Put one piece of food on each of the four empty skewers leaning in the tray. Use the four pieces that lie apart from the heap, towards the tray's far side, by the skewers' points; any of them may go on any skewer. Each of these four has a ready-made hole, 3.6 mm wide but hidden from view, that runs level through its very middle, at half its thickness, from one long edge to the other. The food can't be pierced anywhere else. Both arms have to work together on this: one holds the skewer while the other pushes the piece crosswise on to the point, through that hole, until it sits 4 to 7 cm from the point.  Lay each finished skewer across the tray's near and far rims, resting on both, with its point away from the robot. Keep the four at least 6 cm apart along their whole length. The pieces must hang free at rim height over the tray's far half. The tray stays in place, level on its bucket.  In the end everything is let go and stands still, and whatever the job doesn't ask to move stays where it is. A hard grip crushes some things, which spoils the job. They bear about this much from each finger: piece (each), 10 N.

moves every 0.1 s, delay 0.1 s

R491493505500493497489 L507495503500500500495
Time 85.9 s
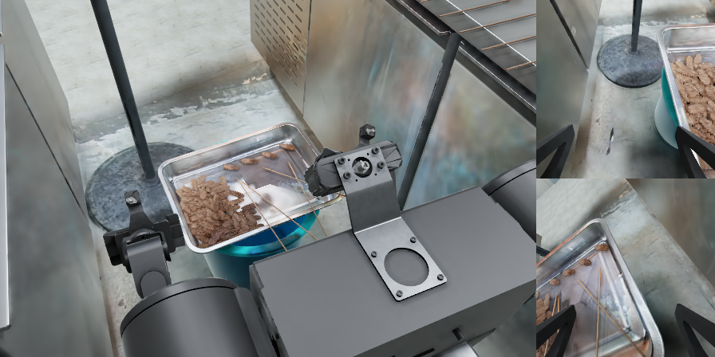C548 R540695434470560574591542503099e574695331 L435697390472562573594501535099e465693282

R483486509500486493489 L514490505500500499495
R479479516502482491483e525495545 L519485508501500499492
R479480517502482491490e526492548 L523480512502500499495
R476491513501482490487 L524481514503500498493
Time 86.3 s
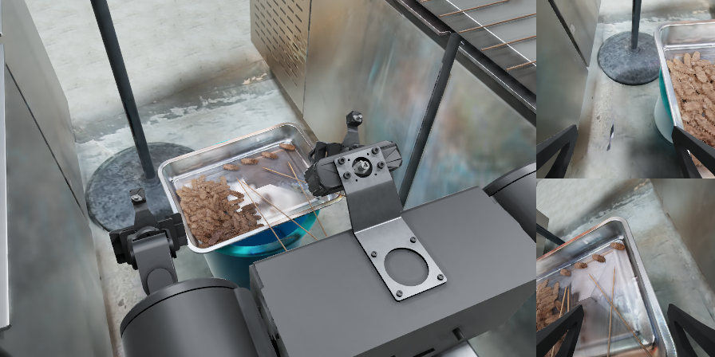C548 R533689438461564566592532523078e578694341 L439695390471564571593503536089e467694284

R471498511500483492493 L524484513503500498496
R466505508499482492491 L525489512502499498494
R469509508499482491495 L525492512502499497500
R469511508499482490492 L527494513502500496495e509501513
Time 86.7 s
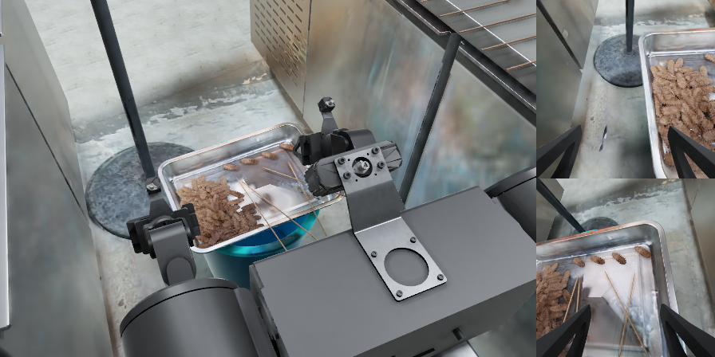C548 R520688441453568556586522546066e581690355 L447692394471564571593501537082e472695289

R469511509499483490495 L525496512501499496500e505500512
R468510509499483491492 L525498512500500497496
R469511508499483491495 L524500512500499497500
R470512508499483490492 L528502513500499496495
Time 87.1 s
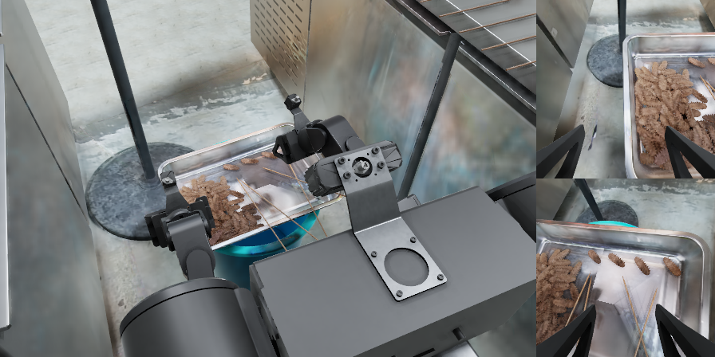C548 R507690444448573544574512566056e579684368 L455690397471563572592499539077e475695293

R470512508499483490495e494477538 L528505513499499495500e506499513
R470512509499483490491e491474538 L527505513499499495484e500499513
R473512510499483489494 L526504514499501497487
R472513510498484490482 L523505511499500497493
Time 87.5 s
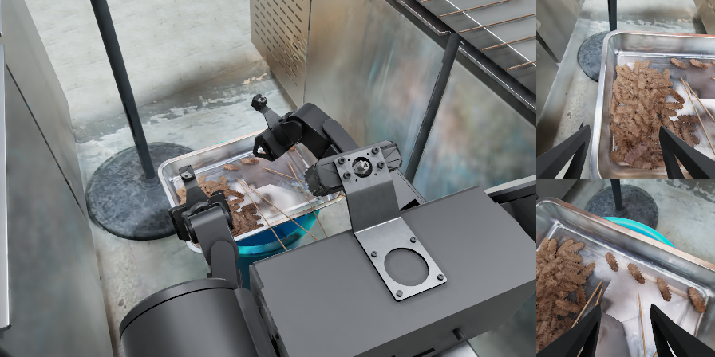C548 R494693447449580531556504583045e575675381 L464692401473565571591494540059e478695297

R470513509499484490485 L525506511499499496500e505499513
R468513507498484490492 L529504513499499496500e502498515
R463512503498483491500 L527504514499500497500
R465513503498484492500 L523504512499499497500
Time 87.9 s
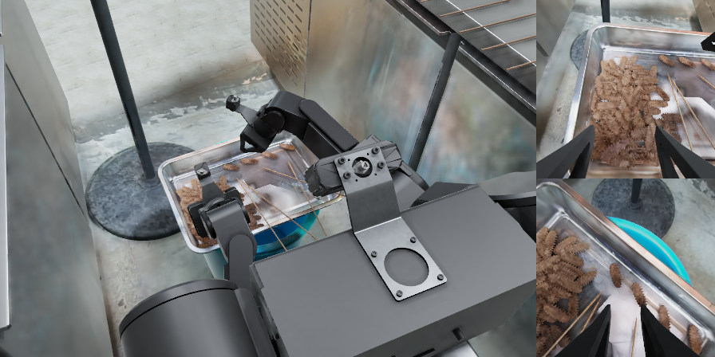C548 R483696451453586520535497594030e567662393 L471693404473566570590492543059e480694301

R473515503498487492500 L524505510499500496500e502498514
R485517503498492492500 L520503509499500497500e492497513
R494520500498497494500 L514501508
R498521498498499497500 L506503505
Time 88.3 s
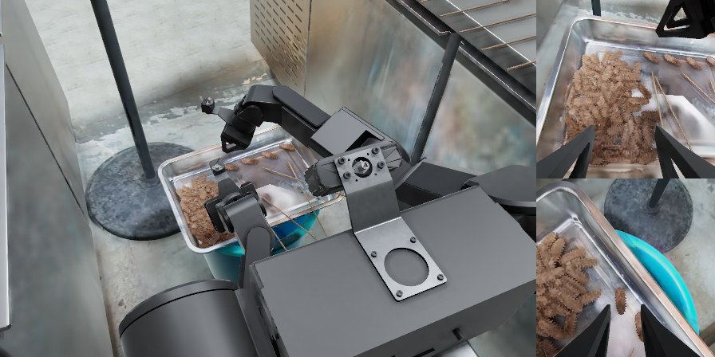C548 R475699453457589513522496597030e557651400 L479693407475567570589487543059e480694305

R499519496 L507505503499500499500e489498507
R499514497 L507503503e486497509
R496508498 L505501504
R495507498 L502502503
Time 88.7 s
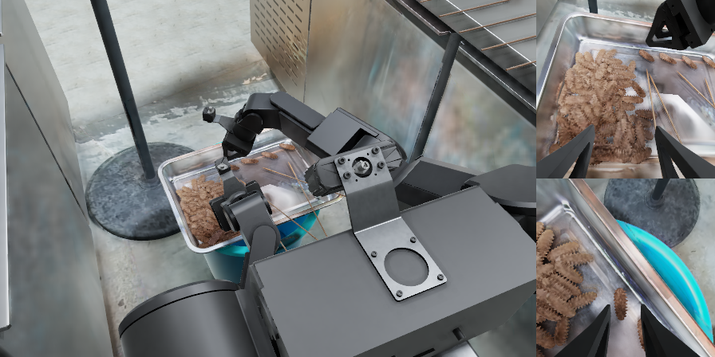C548 R475706453457590512522498597030e555650400 L481694408476567570589486543059e477693307

R496508497 L504504502e490497508
R496508497500498498500 L504503503499499499500e488497510
R497507497 L503502504
R496503498 L501503502
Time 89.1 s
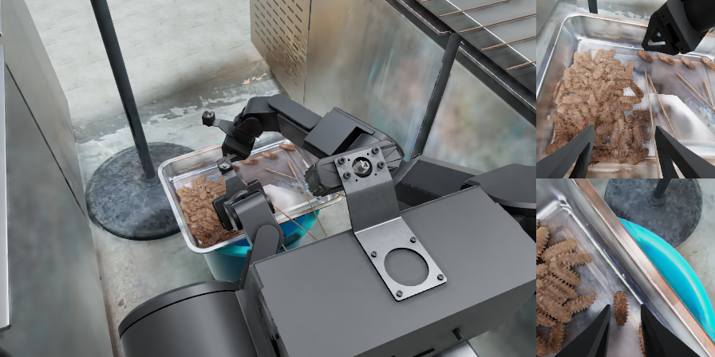C548 R475708453458590511521498598030e554649400 L483694408476567570589486544059e475693309

R496501498 L501504501
R497501498 L501503501
R497500497 L501503501
R496500497
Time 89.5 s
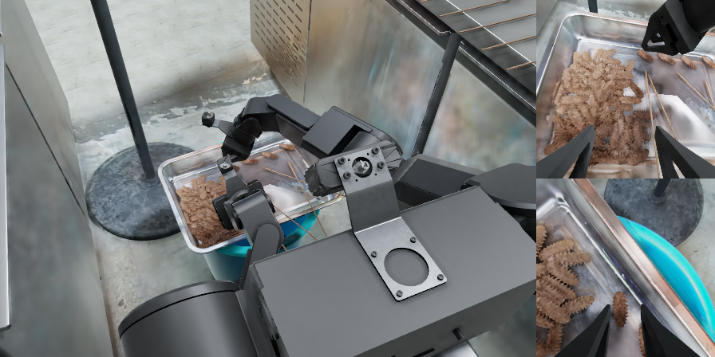C548 R475709453458590511521498598030e553648401 L483695408476568569589486544059e475692309

R496500497
R496500497
R498500499
hold
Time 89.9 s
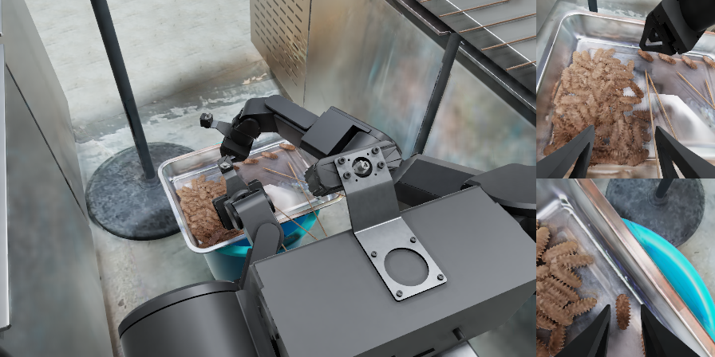C548 R474709452458590511520497598030e553648401 L483695409476568569589486544059e475692309

hold
hold
R499504499501498503500 L507501503494501497485
R497509497501496506500 L514503506489502495485
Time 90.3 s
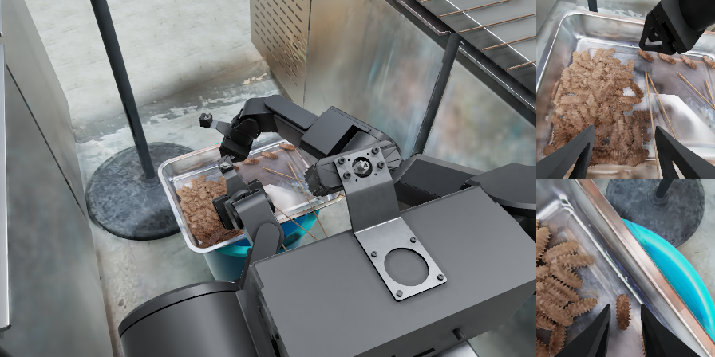C548 R473708453456589512519497598030e553648401 L484696408478572566589487544053e475692312

R501514498500498503500 L517500512490501495471
R507518500 L522500513490501494481e501490530
R505514500 L522511511492501495490e500491524
R500509499 L520517512495502498500
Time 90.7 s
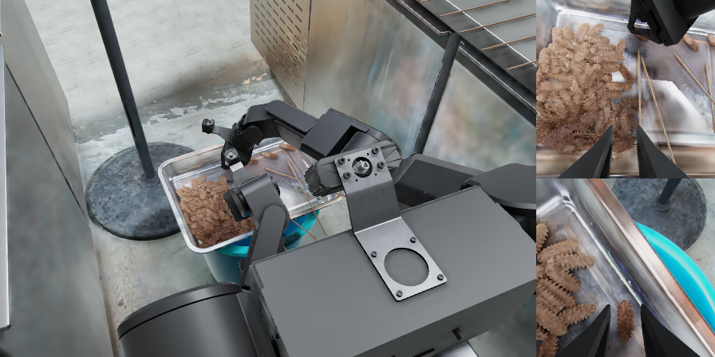C548 R474713452453588511517497598030e552647401 L490697412485581556589486544023e476689319

R498505499 L511526508496501499500
R500502499 L509525509498501498500
L502520507e494497507
L502514504e490496508
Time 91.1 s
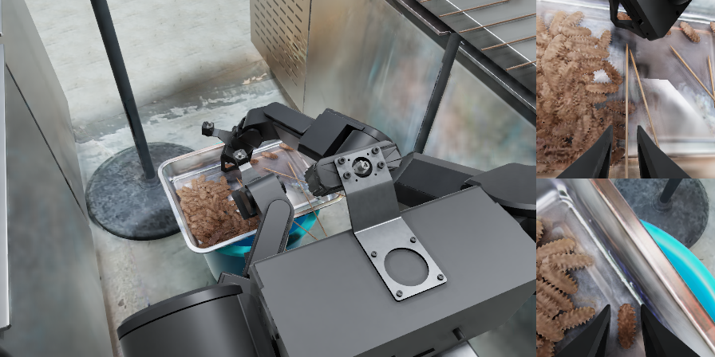C548 R473714452453588511517497598030e551646401 L494706415488584553588484545023e475688323

L498507506
L493509505
L495512502
L496510502e491497505
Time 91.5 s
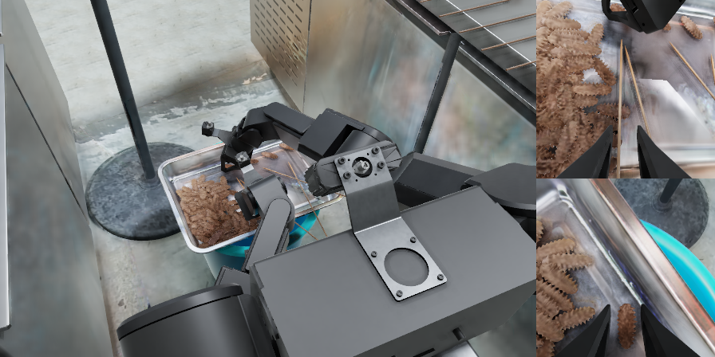C548 R473714452453588511517497598030e551646401 L494709418487583554589486543023e474687325

L497507502e489496506
L493505503500500503500
L495507502
L498508500
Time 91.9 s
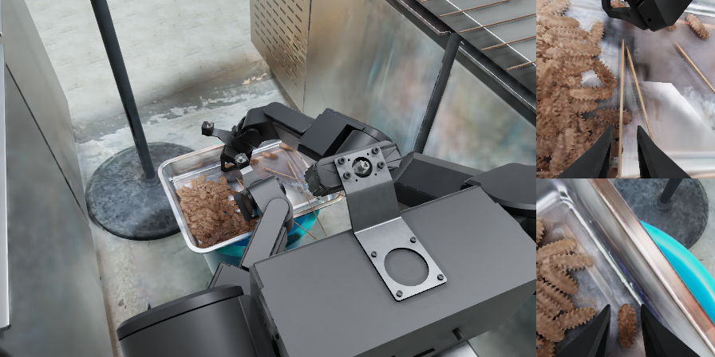C548 R473714452453588511517497599030e551646401 L493711419487583554589486544023e472686327

L499505499499500500476
L500502499500500500476e495498502
L499501499500500500488e495498502
L497500499
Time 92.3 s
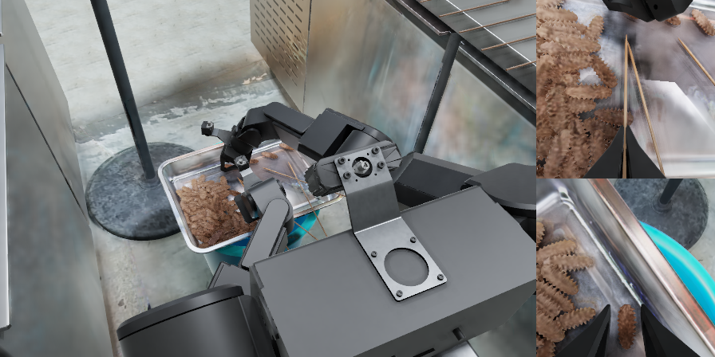C548 R473714452453588511517497599030e551646401 L494712419487584553589486544001e471686327

L496501499
L497501499
L498501499
hold
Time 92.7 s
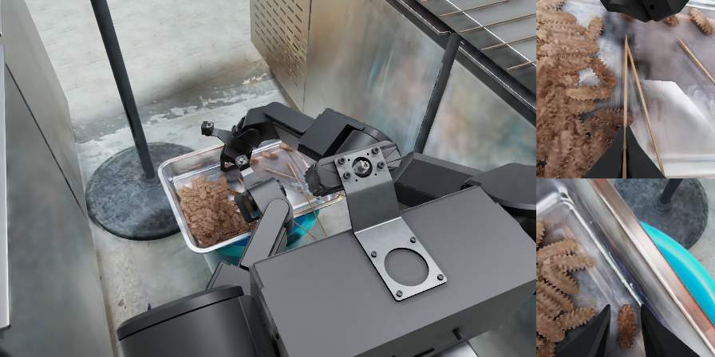C548 R473714452453588511517497599030e551646401 L493712419487584553589486544001e471685327

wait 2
R501502500
R502503500
R502503499500500500495
R502503499500500500495
R502503499500500500495
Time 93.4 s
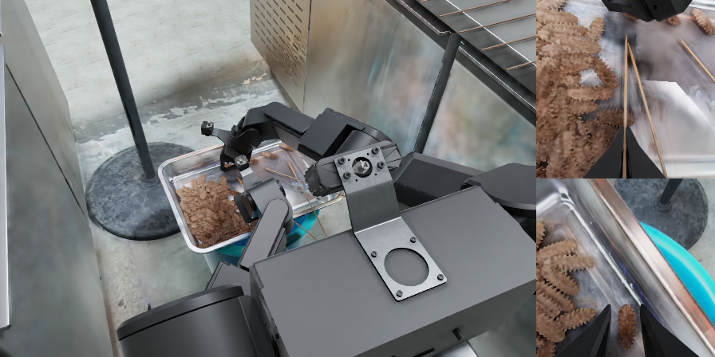C548 R472714452453587511517497599025e551646401 L493712419486583553589486544001e471685327

R504505500499500499495
R504505499499500499495
R505505500499501499495
R502502501500501500495
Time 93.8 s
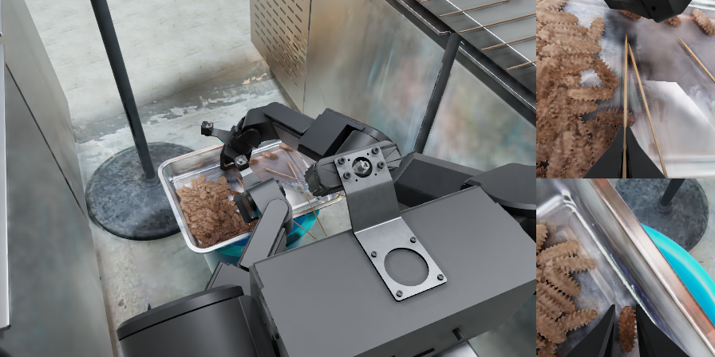C548 R472714452452587511516497599019e551646401 L493712419486583553589486544001e470685327

R502502500500500500495
R502502500
R503502500
R502501501
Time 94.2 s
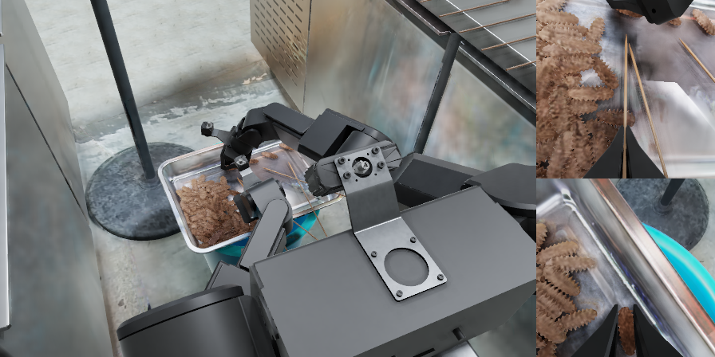C548 R473714451452587511517497599015e551646401 L493712419486583553589487544001e470685327

R502502501
R502501500
hold
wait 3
R500500501500500499516
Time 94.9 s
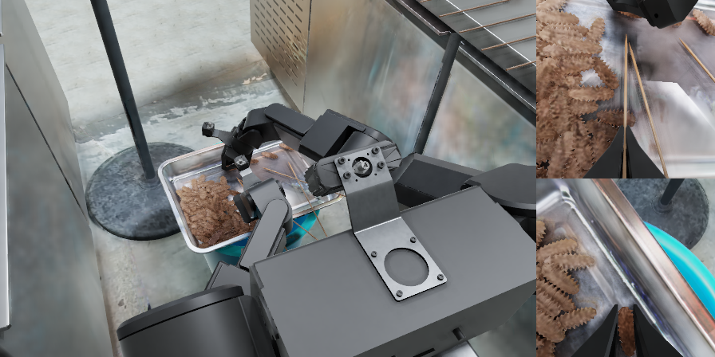C548 R473715451452587511516497599015e551647401 L493712419486583554589487544001e470685327

R500500500500500500516
R499499501500500500510
R499498500
R498498500
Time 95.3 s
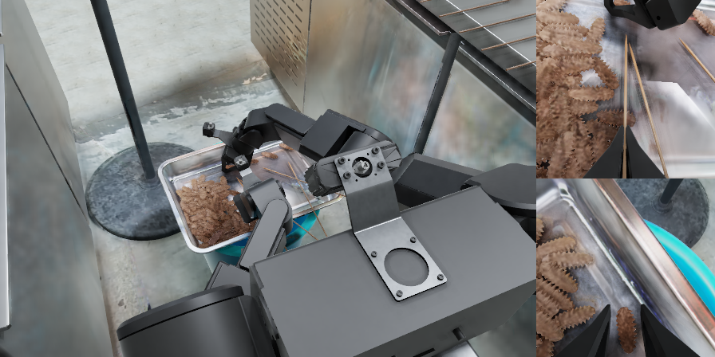C548 R473715452453587511517497599029e551647401 L493712419486583554589487544001e470685327

R497498500
R498499500
R498499500
hold
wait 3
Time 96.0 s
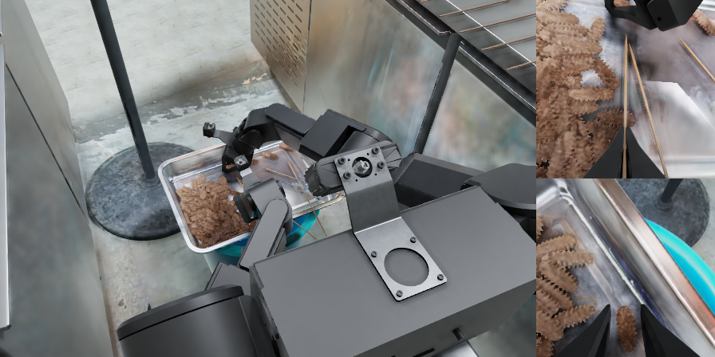C548 R473715452453587510517497599029e551647401 L493712419486583554589487544001e470685327

R501500500
R502499500
R501500500
R498499499
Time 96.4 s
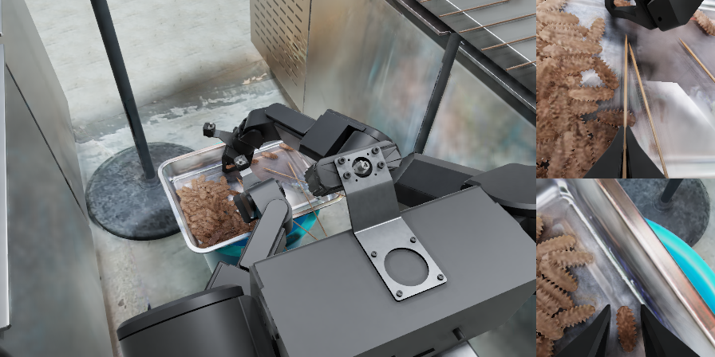C548 R474715452453588510516497599029e551647401 L493712419486583554589487544001e470685327

R498499500
hold
R499499499500500500495
R500500499500500500495
R498499499500500501495
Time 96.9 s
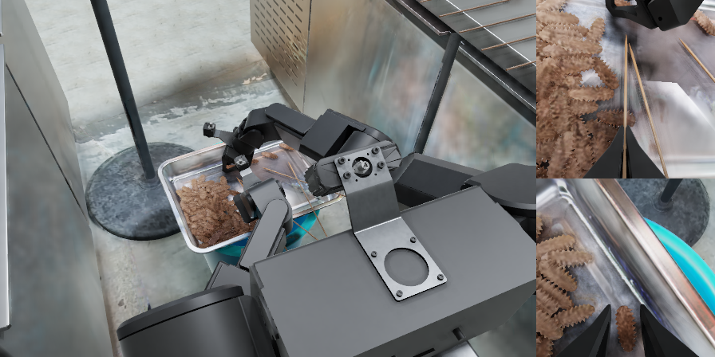C548 R474715452453588511517497599025e551647401 L493712419486583554589487544001e470685327

R498499499500500501495
R498500499500500500495
R499500499500500500495
R500500499500500500495
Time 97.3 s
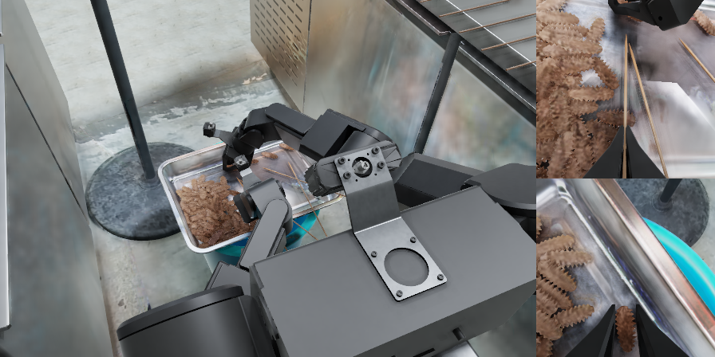C548 R474715452453588511517497599019e551647401 L493712419486583554589487544001e470685327

R500500500500500500495
R498500499500500501495
hold
hold
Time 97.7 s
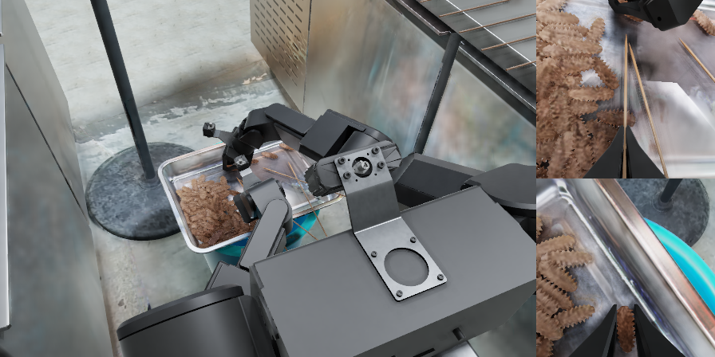C548 R474715452453588511517497599017e551647401 L493712419486583554589487544001e470685327

R500500499500500500508
hold
hold
hold
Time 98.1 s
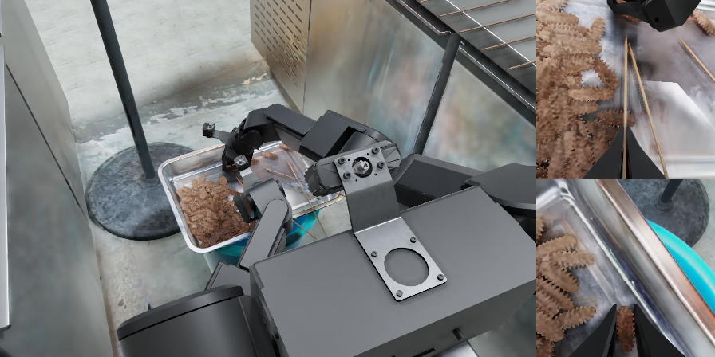C548 R473715451453588511517497599017e552648400 L493712419486583554589487544001e470685327

hold
R500482500500500503500 L500483498
R500463501500500507500 L500466497
R501454507502500516500 L497462502504504501499
R502453512504500521500 L493464507507508502499
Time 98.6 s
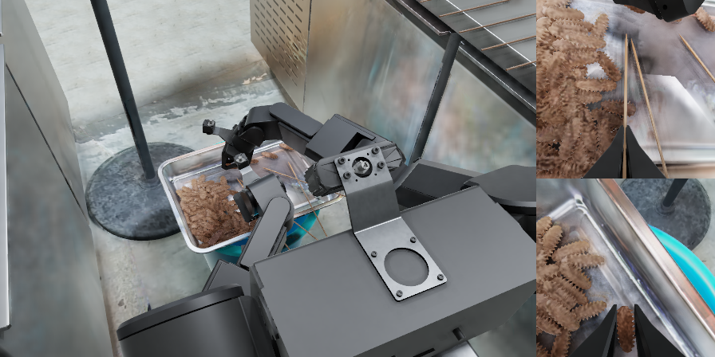C548 R473707450446584509516499599017e558652399 L494705418488584552589487543001e467684328

R507464513503501522500 L489476504506510501499e470492501
R511476512502501521500 L490483503506511501499e469492498
R515484514501501519500 L487483506508511503499
R517486516501501519500 L490485506507512501499
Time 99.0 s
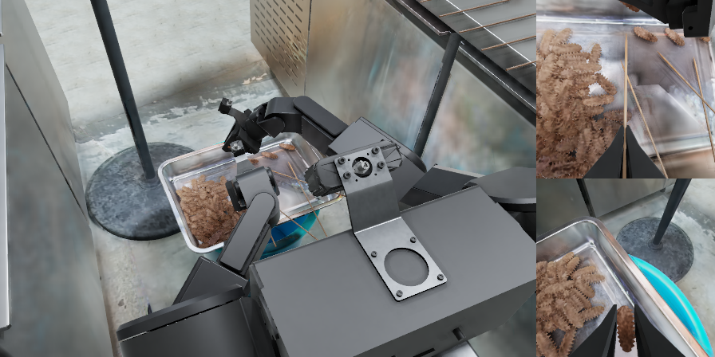C548 R475696453423563512516501599017e568656398 L491699419496581559595484527001e458682328

R517486518501501519500 L489487505507512500499
R518491518500502517500 L485487506507512501499
R521495519499502516500 L483487506507512501499
R520493520500502516500 L485487506507511501499
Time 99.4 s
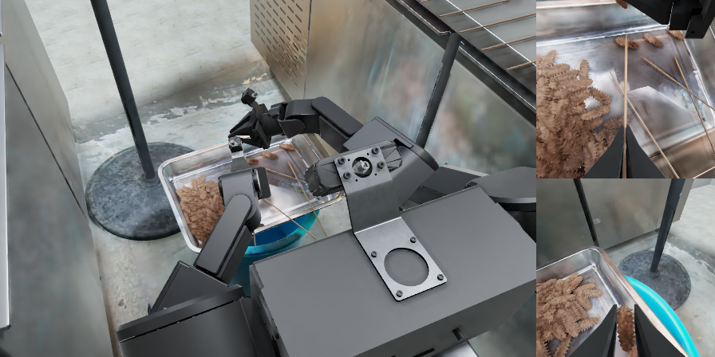C548 R479690456407536511513504599017e573656399 L490697420510576564598482506001e450680325

R516497517500502508500 L487489504505506501499
R513494516501502506500 L490491504504505501499
R509491513501501509500 L493490504505507501499
R510494512501500507500 L490491504505506501499
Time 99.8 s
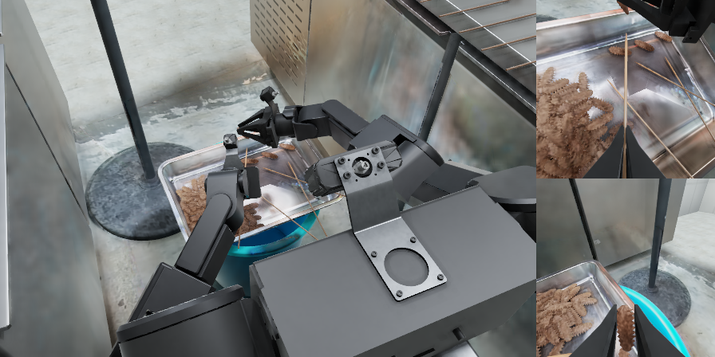C548 R483688460403520512514506599017e575654401 L488695421517573566598482494001e445678323

R510497513501501505500 L488492504503504501499
R507497507 L492494503
R504499501 L494495503
R502495498 L495497502
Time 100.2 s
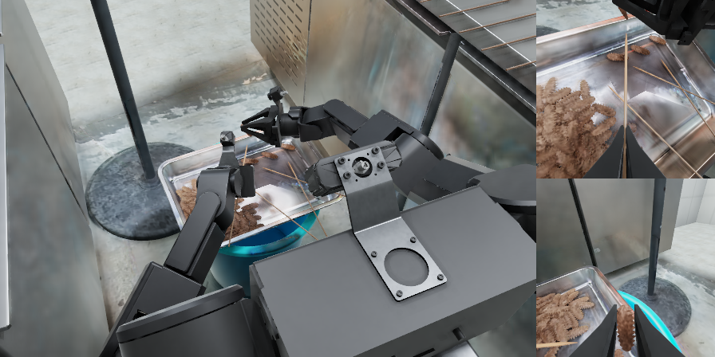C548 R485688461402517512514506599017e575652402 L486694422520572567598483490001e442677323

R502495497 L495498501
R503494501 L495498502
R503493504 L496498501
R503493506 L497498501
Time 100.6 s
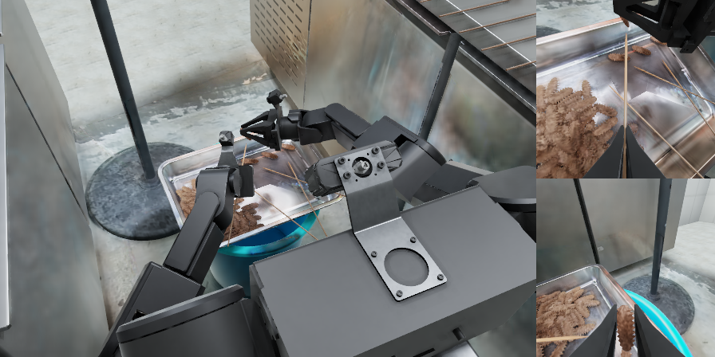C548 R484688459402516512513506599017e576654400 L485694422519572567598483490001e441677323

R503494505
R503494505
R503494505
R503497504
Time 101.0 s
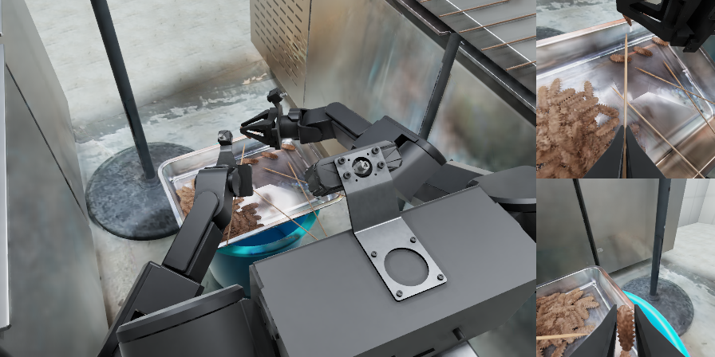C548 R485688460402516512513506599017e576654400 L485693422519572567598483490001e441677323

R501498503
R500498502
R500498502
hold
R500500497
R499501494
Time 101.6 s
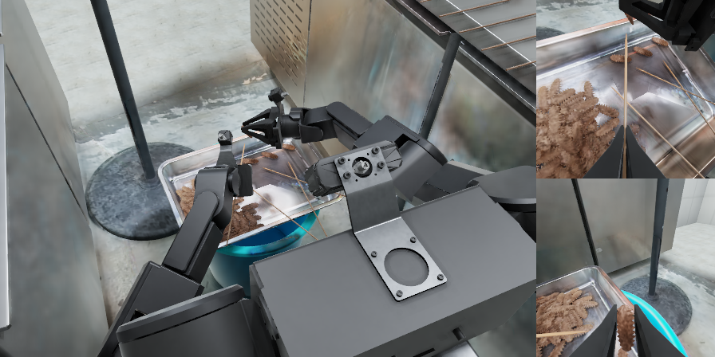C548 R485687460402516513514506599017e577655400 L485693422519571567598483490001e441677323

R499500491
R499504489
R499503489
R499501491
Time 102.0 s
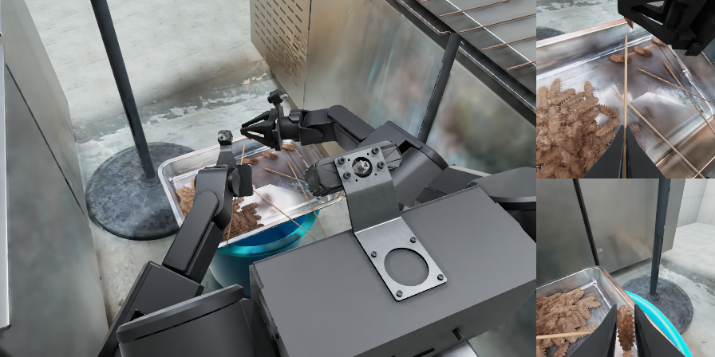C548 R485688457402516513514506599017e578658398 L485693422519571567598483490001e441677323

R499500494
R500500497
hold
hold
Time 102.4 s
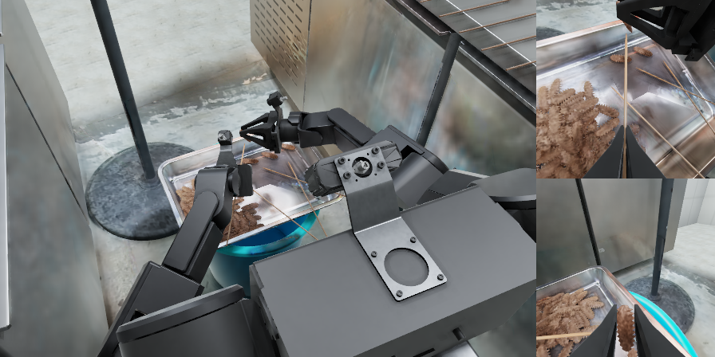C548 R484687456402515513514506599017e579659397 L485693422519571567598483490001e441677323

R501501498
R501501498
R501501499
hold
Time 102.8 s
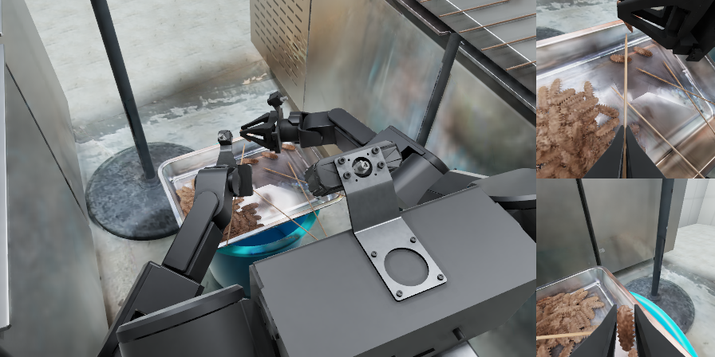C548 R484687456402515513514506599017e580660396 L485693422519571567598483490001e441677323

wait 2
R500502498
R500503496
R500502493
R499500492
R499498493
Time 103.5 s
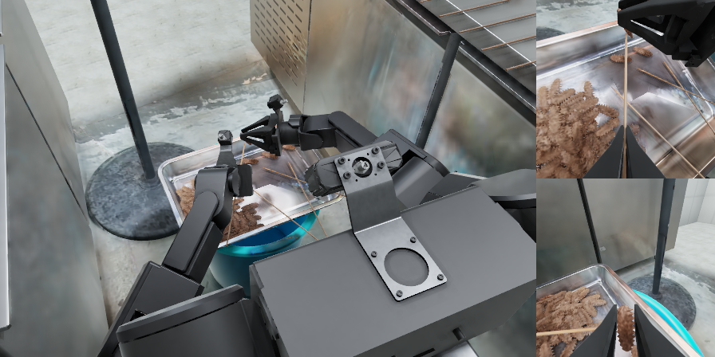C548 R485689454402516513514506599017e580661395 L485693422519571567598483490001e441677323

R499497494
R499498493
R499499492
R498499493
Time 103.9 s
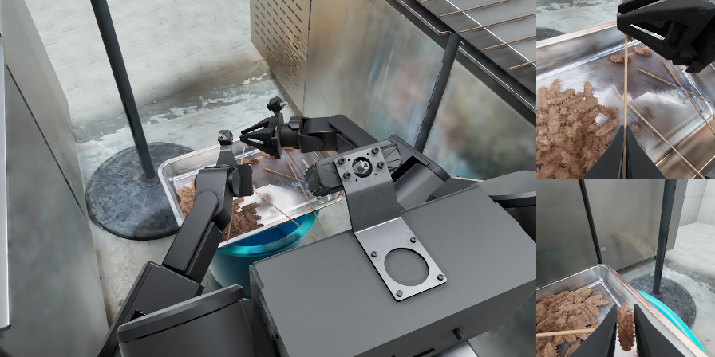C548 R485688452402516514515506599017e582664393 L485693422519571567598483490001e441676323

R498499496
R499499498
R499499499
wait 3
R498500490
R498500480
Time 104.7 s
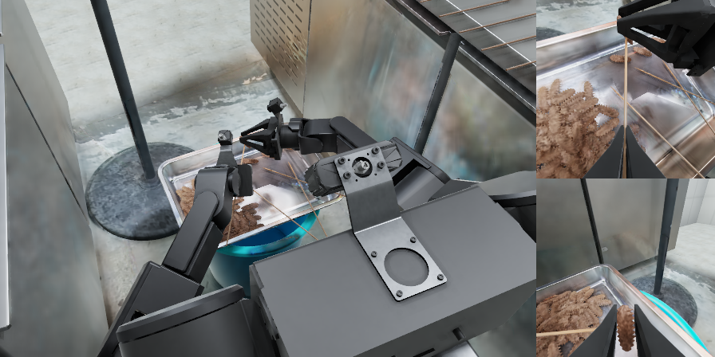C548 R484688451402516513515506599017e582665391 L485693422519571567598483490001e441676323

R498500482
R498500484
R498499487
R498499483
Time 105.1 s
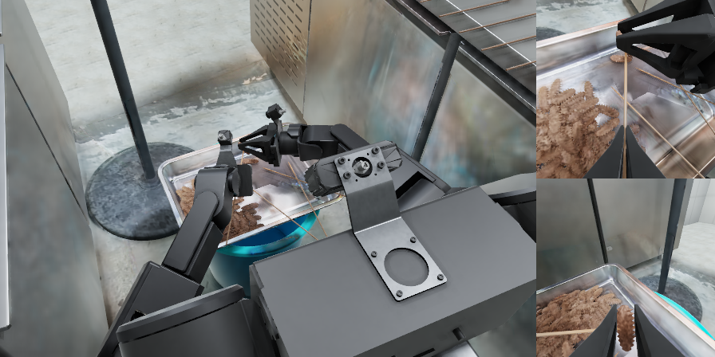C548 R483688444402516513514506599017e584669387 L485693422519571567598483490001e441676323

R499500489
R499498492
R499499493
R499499491
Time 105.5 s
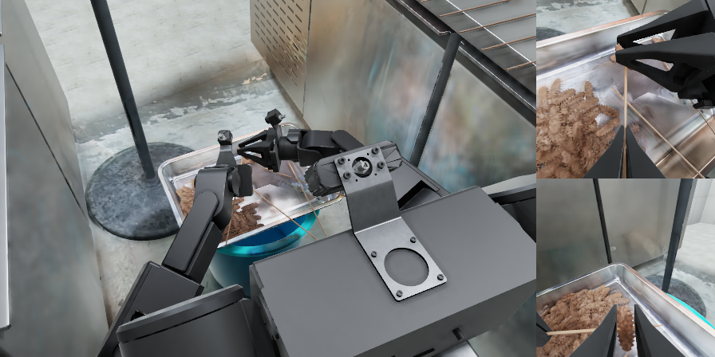C548 R483688441402516513514506599017e585672384 L485693422519571567598483490001e441676323

R499500491
R499499492
R499500491
R499499494
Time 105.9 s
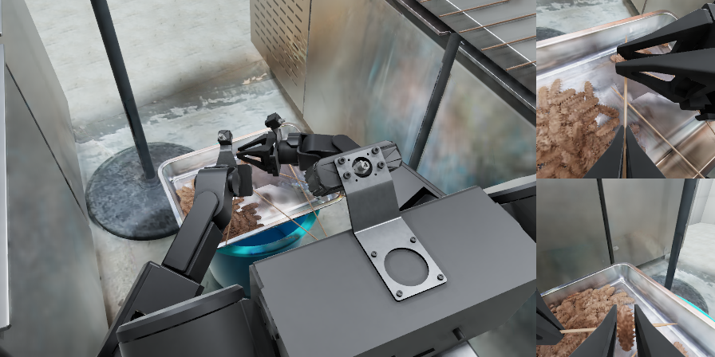C548 R483688438402516513514506599017e586674382 L485693422519571567598483490001e441676323

R499499497
hold
hold
R499499500499500500514
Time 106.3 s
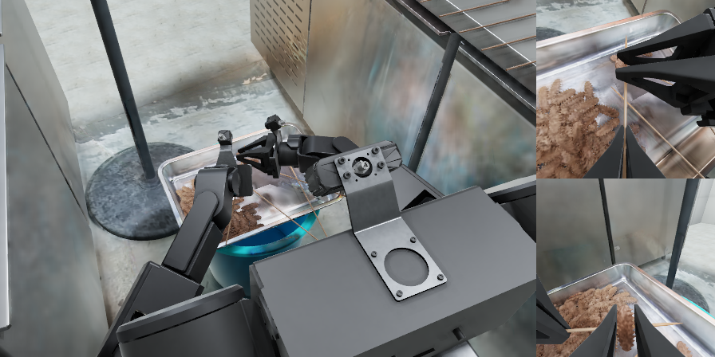C548 R483688437402516513514506599017e587674381 L485693422519571567598483490001e441676323

R499500500499500500514
R499500500500500500510
hold
hold
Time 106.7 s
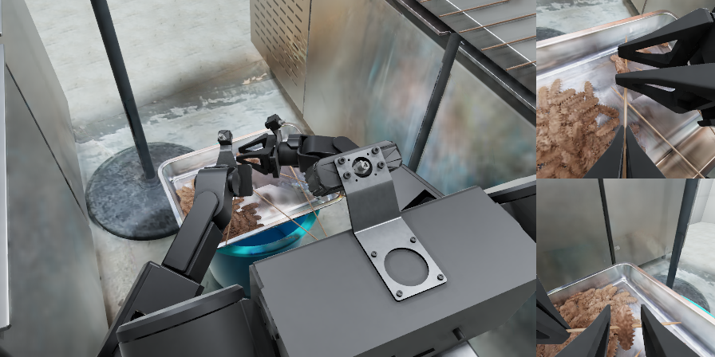C548 R483688437402516513514506599030e587674381 L485693422519571567598483490001e441677323

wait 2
L492502502500492500499
L484503503500484500499
R500503506500500493500 L477506502500484501499
R501505511501499486500 L478511500500487501499
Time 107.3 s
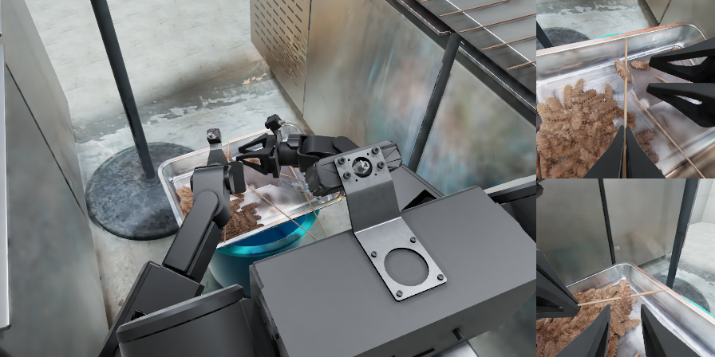C548 R484691437403521513514506599030e586674382 L477692424506570571599486506001e442677323

R499499510501499489500 L480512498499490501499
R498495514502499489500 L476515497498489502499
R500505512501498485500 L469516497498487503499
R500504510500499488500 L475516497497490502499
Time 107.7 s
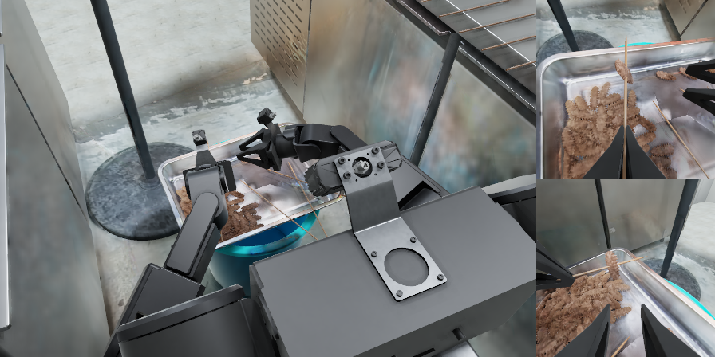C548 R484691441408538512514503599030e585671386 L466694425492569572597489522001e442678322

R501502512501499488500 L473516497497489502499
R501506511501498484500 L468516497498487503499
R500505510501499487500 L473515497498489502499
R498501512501499488500 L483520497498493501499
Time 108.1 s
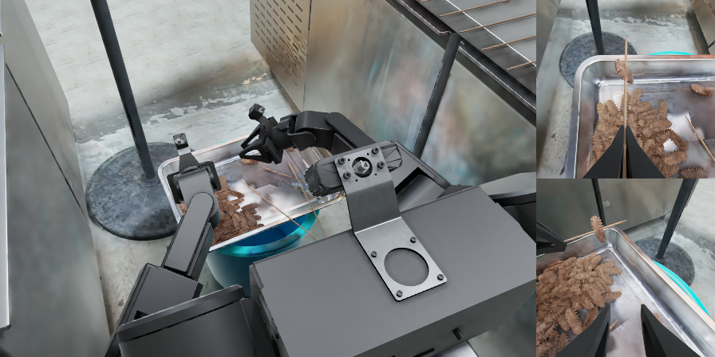C548 R485692446416554512514499599030e582665391 L455697425479569569593492536001e442678321

R500507512500498483500 L487523498498495501499
R498507515500498480500 L493532496497496500499
R494503514500498481500 L500535496497498499499e514511493
R493506511500497481500 L507528495497500498499
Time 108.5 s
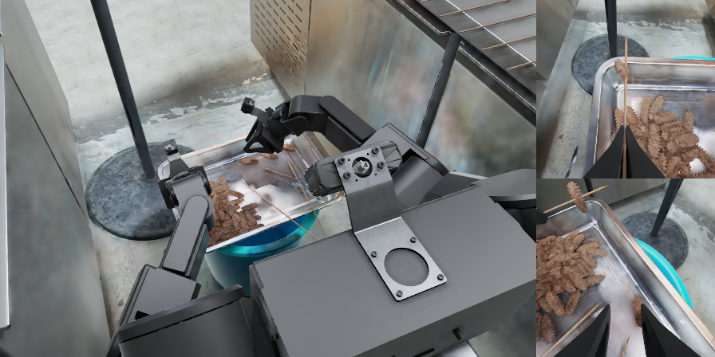C548 R487695452433573511513496599030e577658398 L450703426474567569591494540001e443679321

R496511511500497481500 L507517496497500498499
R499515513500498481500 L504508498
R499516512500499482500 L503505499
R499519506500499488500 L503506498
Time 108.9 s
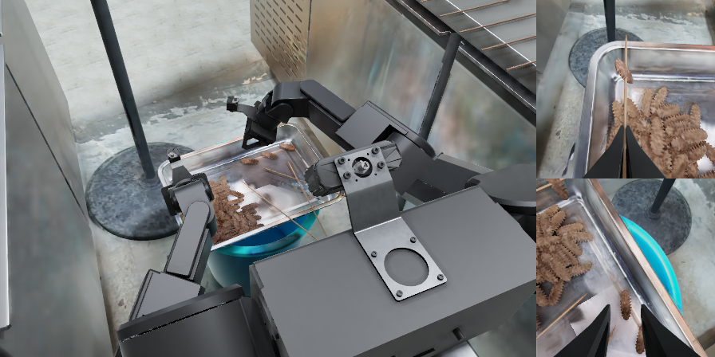C548 R487699457452587510509493599030e568649403 L451706425475569568591494540001e445680320

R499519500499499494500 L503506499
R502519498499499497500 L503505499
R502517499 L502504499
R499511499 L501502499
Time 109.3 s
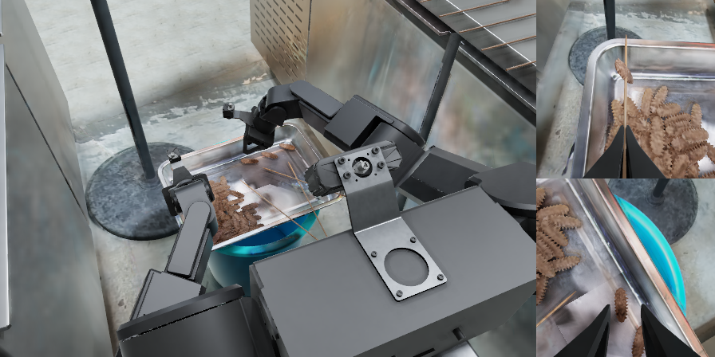C548 R487706458456589510509494599030e564645405 L452706425475569568591494540001e445680320

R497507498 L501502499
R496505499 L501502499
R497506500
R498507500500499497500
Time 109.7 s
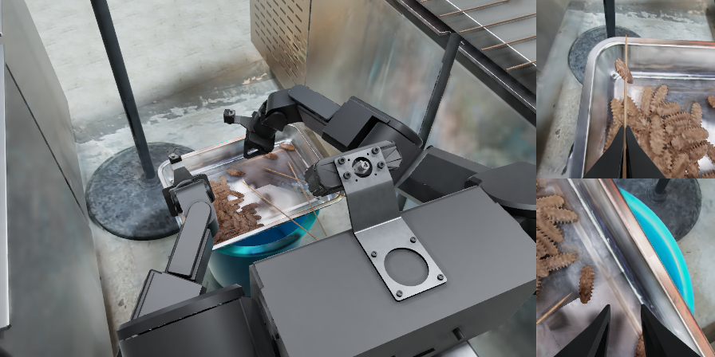C548 R487709458456589509508494599030e562644405 L452707425475569567591494541001e446680320

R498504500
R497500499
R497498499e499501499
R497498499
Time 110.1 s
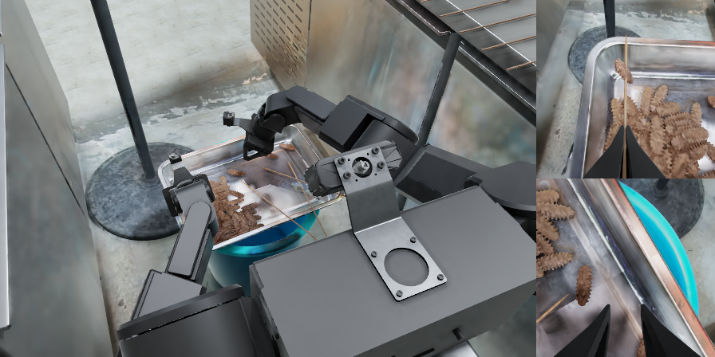C548 R488710458459591509508493599030e560643405 L452707425475569567591494541001e446681320

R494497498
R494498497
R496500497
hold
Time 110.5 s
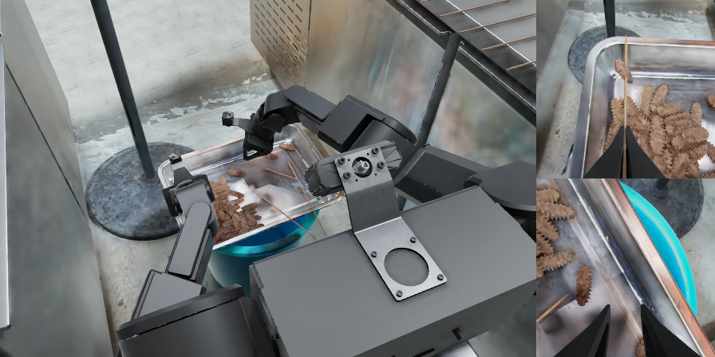C548 R486710458458590509507494600030e560644405 L452707425475569567591494541001e446681319

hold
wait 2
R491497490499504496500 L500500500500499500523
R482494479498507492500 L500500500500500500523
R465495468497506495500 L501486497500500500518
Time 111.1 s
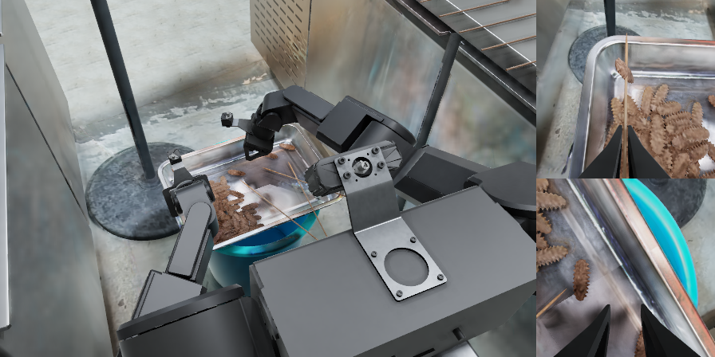C548 R487709457468594511514494599030e557645403 L452708424475570567591494541020e446681319

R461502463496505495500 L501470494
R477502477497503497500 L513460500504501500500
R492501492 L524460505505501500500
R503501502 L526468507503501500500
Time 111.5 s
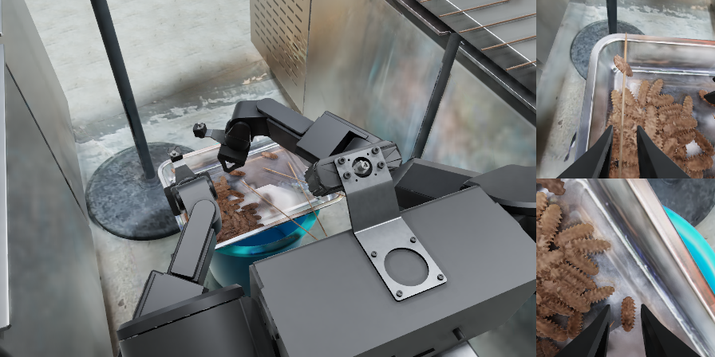C548 R475709446473596508516496599030e551650399 L454702421473573563590494544023e447681320

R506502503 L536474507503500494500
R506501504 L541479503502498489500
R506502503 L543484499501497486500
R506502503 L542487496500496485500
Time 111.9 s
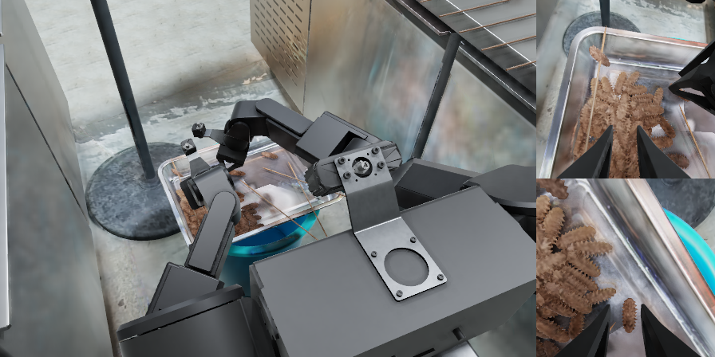C548 R475709447473596508517496598030e551650399 L468697421481577561586484548023e454682325

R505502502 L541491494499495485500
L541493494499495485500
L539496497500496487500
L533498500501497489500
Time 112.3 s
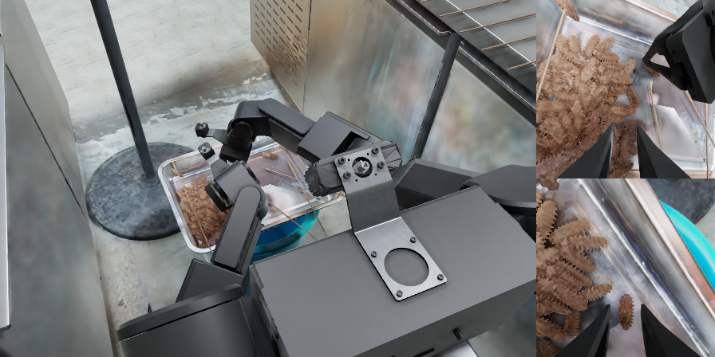C548 R477710447473596508518497598030e552650399 L484697418492583556578470555023e464684327

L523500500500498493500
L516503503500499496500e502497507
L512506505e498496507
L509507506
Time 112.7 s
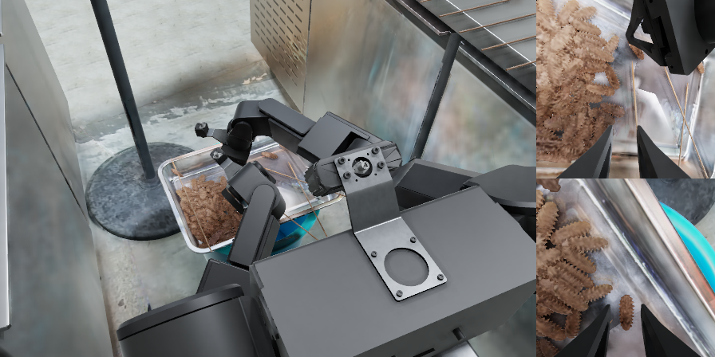C548 R477710447472596508518497598030e552650399 L493700417498583555573464557023e470685328

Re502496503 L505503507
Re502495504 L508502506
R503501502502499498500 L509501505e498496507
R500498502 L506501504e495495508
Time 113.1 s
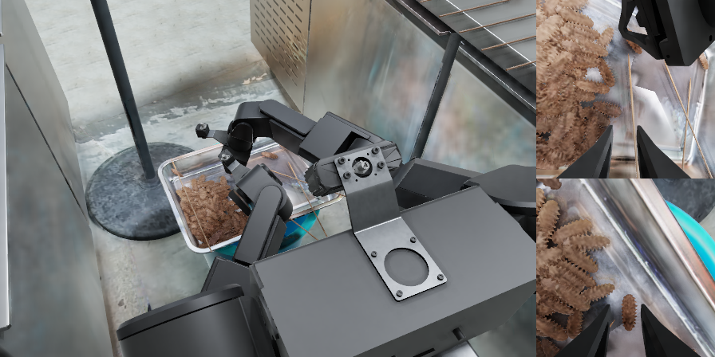C548 R477710447472596507519498598030e553650399 L495703418498583555573463558023e471685329

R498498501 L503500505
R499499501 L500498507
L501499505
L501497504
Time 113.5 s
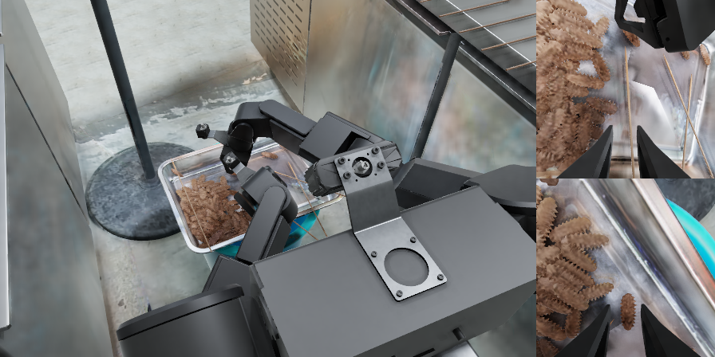C548 R477711446473596508518497598030e553650399 L496705419496583555573465558023e472684330

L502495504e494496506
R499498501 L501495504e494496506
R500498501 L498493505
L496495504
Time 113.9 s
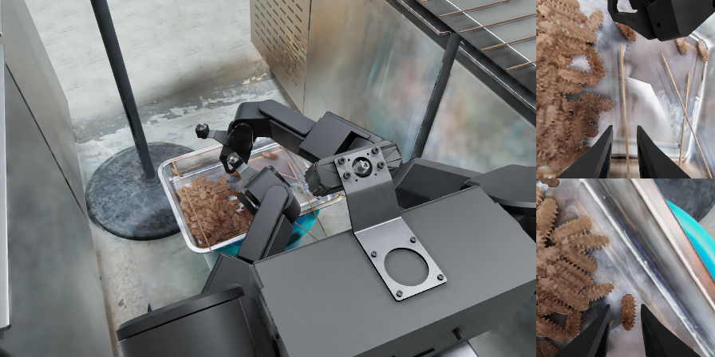C548 R477710447472596508518497598030e553649399 L498703420497583556574464557023e471684331

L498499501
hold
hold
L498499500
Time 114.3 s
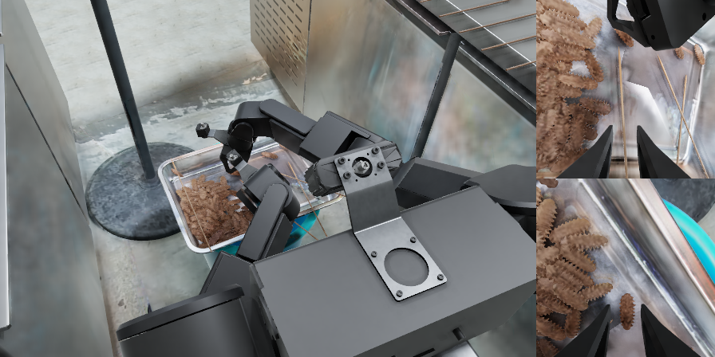C548 R477710447472596508519497598030e553649400 L498703420497583556574464557023e471683331

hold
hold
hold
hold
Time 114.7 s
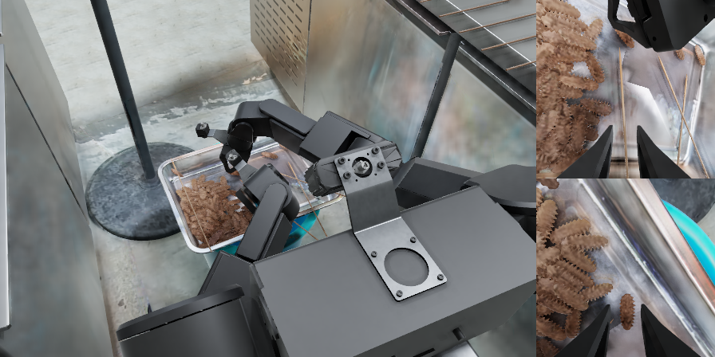C548 R477710447472596508519497598030e553650399 L497703420497583556574464557023e471683331

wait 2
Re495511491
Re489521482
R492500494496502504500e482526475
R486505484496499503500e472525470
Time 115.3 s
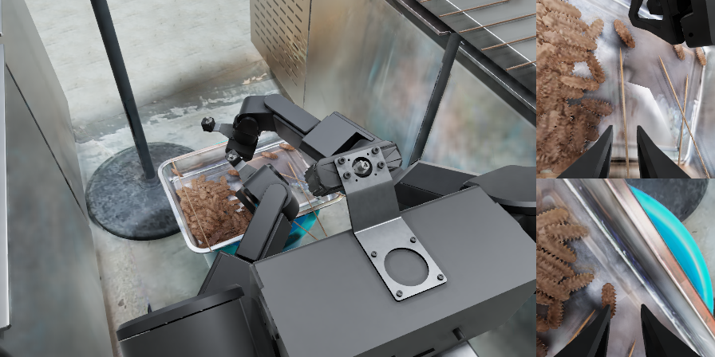C548 R480709451475596513520492598030e551653397 L497703420497583556574464557023e471683331

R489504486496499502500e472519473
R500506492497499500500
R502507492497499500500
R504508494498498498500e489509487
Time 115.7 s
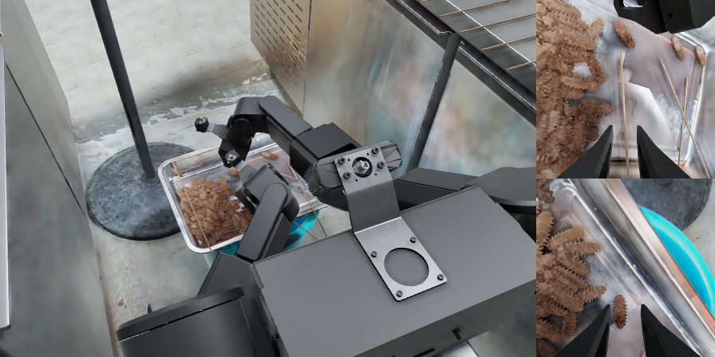C548 R476708449471595511520495598030e546657392 L497703420497583556574464557023e471683331

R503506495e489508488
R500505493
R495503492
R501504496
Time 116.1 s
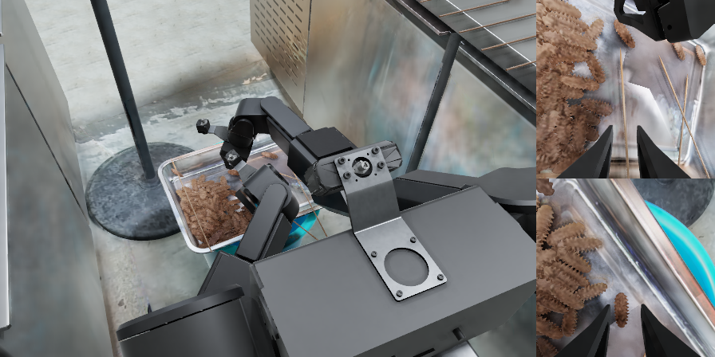C548 R476708448471595509519496598030e545658390 L497703420497583556574464557023e471683331

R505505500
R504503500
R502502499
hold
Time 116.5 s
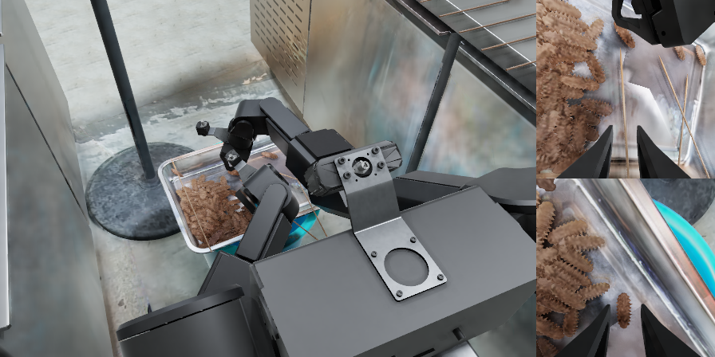C548 R477709448472596508519497598030e544659389 L497703420497583556574464557023e471683331

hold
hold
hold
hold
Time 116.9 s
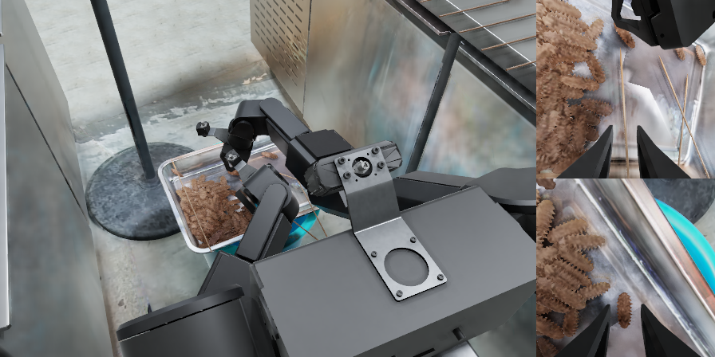C548 R477710447473596508519497598030e544659389 L497703420497583556574464557023e471683331

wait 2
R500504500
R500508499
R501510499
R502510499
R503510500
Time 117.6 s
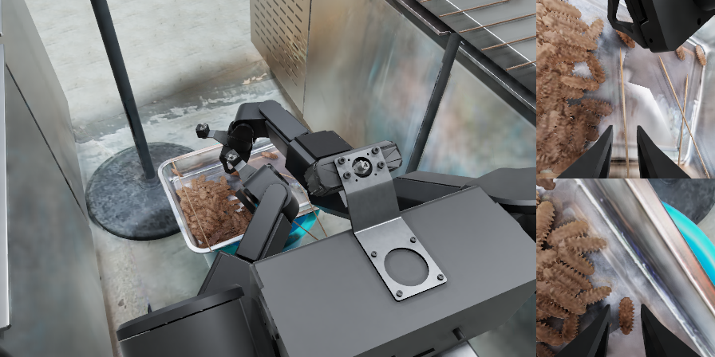C548 R476712447471595508519497598030e544659389 L497703420497583556574464557023e471683331

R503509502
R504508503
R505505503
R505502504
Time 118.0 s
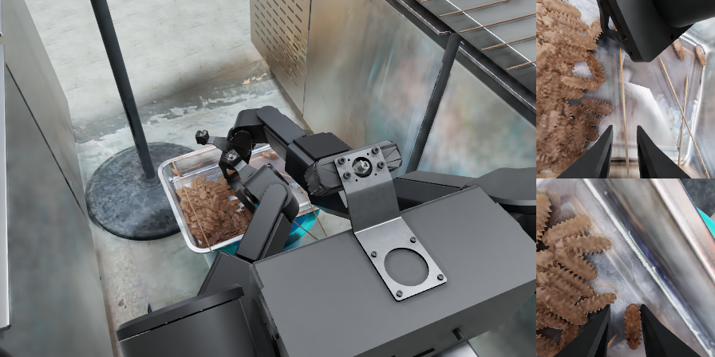C548 R476715446471595507518498598030e544658390 L497703420497583556574464557023e471683331

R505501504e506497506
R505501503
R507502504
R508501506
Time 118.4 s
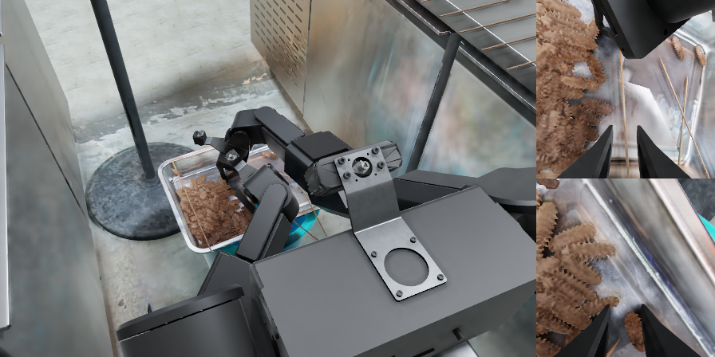C548 R474715445470595507518498598030e544658390 L497703420497583556574464557023e471683331

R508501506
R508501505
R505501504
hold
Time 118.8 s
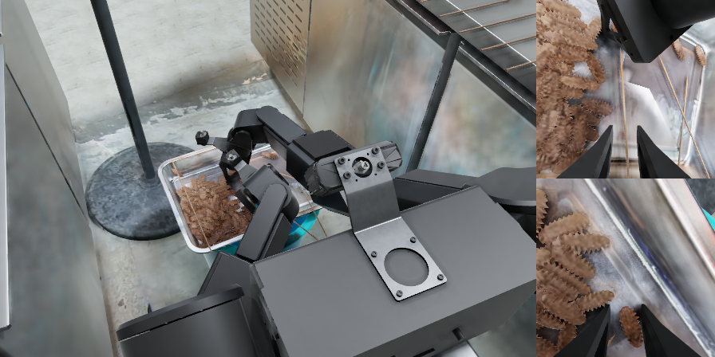C548 R476716446472596508518497598030e545657391 L497703420497583556574464557023e471683331

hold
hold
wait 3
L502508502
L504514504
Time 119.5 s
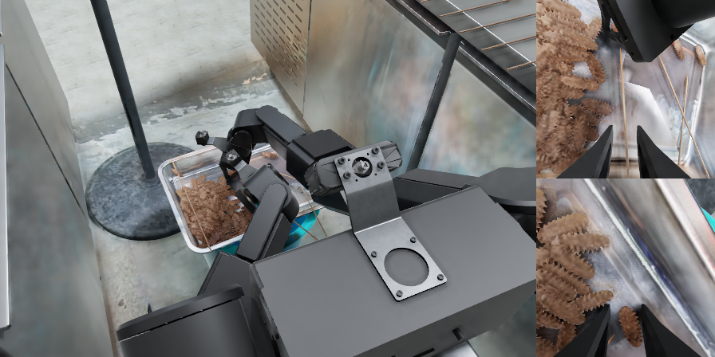C548 R476716446472596508518497598030e545657391 L497703421497582557574464556023e471683331

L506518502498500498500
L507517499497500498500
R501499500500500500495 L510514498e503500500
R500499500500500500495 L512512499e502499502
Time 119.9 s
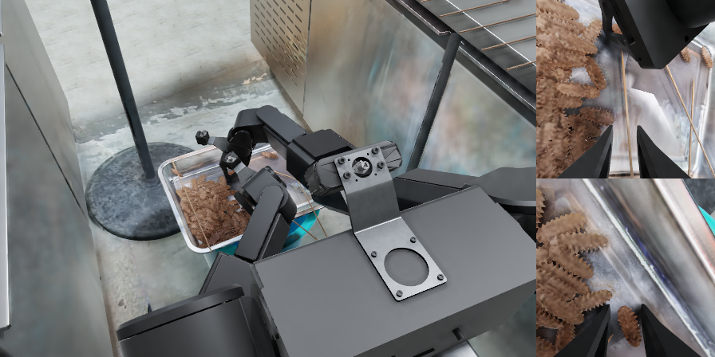C548 R476716446472596508518497598029e545657391 L497708422497582557574463557023e471684331

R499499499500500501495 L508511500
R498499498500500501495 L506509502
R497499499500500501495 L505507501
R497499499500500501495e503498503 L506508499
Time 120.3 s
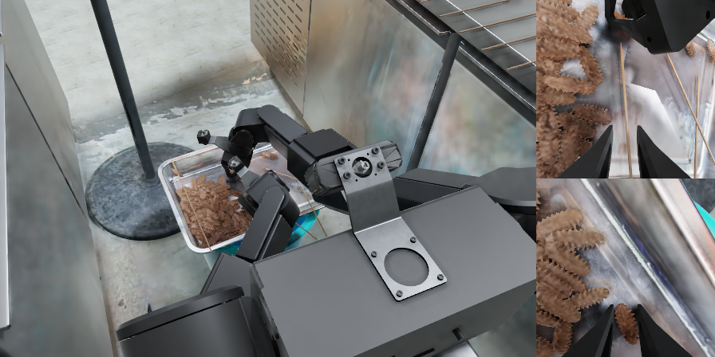C548 R477715447473596508518497598021e545657391 L498711422496583556575465556023e471683331

R497499498500500500495 L509508500e501499502
R502501501502499498495 L509507500e499498503
R499499500500500501495 L504504500499501500477
R499500499500500501495 L502499502500500500477
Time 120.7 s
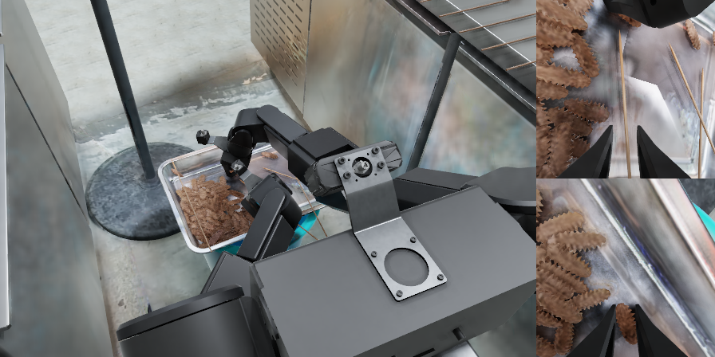C548 R477715447473596508518497598019e546657392 L500712422498583556574463556011e471683331

R499501499500500500495 L501501500500500500489
R500501499499500500508 L502503499
L502503499
L501502499
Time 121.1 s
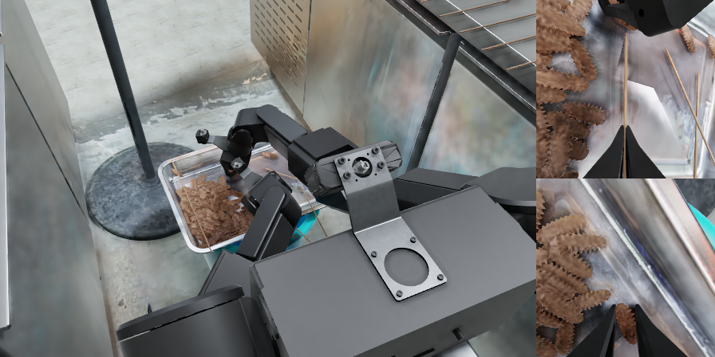C548 R476715447472596508518497598019e546657392 L500712423498582557574463556001e471683332

L501502499
L501502499
L502502499
L501502499
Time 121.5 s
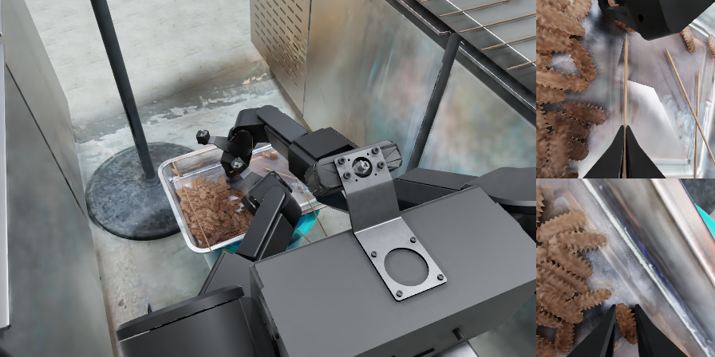C548 R477716446472596508518497598019e546657392 L500712423498582557574463556001e471683332

L500502499
L500502499
L500502499
L500502499
L500502499
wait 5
R499485500500501503500 L502498497
R499469500500501506500 L504496495
R496469504502501508500 L504495495
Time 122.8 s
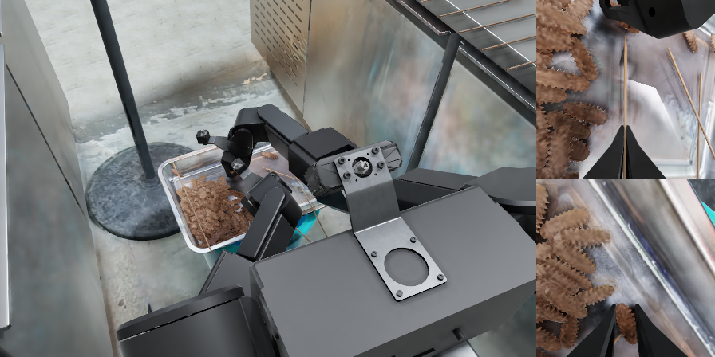C548 R477711446472596506518499598019e546658391 L499712422497583556574464557001e471683332

R497472505502503512500 L506477491
R499471502500504517500 L507461486
R504474506500505520500 L502456494506507502499
R510479512501505519500e522513497 L494457506509512504499
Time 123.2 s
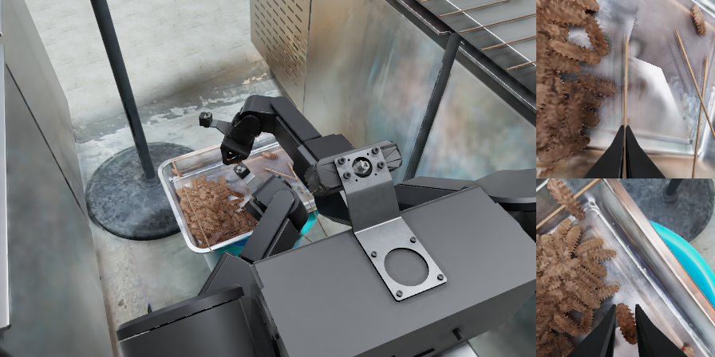C548 R475701446453588506520504598019e550663388 L502707415499585552575466557001e467682332

R515484517500505518500e527509503 L489466508508513505499e466485509
R521491518502504515500 L488473507507514506499
R516493513499504517500 L490476507507515506499
R514494512498504518500 L489478508507515506499
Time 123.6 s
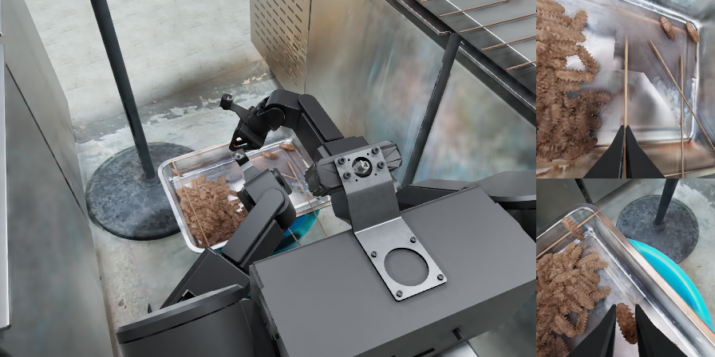C548 R479695452433573509523510597019e558666388 L499701417503583556586469540001e457678334

R517494515499504518500 L490479507507516506499
R520496516498504517500 L488480508506516506499
R519499514497504516500 L488480508506516506499
R517499513497504517500 L488479509507516506499
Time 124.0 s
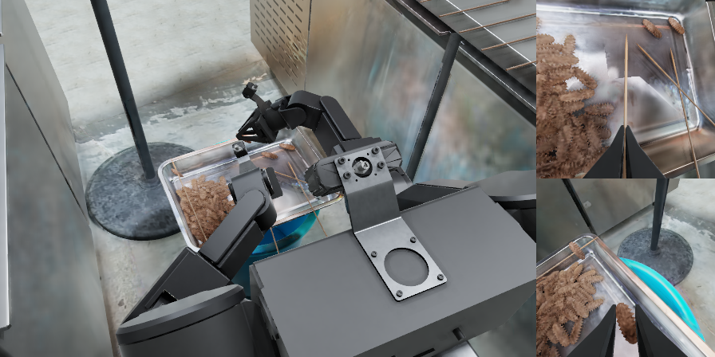C548 R484691457416553512524516596019e564667389 L496699418510581558595475519001e447674333

R516497513497504517500 L489480509507515506499
R517497514497504516500 L489481509506515506499
R513499510498503510500 L493483507505509504499
R510497509498502507500 L492485512504505503499
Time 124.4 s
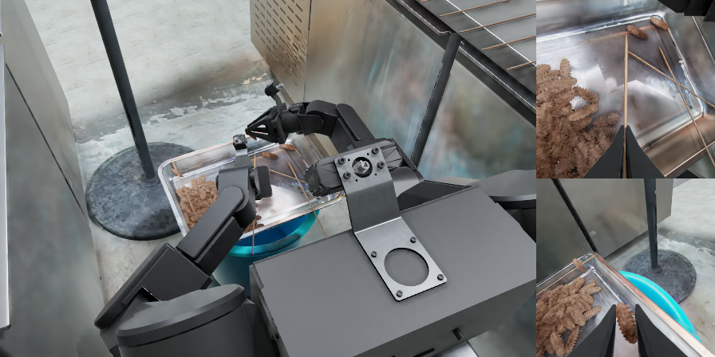C548 R490691461407535514524524594019e570666391 L492696420516579559598480500001e440670333

R506491508499502509500 L498487514503505502499
R507493510499502509500 L495487517503504502499
R509495509500502507500 L495488515503504502499
R507499507 L496490511502503502499
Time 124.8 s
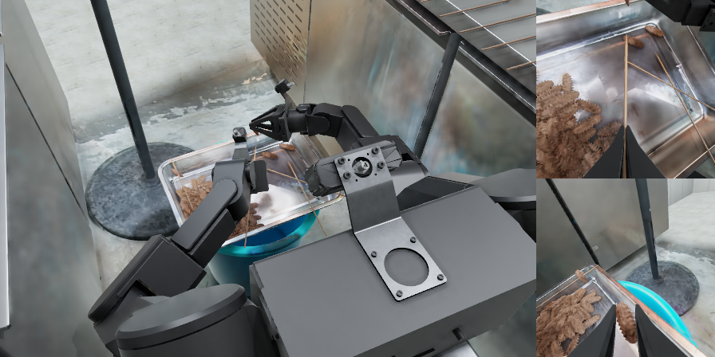C548 R492688464404523516523528593019e572664393 L493695424519578559598481493001e438668335

R502499499 L496490508
R499499494 L497490506e500498502
R498496492 L499490504e500499501
R498497492 L499490505
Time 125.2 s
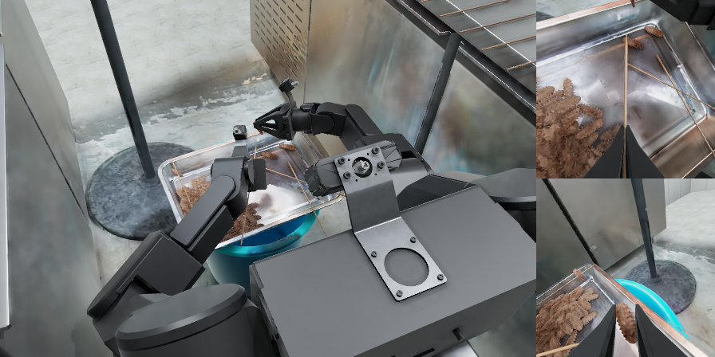C548 R493688464405525516523528593019e573664393 L491695425518578559598483492001e438667335

R496498493501500503500 L500492503
R493496494501500503500 L500492503
R493496495 L501493503
R493496496 L501493502
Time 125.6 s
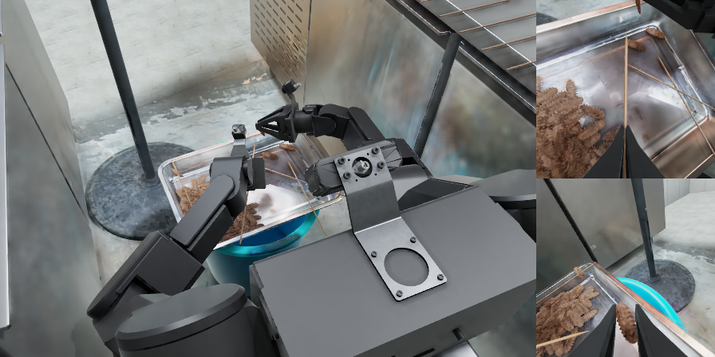C548 R494688463404524517523527593019e573666391 L491695425518578559598483492001e438667335

R494498496 L501494502
R494498496 L500495502
R495499496 L500496502
R498499498 L500497501
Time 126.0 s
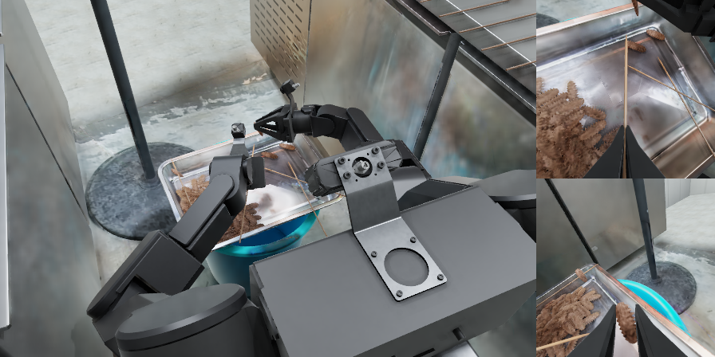C548 R492688462404523517523527593019e573667390 L491694425518578560598483492001e438667335

hold
hold
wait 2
R499502496
R499503492
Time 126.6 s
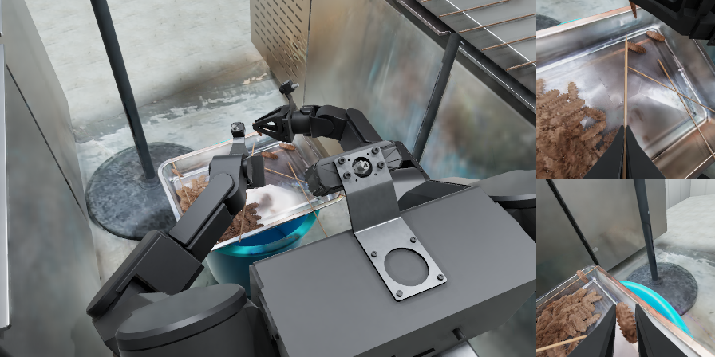C548 R492687462404523517523527594019e572668389 L491694425518578560598483492001e438667336

R497503490
R496501493
R497498495
R498498496
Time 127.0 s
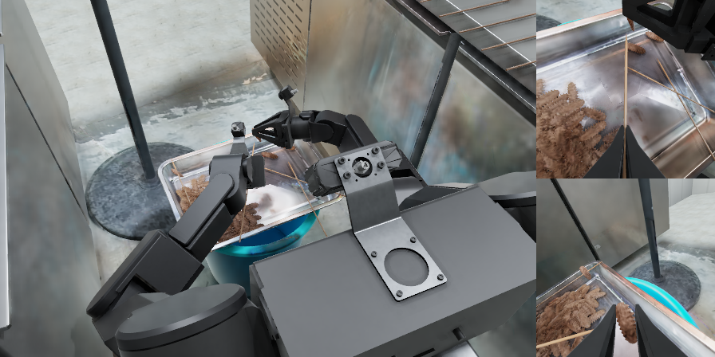C548 R492689459404523516522527594019e572670387 L491694425518578560598483492001e438667336

R497501493
R497503492
R497500495
R498499498
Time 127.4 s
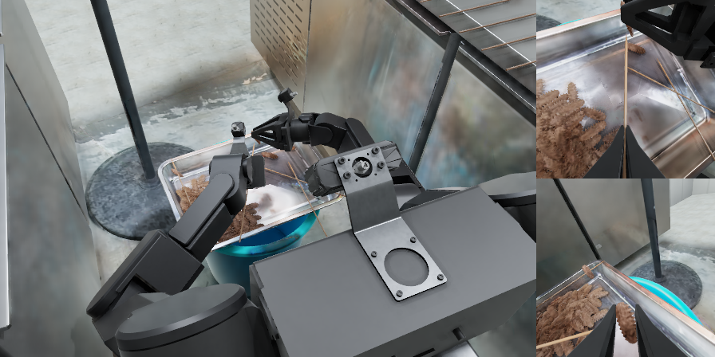C548 R491690456404523516522527594019e571672384 L491694425518578560598483492001e438667336

R499498500
R499498500
hold
hold
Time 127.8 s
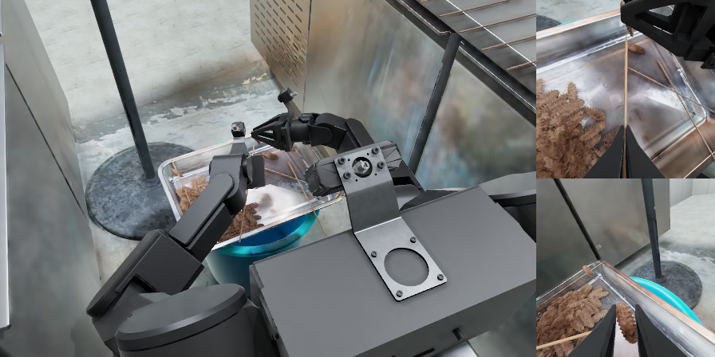C548 R491689457404523516522527594019e571673384 L491694425518578560598483492001e438667336

hold
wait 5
R501500500
R501501504
R501501507
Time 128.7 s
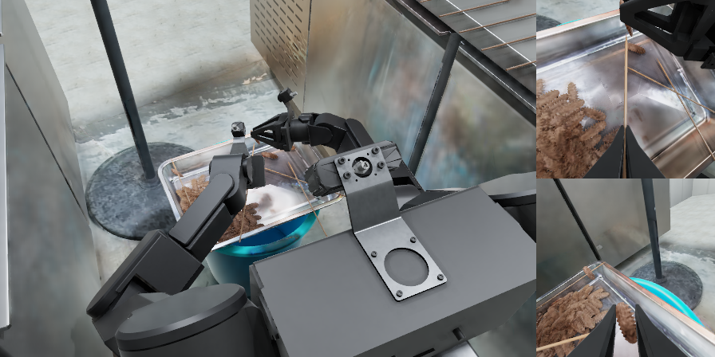C548 R491688457404521517522527594019e571672384 L491694425518578560598483492001e438667336

R502503509
R503502511
R504501512
R508504513500500497500
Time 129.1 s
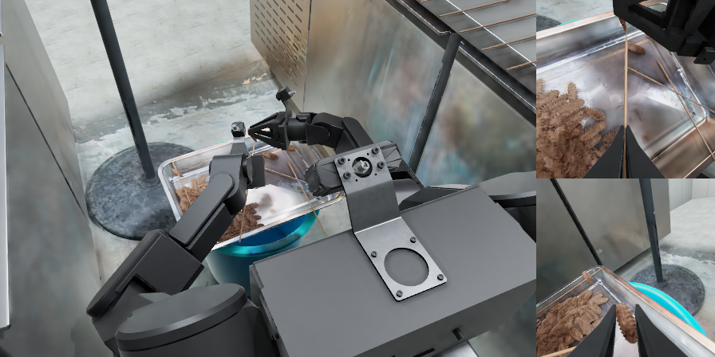C548 R489688459403520517522528593019e571670387 L491694425518578560598483492001e438667336

R508505510500500497500
R507505507500499497500
R506503504500499497500
R506503504500499497500
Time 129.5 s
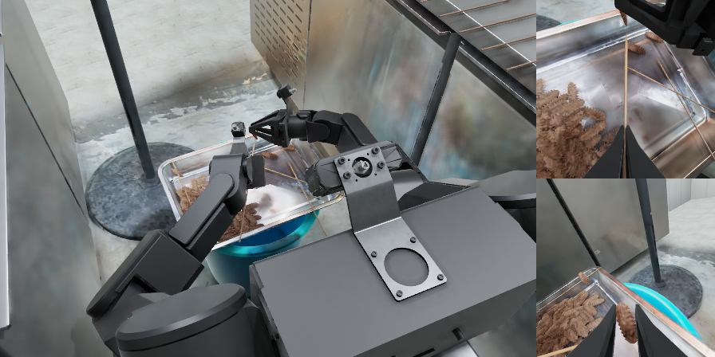C548 R490689460403520516522529593019e571667390 L491694425518578560598483492001e438667336

R506501505
R507501505
R506501504
R503501502
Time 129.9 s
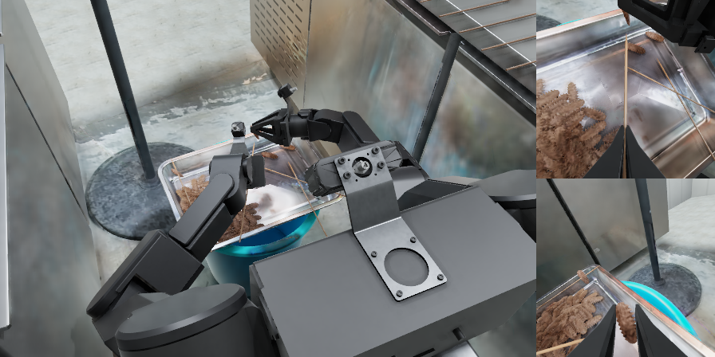C548 R492689462404521517522528593019e572666391 L491694425518578560598483492001e438667336

hold
hold
hold
hold
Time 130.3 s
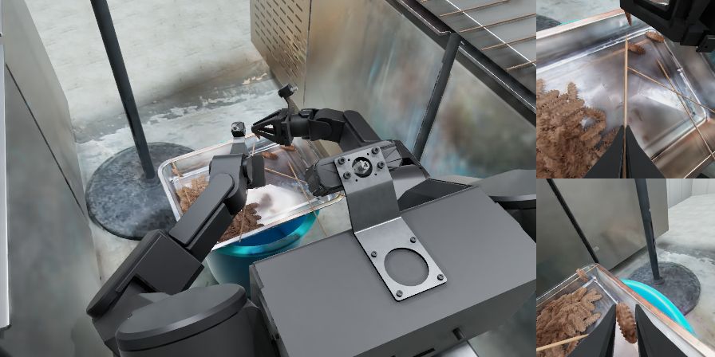C548 R491689462404522516522528593019e572666391 L491694425518578560598483492001e438667336

R500500497
R500499494
R499497492
R499497490
R497499488
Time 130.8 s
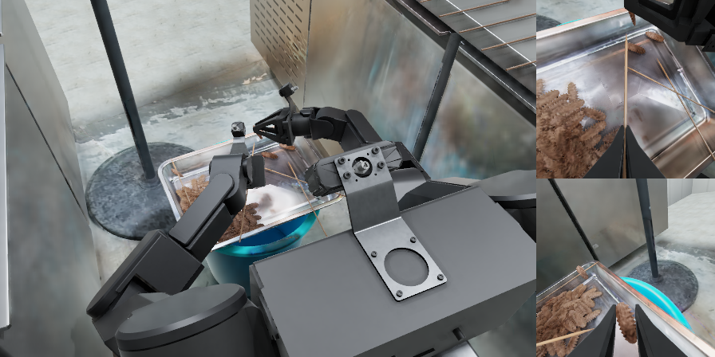C548 R493689461404525516523527594019e573668389 L491694425518578560598483492001e438667336

R493498489
R492497492
R494497495
R496497497
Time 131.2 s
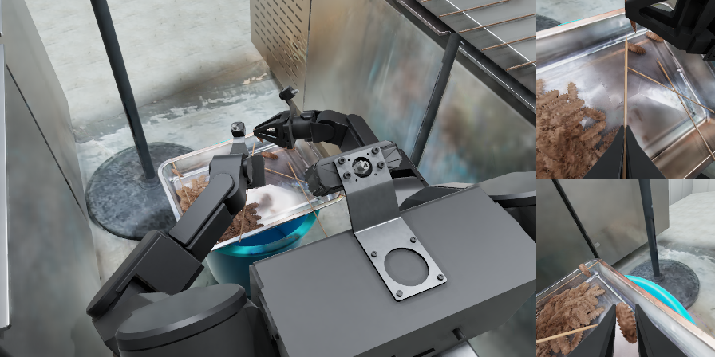C548 R493689459404524516522527594019e572670387 L491694425518578560598483492001e438667336

R496498496
R496500496
R497500497
hold
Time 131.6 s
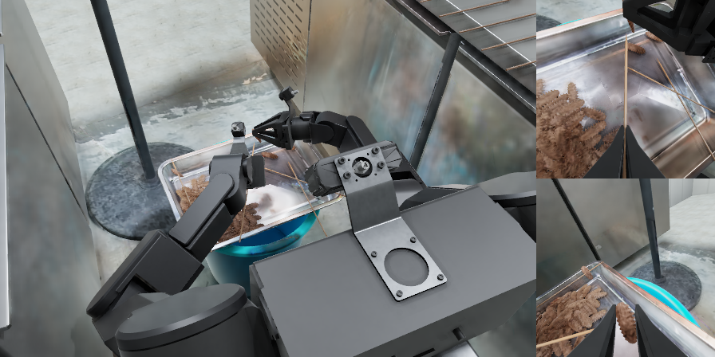C548 R492689458404522516522528594019e572671386 L491694425518578560598483492001e438667336

hold
hold
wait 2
R498501498
R497503496
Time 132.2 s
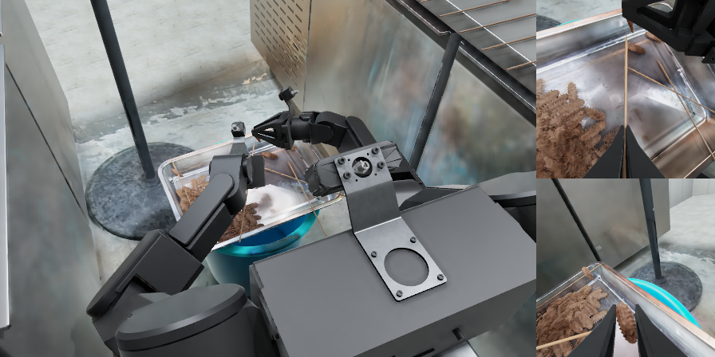C548 R492689458404522516522528594019e572672385 L491694425518578560598483492001e438667336

R497502493
R498502491
R499500494
R499499495
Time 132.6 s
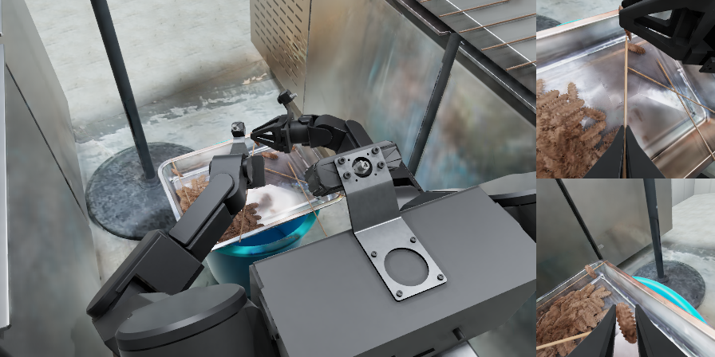C548 R491690455404522515521528594019e571674383 L491694425518578560598483492001e438667336

R499498495
R499498493
R499500495
hold
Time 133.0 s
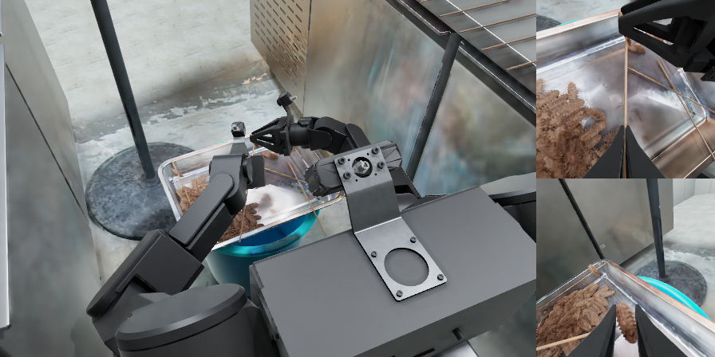C548 R490690453404522515521528594019e570676380 L491694425518578560598483492001e438667336

hold
hold
R499499492
R499499483
R498500484
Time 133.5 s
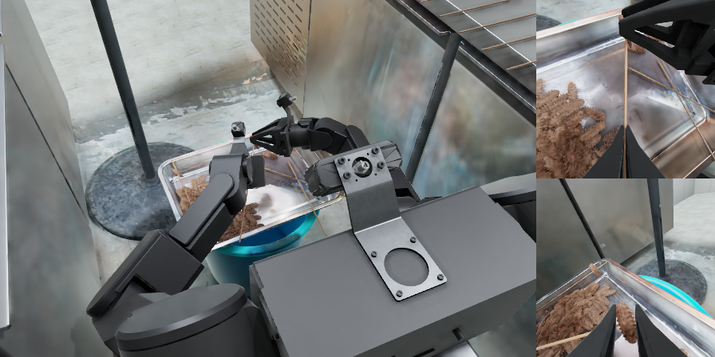C548 R491689450404522516522528594019e570677378 L491693425518578560598483492001e438667336

R497501485
R498499487
R497499484
R498500489
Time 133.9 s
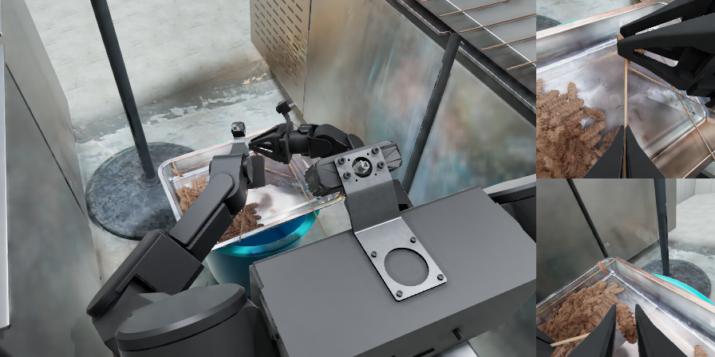C548 R490689445404522516522528594019e568681372 L491694425518578560598483492001e438667336

R499499492
R499499492
R498500490e506505493
R498500490e507504494
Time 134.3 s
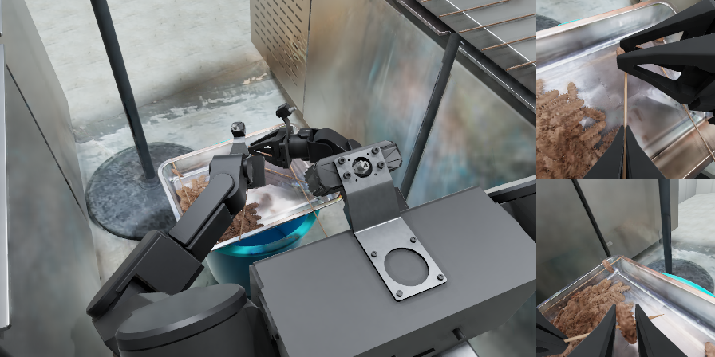C548 R490689443404521517523529593019e568683368 L491693425518578560598483492001e438667336

R498502489502498497500
R499501490
R499500494
R500501497
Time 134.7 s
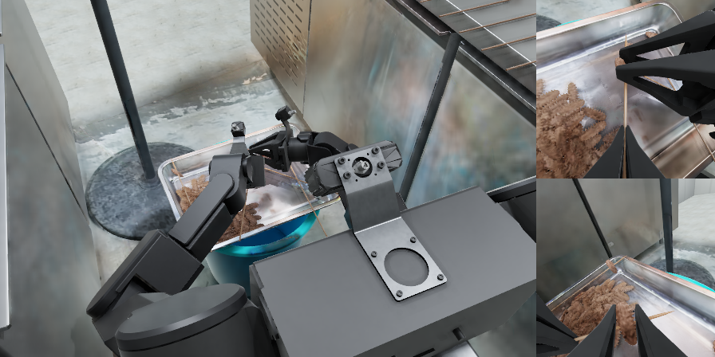C548 R490689440404522517523528593019e569685366 L491693425518578560598483492001e438667336

R499501498
R499501498
R499501498
R499501498
hold
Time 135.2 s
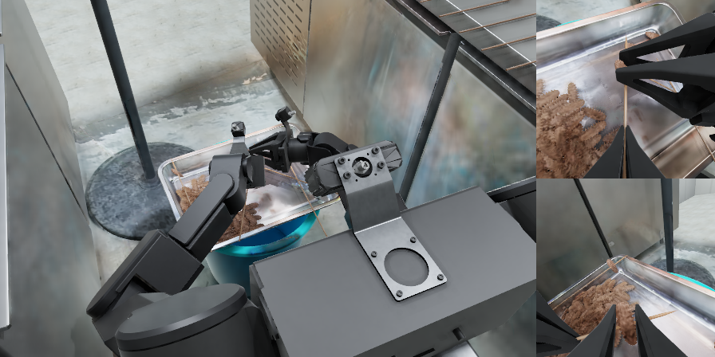C548 R489689440404522517522528593019e569685366 L491693425518578560598483492001e438667336

hold
hold
R499500499500500500514
R499500499500500500512
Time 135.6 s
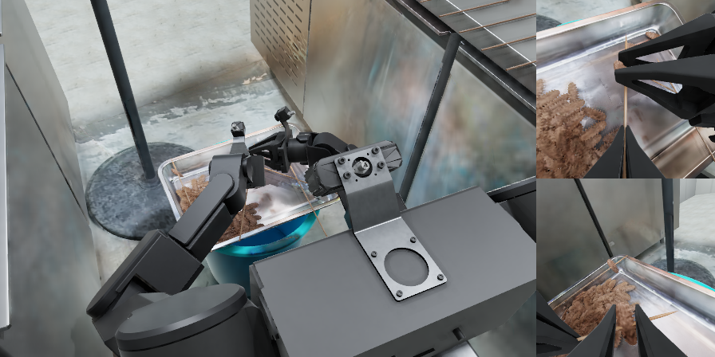C548 R489689439404522516522527594022e569685366 L491693425518578560598483492001e438667336

R500501499500500500508
R502501500
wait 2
L493502501500491500499
L486504503500484500499
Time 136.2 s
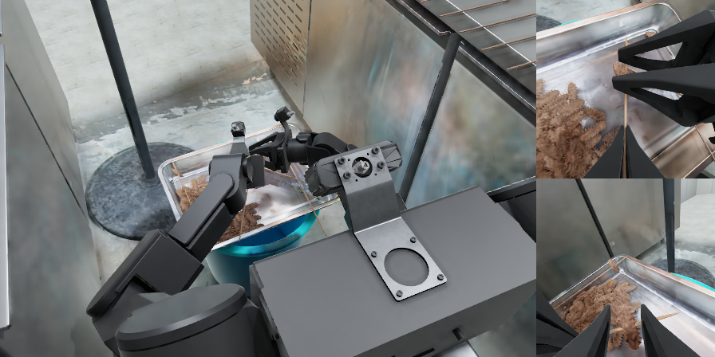C548 R489689439404522516522527594030e569685366 L488693426513578561599485498001e438667336

R503504508500500492500 L485507505501484500499
R505505516500500484500 L482511507501485502499
R506502523502500481500 L474515508499484504499
R507497528504500480500e506482532 L471515509499483504499
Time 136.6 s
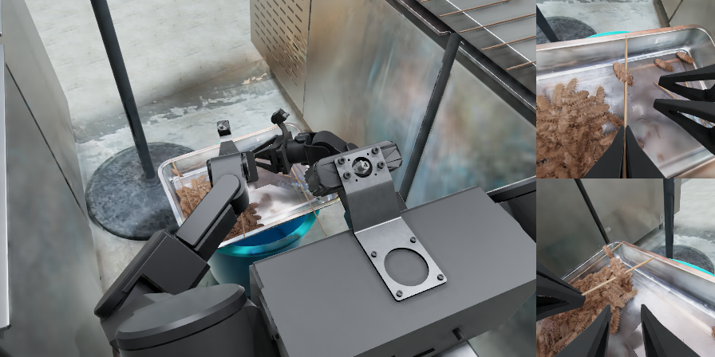C548 R490693442409539515526525593030e569683369 L479694429496576565597488519001e441668336

R508499527503499480500e506481532 L473514510500484504499
R509504523503498479500 L474514510500485504499
R508506524502500479500 L481519507499489502499
R507504524501500480500 L488521505499493501499
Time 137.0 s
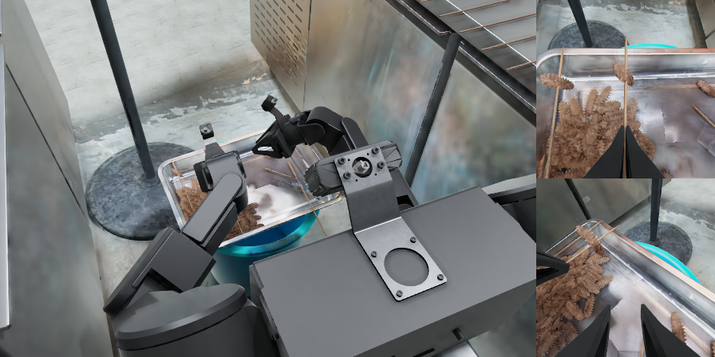C548 R494695450424563516531514594030e570676379 L469699433479574564592493538001e444669338

R508504525501499480500 L496525501498496500499
R509504525501499479500 L501530498497498499499
R510506524501500479500 L504525495497499498499
R509508522501500479500 L503515495497499498499e508508495
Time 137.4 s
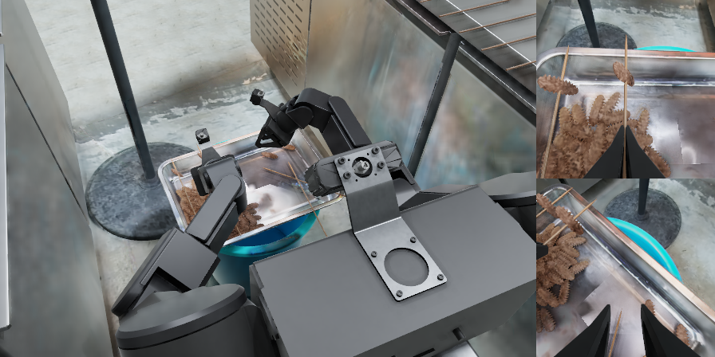C548 R496697458443581516533504594030e567668389 L467705434476573564591495541001e446670338

R509513519499500479500 L503506498
R508515517498500480500 L504504499
R506511511498500487500 L505506498
R502511504498500493500 L504507498
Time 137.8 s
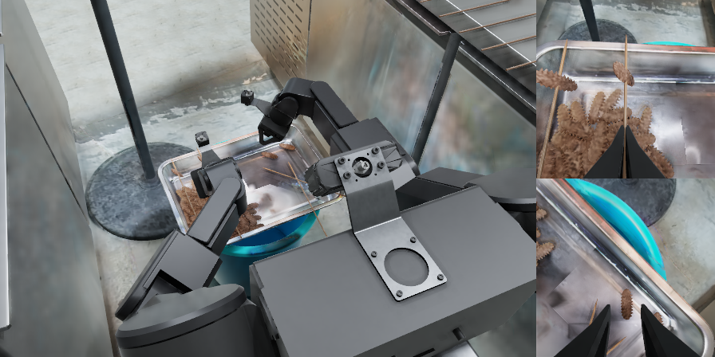C548 R499701463465592515533498594030e564659396 L467705434476574563591494541001e447672337

R502513502499500495500 L503506498
R502513501499500495500 L502504498
R500507503499500496500
R498503503500499497500
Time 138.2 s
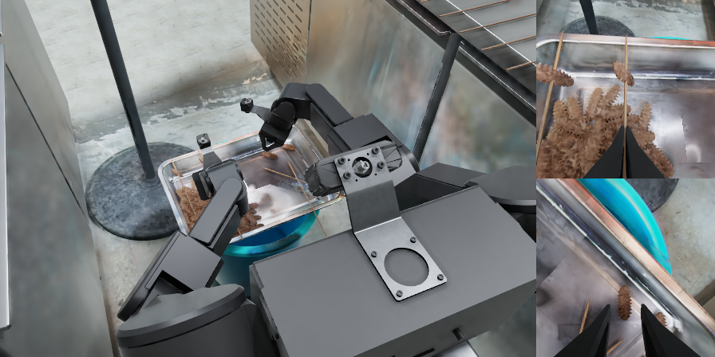C548 R501707463469594513534498594030e564656398 L467707434477574563591494541001e448672337

R498503503500499497500
R497505501500500497500
R497506500499500497500
R495502500
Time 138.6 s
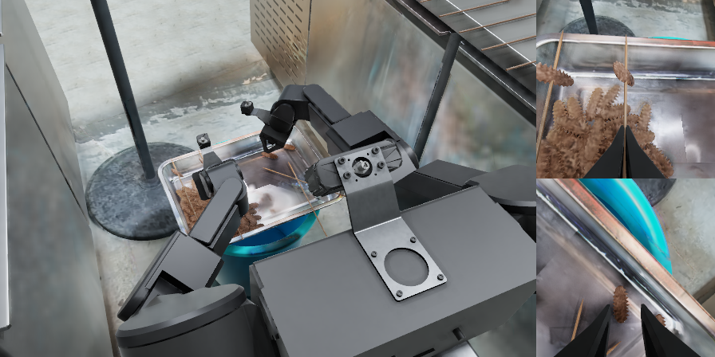C548 R501710464472595512534498594030e563654399 L467707434477574563591494541001e448672337

R495498501
R496496502
R496496501
R496496501
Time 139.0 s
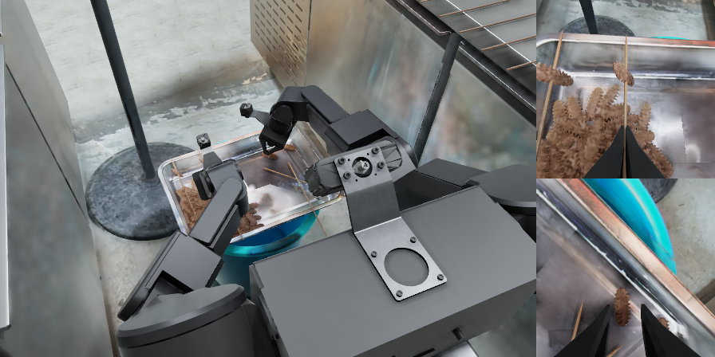C548 R501711464473596512534498594030e562653399 L468707434477574563591494541001e448672337

R496496501
R496496501
R497497501
hold
hold
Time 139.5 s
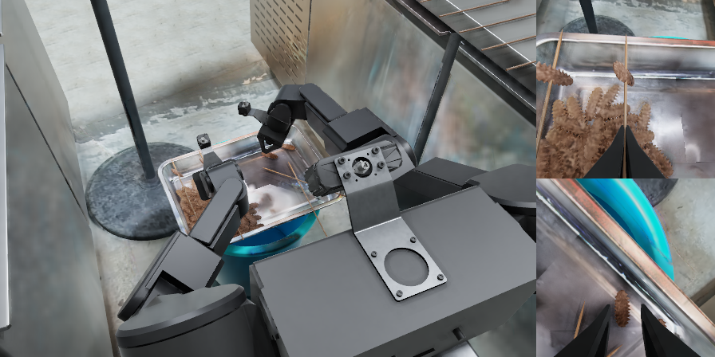C548 R500710464473596512533498594030e562653400 L468707434477574563591494541001e448672337

hold
hold
Le491490506
Le482480512
L498498500500502503499e476472516
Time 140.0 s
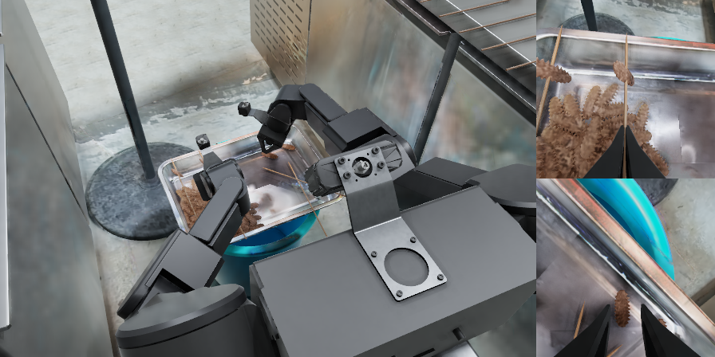C548 R500710464473596512533498594030e562653400 L470707434479575562590490543001e446669339

L493498499500502504499e476470515
L493498499500502504499e478469516
L493498499500502504499e481468516
L494498499500502504499e483468516
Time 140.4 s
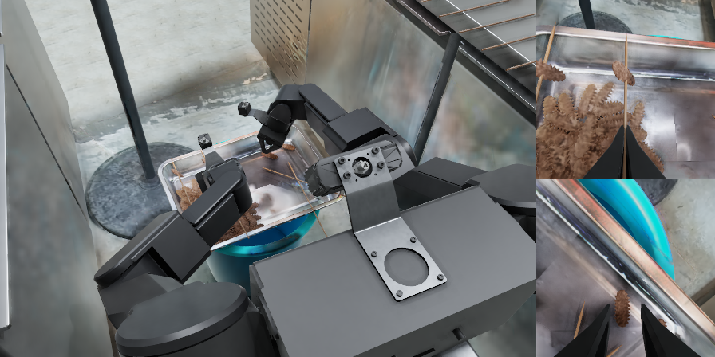C548 R500710464473596512533498594030e562653400 L470707434478575562590490543001e440657347

L494498499500502504499e486467516
L494498499500502504499e488466516
L494498499501502503499e490471513
L494498499501502503499
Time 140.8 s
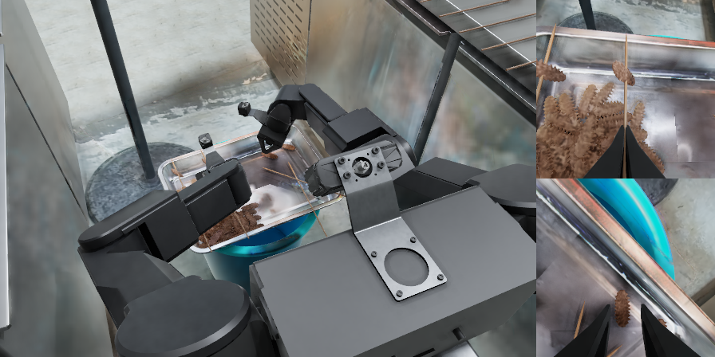C548 R500710464473596512533498594030e562653400 L470707434478575562590491543001e437647353

L494498499500502503499
L493499498
L493499499
L493499499
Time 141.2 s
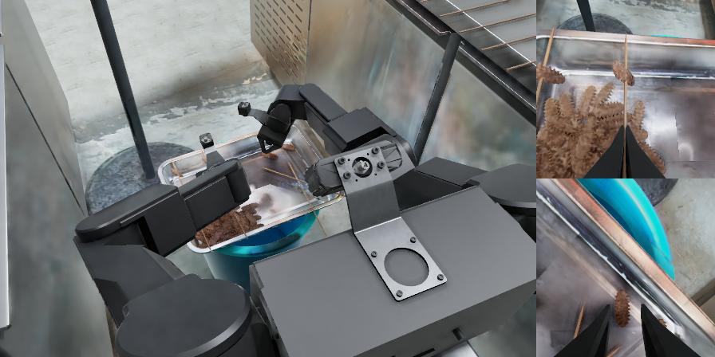C548 R500710464473596512533498594030e562653400 L470707434478575563591492541001e436644354

L494499499
L495499500
L496499500
L498499501
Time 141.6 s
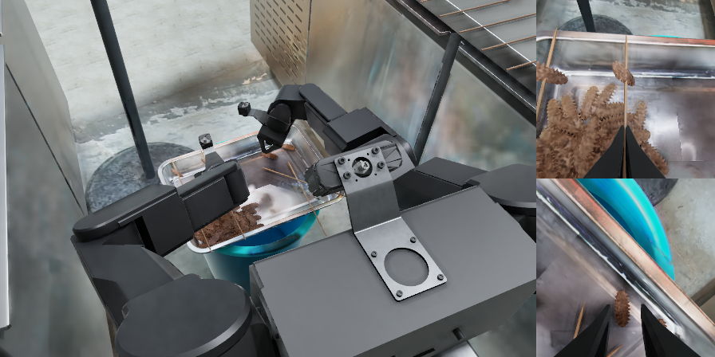C548 R500710464473596512533498594030e562653400 L469707434478574563591493541001e435644354

L498499500
hold
hold
hold
hold
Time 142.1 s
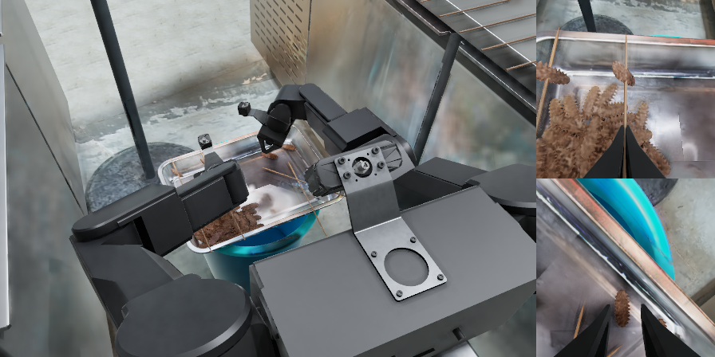C548 R500710464473596512533498594030e562653400 L468707434477574563591493541001e435644354

hold
L500500501500500499523
L501500501500500499523
L500499501501500500518
L504498502
L504498502
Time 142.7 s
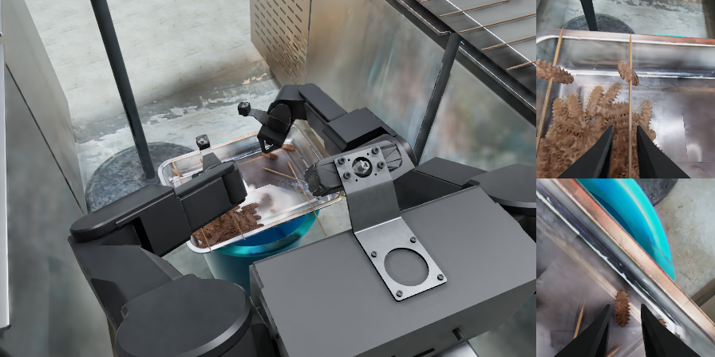C548 R500710464473596512533498594030e562653400 L467707433477575562591493541023e435644353

L504498502
L504498502
L504485498
L503471494
L519465498501501498500
L528467504502501497500
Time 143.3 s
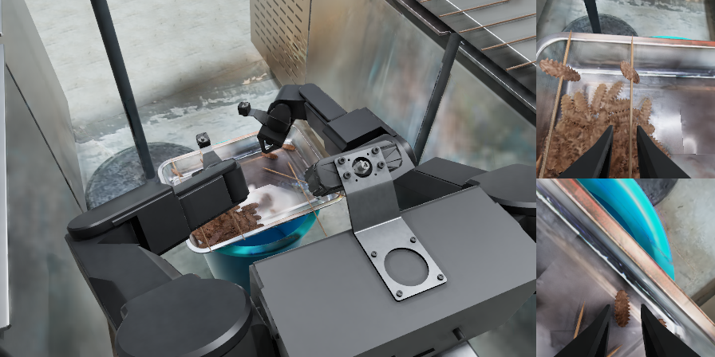C548 R500710464473596512533498594030e562653400 L468700432475575562590495543023e435642354

L533479504501501496500
L541485503502499490500
L539487502504496485500
L536494497504494482500
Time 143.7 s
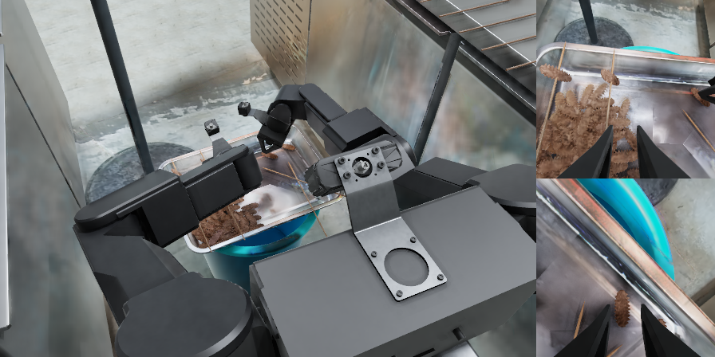C548 R500710464473596512533498594030e562653400 L477693434479574564587485547023e438643355

L536503491501494480500
L536501493502494480500
L535496496504493480500
R497503499 L535497495503493480500
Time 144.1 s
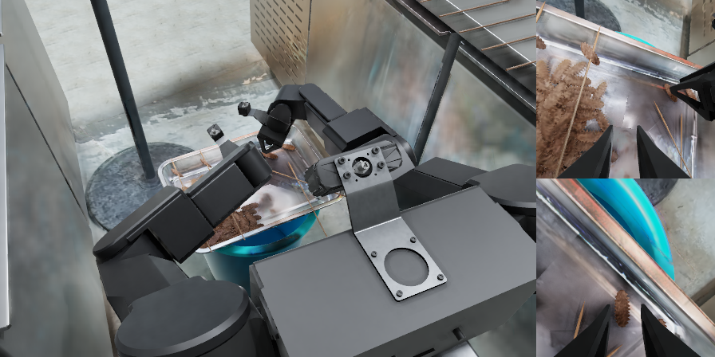C548 R500710464473596512533498594030e561653400 L486694431490576564575463555023e443656351

R494505498 L535498494502493480500
R496509497 L535498496503493481505
R498511497 L535499497503493481505
R502512499 L536505497502494483500
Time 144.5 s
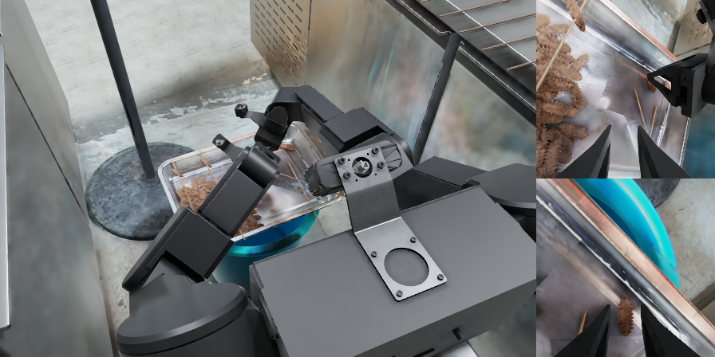C548 R498712463472595512533497594030e560652400 L496694430500575566557446561027e453667345

R503511499 L535508499502495485500
R502507499 L524506500501498490500
R501503499 L517511501499499495500
L511514504
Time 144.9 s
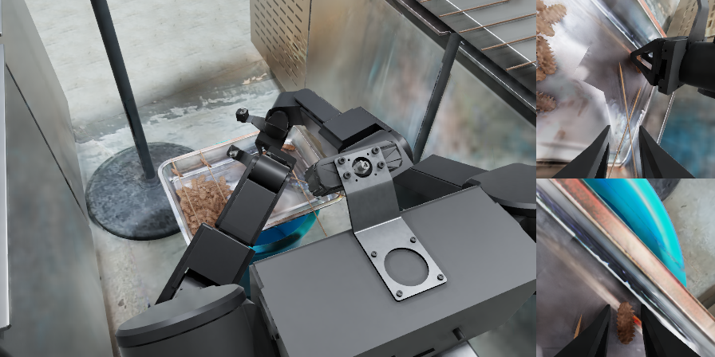C548 R499715463473596512533498594030e560651401 L505695430507572569547437561027e461674341

L515517502e508501502
L514515500e507500502
L510513501
L508509502
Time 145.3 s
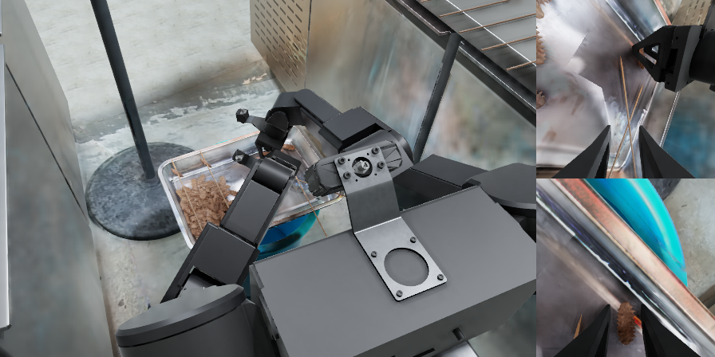C548 R499715463473596512533498594030e560651401 L508700431507572569546437562027e463675342

L511508501
L511508501
L511510500
L510510499
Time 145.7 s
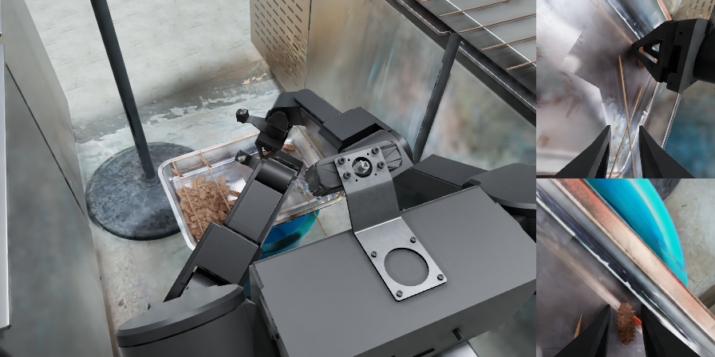C548 R499715463473596512533498594030e560651401 L510701433507572569546436562027e464675342

L509508498
L507505498e500499501
L506503498e499499502
L505503499
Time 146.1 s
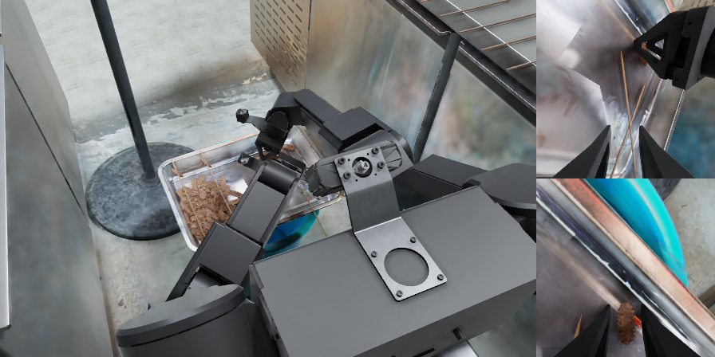C548 R499715463473596512533498594030e560651401 L513703432508573568546437563027e465675342

hold
hold
hold
hold
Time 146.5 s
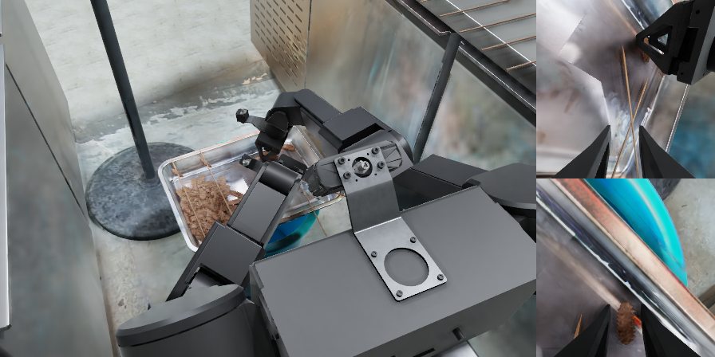C548 R499715463473596512533498594030e560651401 L512704432507573568546437563027e465675343

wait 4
R500501500500500499495
R500501500500500499495
R500500500500500500495
R500500500500500500495
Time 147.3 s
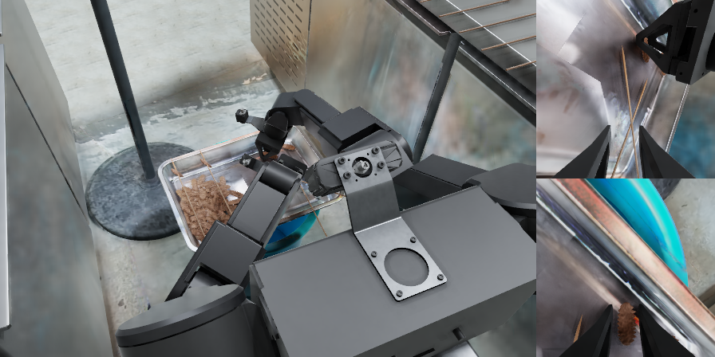C548 R498715463473596512533498594025e560650401 L512704432507573568546437563027e465674343

R501500501500500500495
R501500501500500500495
R501500500500500500495
R501500500500500500495
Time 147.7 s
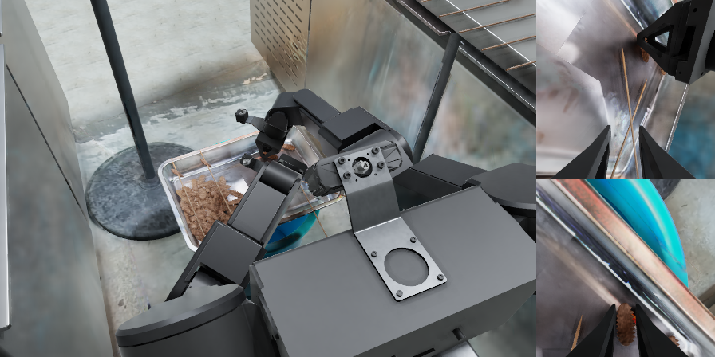C548 R499715463473596512533498594017e559650401 L512704432507573568546437563027e465674343

R500500501500500500495
hold
hold
R500500500500500500508
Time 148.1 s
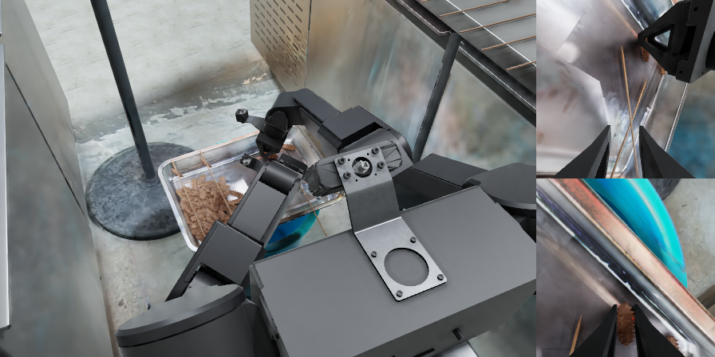C548 R499715463473596512533498594017e559650401 L512704432507573568546437563027e465674343

hold
hold
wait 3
R500485500
R500470500
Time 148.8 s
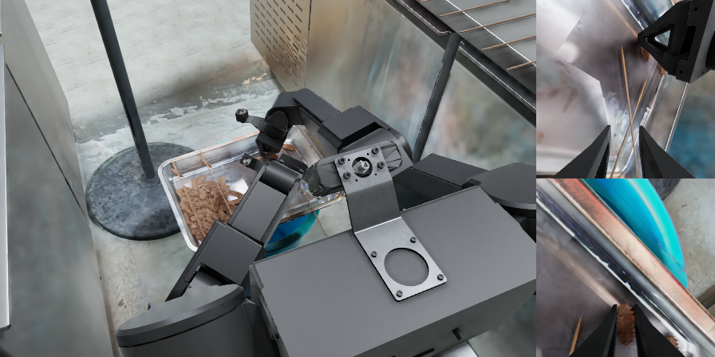C548 R500715463477597510533498594017e560650401 L512704432507573568546437563027e465674343

R494468505503500504500
R496466510503501504500 L498490492
R497463510 L496481484
R497471511500501503500 L502468493503500498500
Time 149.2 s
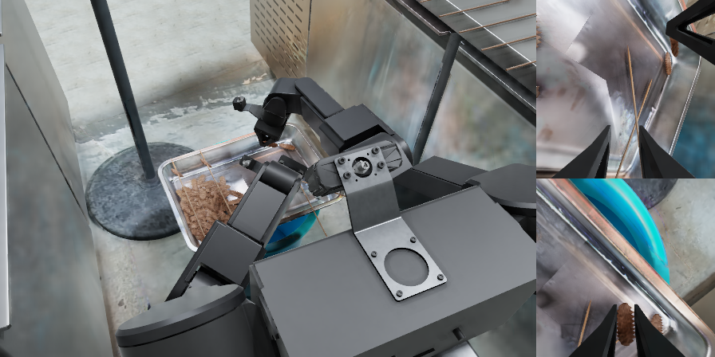C548 R499704464476597511533498594017e560651400 L512702429506575566547439564027e465674343

R496480510502501503500 L506464503503500498500
R498492504 L503485516e499487515
L507495526504500498500e499485517
R500501499 L495509519
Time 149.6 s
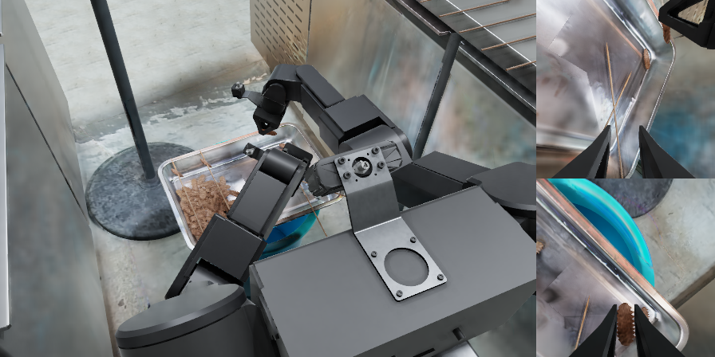C548 R498697467475596513533495594017e559649402 L516692435510571570545434560027e466672346

L493524504497499502500
R500502499 L498523499
L498521498
L497520496
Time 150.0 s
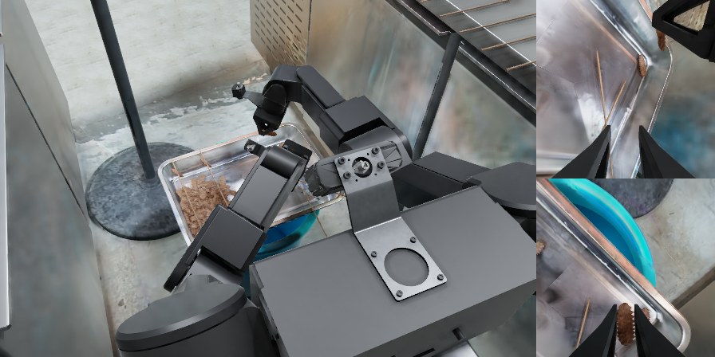C548 R498698466475596513533496594017e559649401 L515698437509571570545435561027e465670348

L497519495
L496518495
L496516496e495500498
L496516496e494499499
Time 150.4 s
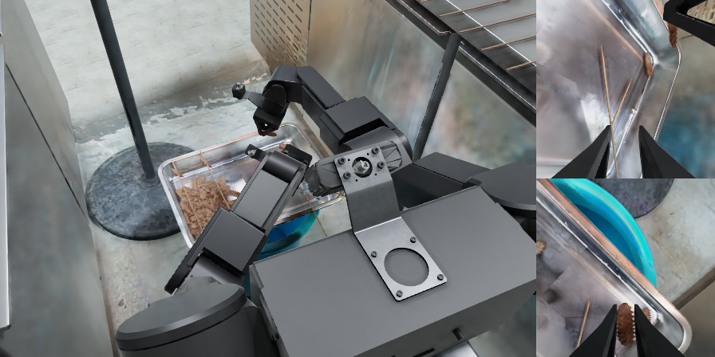C548 R498698466474596513533496594017e559649401 L516702437509571569545435561027e466670348

L494515497
L488511500499498502500
L488508499
L489506499
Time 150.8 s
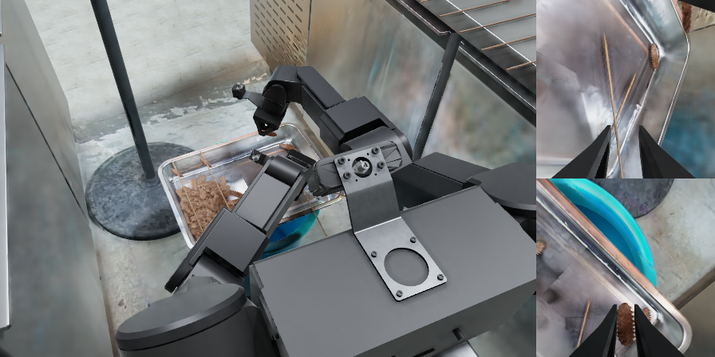C548 R498698466474596513533496594017e559649401 L518704436510572568545436562027e466670348

L490505499
L490505499
L490505499
L490504499
L493503499
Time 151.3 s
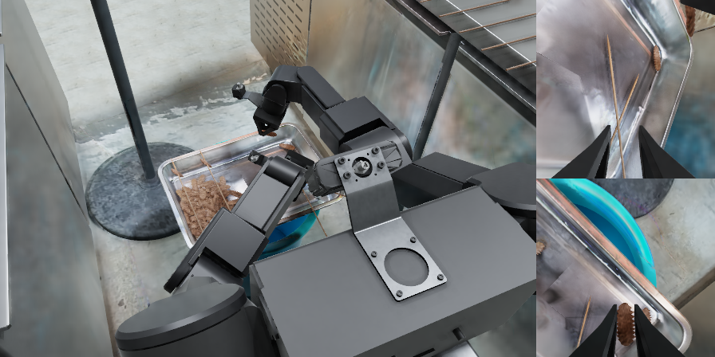C548 R498698466474596513533496594017e559649401 L516705436509573568545436562027e465670348

L497502499
hold
hold
L502508503
L504516507500501500500
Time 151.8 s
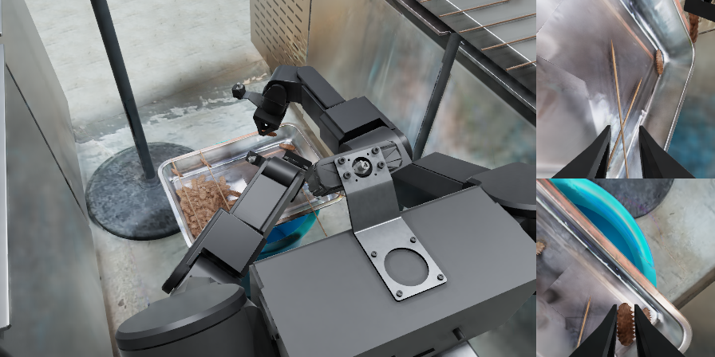C548 R498698466474596513533496594017e559649401 L515705437508572569545435562027e465670348

L507520506
L510517505
L513509505
L517503505
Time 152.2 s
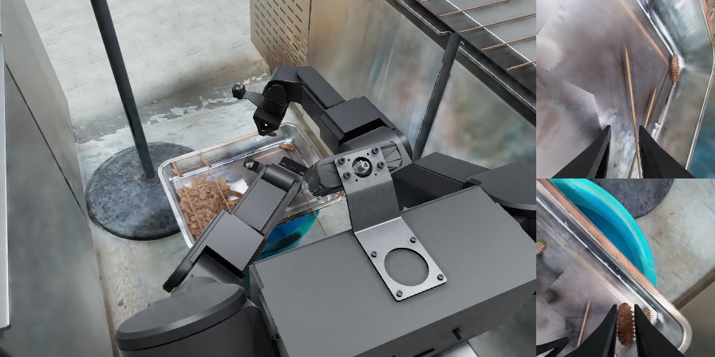C548 R498698466474596513533496594017e559649401 L514713439506573568545437563027e465670348

L513499504500502499473e504494508
L511499501499501499473e503495506
L508499500499501500485
L507504496
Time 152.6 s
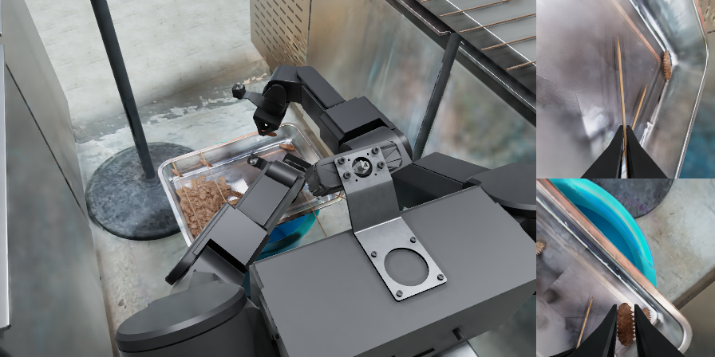C548 R498698466474596513533496594017e559649401 L516712441508572569545436562003e467668350

L507505496
L507505496
L507505496
L507504497
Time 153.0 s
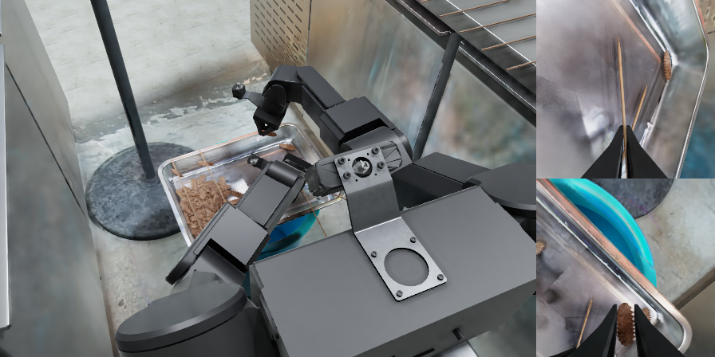C548 R498698466474596513533496594017e560650401 L516712441507572569545436562003e467668350

R499497499501499506500 L504489493499502500498
R498495499502497511500 L501474489
R500495500503497511500 L498463492502503500498
R506496504503499513500 L490462497504507501500
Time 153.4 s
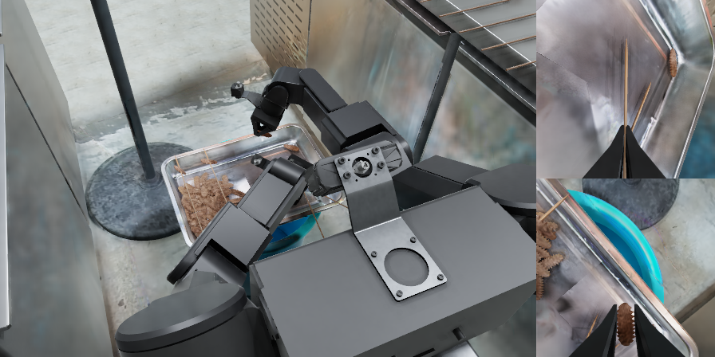C548 R494697464462592513530499596017e562653400 L519708436508576565548440564001e465667351

R504493505504498516500 L479466499503511505500
R504495503504497517500 L471469503504514509500
R503496501503497517500 L474471505505516509499
R504496501503498516500 L476476502503517509499
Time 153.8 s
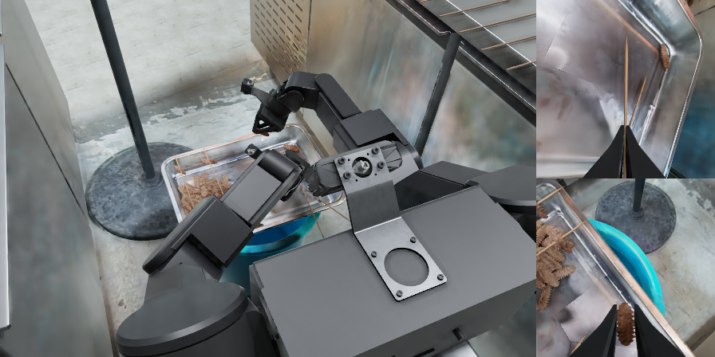C548 R493694465439578515525501597017e567657398 L513703433514578561564446555001e455660353

R504496502504498516500 L475480500502518510499
R504496501504497516500 L474479502503518510499
R505498501503497515500 L474479501503517511499e469462506
R505501501503497514500 L475480500503517511499e473463504
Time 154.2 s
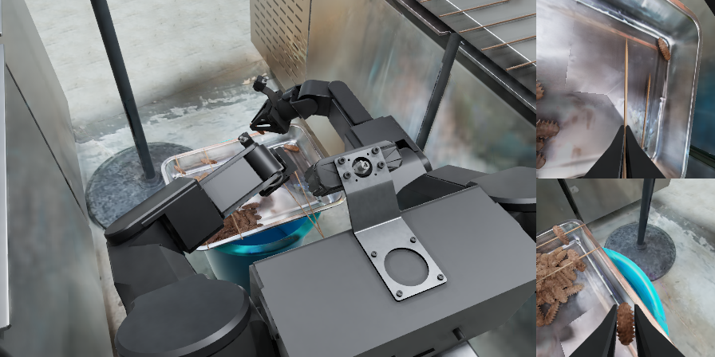C548 R491688465419556516520502598017e572659397 L505701431518582554582457538001e443646357

R505505499503497513500 L480480499502518509499
R505508498502496513500 L477480499502519510499
R505509498502496513500 L475480500502518510499
R505510499501497510500 L477482499502516509499
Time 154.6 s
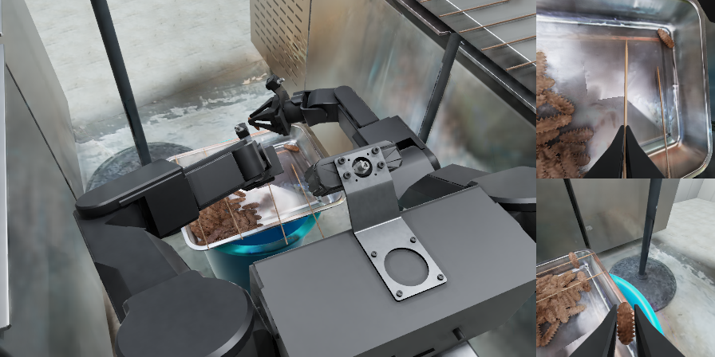C548 R490687464406532514515501599017e575658398 L498698429521585548593468516001e436634359

R504503501502497509500 L482483499502514508499
R502499503502497507500 L486484499502512506499
R504502504 L492485500502507503499
R506505502 L491486500502505502499
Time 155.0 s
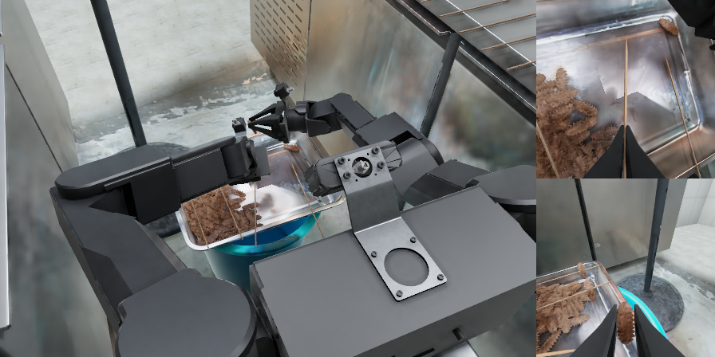C548 R489686463402518511511501599017e576655400 L493697429520588544597476503001e433625360

R505504499 L493487499502507503499
R504500498 L490485501502508504499
R504501496 L490484501502508503499
R504501496 L490485502503508503499
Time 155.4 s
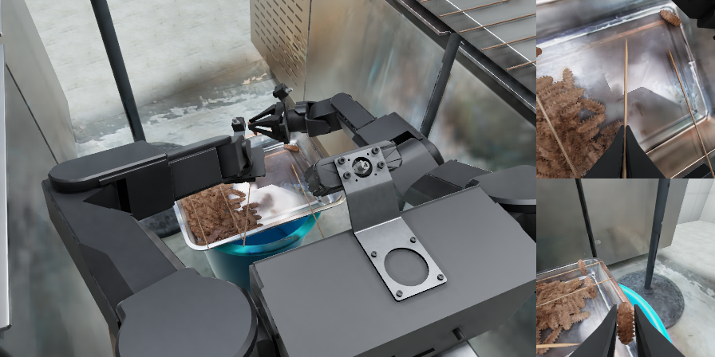C548 R489688462403521510511501599017e576656399 L491696427521589541598480493001e432622360

R504500498 L490487501502505503499
R504499501 L494488502502502501499
R504499502 L498488503503501500499
R504499502 L498488503
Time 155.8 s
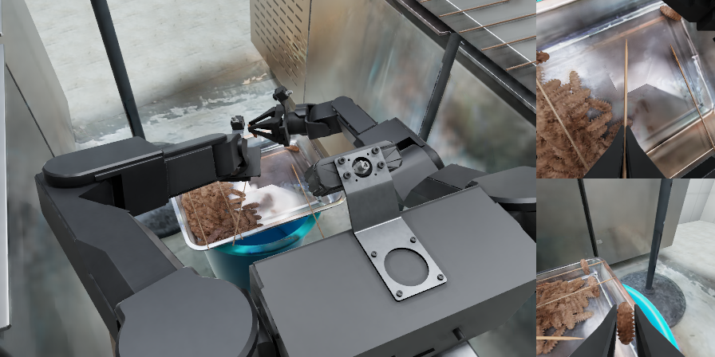C548 R489688461403521510511501599017e577657398 L489696427520590540598483490001e431619360

R504499502 L498488502
R504500502 L499488502503502500499
R504501502 L499490502
R503502501 L500494501
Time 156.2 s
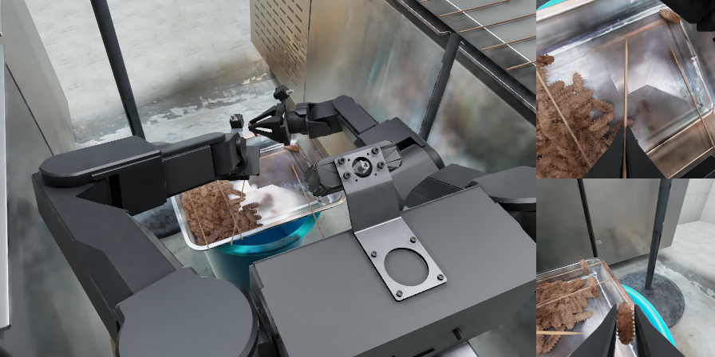C548 R490687461403521511511500599017e577657398 L489694427520589541598483489001e430619360

L501497500
hold
hold
hold
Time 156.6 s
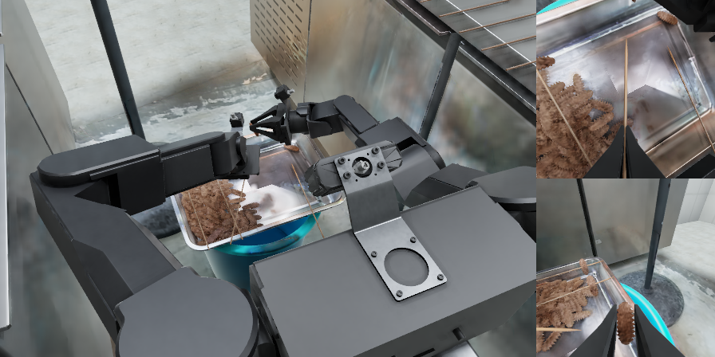C548 R490687461403521511511500599017e578659397 L489693427520589541598483488001e430618360

R499504494499501500500
R499505489497501501500
R498504486497501502500
R496500492
R493493495500500503500
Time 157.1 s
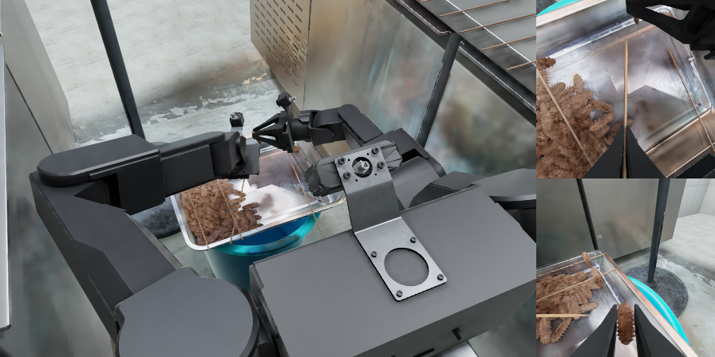C548 R492692458404524512513504599017e579663394 L489693427520589541598483488001e430618360

R493494495
R493496492499500503500
R492500489
R491500488498500502500
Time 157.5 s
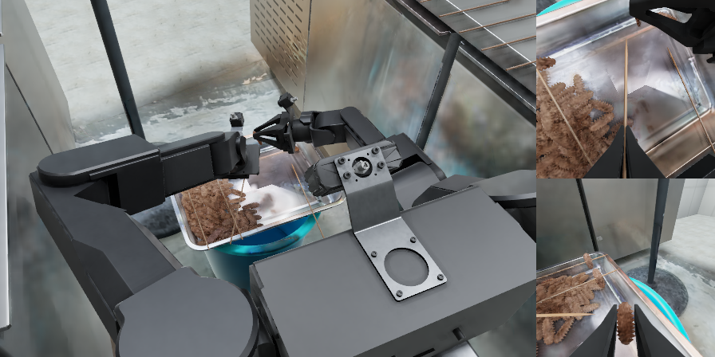C548 R493692457403523513514505599017e580665392 L489693427520589541598483488001e430618360

R489496490
R489494493
R490494496
R491494497
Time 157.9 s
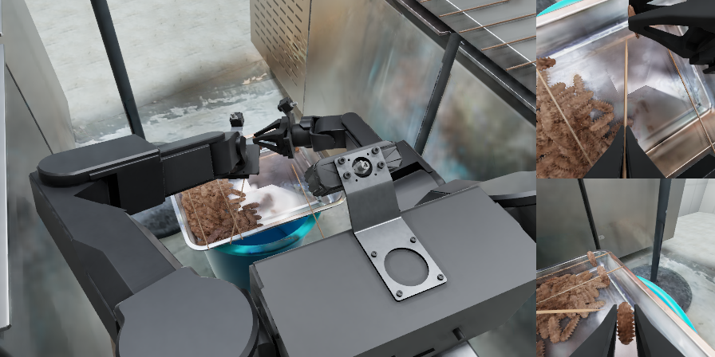C548 R492692455403523512514507599017e580667390 L489693427520589541598483488001e430618360

R491494497
R491494497
R492495497
R496497499
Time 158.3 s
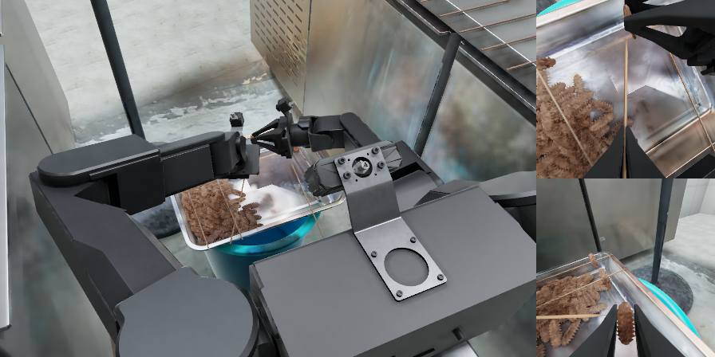C548 R490691454403521512513507599017e579667390 L489693427520589541598483488001e430618360

hold
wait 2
R500499504
R500499506
R501500508
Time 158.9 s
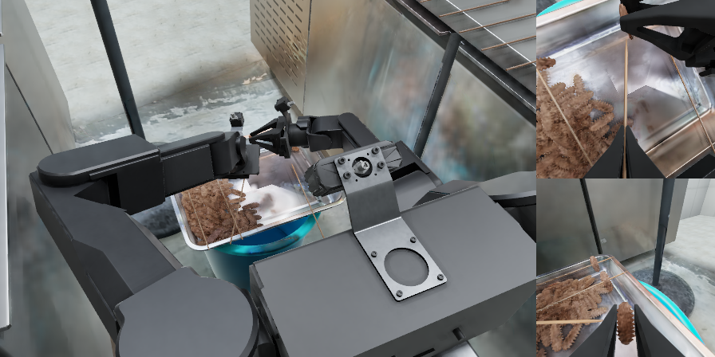C548 R490691454403520512514507599017e578667391 L489693427520589542598483488001e430618360

R501501510
R502503509
R503505505499500497500
R503506502499500497500
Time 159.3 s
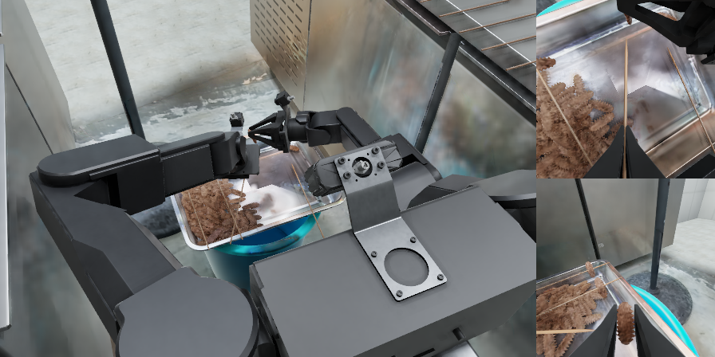C548 R489689457403519512514507599017e577664393 L489693427520589542598483488001e430618360

R503505501
R503505502
R503505502
R503505502
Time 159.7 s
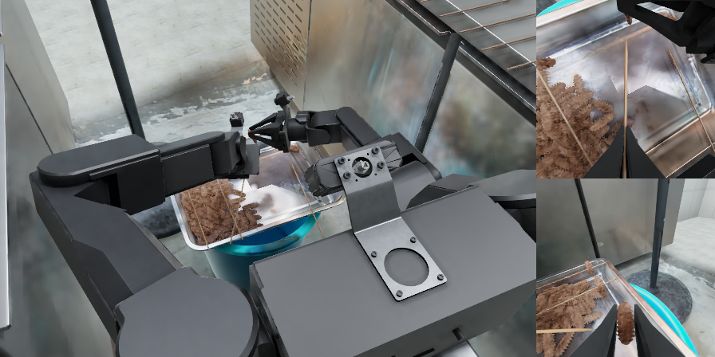C548 R489690457403520512514508599017e577664393 L489693427520589542598483488001e430618360

R502502501
hold
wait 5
R501501498
R501501495
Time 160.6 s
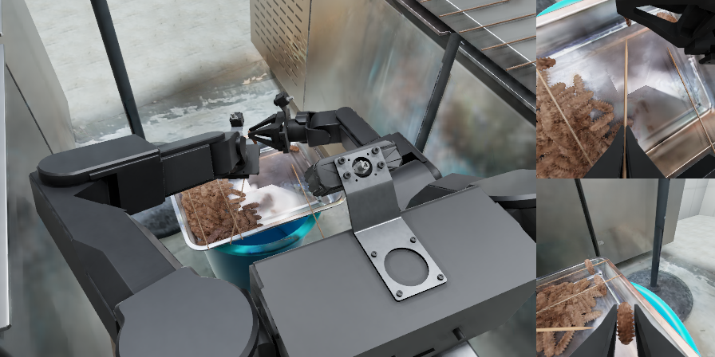C548 R489690457403521512514508599017e577664393 L489693427520589542598483488001e430618360

R501501492
R500500490
R501502492
R500499496
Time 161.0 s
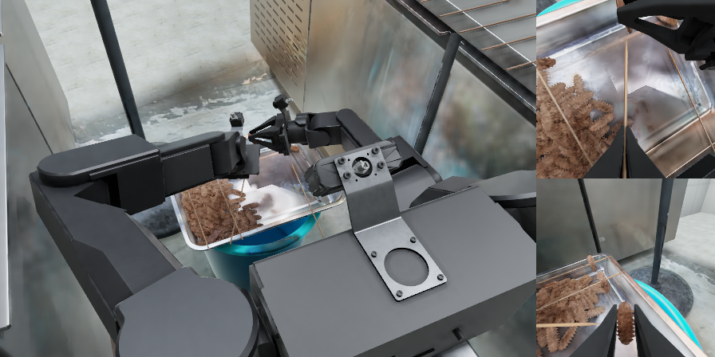C548 R490692455403523511513507599017e578666392 L489693427520589542598483488001e430618360

R499497499
R499496499
R499497499
R499497499
hold
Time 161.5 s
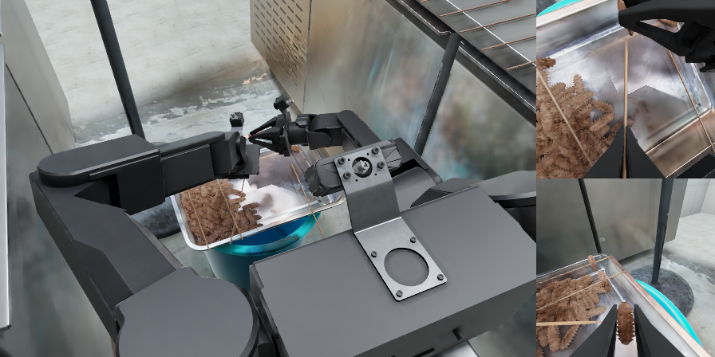C548 R490691455403522512514507599017e578666391 L489693427520589542598483488001e430618360

hold
hold
hold
hold
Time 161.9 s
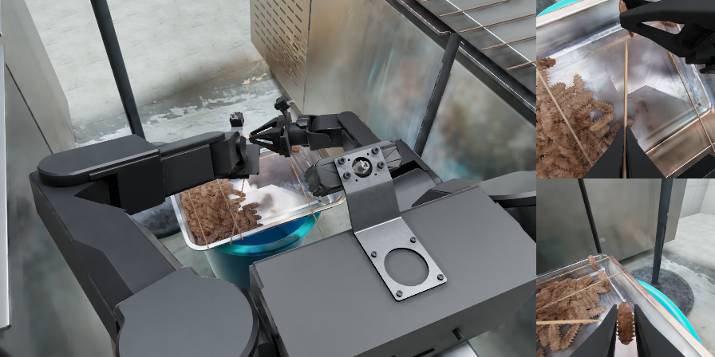C548 R490691455403522512514507599017e578667390 L489693427520589542598483488001e430618360

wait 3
R499499498
R498497496
R497497493
R496498491
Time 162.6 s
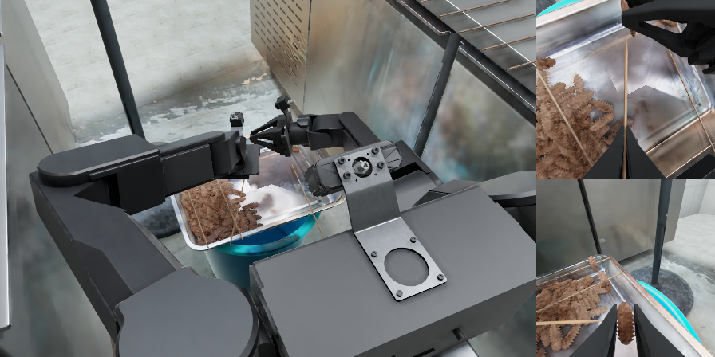C548 R490690454403522513514507599017e579668389 L489693427520589542598483488001e430618360

R495499490
R495499490
R495498490
R495498491
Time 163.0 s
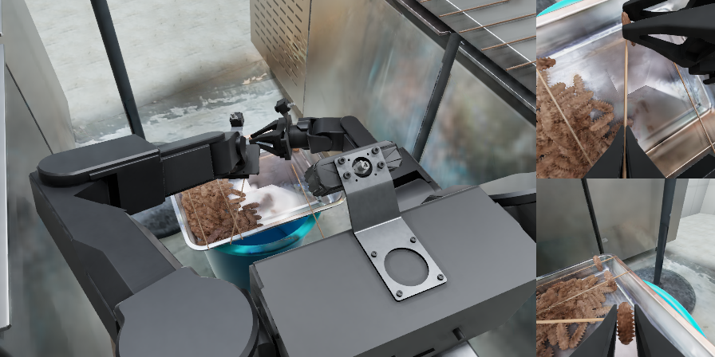C548 R490691451403522512514507599017e579671386 L489693427520589542598483488001e430618360

R495498493
R495498496
R495499497
R495499498
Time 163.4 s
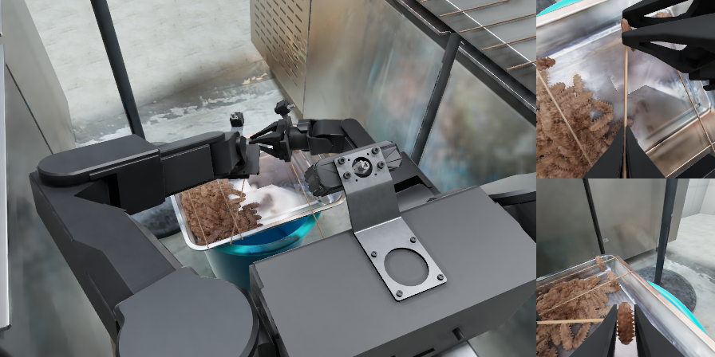C548 R490690450403521512514507599017e579672385 L489693427520589542598483488001e430618360

R495499497
R496499497
R496499498
R497499498
R498500499
R498500499
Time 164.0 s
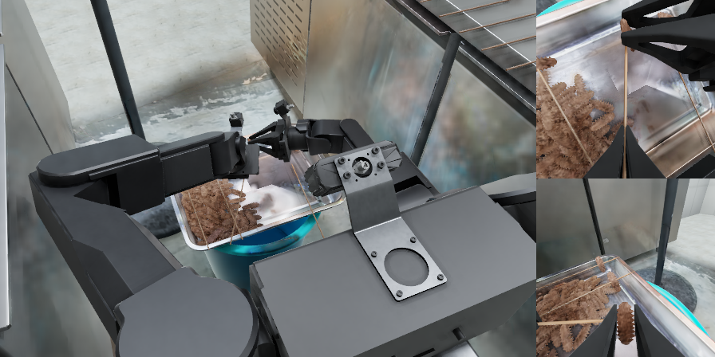C548 R489690450403521513514507599017e579673384 L488693427520589542598483489001e430618359

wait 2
R498500490
R497499481
R496499475
R495499475
R500499484
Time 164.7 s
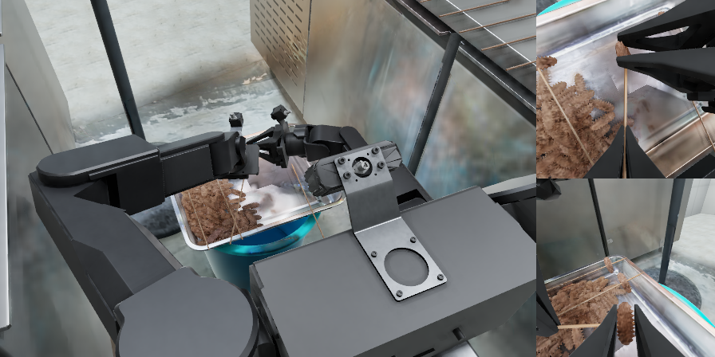C548 R487690443403521512514507599017e578677379 L488693427520589541598483489001e430618359

R501499491
R500500492
R500500493
R500500491
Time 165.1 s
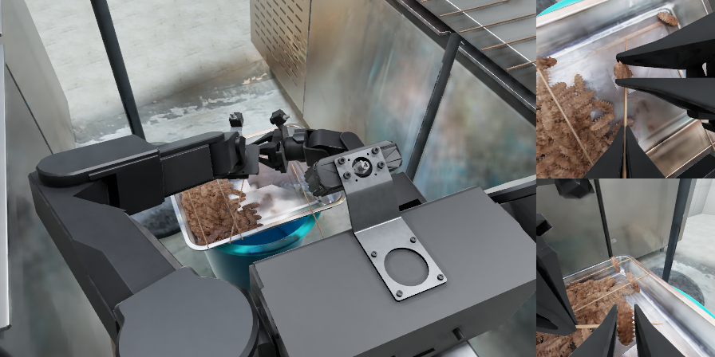C548 R487690440403521512514507599017e578680375 L488693427520589541598483489001e430618359

R500500491
R500500491
R500500491
R501501494
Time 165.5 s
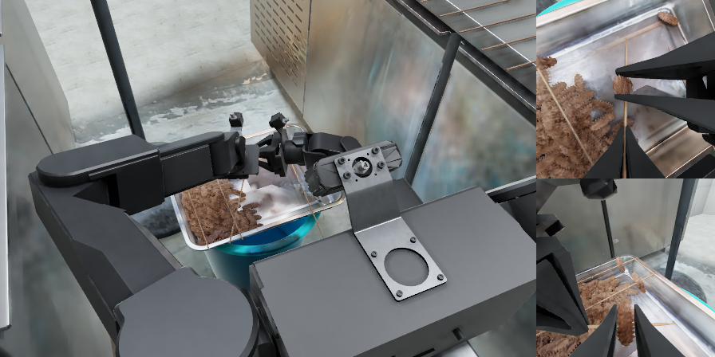C548 R487689437403521512514507599017e578681373 L488693427520589541598483489001e430618359

R501501497
R501501499
R501501499
R501501499
R501501499
R502501499
R501501499
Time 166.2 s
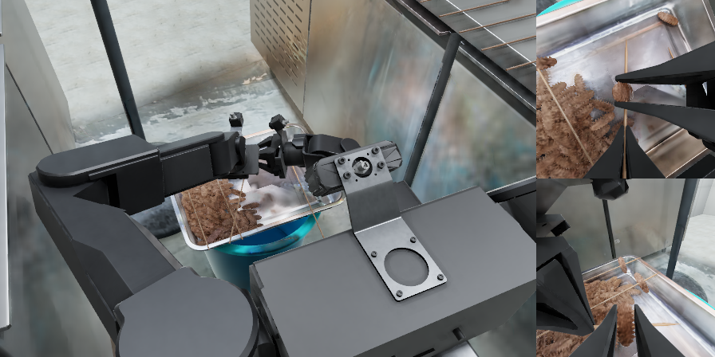C548 R487689436403521512514507599017e578682372 L488693427520589541598483489001e430618359

hold
hold
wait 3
R501501501500500499514
R501501501500500500514
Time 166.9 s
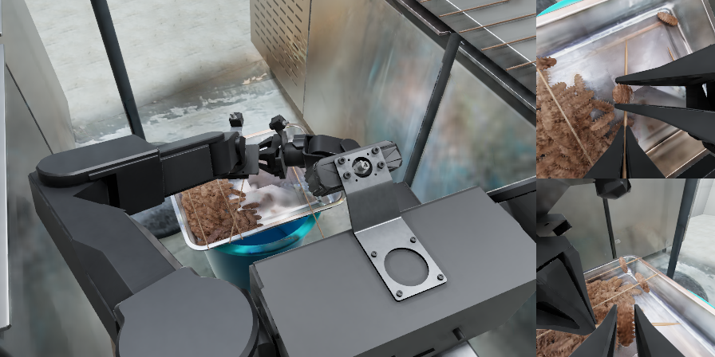C548 R487690436403521512514507599021e578682371 L489693427520589542598483488001e430618359

R501500501501500500510
hold
hold
hold
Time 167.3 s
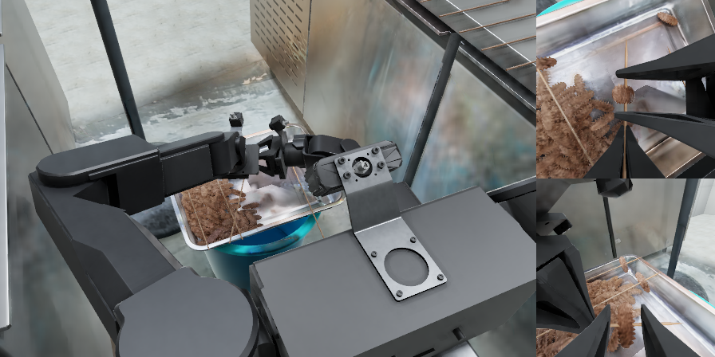C548 R487690436403521512514507599030e578682371 L489693427520589542598483488001e429618359

hold
L495502502499492500499
L490503504499484500499
R507502512498503493495 L495506512501482499499
R513505522497506485495 L502512517501484499499
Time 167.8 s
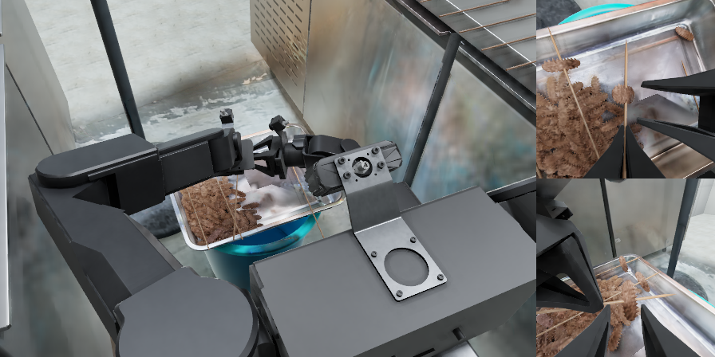C548 R487692436405528512514507599029e578682372 L483692431511588547599485506001e431620360

R515499529497507485500 L504514522501484500499
R516492533499507485500 L499511524501483501499
R518493535499508485500 L496512524501483501499
R520496534499508484500 L496514523501483502499
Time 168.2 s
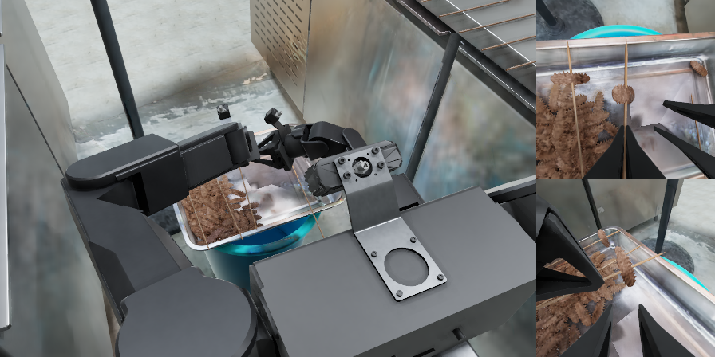C548 R493695445416551519525507596025e577679376 L483694440498586551595485527001e439625364

R520499532498508484500 L498519516500486501499
R519499533498507483500 L500523510499491500499
R520502532497507482500 L499529503498495499499
R520502532497508482500 L498531499498497500499
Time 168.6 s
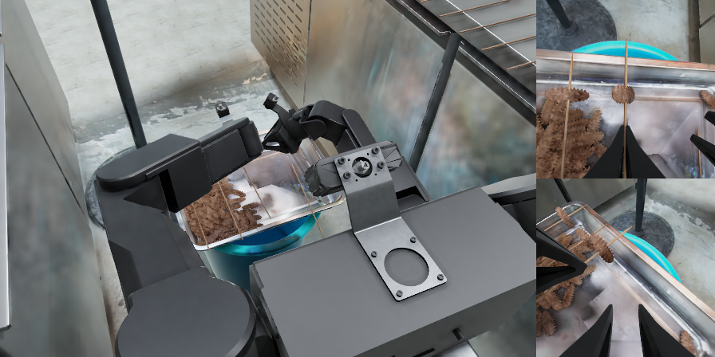C548 R500695457432570524537504593025e575674383 L482700446491585552591486539001e446630367

R519504530497507482500 L500522497
R517504528497506482500 L502512497
R518506528496506481500 L503505499
R517508525496506482500 L503504499
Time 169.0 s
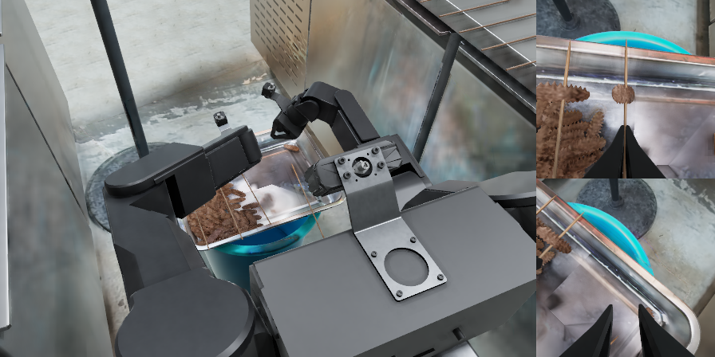C548 R507698467455585526546497589025e572665391 L481704445490586551590486541001e448633366

R513514517494504482500 L503504499
R509519509492502483500 L503504499
R504515504493501488500 L503504499
R500512501496501493500 L502504498
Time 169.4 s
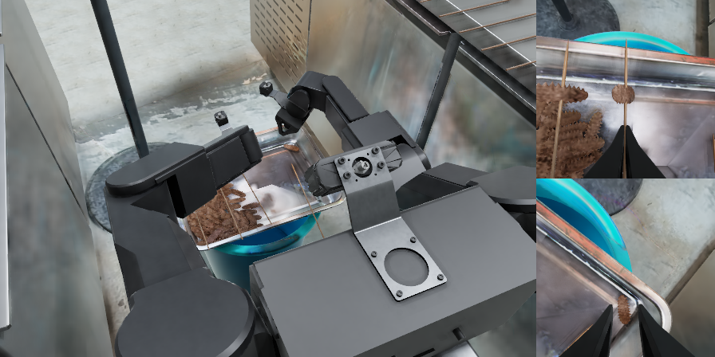C548 R513703473475595521549494587025e569656398 L482704446490586551590486541001e448633367

R495511498497500496500 L501503499
R494511496497499497500
R495507498498499497500
R495504500
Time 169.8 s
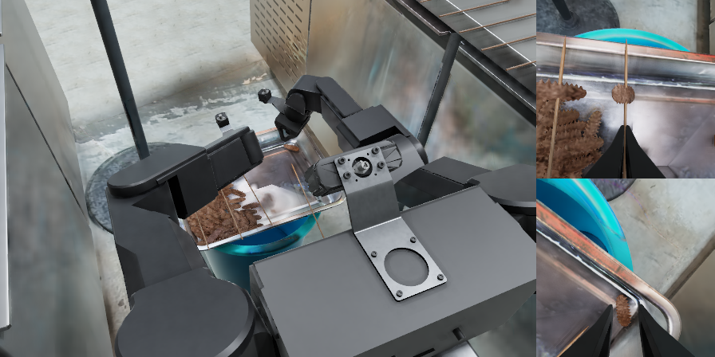C548 R513708472480596517549494587025e567653401 L482705445490586550590486541001e449633367

R495505500499500498500
R495505499498500497500
R495503499
R495499500
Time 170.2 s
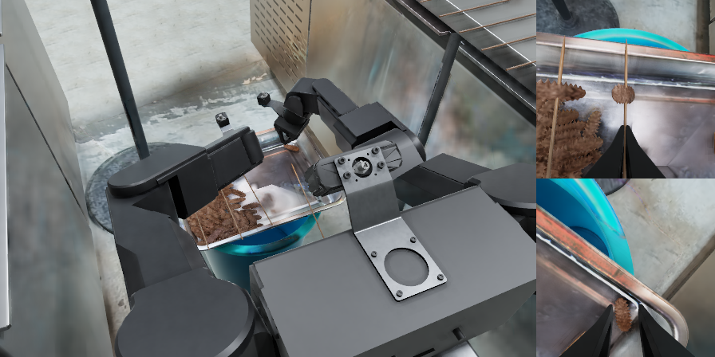C548 R513710472483597516550495587025e566651402 L482705445490586550590486541001e449633367

R496498500
R496497500
R496497500
R496497500
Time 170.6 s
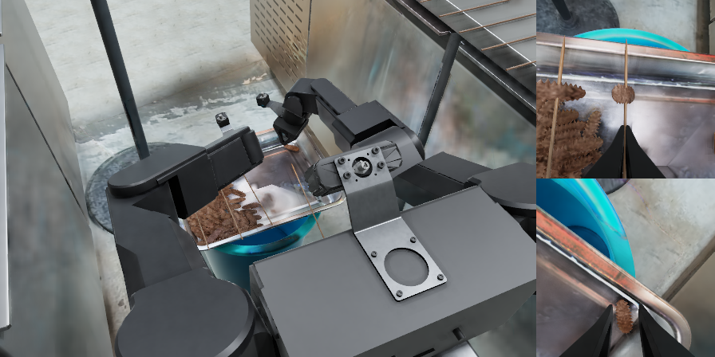C548 R513710472483597516550495587025e565650402 L482705445490586550590486541001e449633367

R497498500
hold
hold
hold
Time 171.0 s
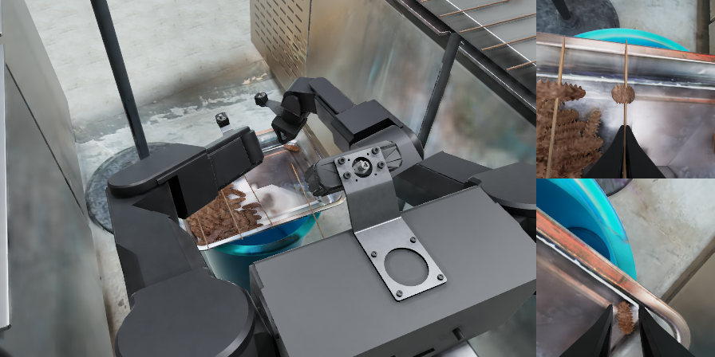C548 R512710472483597516549495587025e565649402 L482705445490586550590486541001e449633367

L499496500
L500492500
L505492502
L510493505
L510498505
L506502504
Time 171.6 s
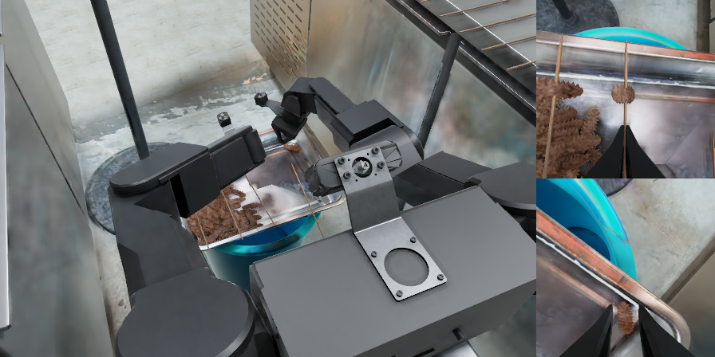C548 R512710472483597516549495587025e565649402 L485705446491586550590486540001e450633367

L496503502501499500523
L494502501500499500523
L497502499500500500518
L497502498
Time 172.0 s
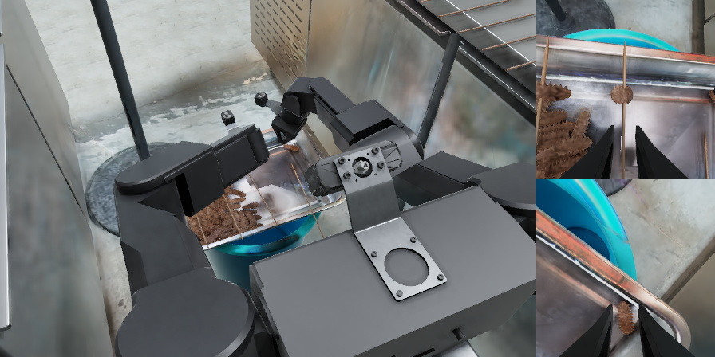C548 R512710472483597516549495587025e565649402 L485705447491585551591486540022e451633368

L497502498
L498503498
L498502498
L498487495
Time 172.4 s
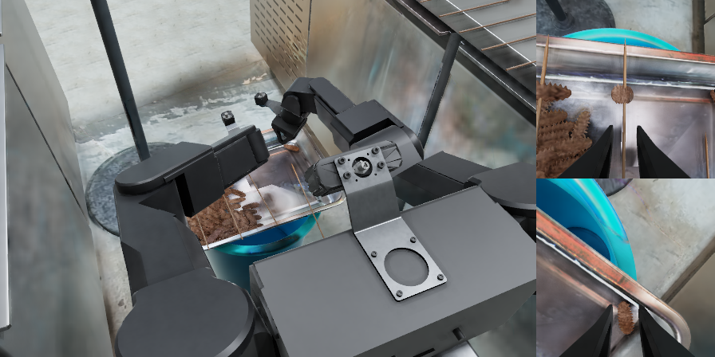C548 R512710472483597516549495587025e565649402 L485705447491585551591486540022e451633368

L499473491
R503501498500498497500 L514466493501502498500
R506503496500495493500 L525463498503502497500
R506503496501495492500 L532471498503503496500
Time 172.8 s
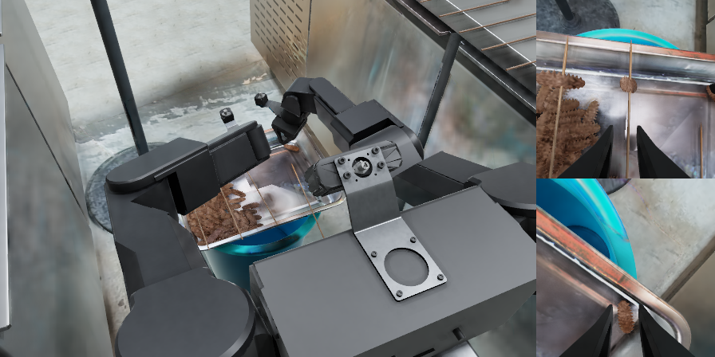C548 R513711471486598515547493588025e565649402 L486697443489586550589487543022e448632367

R503503498501497496500 L537484490504505493500
R500504500 L542491484505506491500
R501508499 L544499476504506489500
R502509499 L542506473503506490500
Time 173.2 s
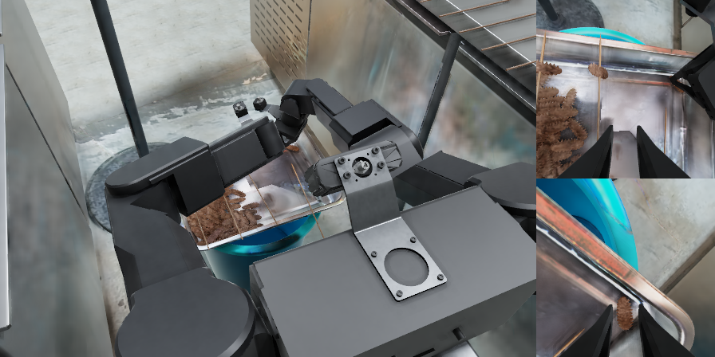C548 R514712471490598516544490589025e564649403 L499694439499583556590477537022e448635366

R501508499 L537504477504505491500
R501505500 L529502482504504492500
R501503500 L520501488502503494500
R501502500 L514504495501502497500
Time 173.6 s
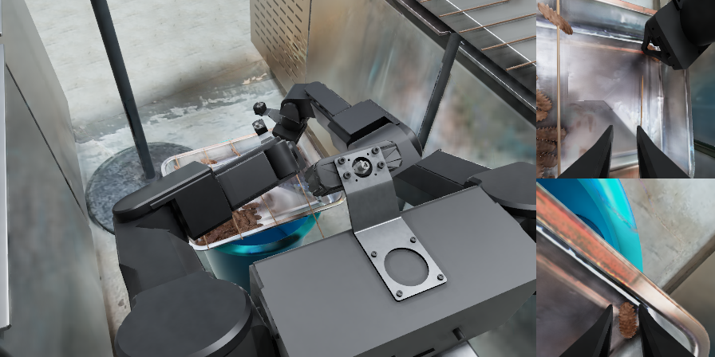C548 R514714470490598515544491589025e564648403 L511697431510581558589467531022e449644362

L511506501
L511509501501500499500
L512510501
L510509501
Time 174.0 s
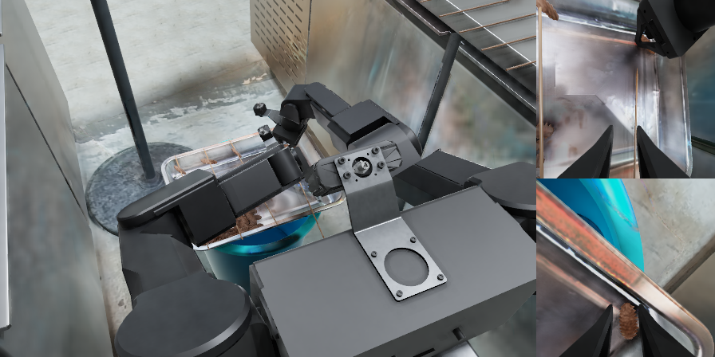C548 R514715470490598515544491589025e564648403 L514699431512580559589465530022e451646361

L507506502
L506506502500500499500
L508506501
L507506501
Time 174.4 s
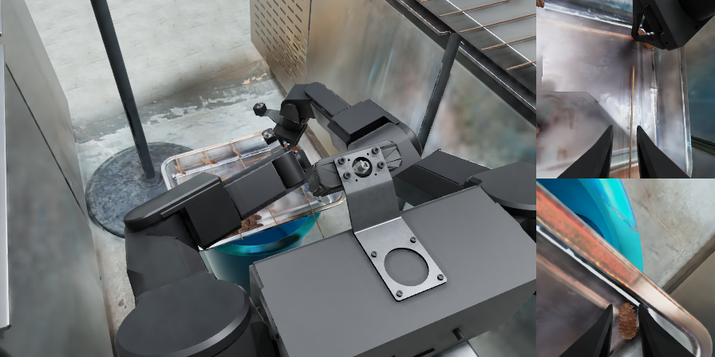C548 R514715470490598515544491589025e564648403 L516701431512580559588464530022e453648361

L507505501
L505502502
L503501501
L502500501
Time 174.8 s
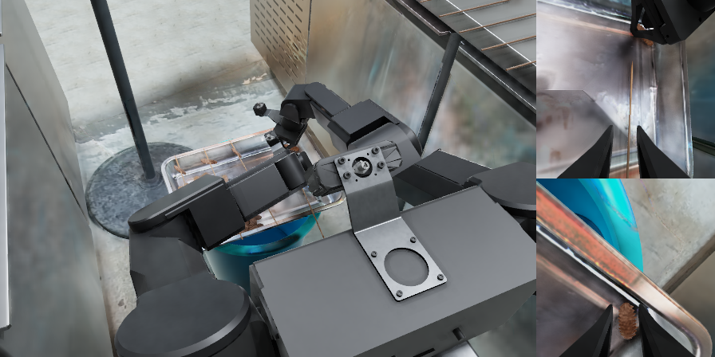C548 R514715470490598515544490589025e564648403 L517703432512580559588464530022e454649361

L502500501
L502500501
L502500501
L503499501
L502499500
hold
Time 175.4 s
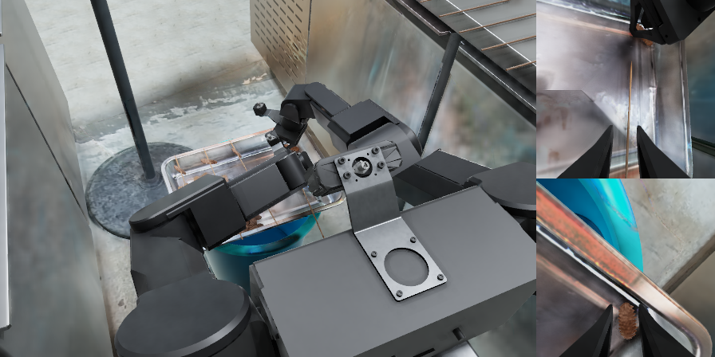C548 R514715470490598515544490589025e564648403 L518702432513579559588463530022e455649361

hold
hold
L503507501500501500500
L506512502
L507516501499501501500
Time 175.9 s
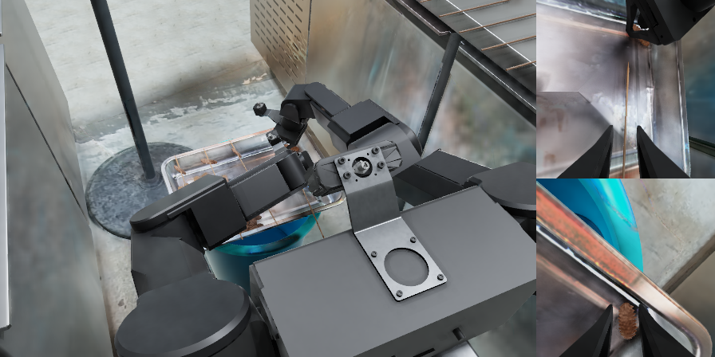C548 R514715470490598515544490589025e564648403 L518704433513579560588463529022e455649362

L505512499
R500500500500500500495 L503509500
R500500500500500500495 L502508501
R500500500500501500495 L503510500
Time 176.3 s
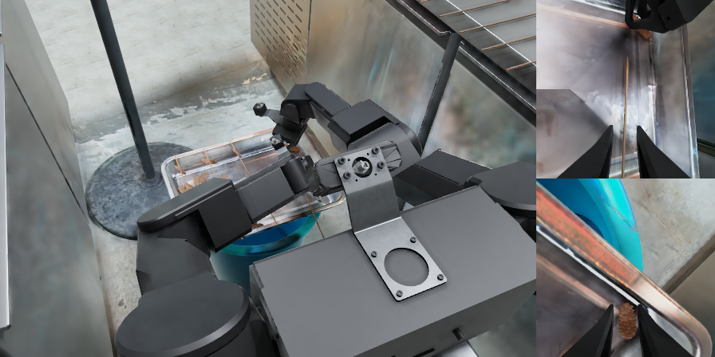C548 R514715470490598515544490589020e564648403 L520707433513579560588463529022e458651362

R500500500500500500495 L503510499
R499500500500500500495 L503509499
R500500500500500500495 L503509499
L503506499
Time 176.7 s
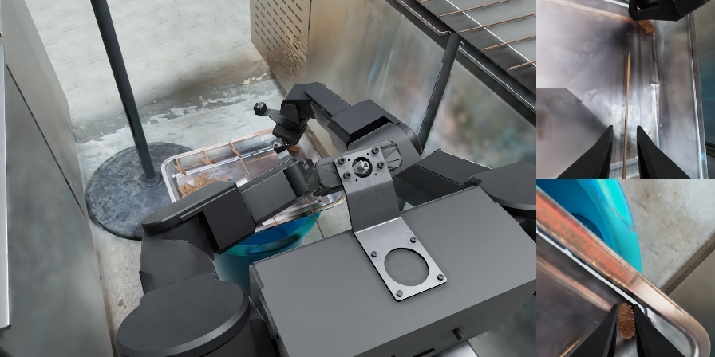C548 R514715471490598516544490589016e564648403 L521710433513579560588463529022e459652361

L501504499500501500477
L500501500500501500477
R500500500500500500508 L498501499500500500489
L498501499
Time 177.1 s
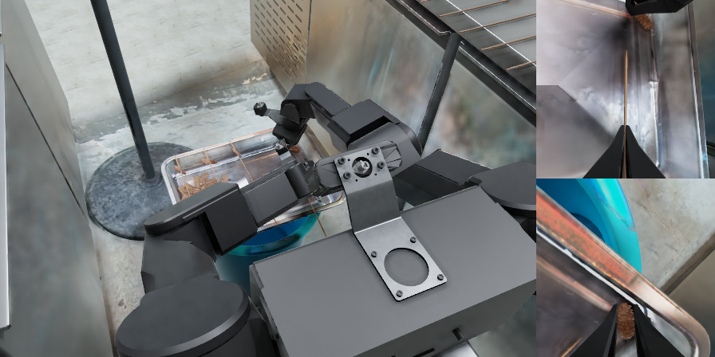C548 R514715471490598516544490589016e564648403 L522711433514579560588463528001e460652361

L498502499
L498501499
L498501499
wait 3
R500483500500499503500 L499490498
R500467500501498506500 L498480497
R496459506505497516500 L496470498
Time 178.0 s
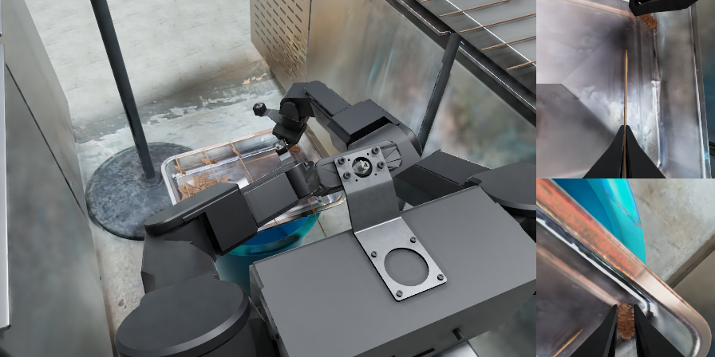C548 R511709469487598514541492591016e565650402 L522710431513580558589464529001e459651361

R504465507505497519500 L493465502
R509477505504498518500 L488466504504502501499
R504483501504498518500 L487472501504503502499
R497489497503497519500 L482479498504504504499
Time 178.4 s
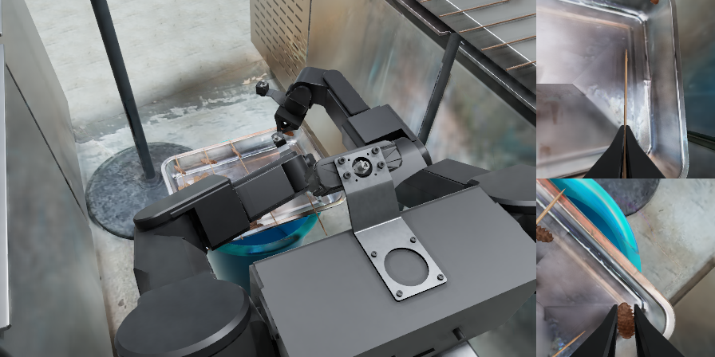C548 R508697469462591518536497593016e571656399 L519701430513579559590465527001e454648362

R495491496503496518500 L479484497505506505499
R498494498503496517500 L476487497505507506499
R498495498503497518500 L474487497505506507499
R498496497502497518500 L475486497506506507499
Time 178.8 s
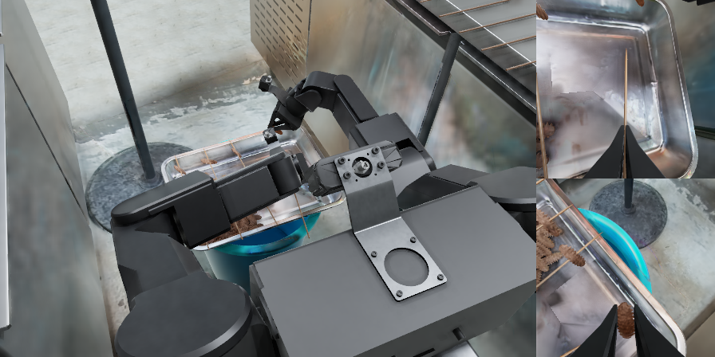C548 R501693467438576518528500596016e574659397 L511698428512578562594470519001e446643361

R497498495502497517500 L477486496506507506499
R497498496501497517500 L476488495505507506499
R498499496501496516500 L475488496505506506499
R500503496501496515500 L476487496505506506499
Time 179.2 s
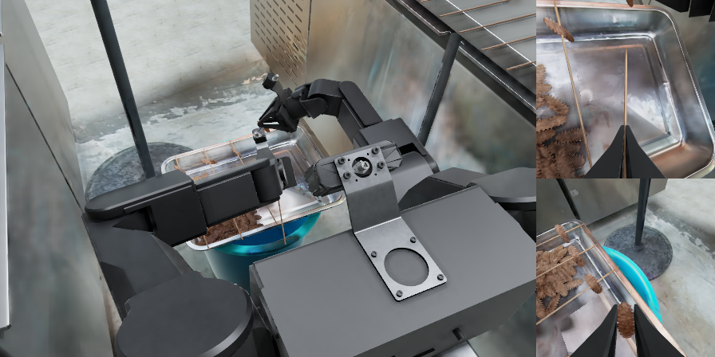C548 R494688464417554516520503598016e576661396 L503696426512575565597477509001e438638359

R501505497501497513500 L477488495505506506499
R504507499500498507500 L484490498504504504499
R504506499500498505500 L486491498503504504499
R503502501501499507500 L489490499503504504499
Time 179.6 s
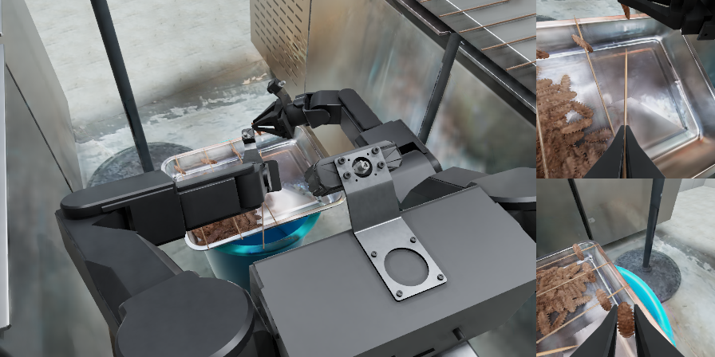C548 R491688461409539512514504599016e576660396 L497694424512573567598482502001e432634357

R503499503502499506500 L486489499503503504499
R504501502501499504500 L486490501503502503499
R506502503500500502500 L491492500502502502499
R509503502 L494493501
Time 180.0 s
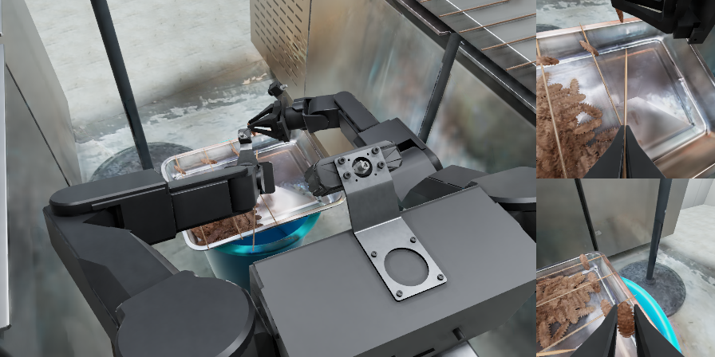C548 R489687461405531510511503599016e576659397 L494693423511572568599486498001e430631356

R509503499 L497492502
R509502496 L497492502
R508500496 L497492502
R508501498 L497493503
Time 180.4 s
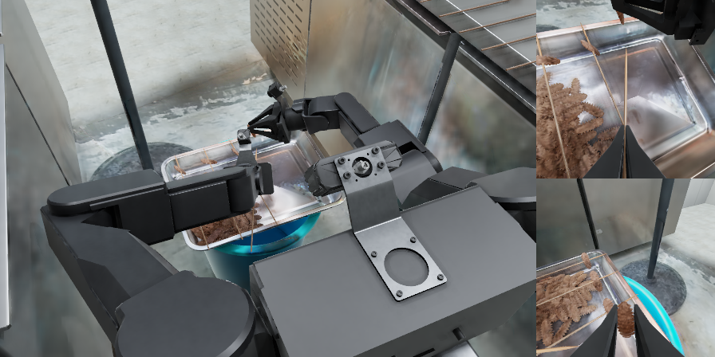C548 R489688459406533510511503599016e577660396 L494693423512572568599486498001e430631356

R507499501 L497495502
R506498503 L499498501
R507499503
R507500503
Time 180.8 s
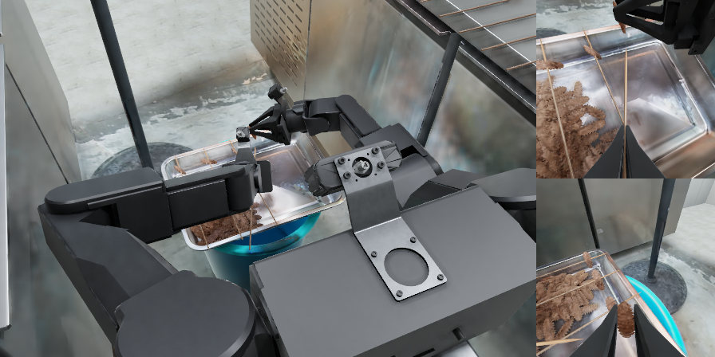C548 R489687459406532510511503599016e577661395 L493692424512571569599486498001e429630356

R507500503
R506501502
R506501502
R503501501
hold
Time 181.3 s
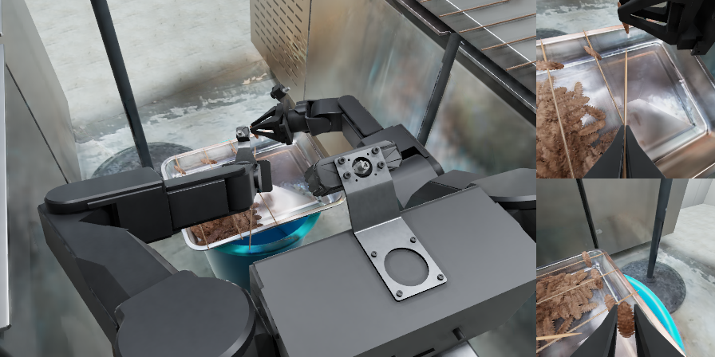C548 R491688459406532511512503599016e578662395 L493692424512571569599486498001e429630356

hold
hold
R501501495
R501502491499500500500
R501503489
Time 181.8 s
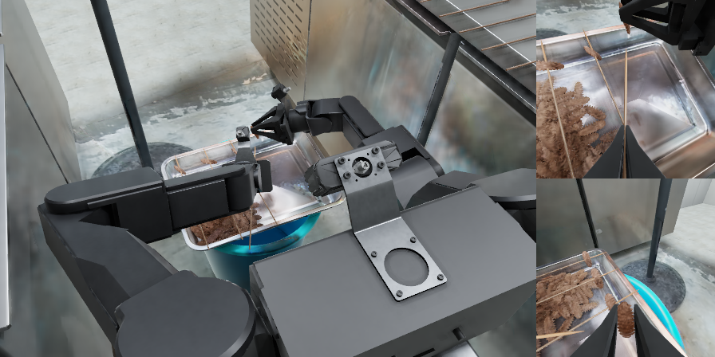C548 R492688458406532511513504599016e579663394 L493692424512571569599486498001e429630356

R499501492
R497498493499500501500
R496497493
R496500491
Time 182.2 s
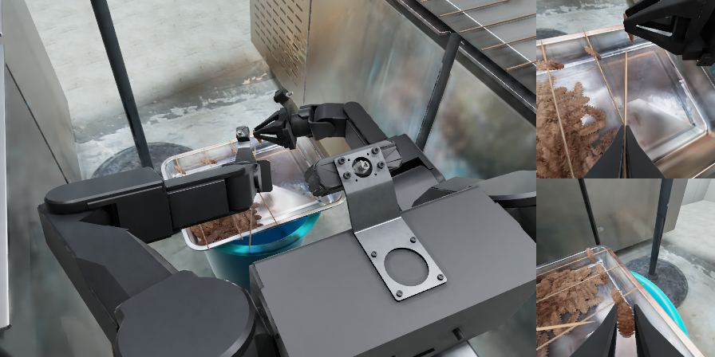C548 R493689456406533511514505599016e580667391 L493692424512571569599486498001e429630356

R496502490499500501500
R495500491
R493498493
R492496495
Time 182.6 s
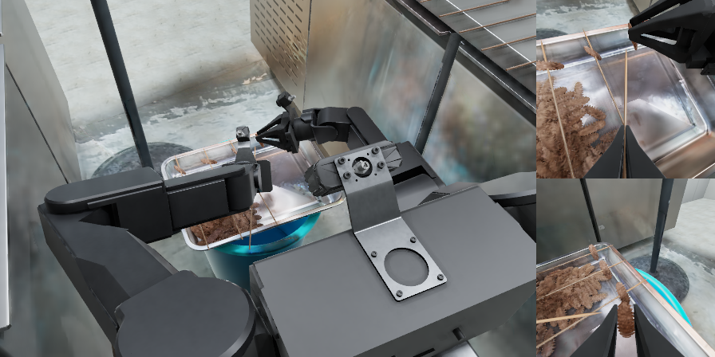C548 R494690454406533511514505599016e581669388 L493692424512571569599486498001e429630356

R491497496
R491497496
R491499496
R491498496
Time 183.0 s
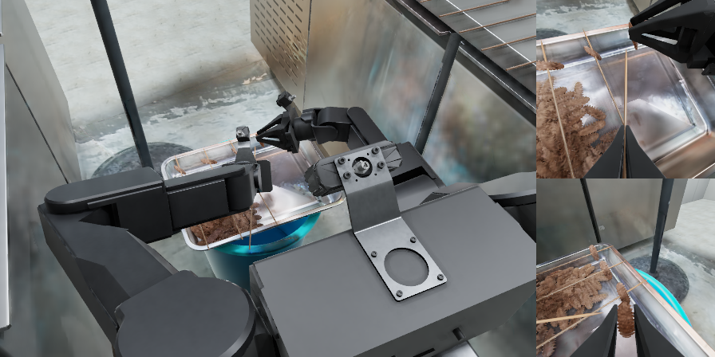C548 R494690454406533511514505599016e580669388 L493692424512571569599486498001e429630356

R493499497
R497499499
hold
hold
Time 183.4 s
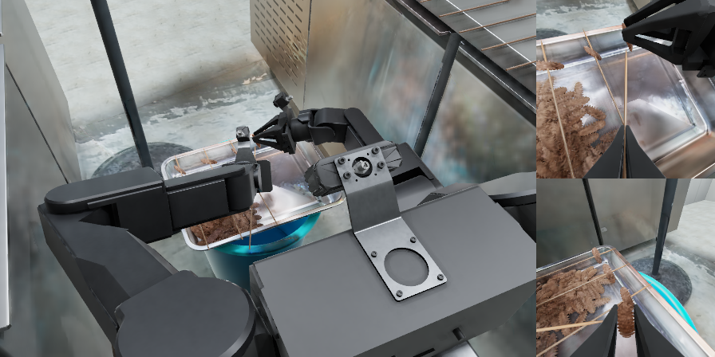C548 R492689453406532510513506599016e579670388 L493692424512571569599486498001e429630356

hold
R498500498
R497500495
R497498492
R498499490
R500501491
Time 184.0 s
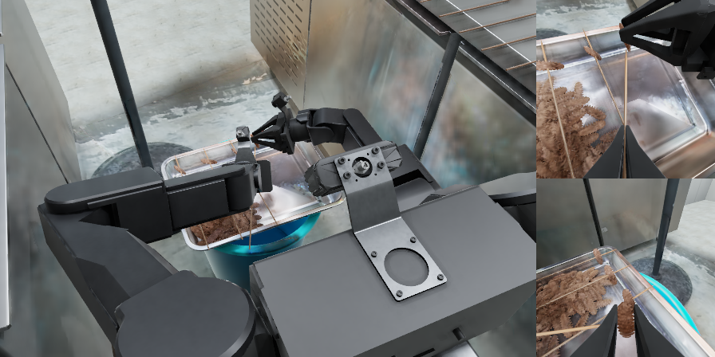C548 R491689451406532511513506599016e579671386 L493692424512571569599486498001e429630356

R501500492
R500499492
R499499491
R499500494
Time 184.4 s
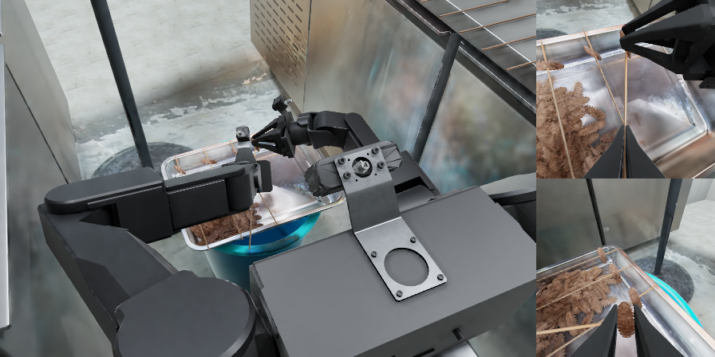C548 R491689449406533511513506599016e579673384 L493692424512571569599486498001e429630356

R499500496
R500500498
R500500498
R500500498
R499500498
R500500498
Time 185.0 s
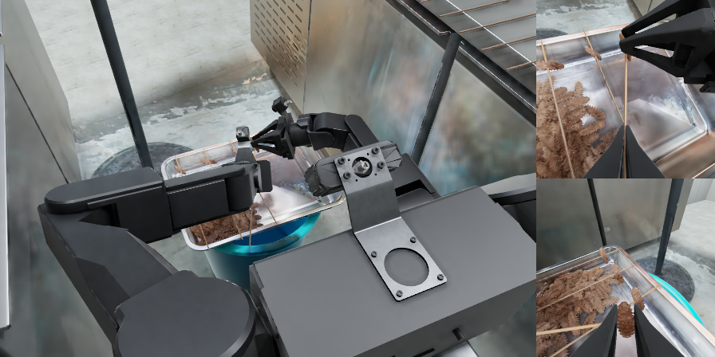C548 R491689448406532511513505599016e579674383 L493692424511571569599486498001e429630356

hold
hold
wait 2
R499501491
R499500481
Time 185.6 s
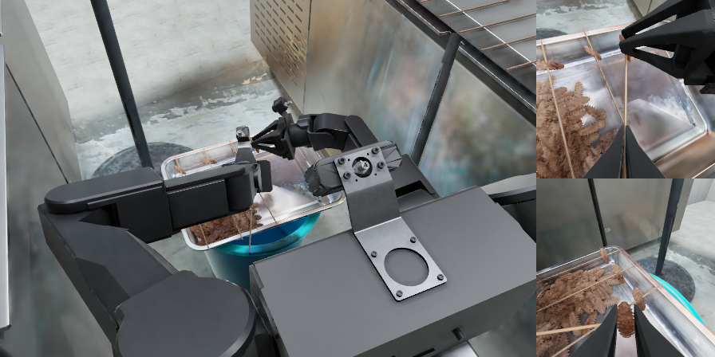C548 R491689447406532511513506599016e580675382 L493692424511571569599486498001e429630356

R499501484
R499499485
R499499486
R498499483
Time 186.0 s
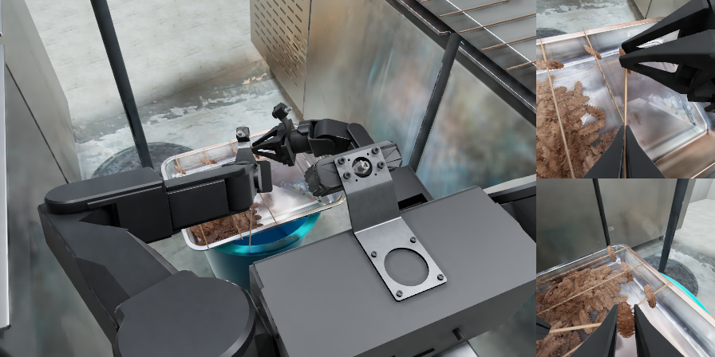C548 R491689441406532511514506599016e580678377 L493692424511571569599486497001e429630356

R498500490
R499499492
R499500492
R499500490
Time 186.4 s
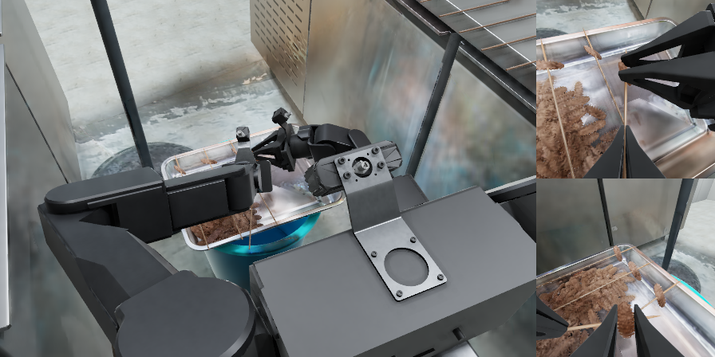C548 R491689438406532511514506599016e580681373 L493692424511571569599487498001e429630356

R499500491
R498500491
R498500491
R498500494
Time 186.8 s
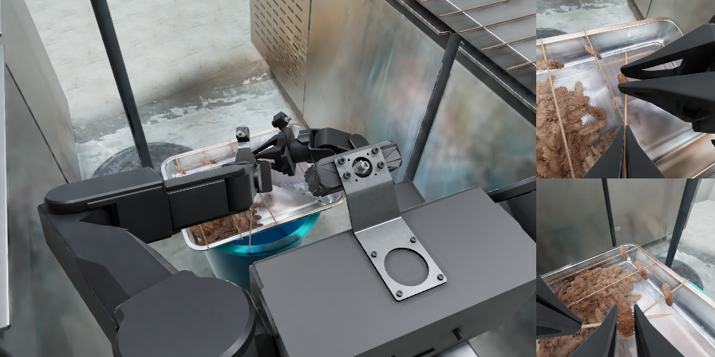C548 R491689435406532511513506599016e580682371 L493692424511571569599487498001e429630356

R499500496
R499500498
R499500498
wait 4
R499500499500500500515
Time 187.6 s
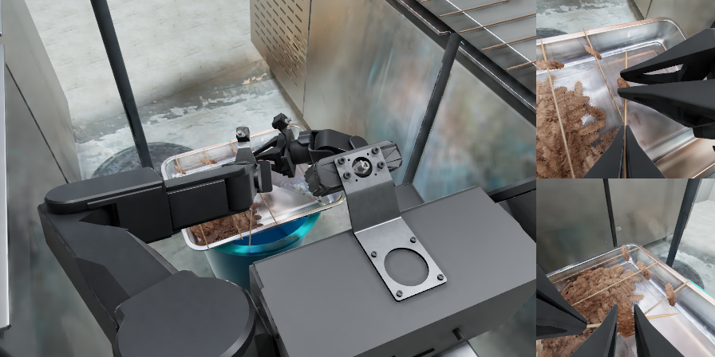C548 R491689434406532511513506599016e580683370 L493692424511571569599487498001e429630356

R499500499500500500515
R499500500500500500510
hold
R501500501
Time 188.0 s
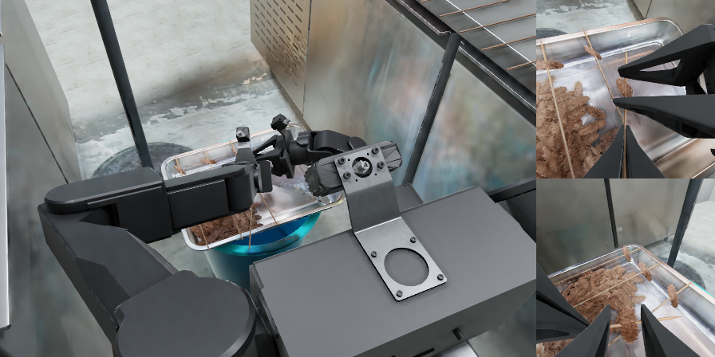C548 R490689433406531511513506599030e580683370 L493692424511571569599487497001e429630356

R502500502
R501500502
R501500501 L491501500500492500499
R501500502 L483503501500484500499
R512497512500507498500 L488505498499484498499
R522494523499514496500 L493507496499488497499
R528488526500517497500 L502503499499494498499
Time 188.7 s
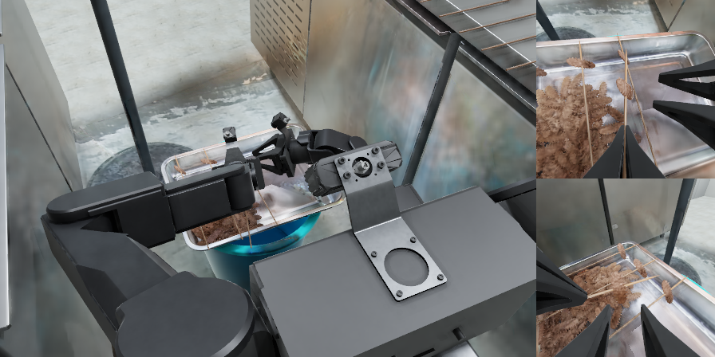C548 R494689438408535519522507597030e580684369 L485692424496570571598488518001e430634354

R529488525501517497500 L504502499
R526489522501516498500 L513504513500498497499
R523491520501514497500 L518506526501495496499
R519494515500511497500 L519508530501492497499
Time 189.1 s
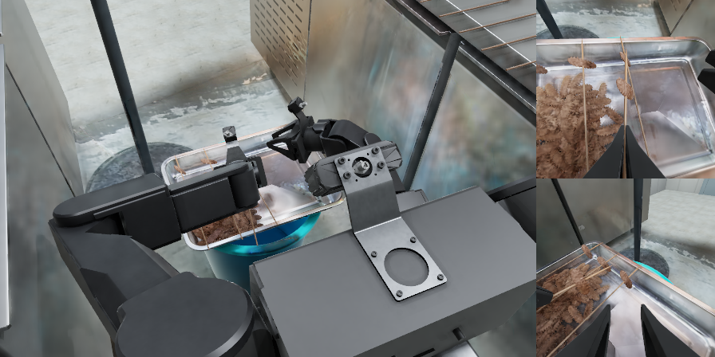C548 R505685448416539538544505590030e581685366 L488691429495569572597485521001e434637356

R517494515500511498500 L518511529500492497499
R518494517500512498500 L515512531500491497499
R516495514500511498500 L512512530500491497499
R516494515500512497500 L515512529499492497499
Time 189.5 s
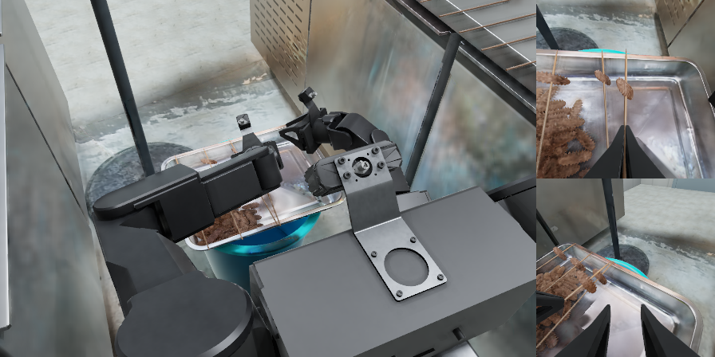C548 R512683454425542551557504582030e581686365 L495692441491567574594481529001e446640362

R517493516500513497500 L514513530499491497499
R516492515501511498500 L512512529500491497499
R515490515501510499500 L508516518499494497499
R515492515500510499500 L501519508498495499499
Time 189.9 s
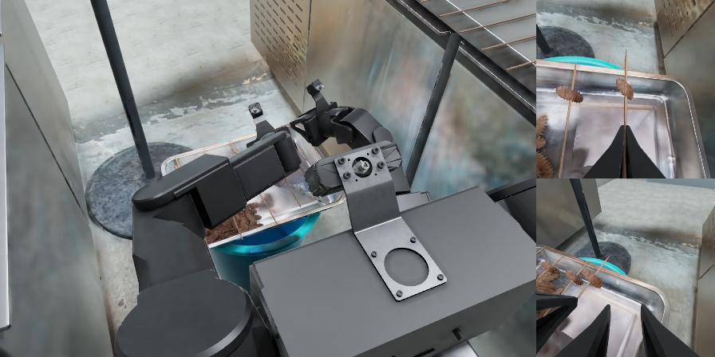C548 R519682460436546562570501571030e579686364 L502694452489566574590476535001e458642366

R512491514501509499500 L497519504498496500499
R508489512501507499500 L502516503498497499499
R504490508501504500500 L504510502
R500492505 L503511500
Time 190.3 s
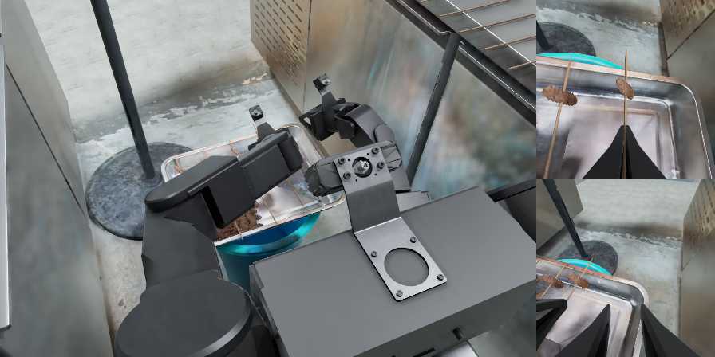C548 R524681464443548567576500565030e579686364 L501698453486567573589476539001e461643367

R499494503 L501513499
R499495502 L501515497
R499495502 L501515497
R499495502 L503514498
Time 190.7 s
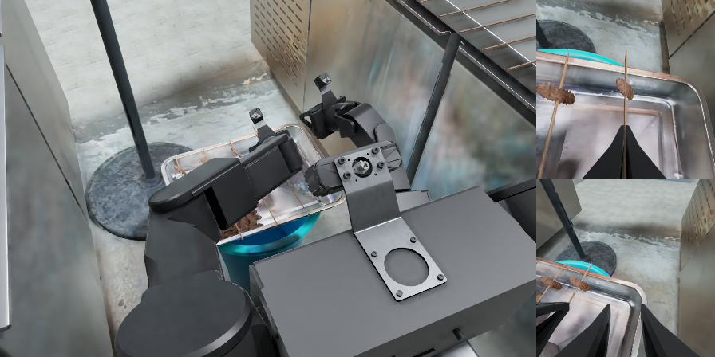C548 R524681464444548567577500564030e578686365 L501701454486567573589476539001e463644367

R499495502 L502513498
R499496501 L502511498
L501508498
L502506498
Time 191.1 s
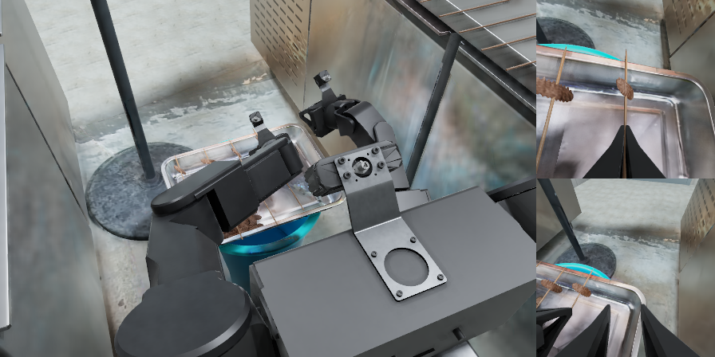C548 R523679465443547568577500564030e578686365 L501703454486567573589476539001e463645367

L503505498
L503506498
L503505498
L502504498
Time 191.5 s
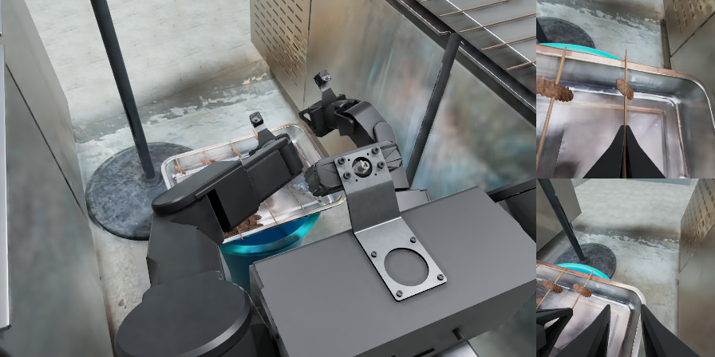C548 R523679465443547568577500564030e578686365 L502704453486567573589476539001e464645367

L500503499
hold
hold
hold
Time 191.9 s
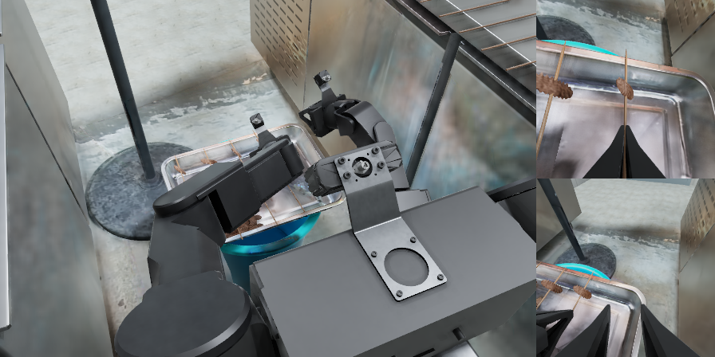C548 R523679465443547568577500564030e578686365 L501704453486567572589476540001e464646366

hold
L501500500500500500523
L501500500500500500523
L501500500500500500518
hold
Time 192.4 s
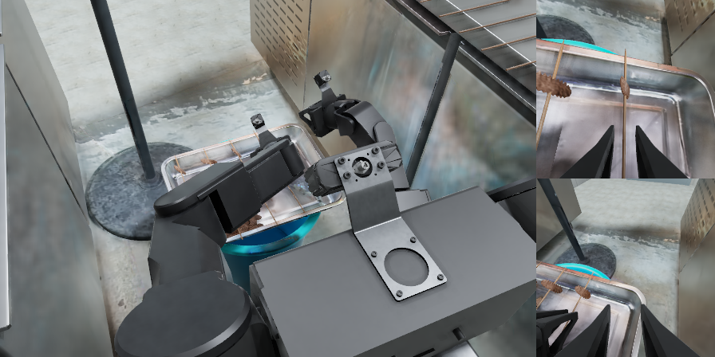C548 R523679465443547568577500564030e578686365 L502704453486567572589476540022e464646366

hold
hold
hold
L498486495
L496473491
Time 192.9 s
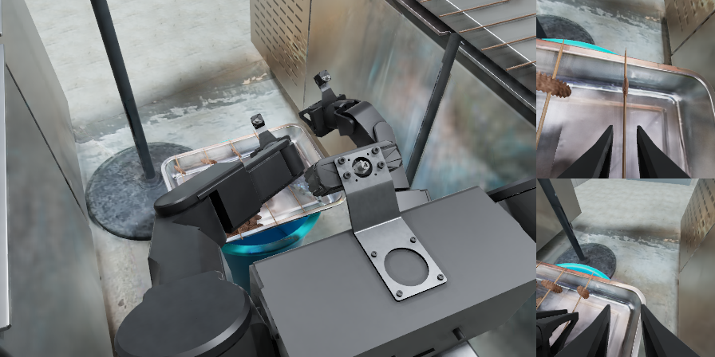C548 R523679465443547568577500564030e578686365 L500704452483568571588479542023e462645366

L500454485502503498500
L491443482503502498500
L485443475503502498500
L486448468503503498500
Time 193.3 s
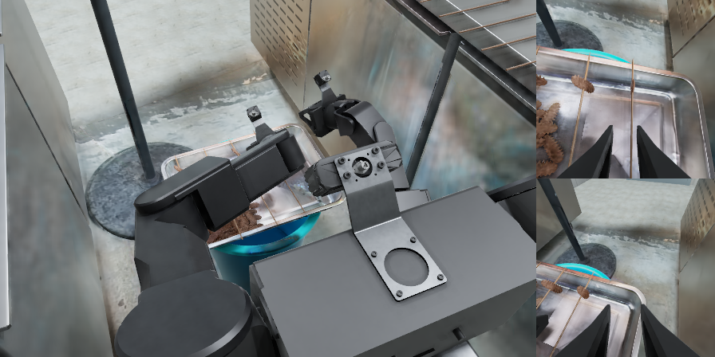C548 R523679465443547568577500564030e578686365 L498689444483569571588478542023e455642365

L494467478503503498500
L499482492502503499500
L501493499
L499494500
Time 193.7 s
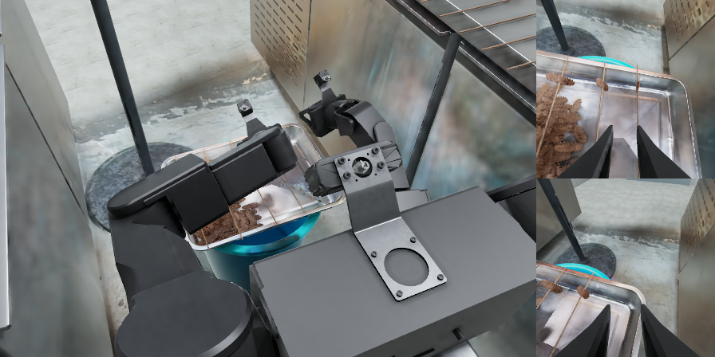C548 R523679465443547568577500564030e578686365 L495682439485568572588477541023e447640363

L499493501
L499494500
L500494500
L500497500
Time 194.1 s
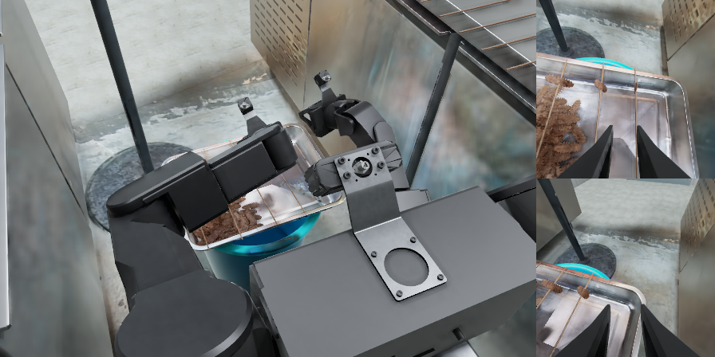C548 R523679465443547568577500564030e578686365 L496680439486567573589476540023e447639363

hold
L497500500
L498501500
L498501500
L498501500
L498501500
L498501500
hold
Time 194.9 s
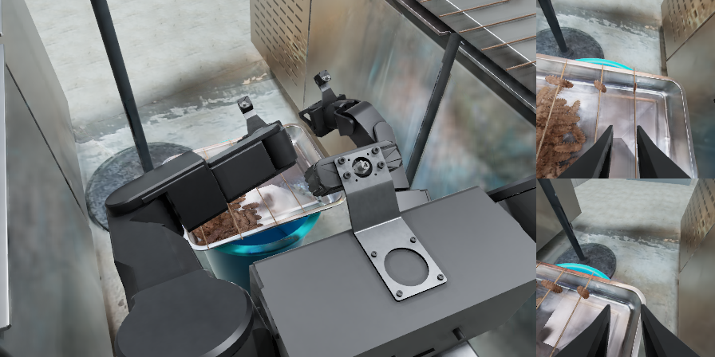C548 R523679465443547568577500564030e578686365 L496680439486567573589476540023e447639363

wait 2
L504511509
L508522518
L506528519
L511532518
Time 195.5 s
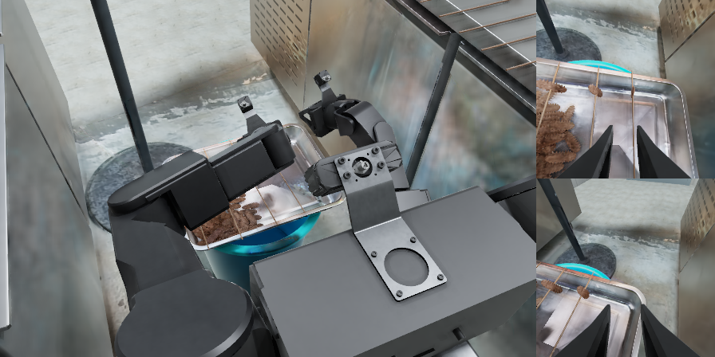C548 R523679465443547568577500564030e578686365 L496684444486567573589475539023e450640364

L512534516
L508534514
L504523508
L504519505
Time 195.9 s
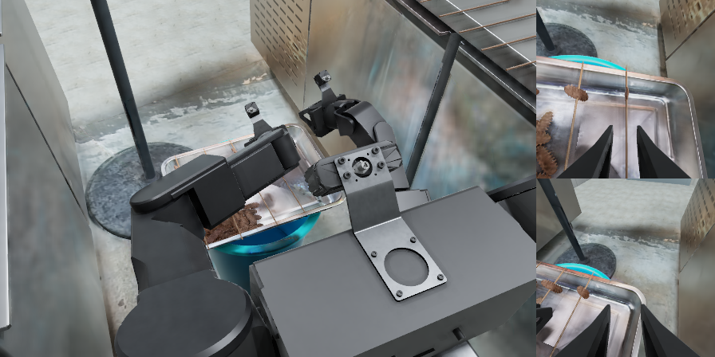C548 R523679465443547568577500564030e578686365 L499694450486567573589476539023e456642366

L506518505
L507521504
L508519501
L506515501
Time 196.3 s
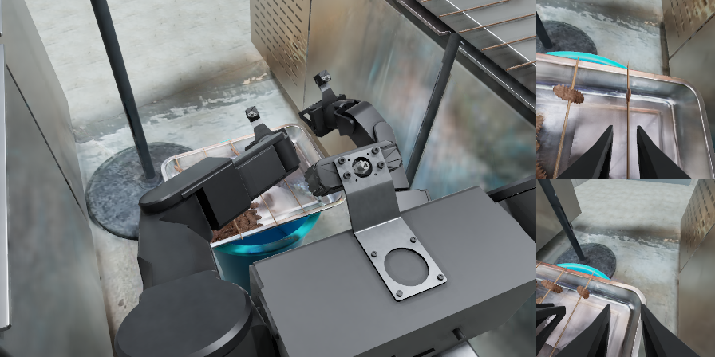C548 R523679465443547568577500564030e578686365 L499699452486567573589476540023e459643366

L507513501
L508513501
L508514500
L507513501
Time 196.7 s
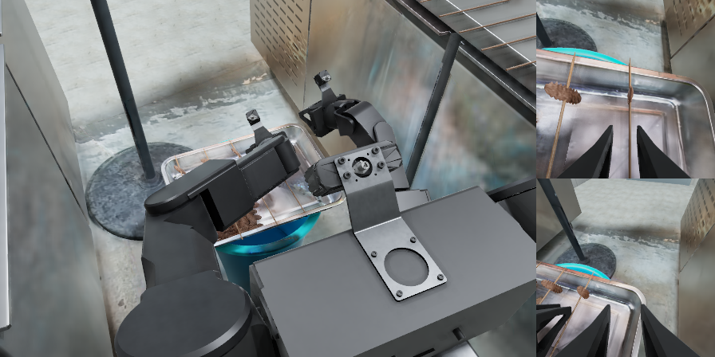C548 R523679465443547568577500564030e578686365 L499701453486567573589476540023e461644366

L507511500
L507508499500500500477
L508506498500500500477
L508506498499500500489
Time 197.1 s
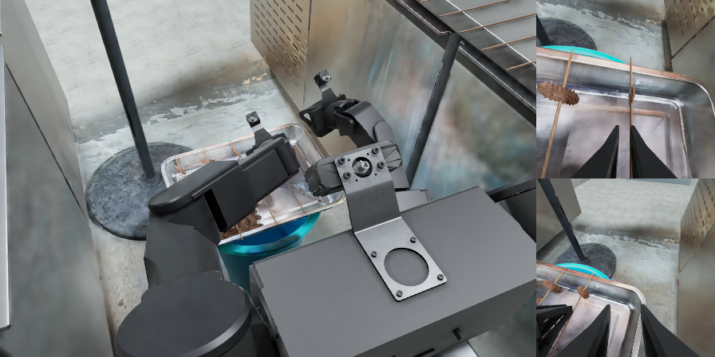C548 R523679465443547568577500564030e578686365 L499703454485567573588476540000e462645366

L508504498
L508504499
L507503499
L503503499
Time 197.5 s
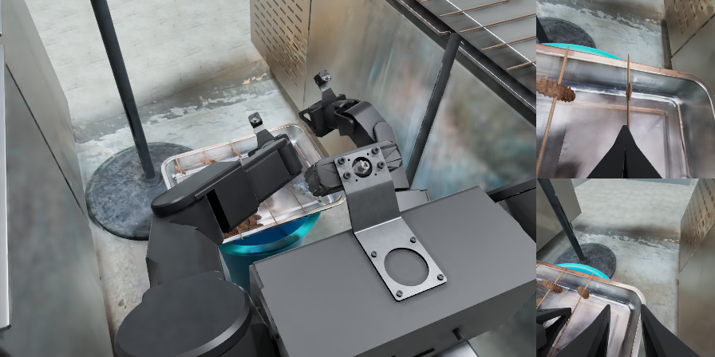C548 R523679465443547568577500564030e578686365 L501703454485567573589476540000e463645366

L502503498
L502503498
L502503498
L502503498
L502501499
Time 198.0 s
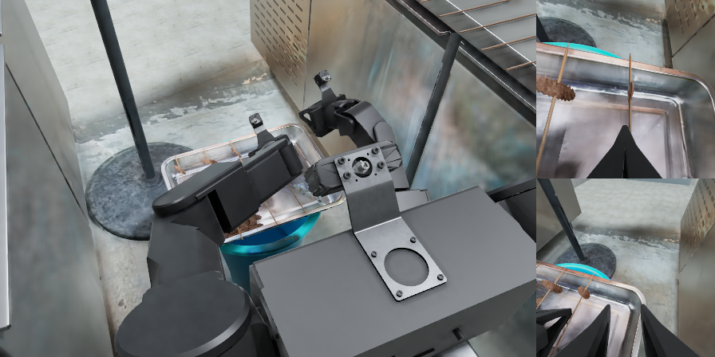C548 R523679465443547568577500564030e578686365 L501705453485568572589476540000e464646366

L499496502
L497495504
L497496503
L497496503
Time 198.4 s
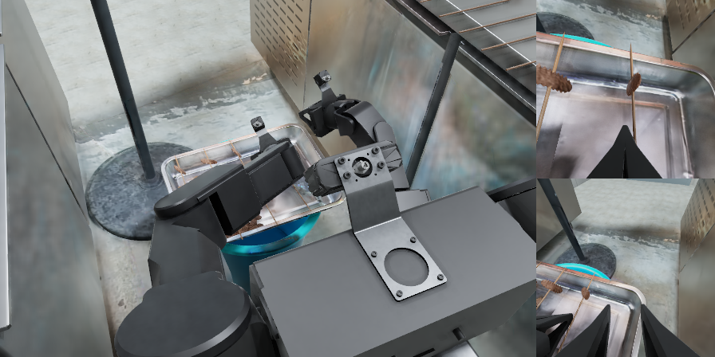C548 R523679465443547568577500564030e578686365 L502705452486568572589476540000e464646366

L497496503
L498497502
L498499501
hold
hold
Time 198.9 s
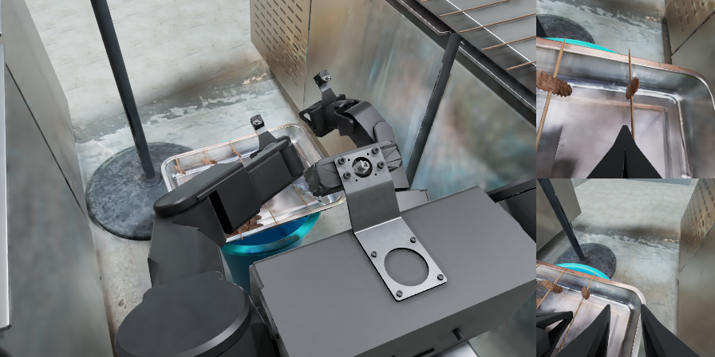C548 R523679465443547568577500564030e578686365 L502705453486567572589476540000e464646366

L497493497
L496487495
L501480495
L501479494
L504486497
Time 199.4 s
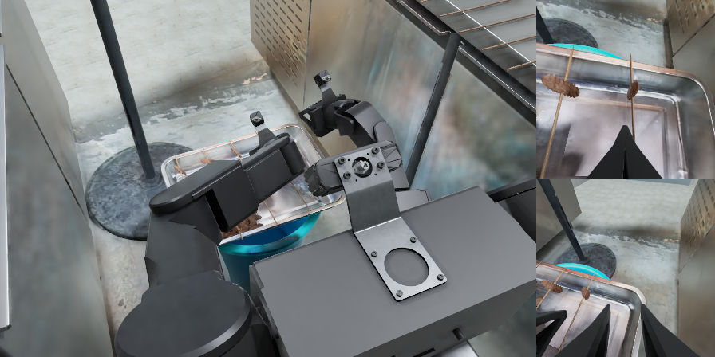C548 R523679465443547568577500564030e578686365 L501700451484568572589478541000e462644367

L509491501
L507496501500501498526
L505498500500501498526
L505498500500501499521
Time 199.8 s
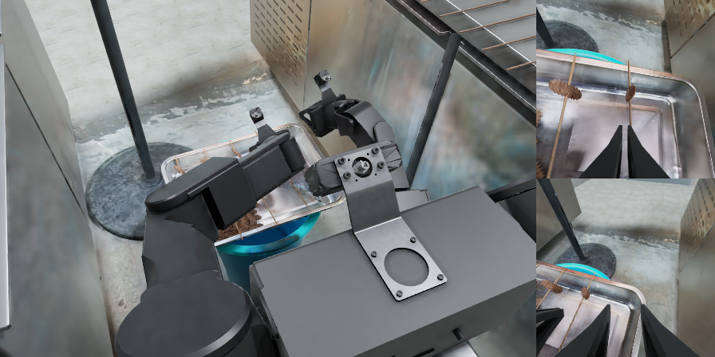C548 R523679465443547568577500564030e578686365 L501698451485567572589477540022e461643367

L504498499
L504498499
L505498500
L504499500
L504503501
L504508503
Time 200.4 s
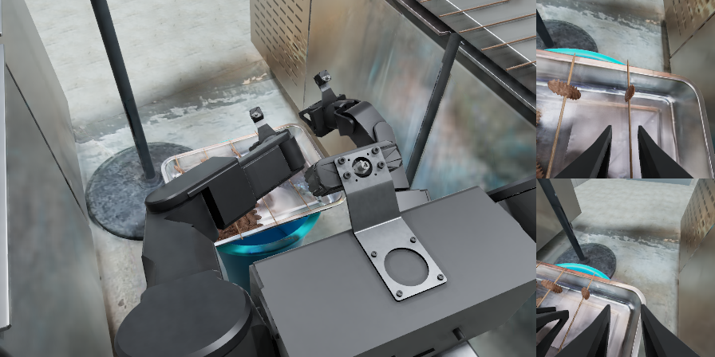C548 R523679465443547568577500564030e578686365 L501698452485567572589477540025e462643367

L504511503
L498513501
L497514500
L499515499
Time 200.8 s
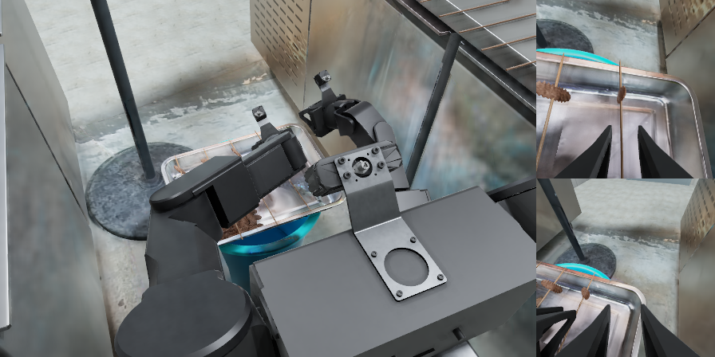C548 R523679465443547568577500564030e578686365 L503699454486567573589475539025e463643367

L501516499
L500515499
L499512498
L498510497
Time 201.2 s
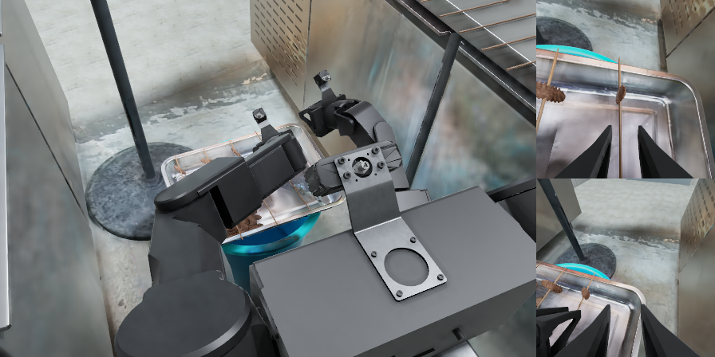C548 R523679465443547568577500564030e578686365 L503701455487567573589475539025e465644367

L499509496
L500508497
L500508497
L500508497
L500506497
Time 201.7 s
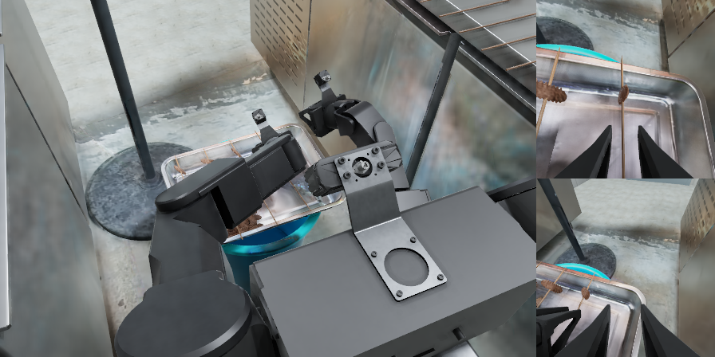C548 R523679465443547568577500564030e578686365 L503703454486567573588476540025e465644367

L500503498
hold
hold
L501505500
L502509501
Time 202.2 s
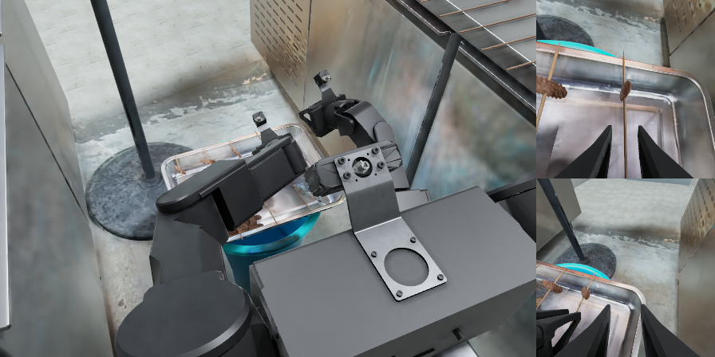C548 R523679465443547568577500564030e578686365 L503703454486567573589476539025e466645367

L501508500
L499504499
L498500500500499500475
L499500500501500500475
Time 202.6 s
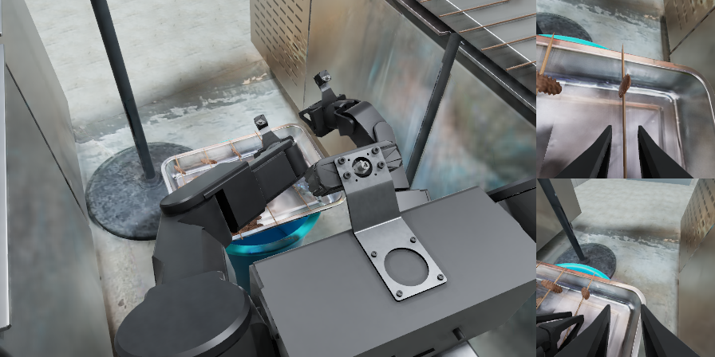C548 R523679465443547568577500564030e578686365 L504705454486567572589476539013e467646367

L499500500500500500487
hold
hold
hold
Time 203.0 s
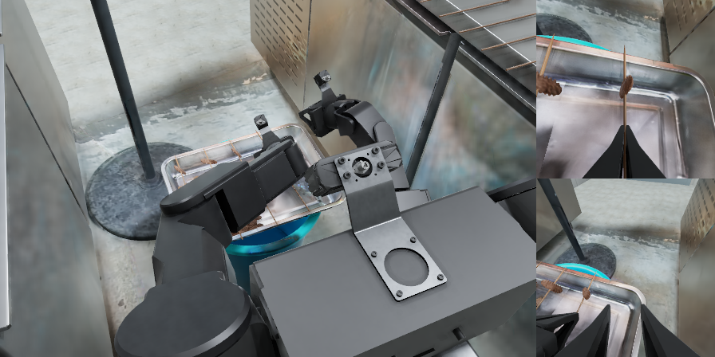C548 R523679465443547568577500564030e578686365 L504705454486567573589476539001e467646367

L499495500
L499491500
L501491498
L504493496
L505494495
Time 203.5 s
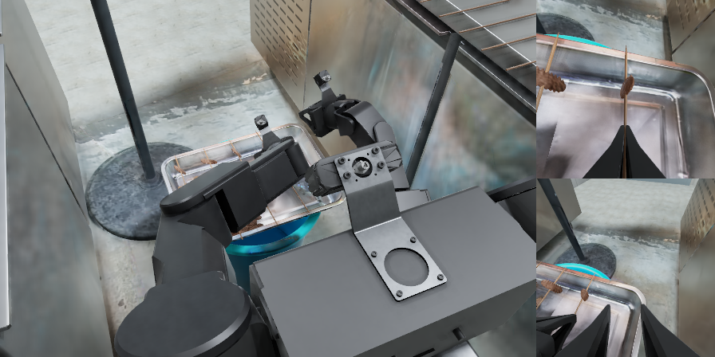C548 R523679465444547568577500564030e578686365 L505704453485568572589477540001e467646367

L501496497
L498502498
L496506499
L495508499
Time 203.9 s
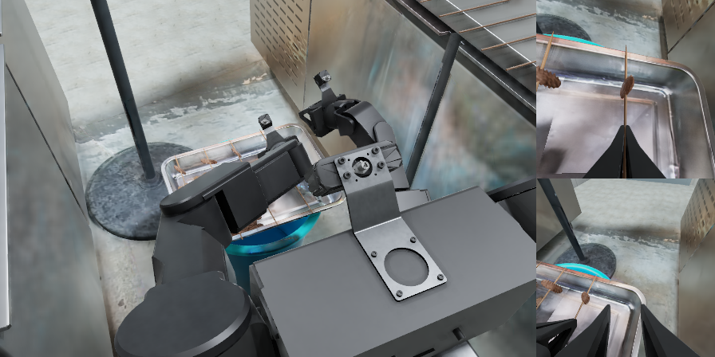C548 R523679465444547568577500564030e578686365 L507704452487567573589476539001e467646367

L494505499
L493503500
L493501500
L493501500
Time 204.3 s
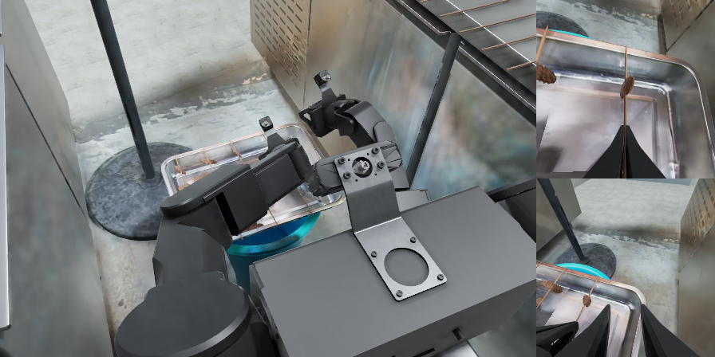C548 R523679465444547568577500564030e578686365 L507705452487567573589476539001e467647366

L494501501
L494501501
L493501500
L494501500
L496501500
L499500500
hold
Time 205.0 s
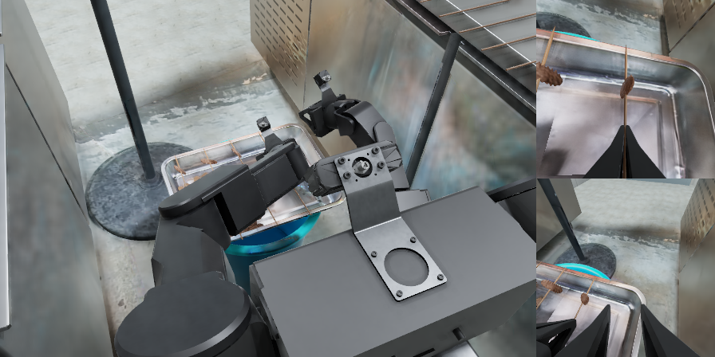C548 R523679465444547568577500564030e578686365 L505705452486567572589476539001e466647366

hold
L500500500500500500523
L500500500500500500523
L501500500500500500518
hold
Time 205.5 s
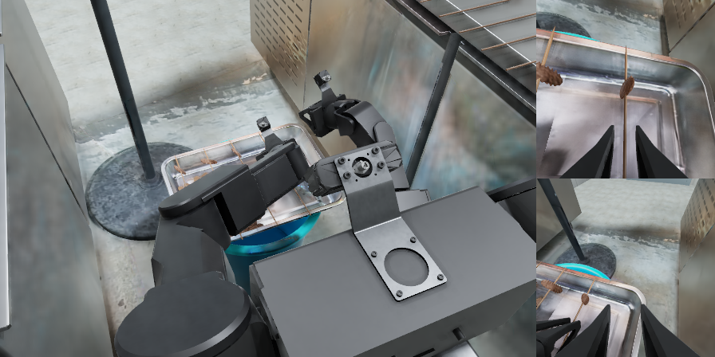C548 R523679465444547568577500564030e578686365 L505705452486567573589476539023e466647366

hold
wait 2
L499487496
L498473491
L499455484502502498500
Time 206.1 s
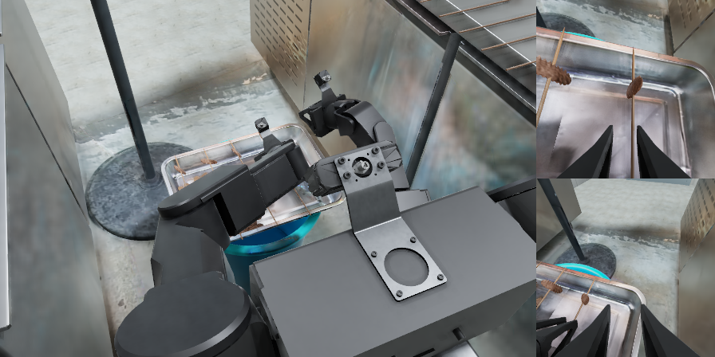C548 R523679465444547568577500564030e578686365 L502704449483569570588479542023e463646366

L501441482503503498500
L499441475504504497500
L496446470504504497500
L500467479503504497500
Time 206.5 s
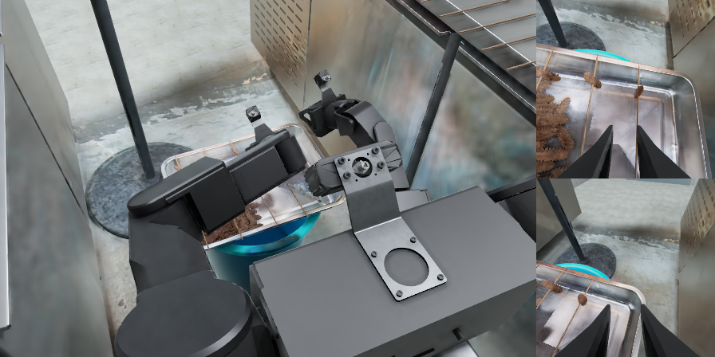C548 R523679465444547568577500564030e578686365 L497687439482569571588479543023e453643364

L506481494503504498500
L508490500
L508491500
L508492501
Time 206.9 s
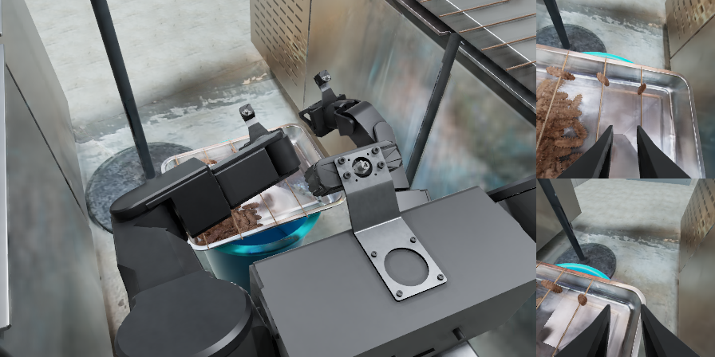C548 R523679465444547568577500564030e578686365 L497684437484568572588477541023e448642363

L508492501
L505494501
L503496500
L502498500
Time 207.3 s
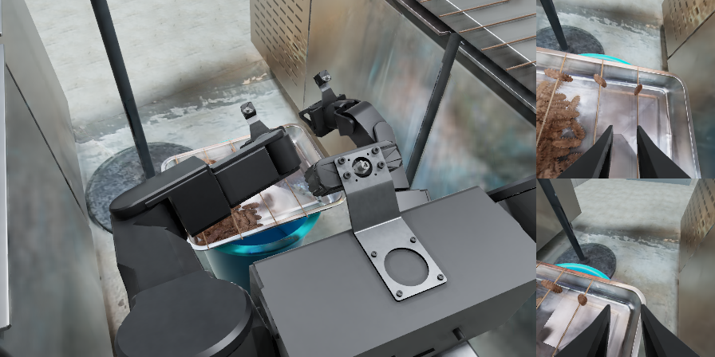C548 R523679465444547568577500564030e578686365 L497682437485567573589476540023e448641363

hold
hold
hold
hold
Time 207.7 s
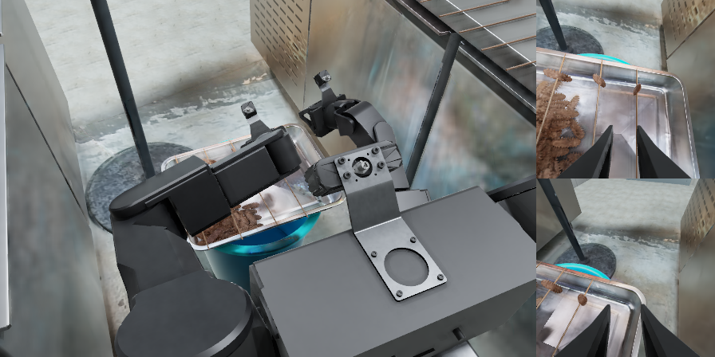C548 R523679465444547568577500564030e578686365 L498682437485567573589476540023e448641363

hold
hold
hold
hold
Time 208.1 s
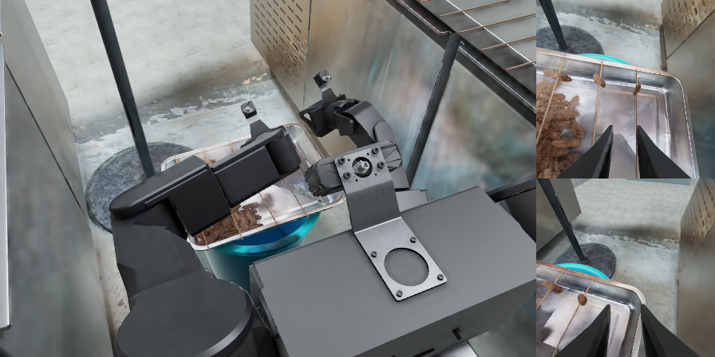C548 R523679465444547568577500564030e578686365 L498682437485567573589476540023e448641363

hold
hold
hold
hold
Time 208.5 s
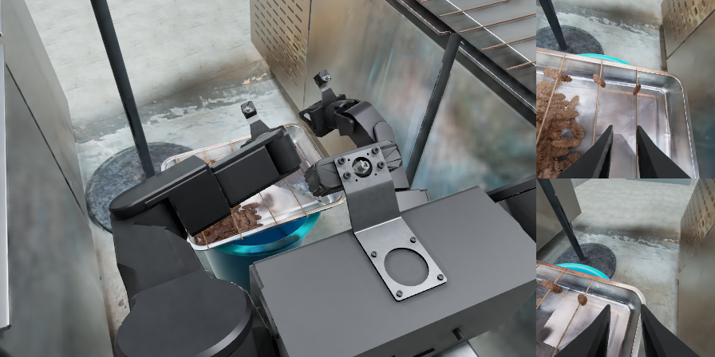C548 R523679465444547568577500564030e578686365 L498682437485567573589476540023e448641363

done
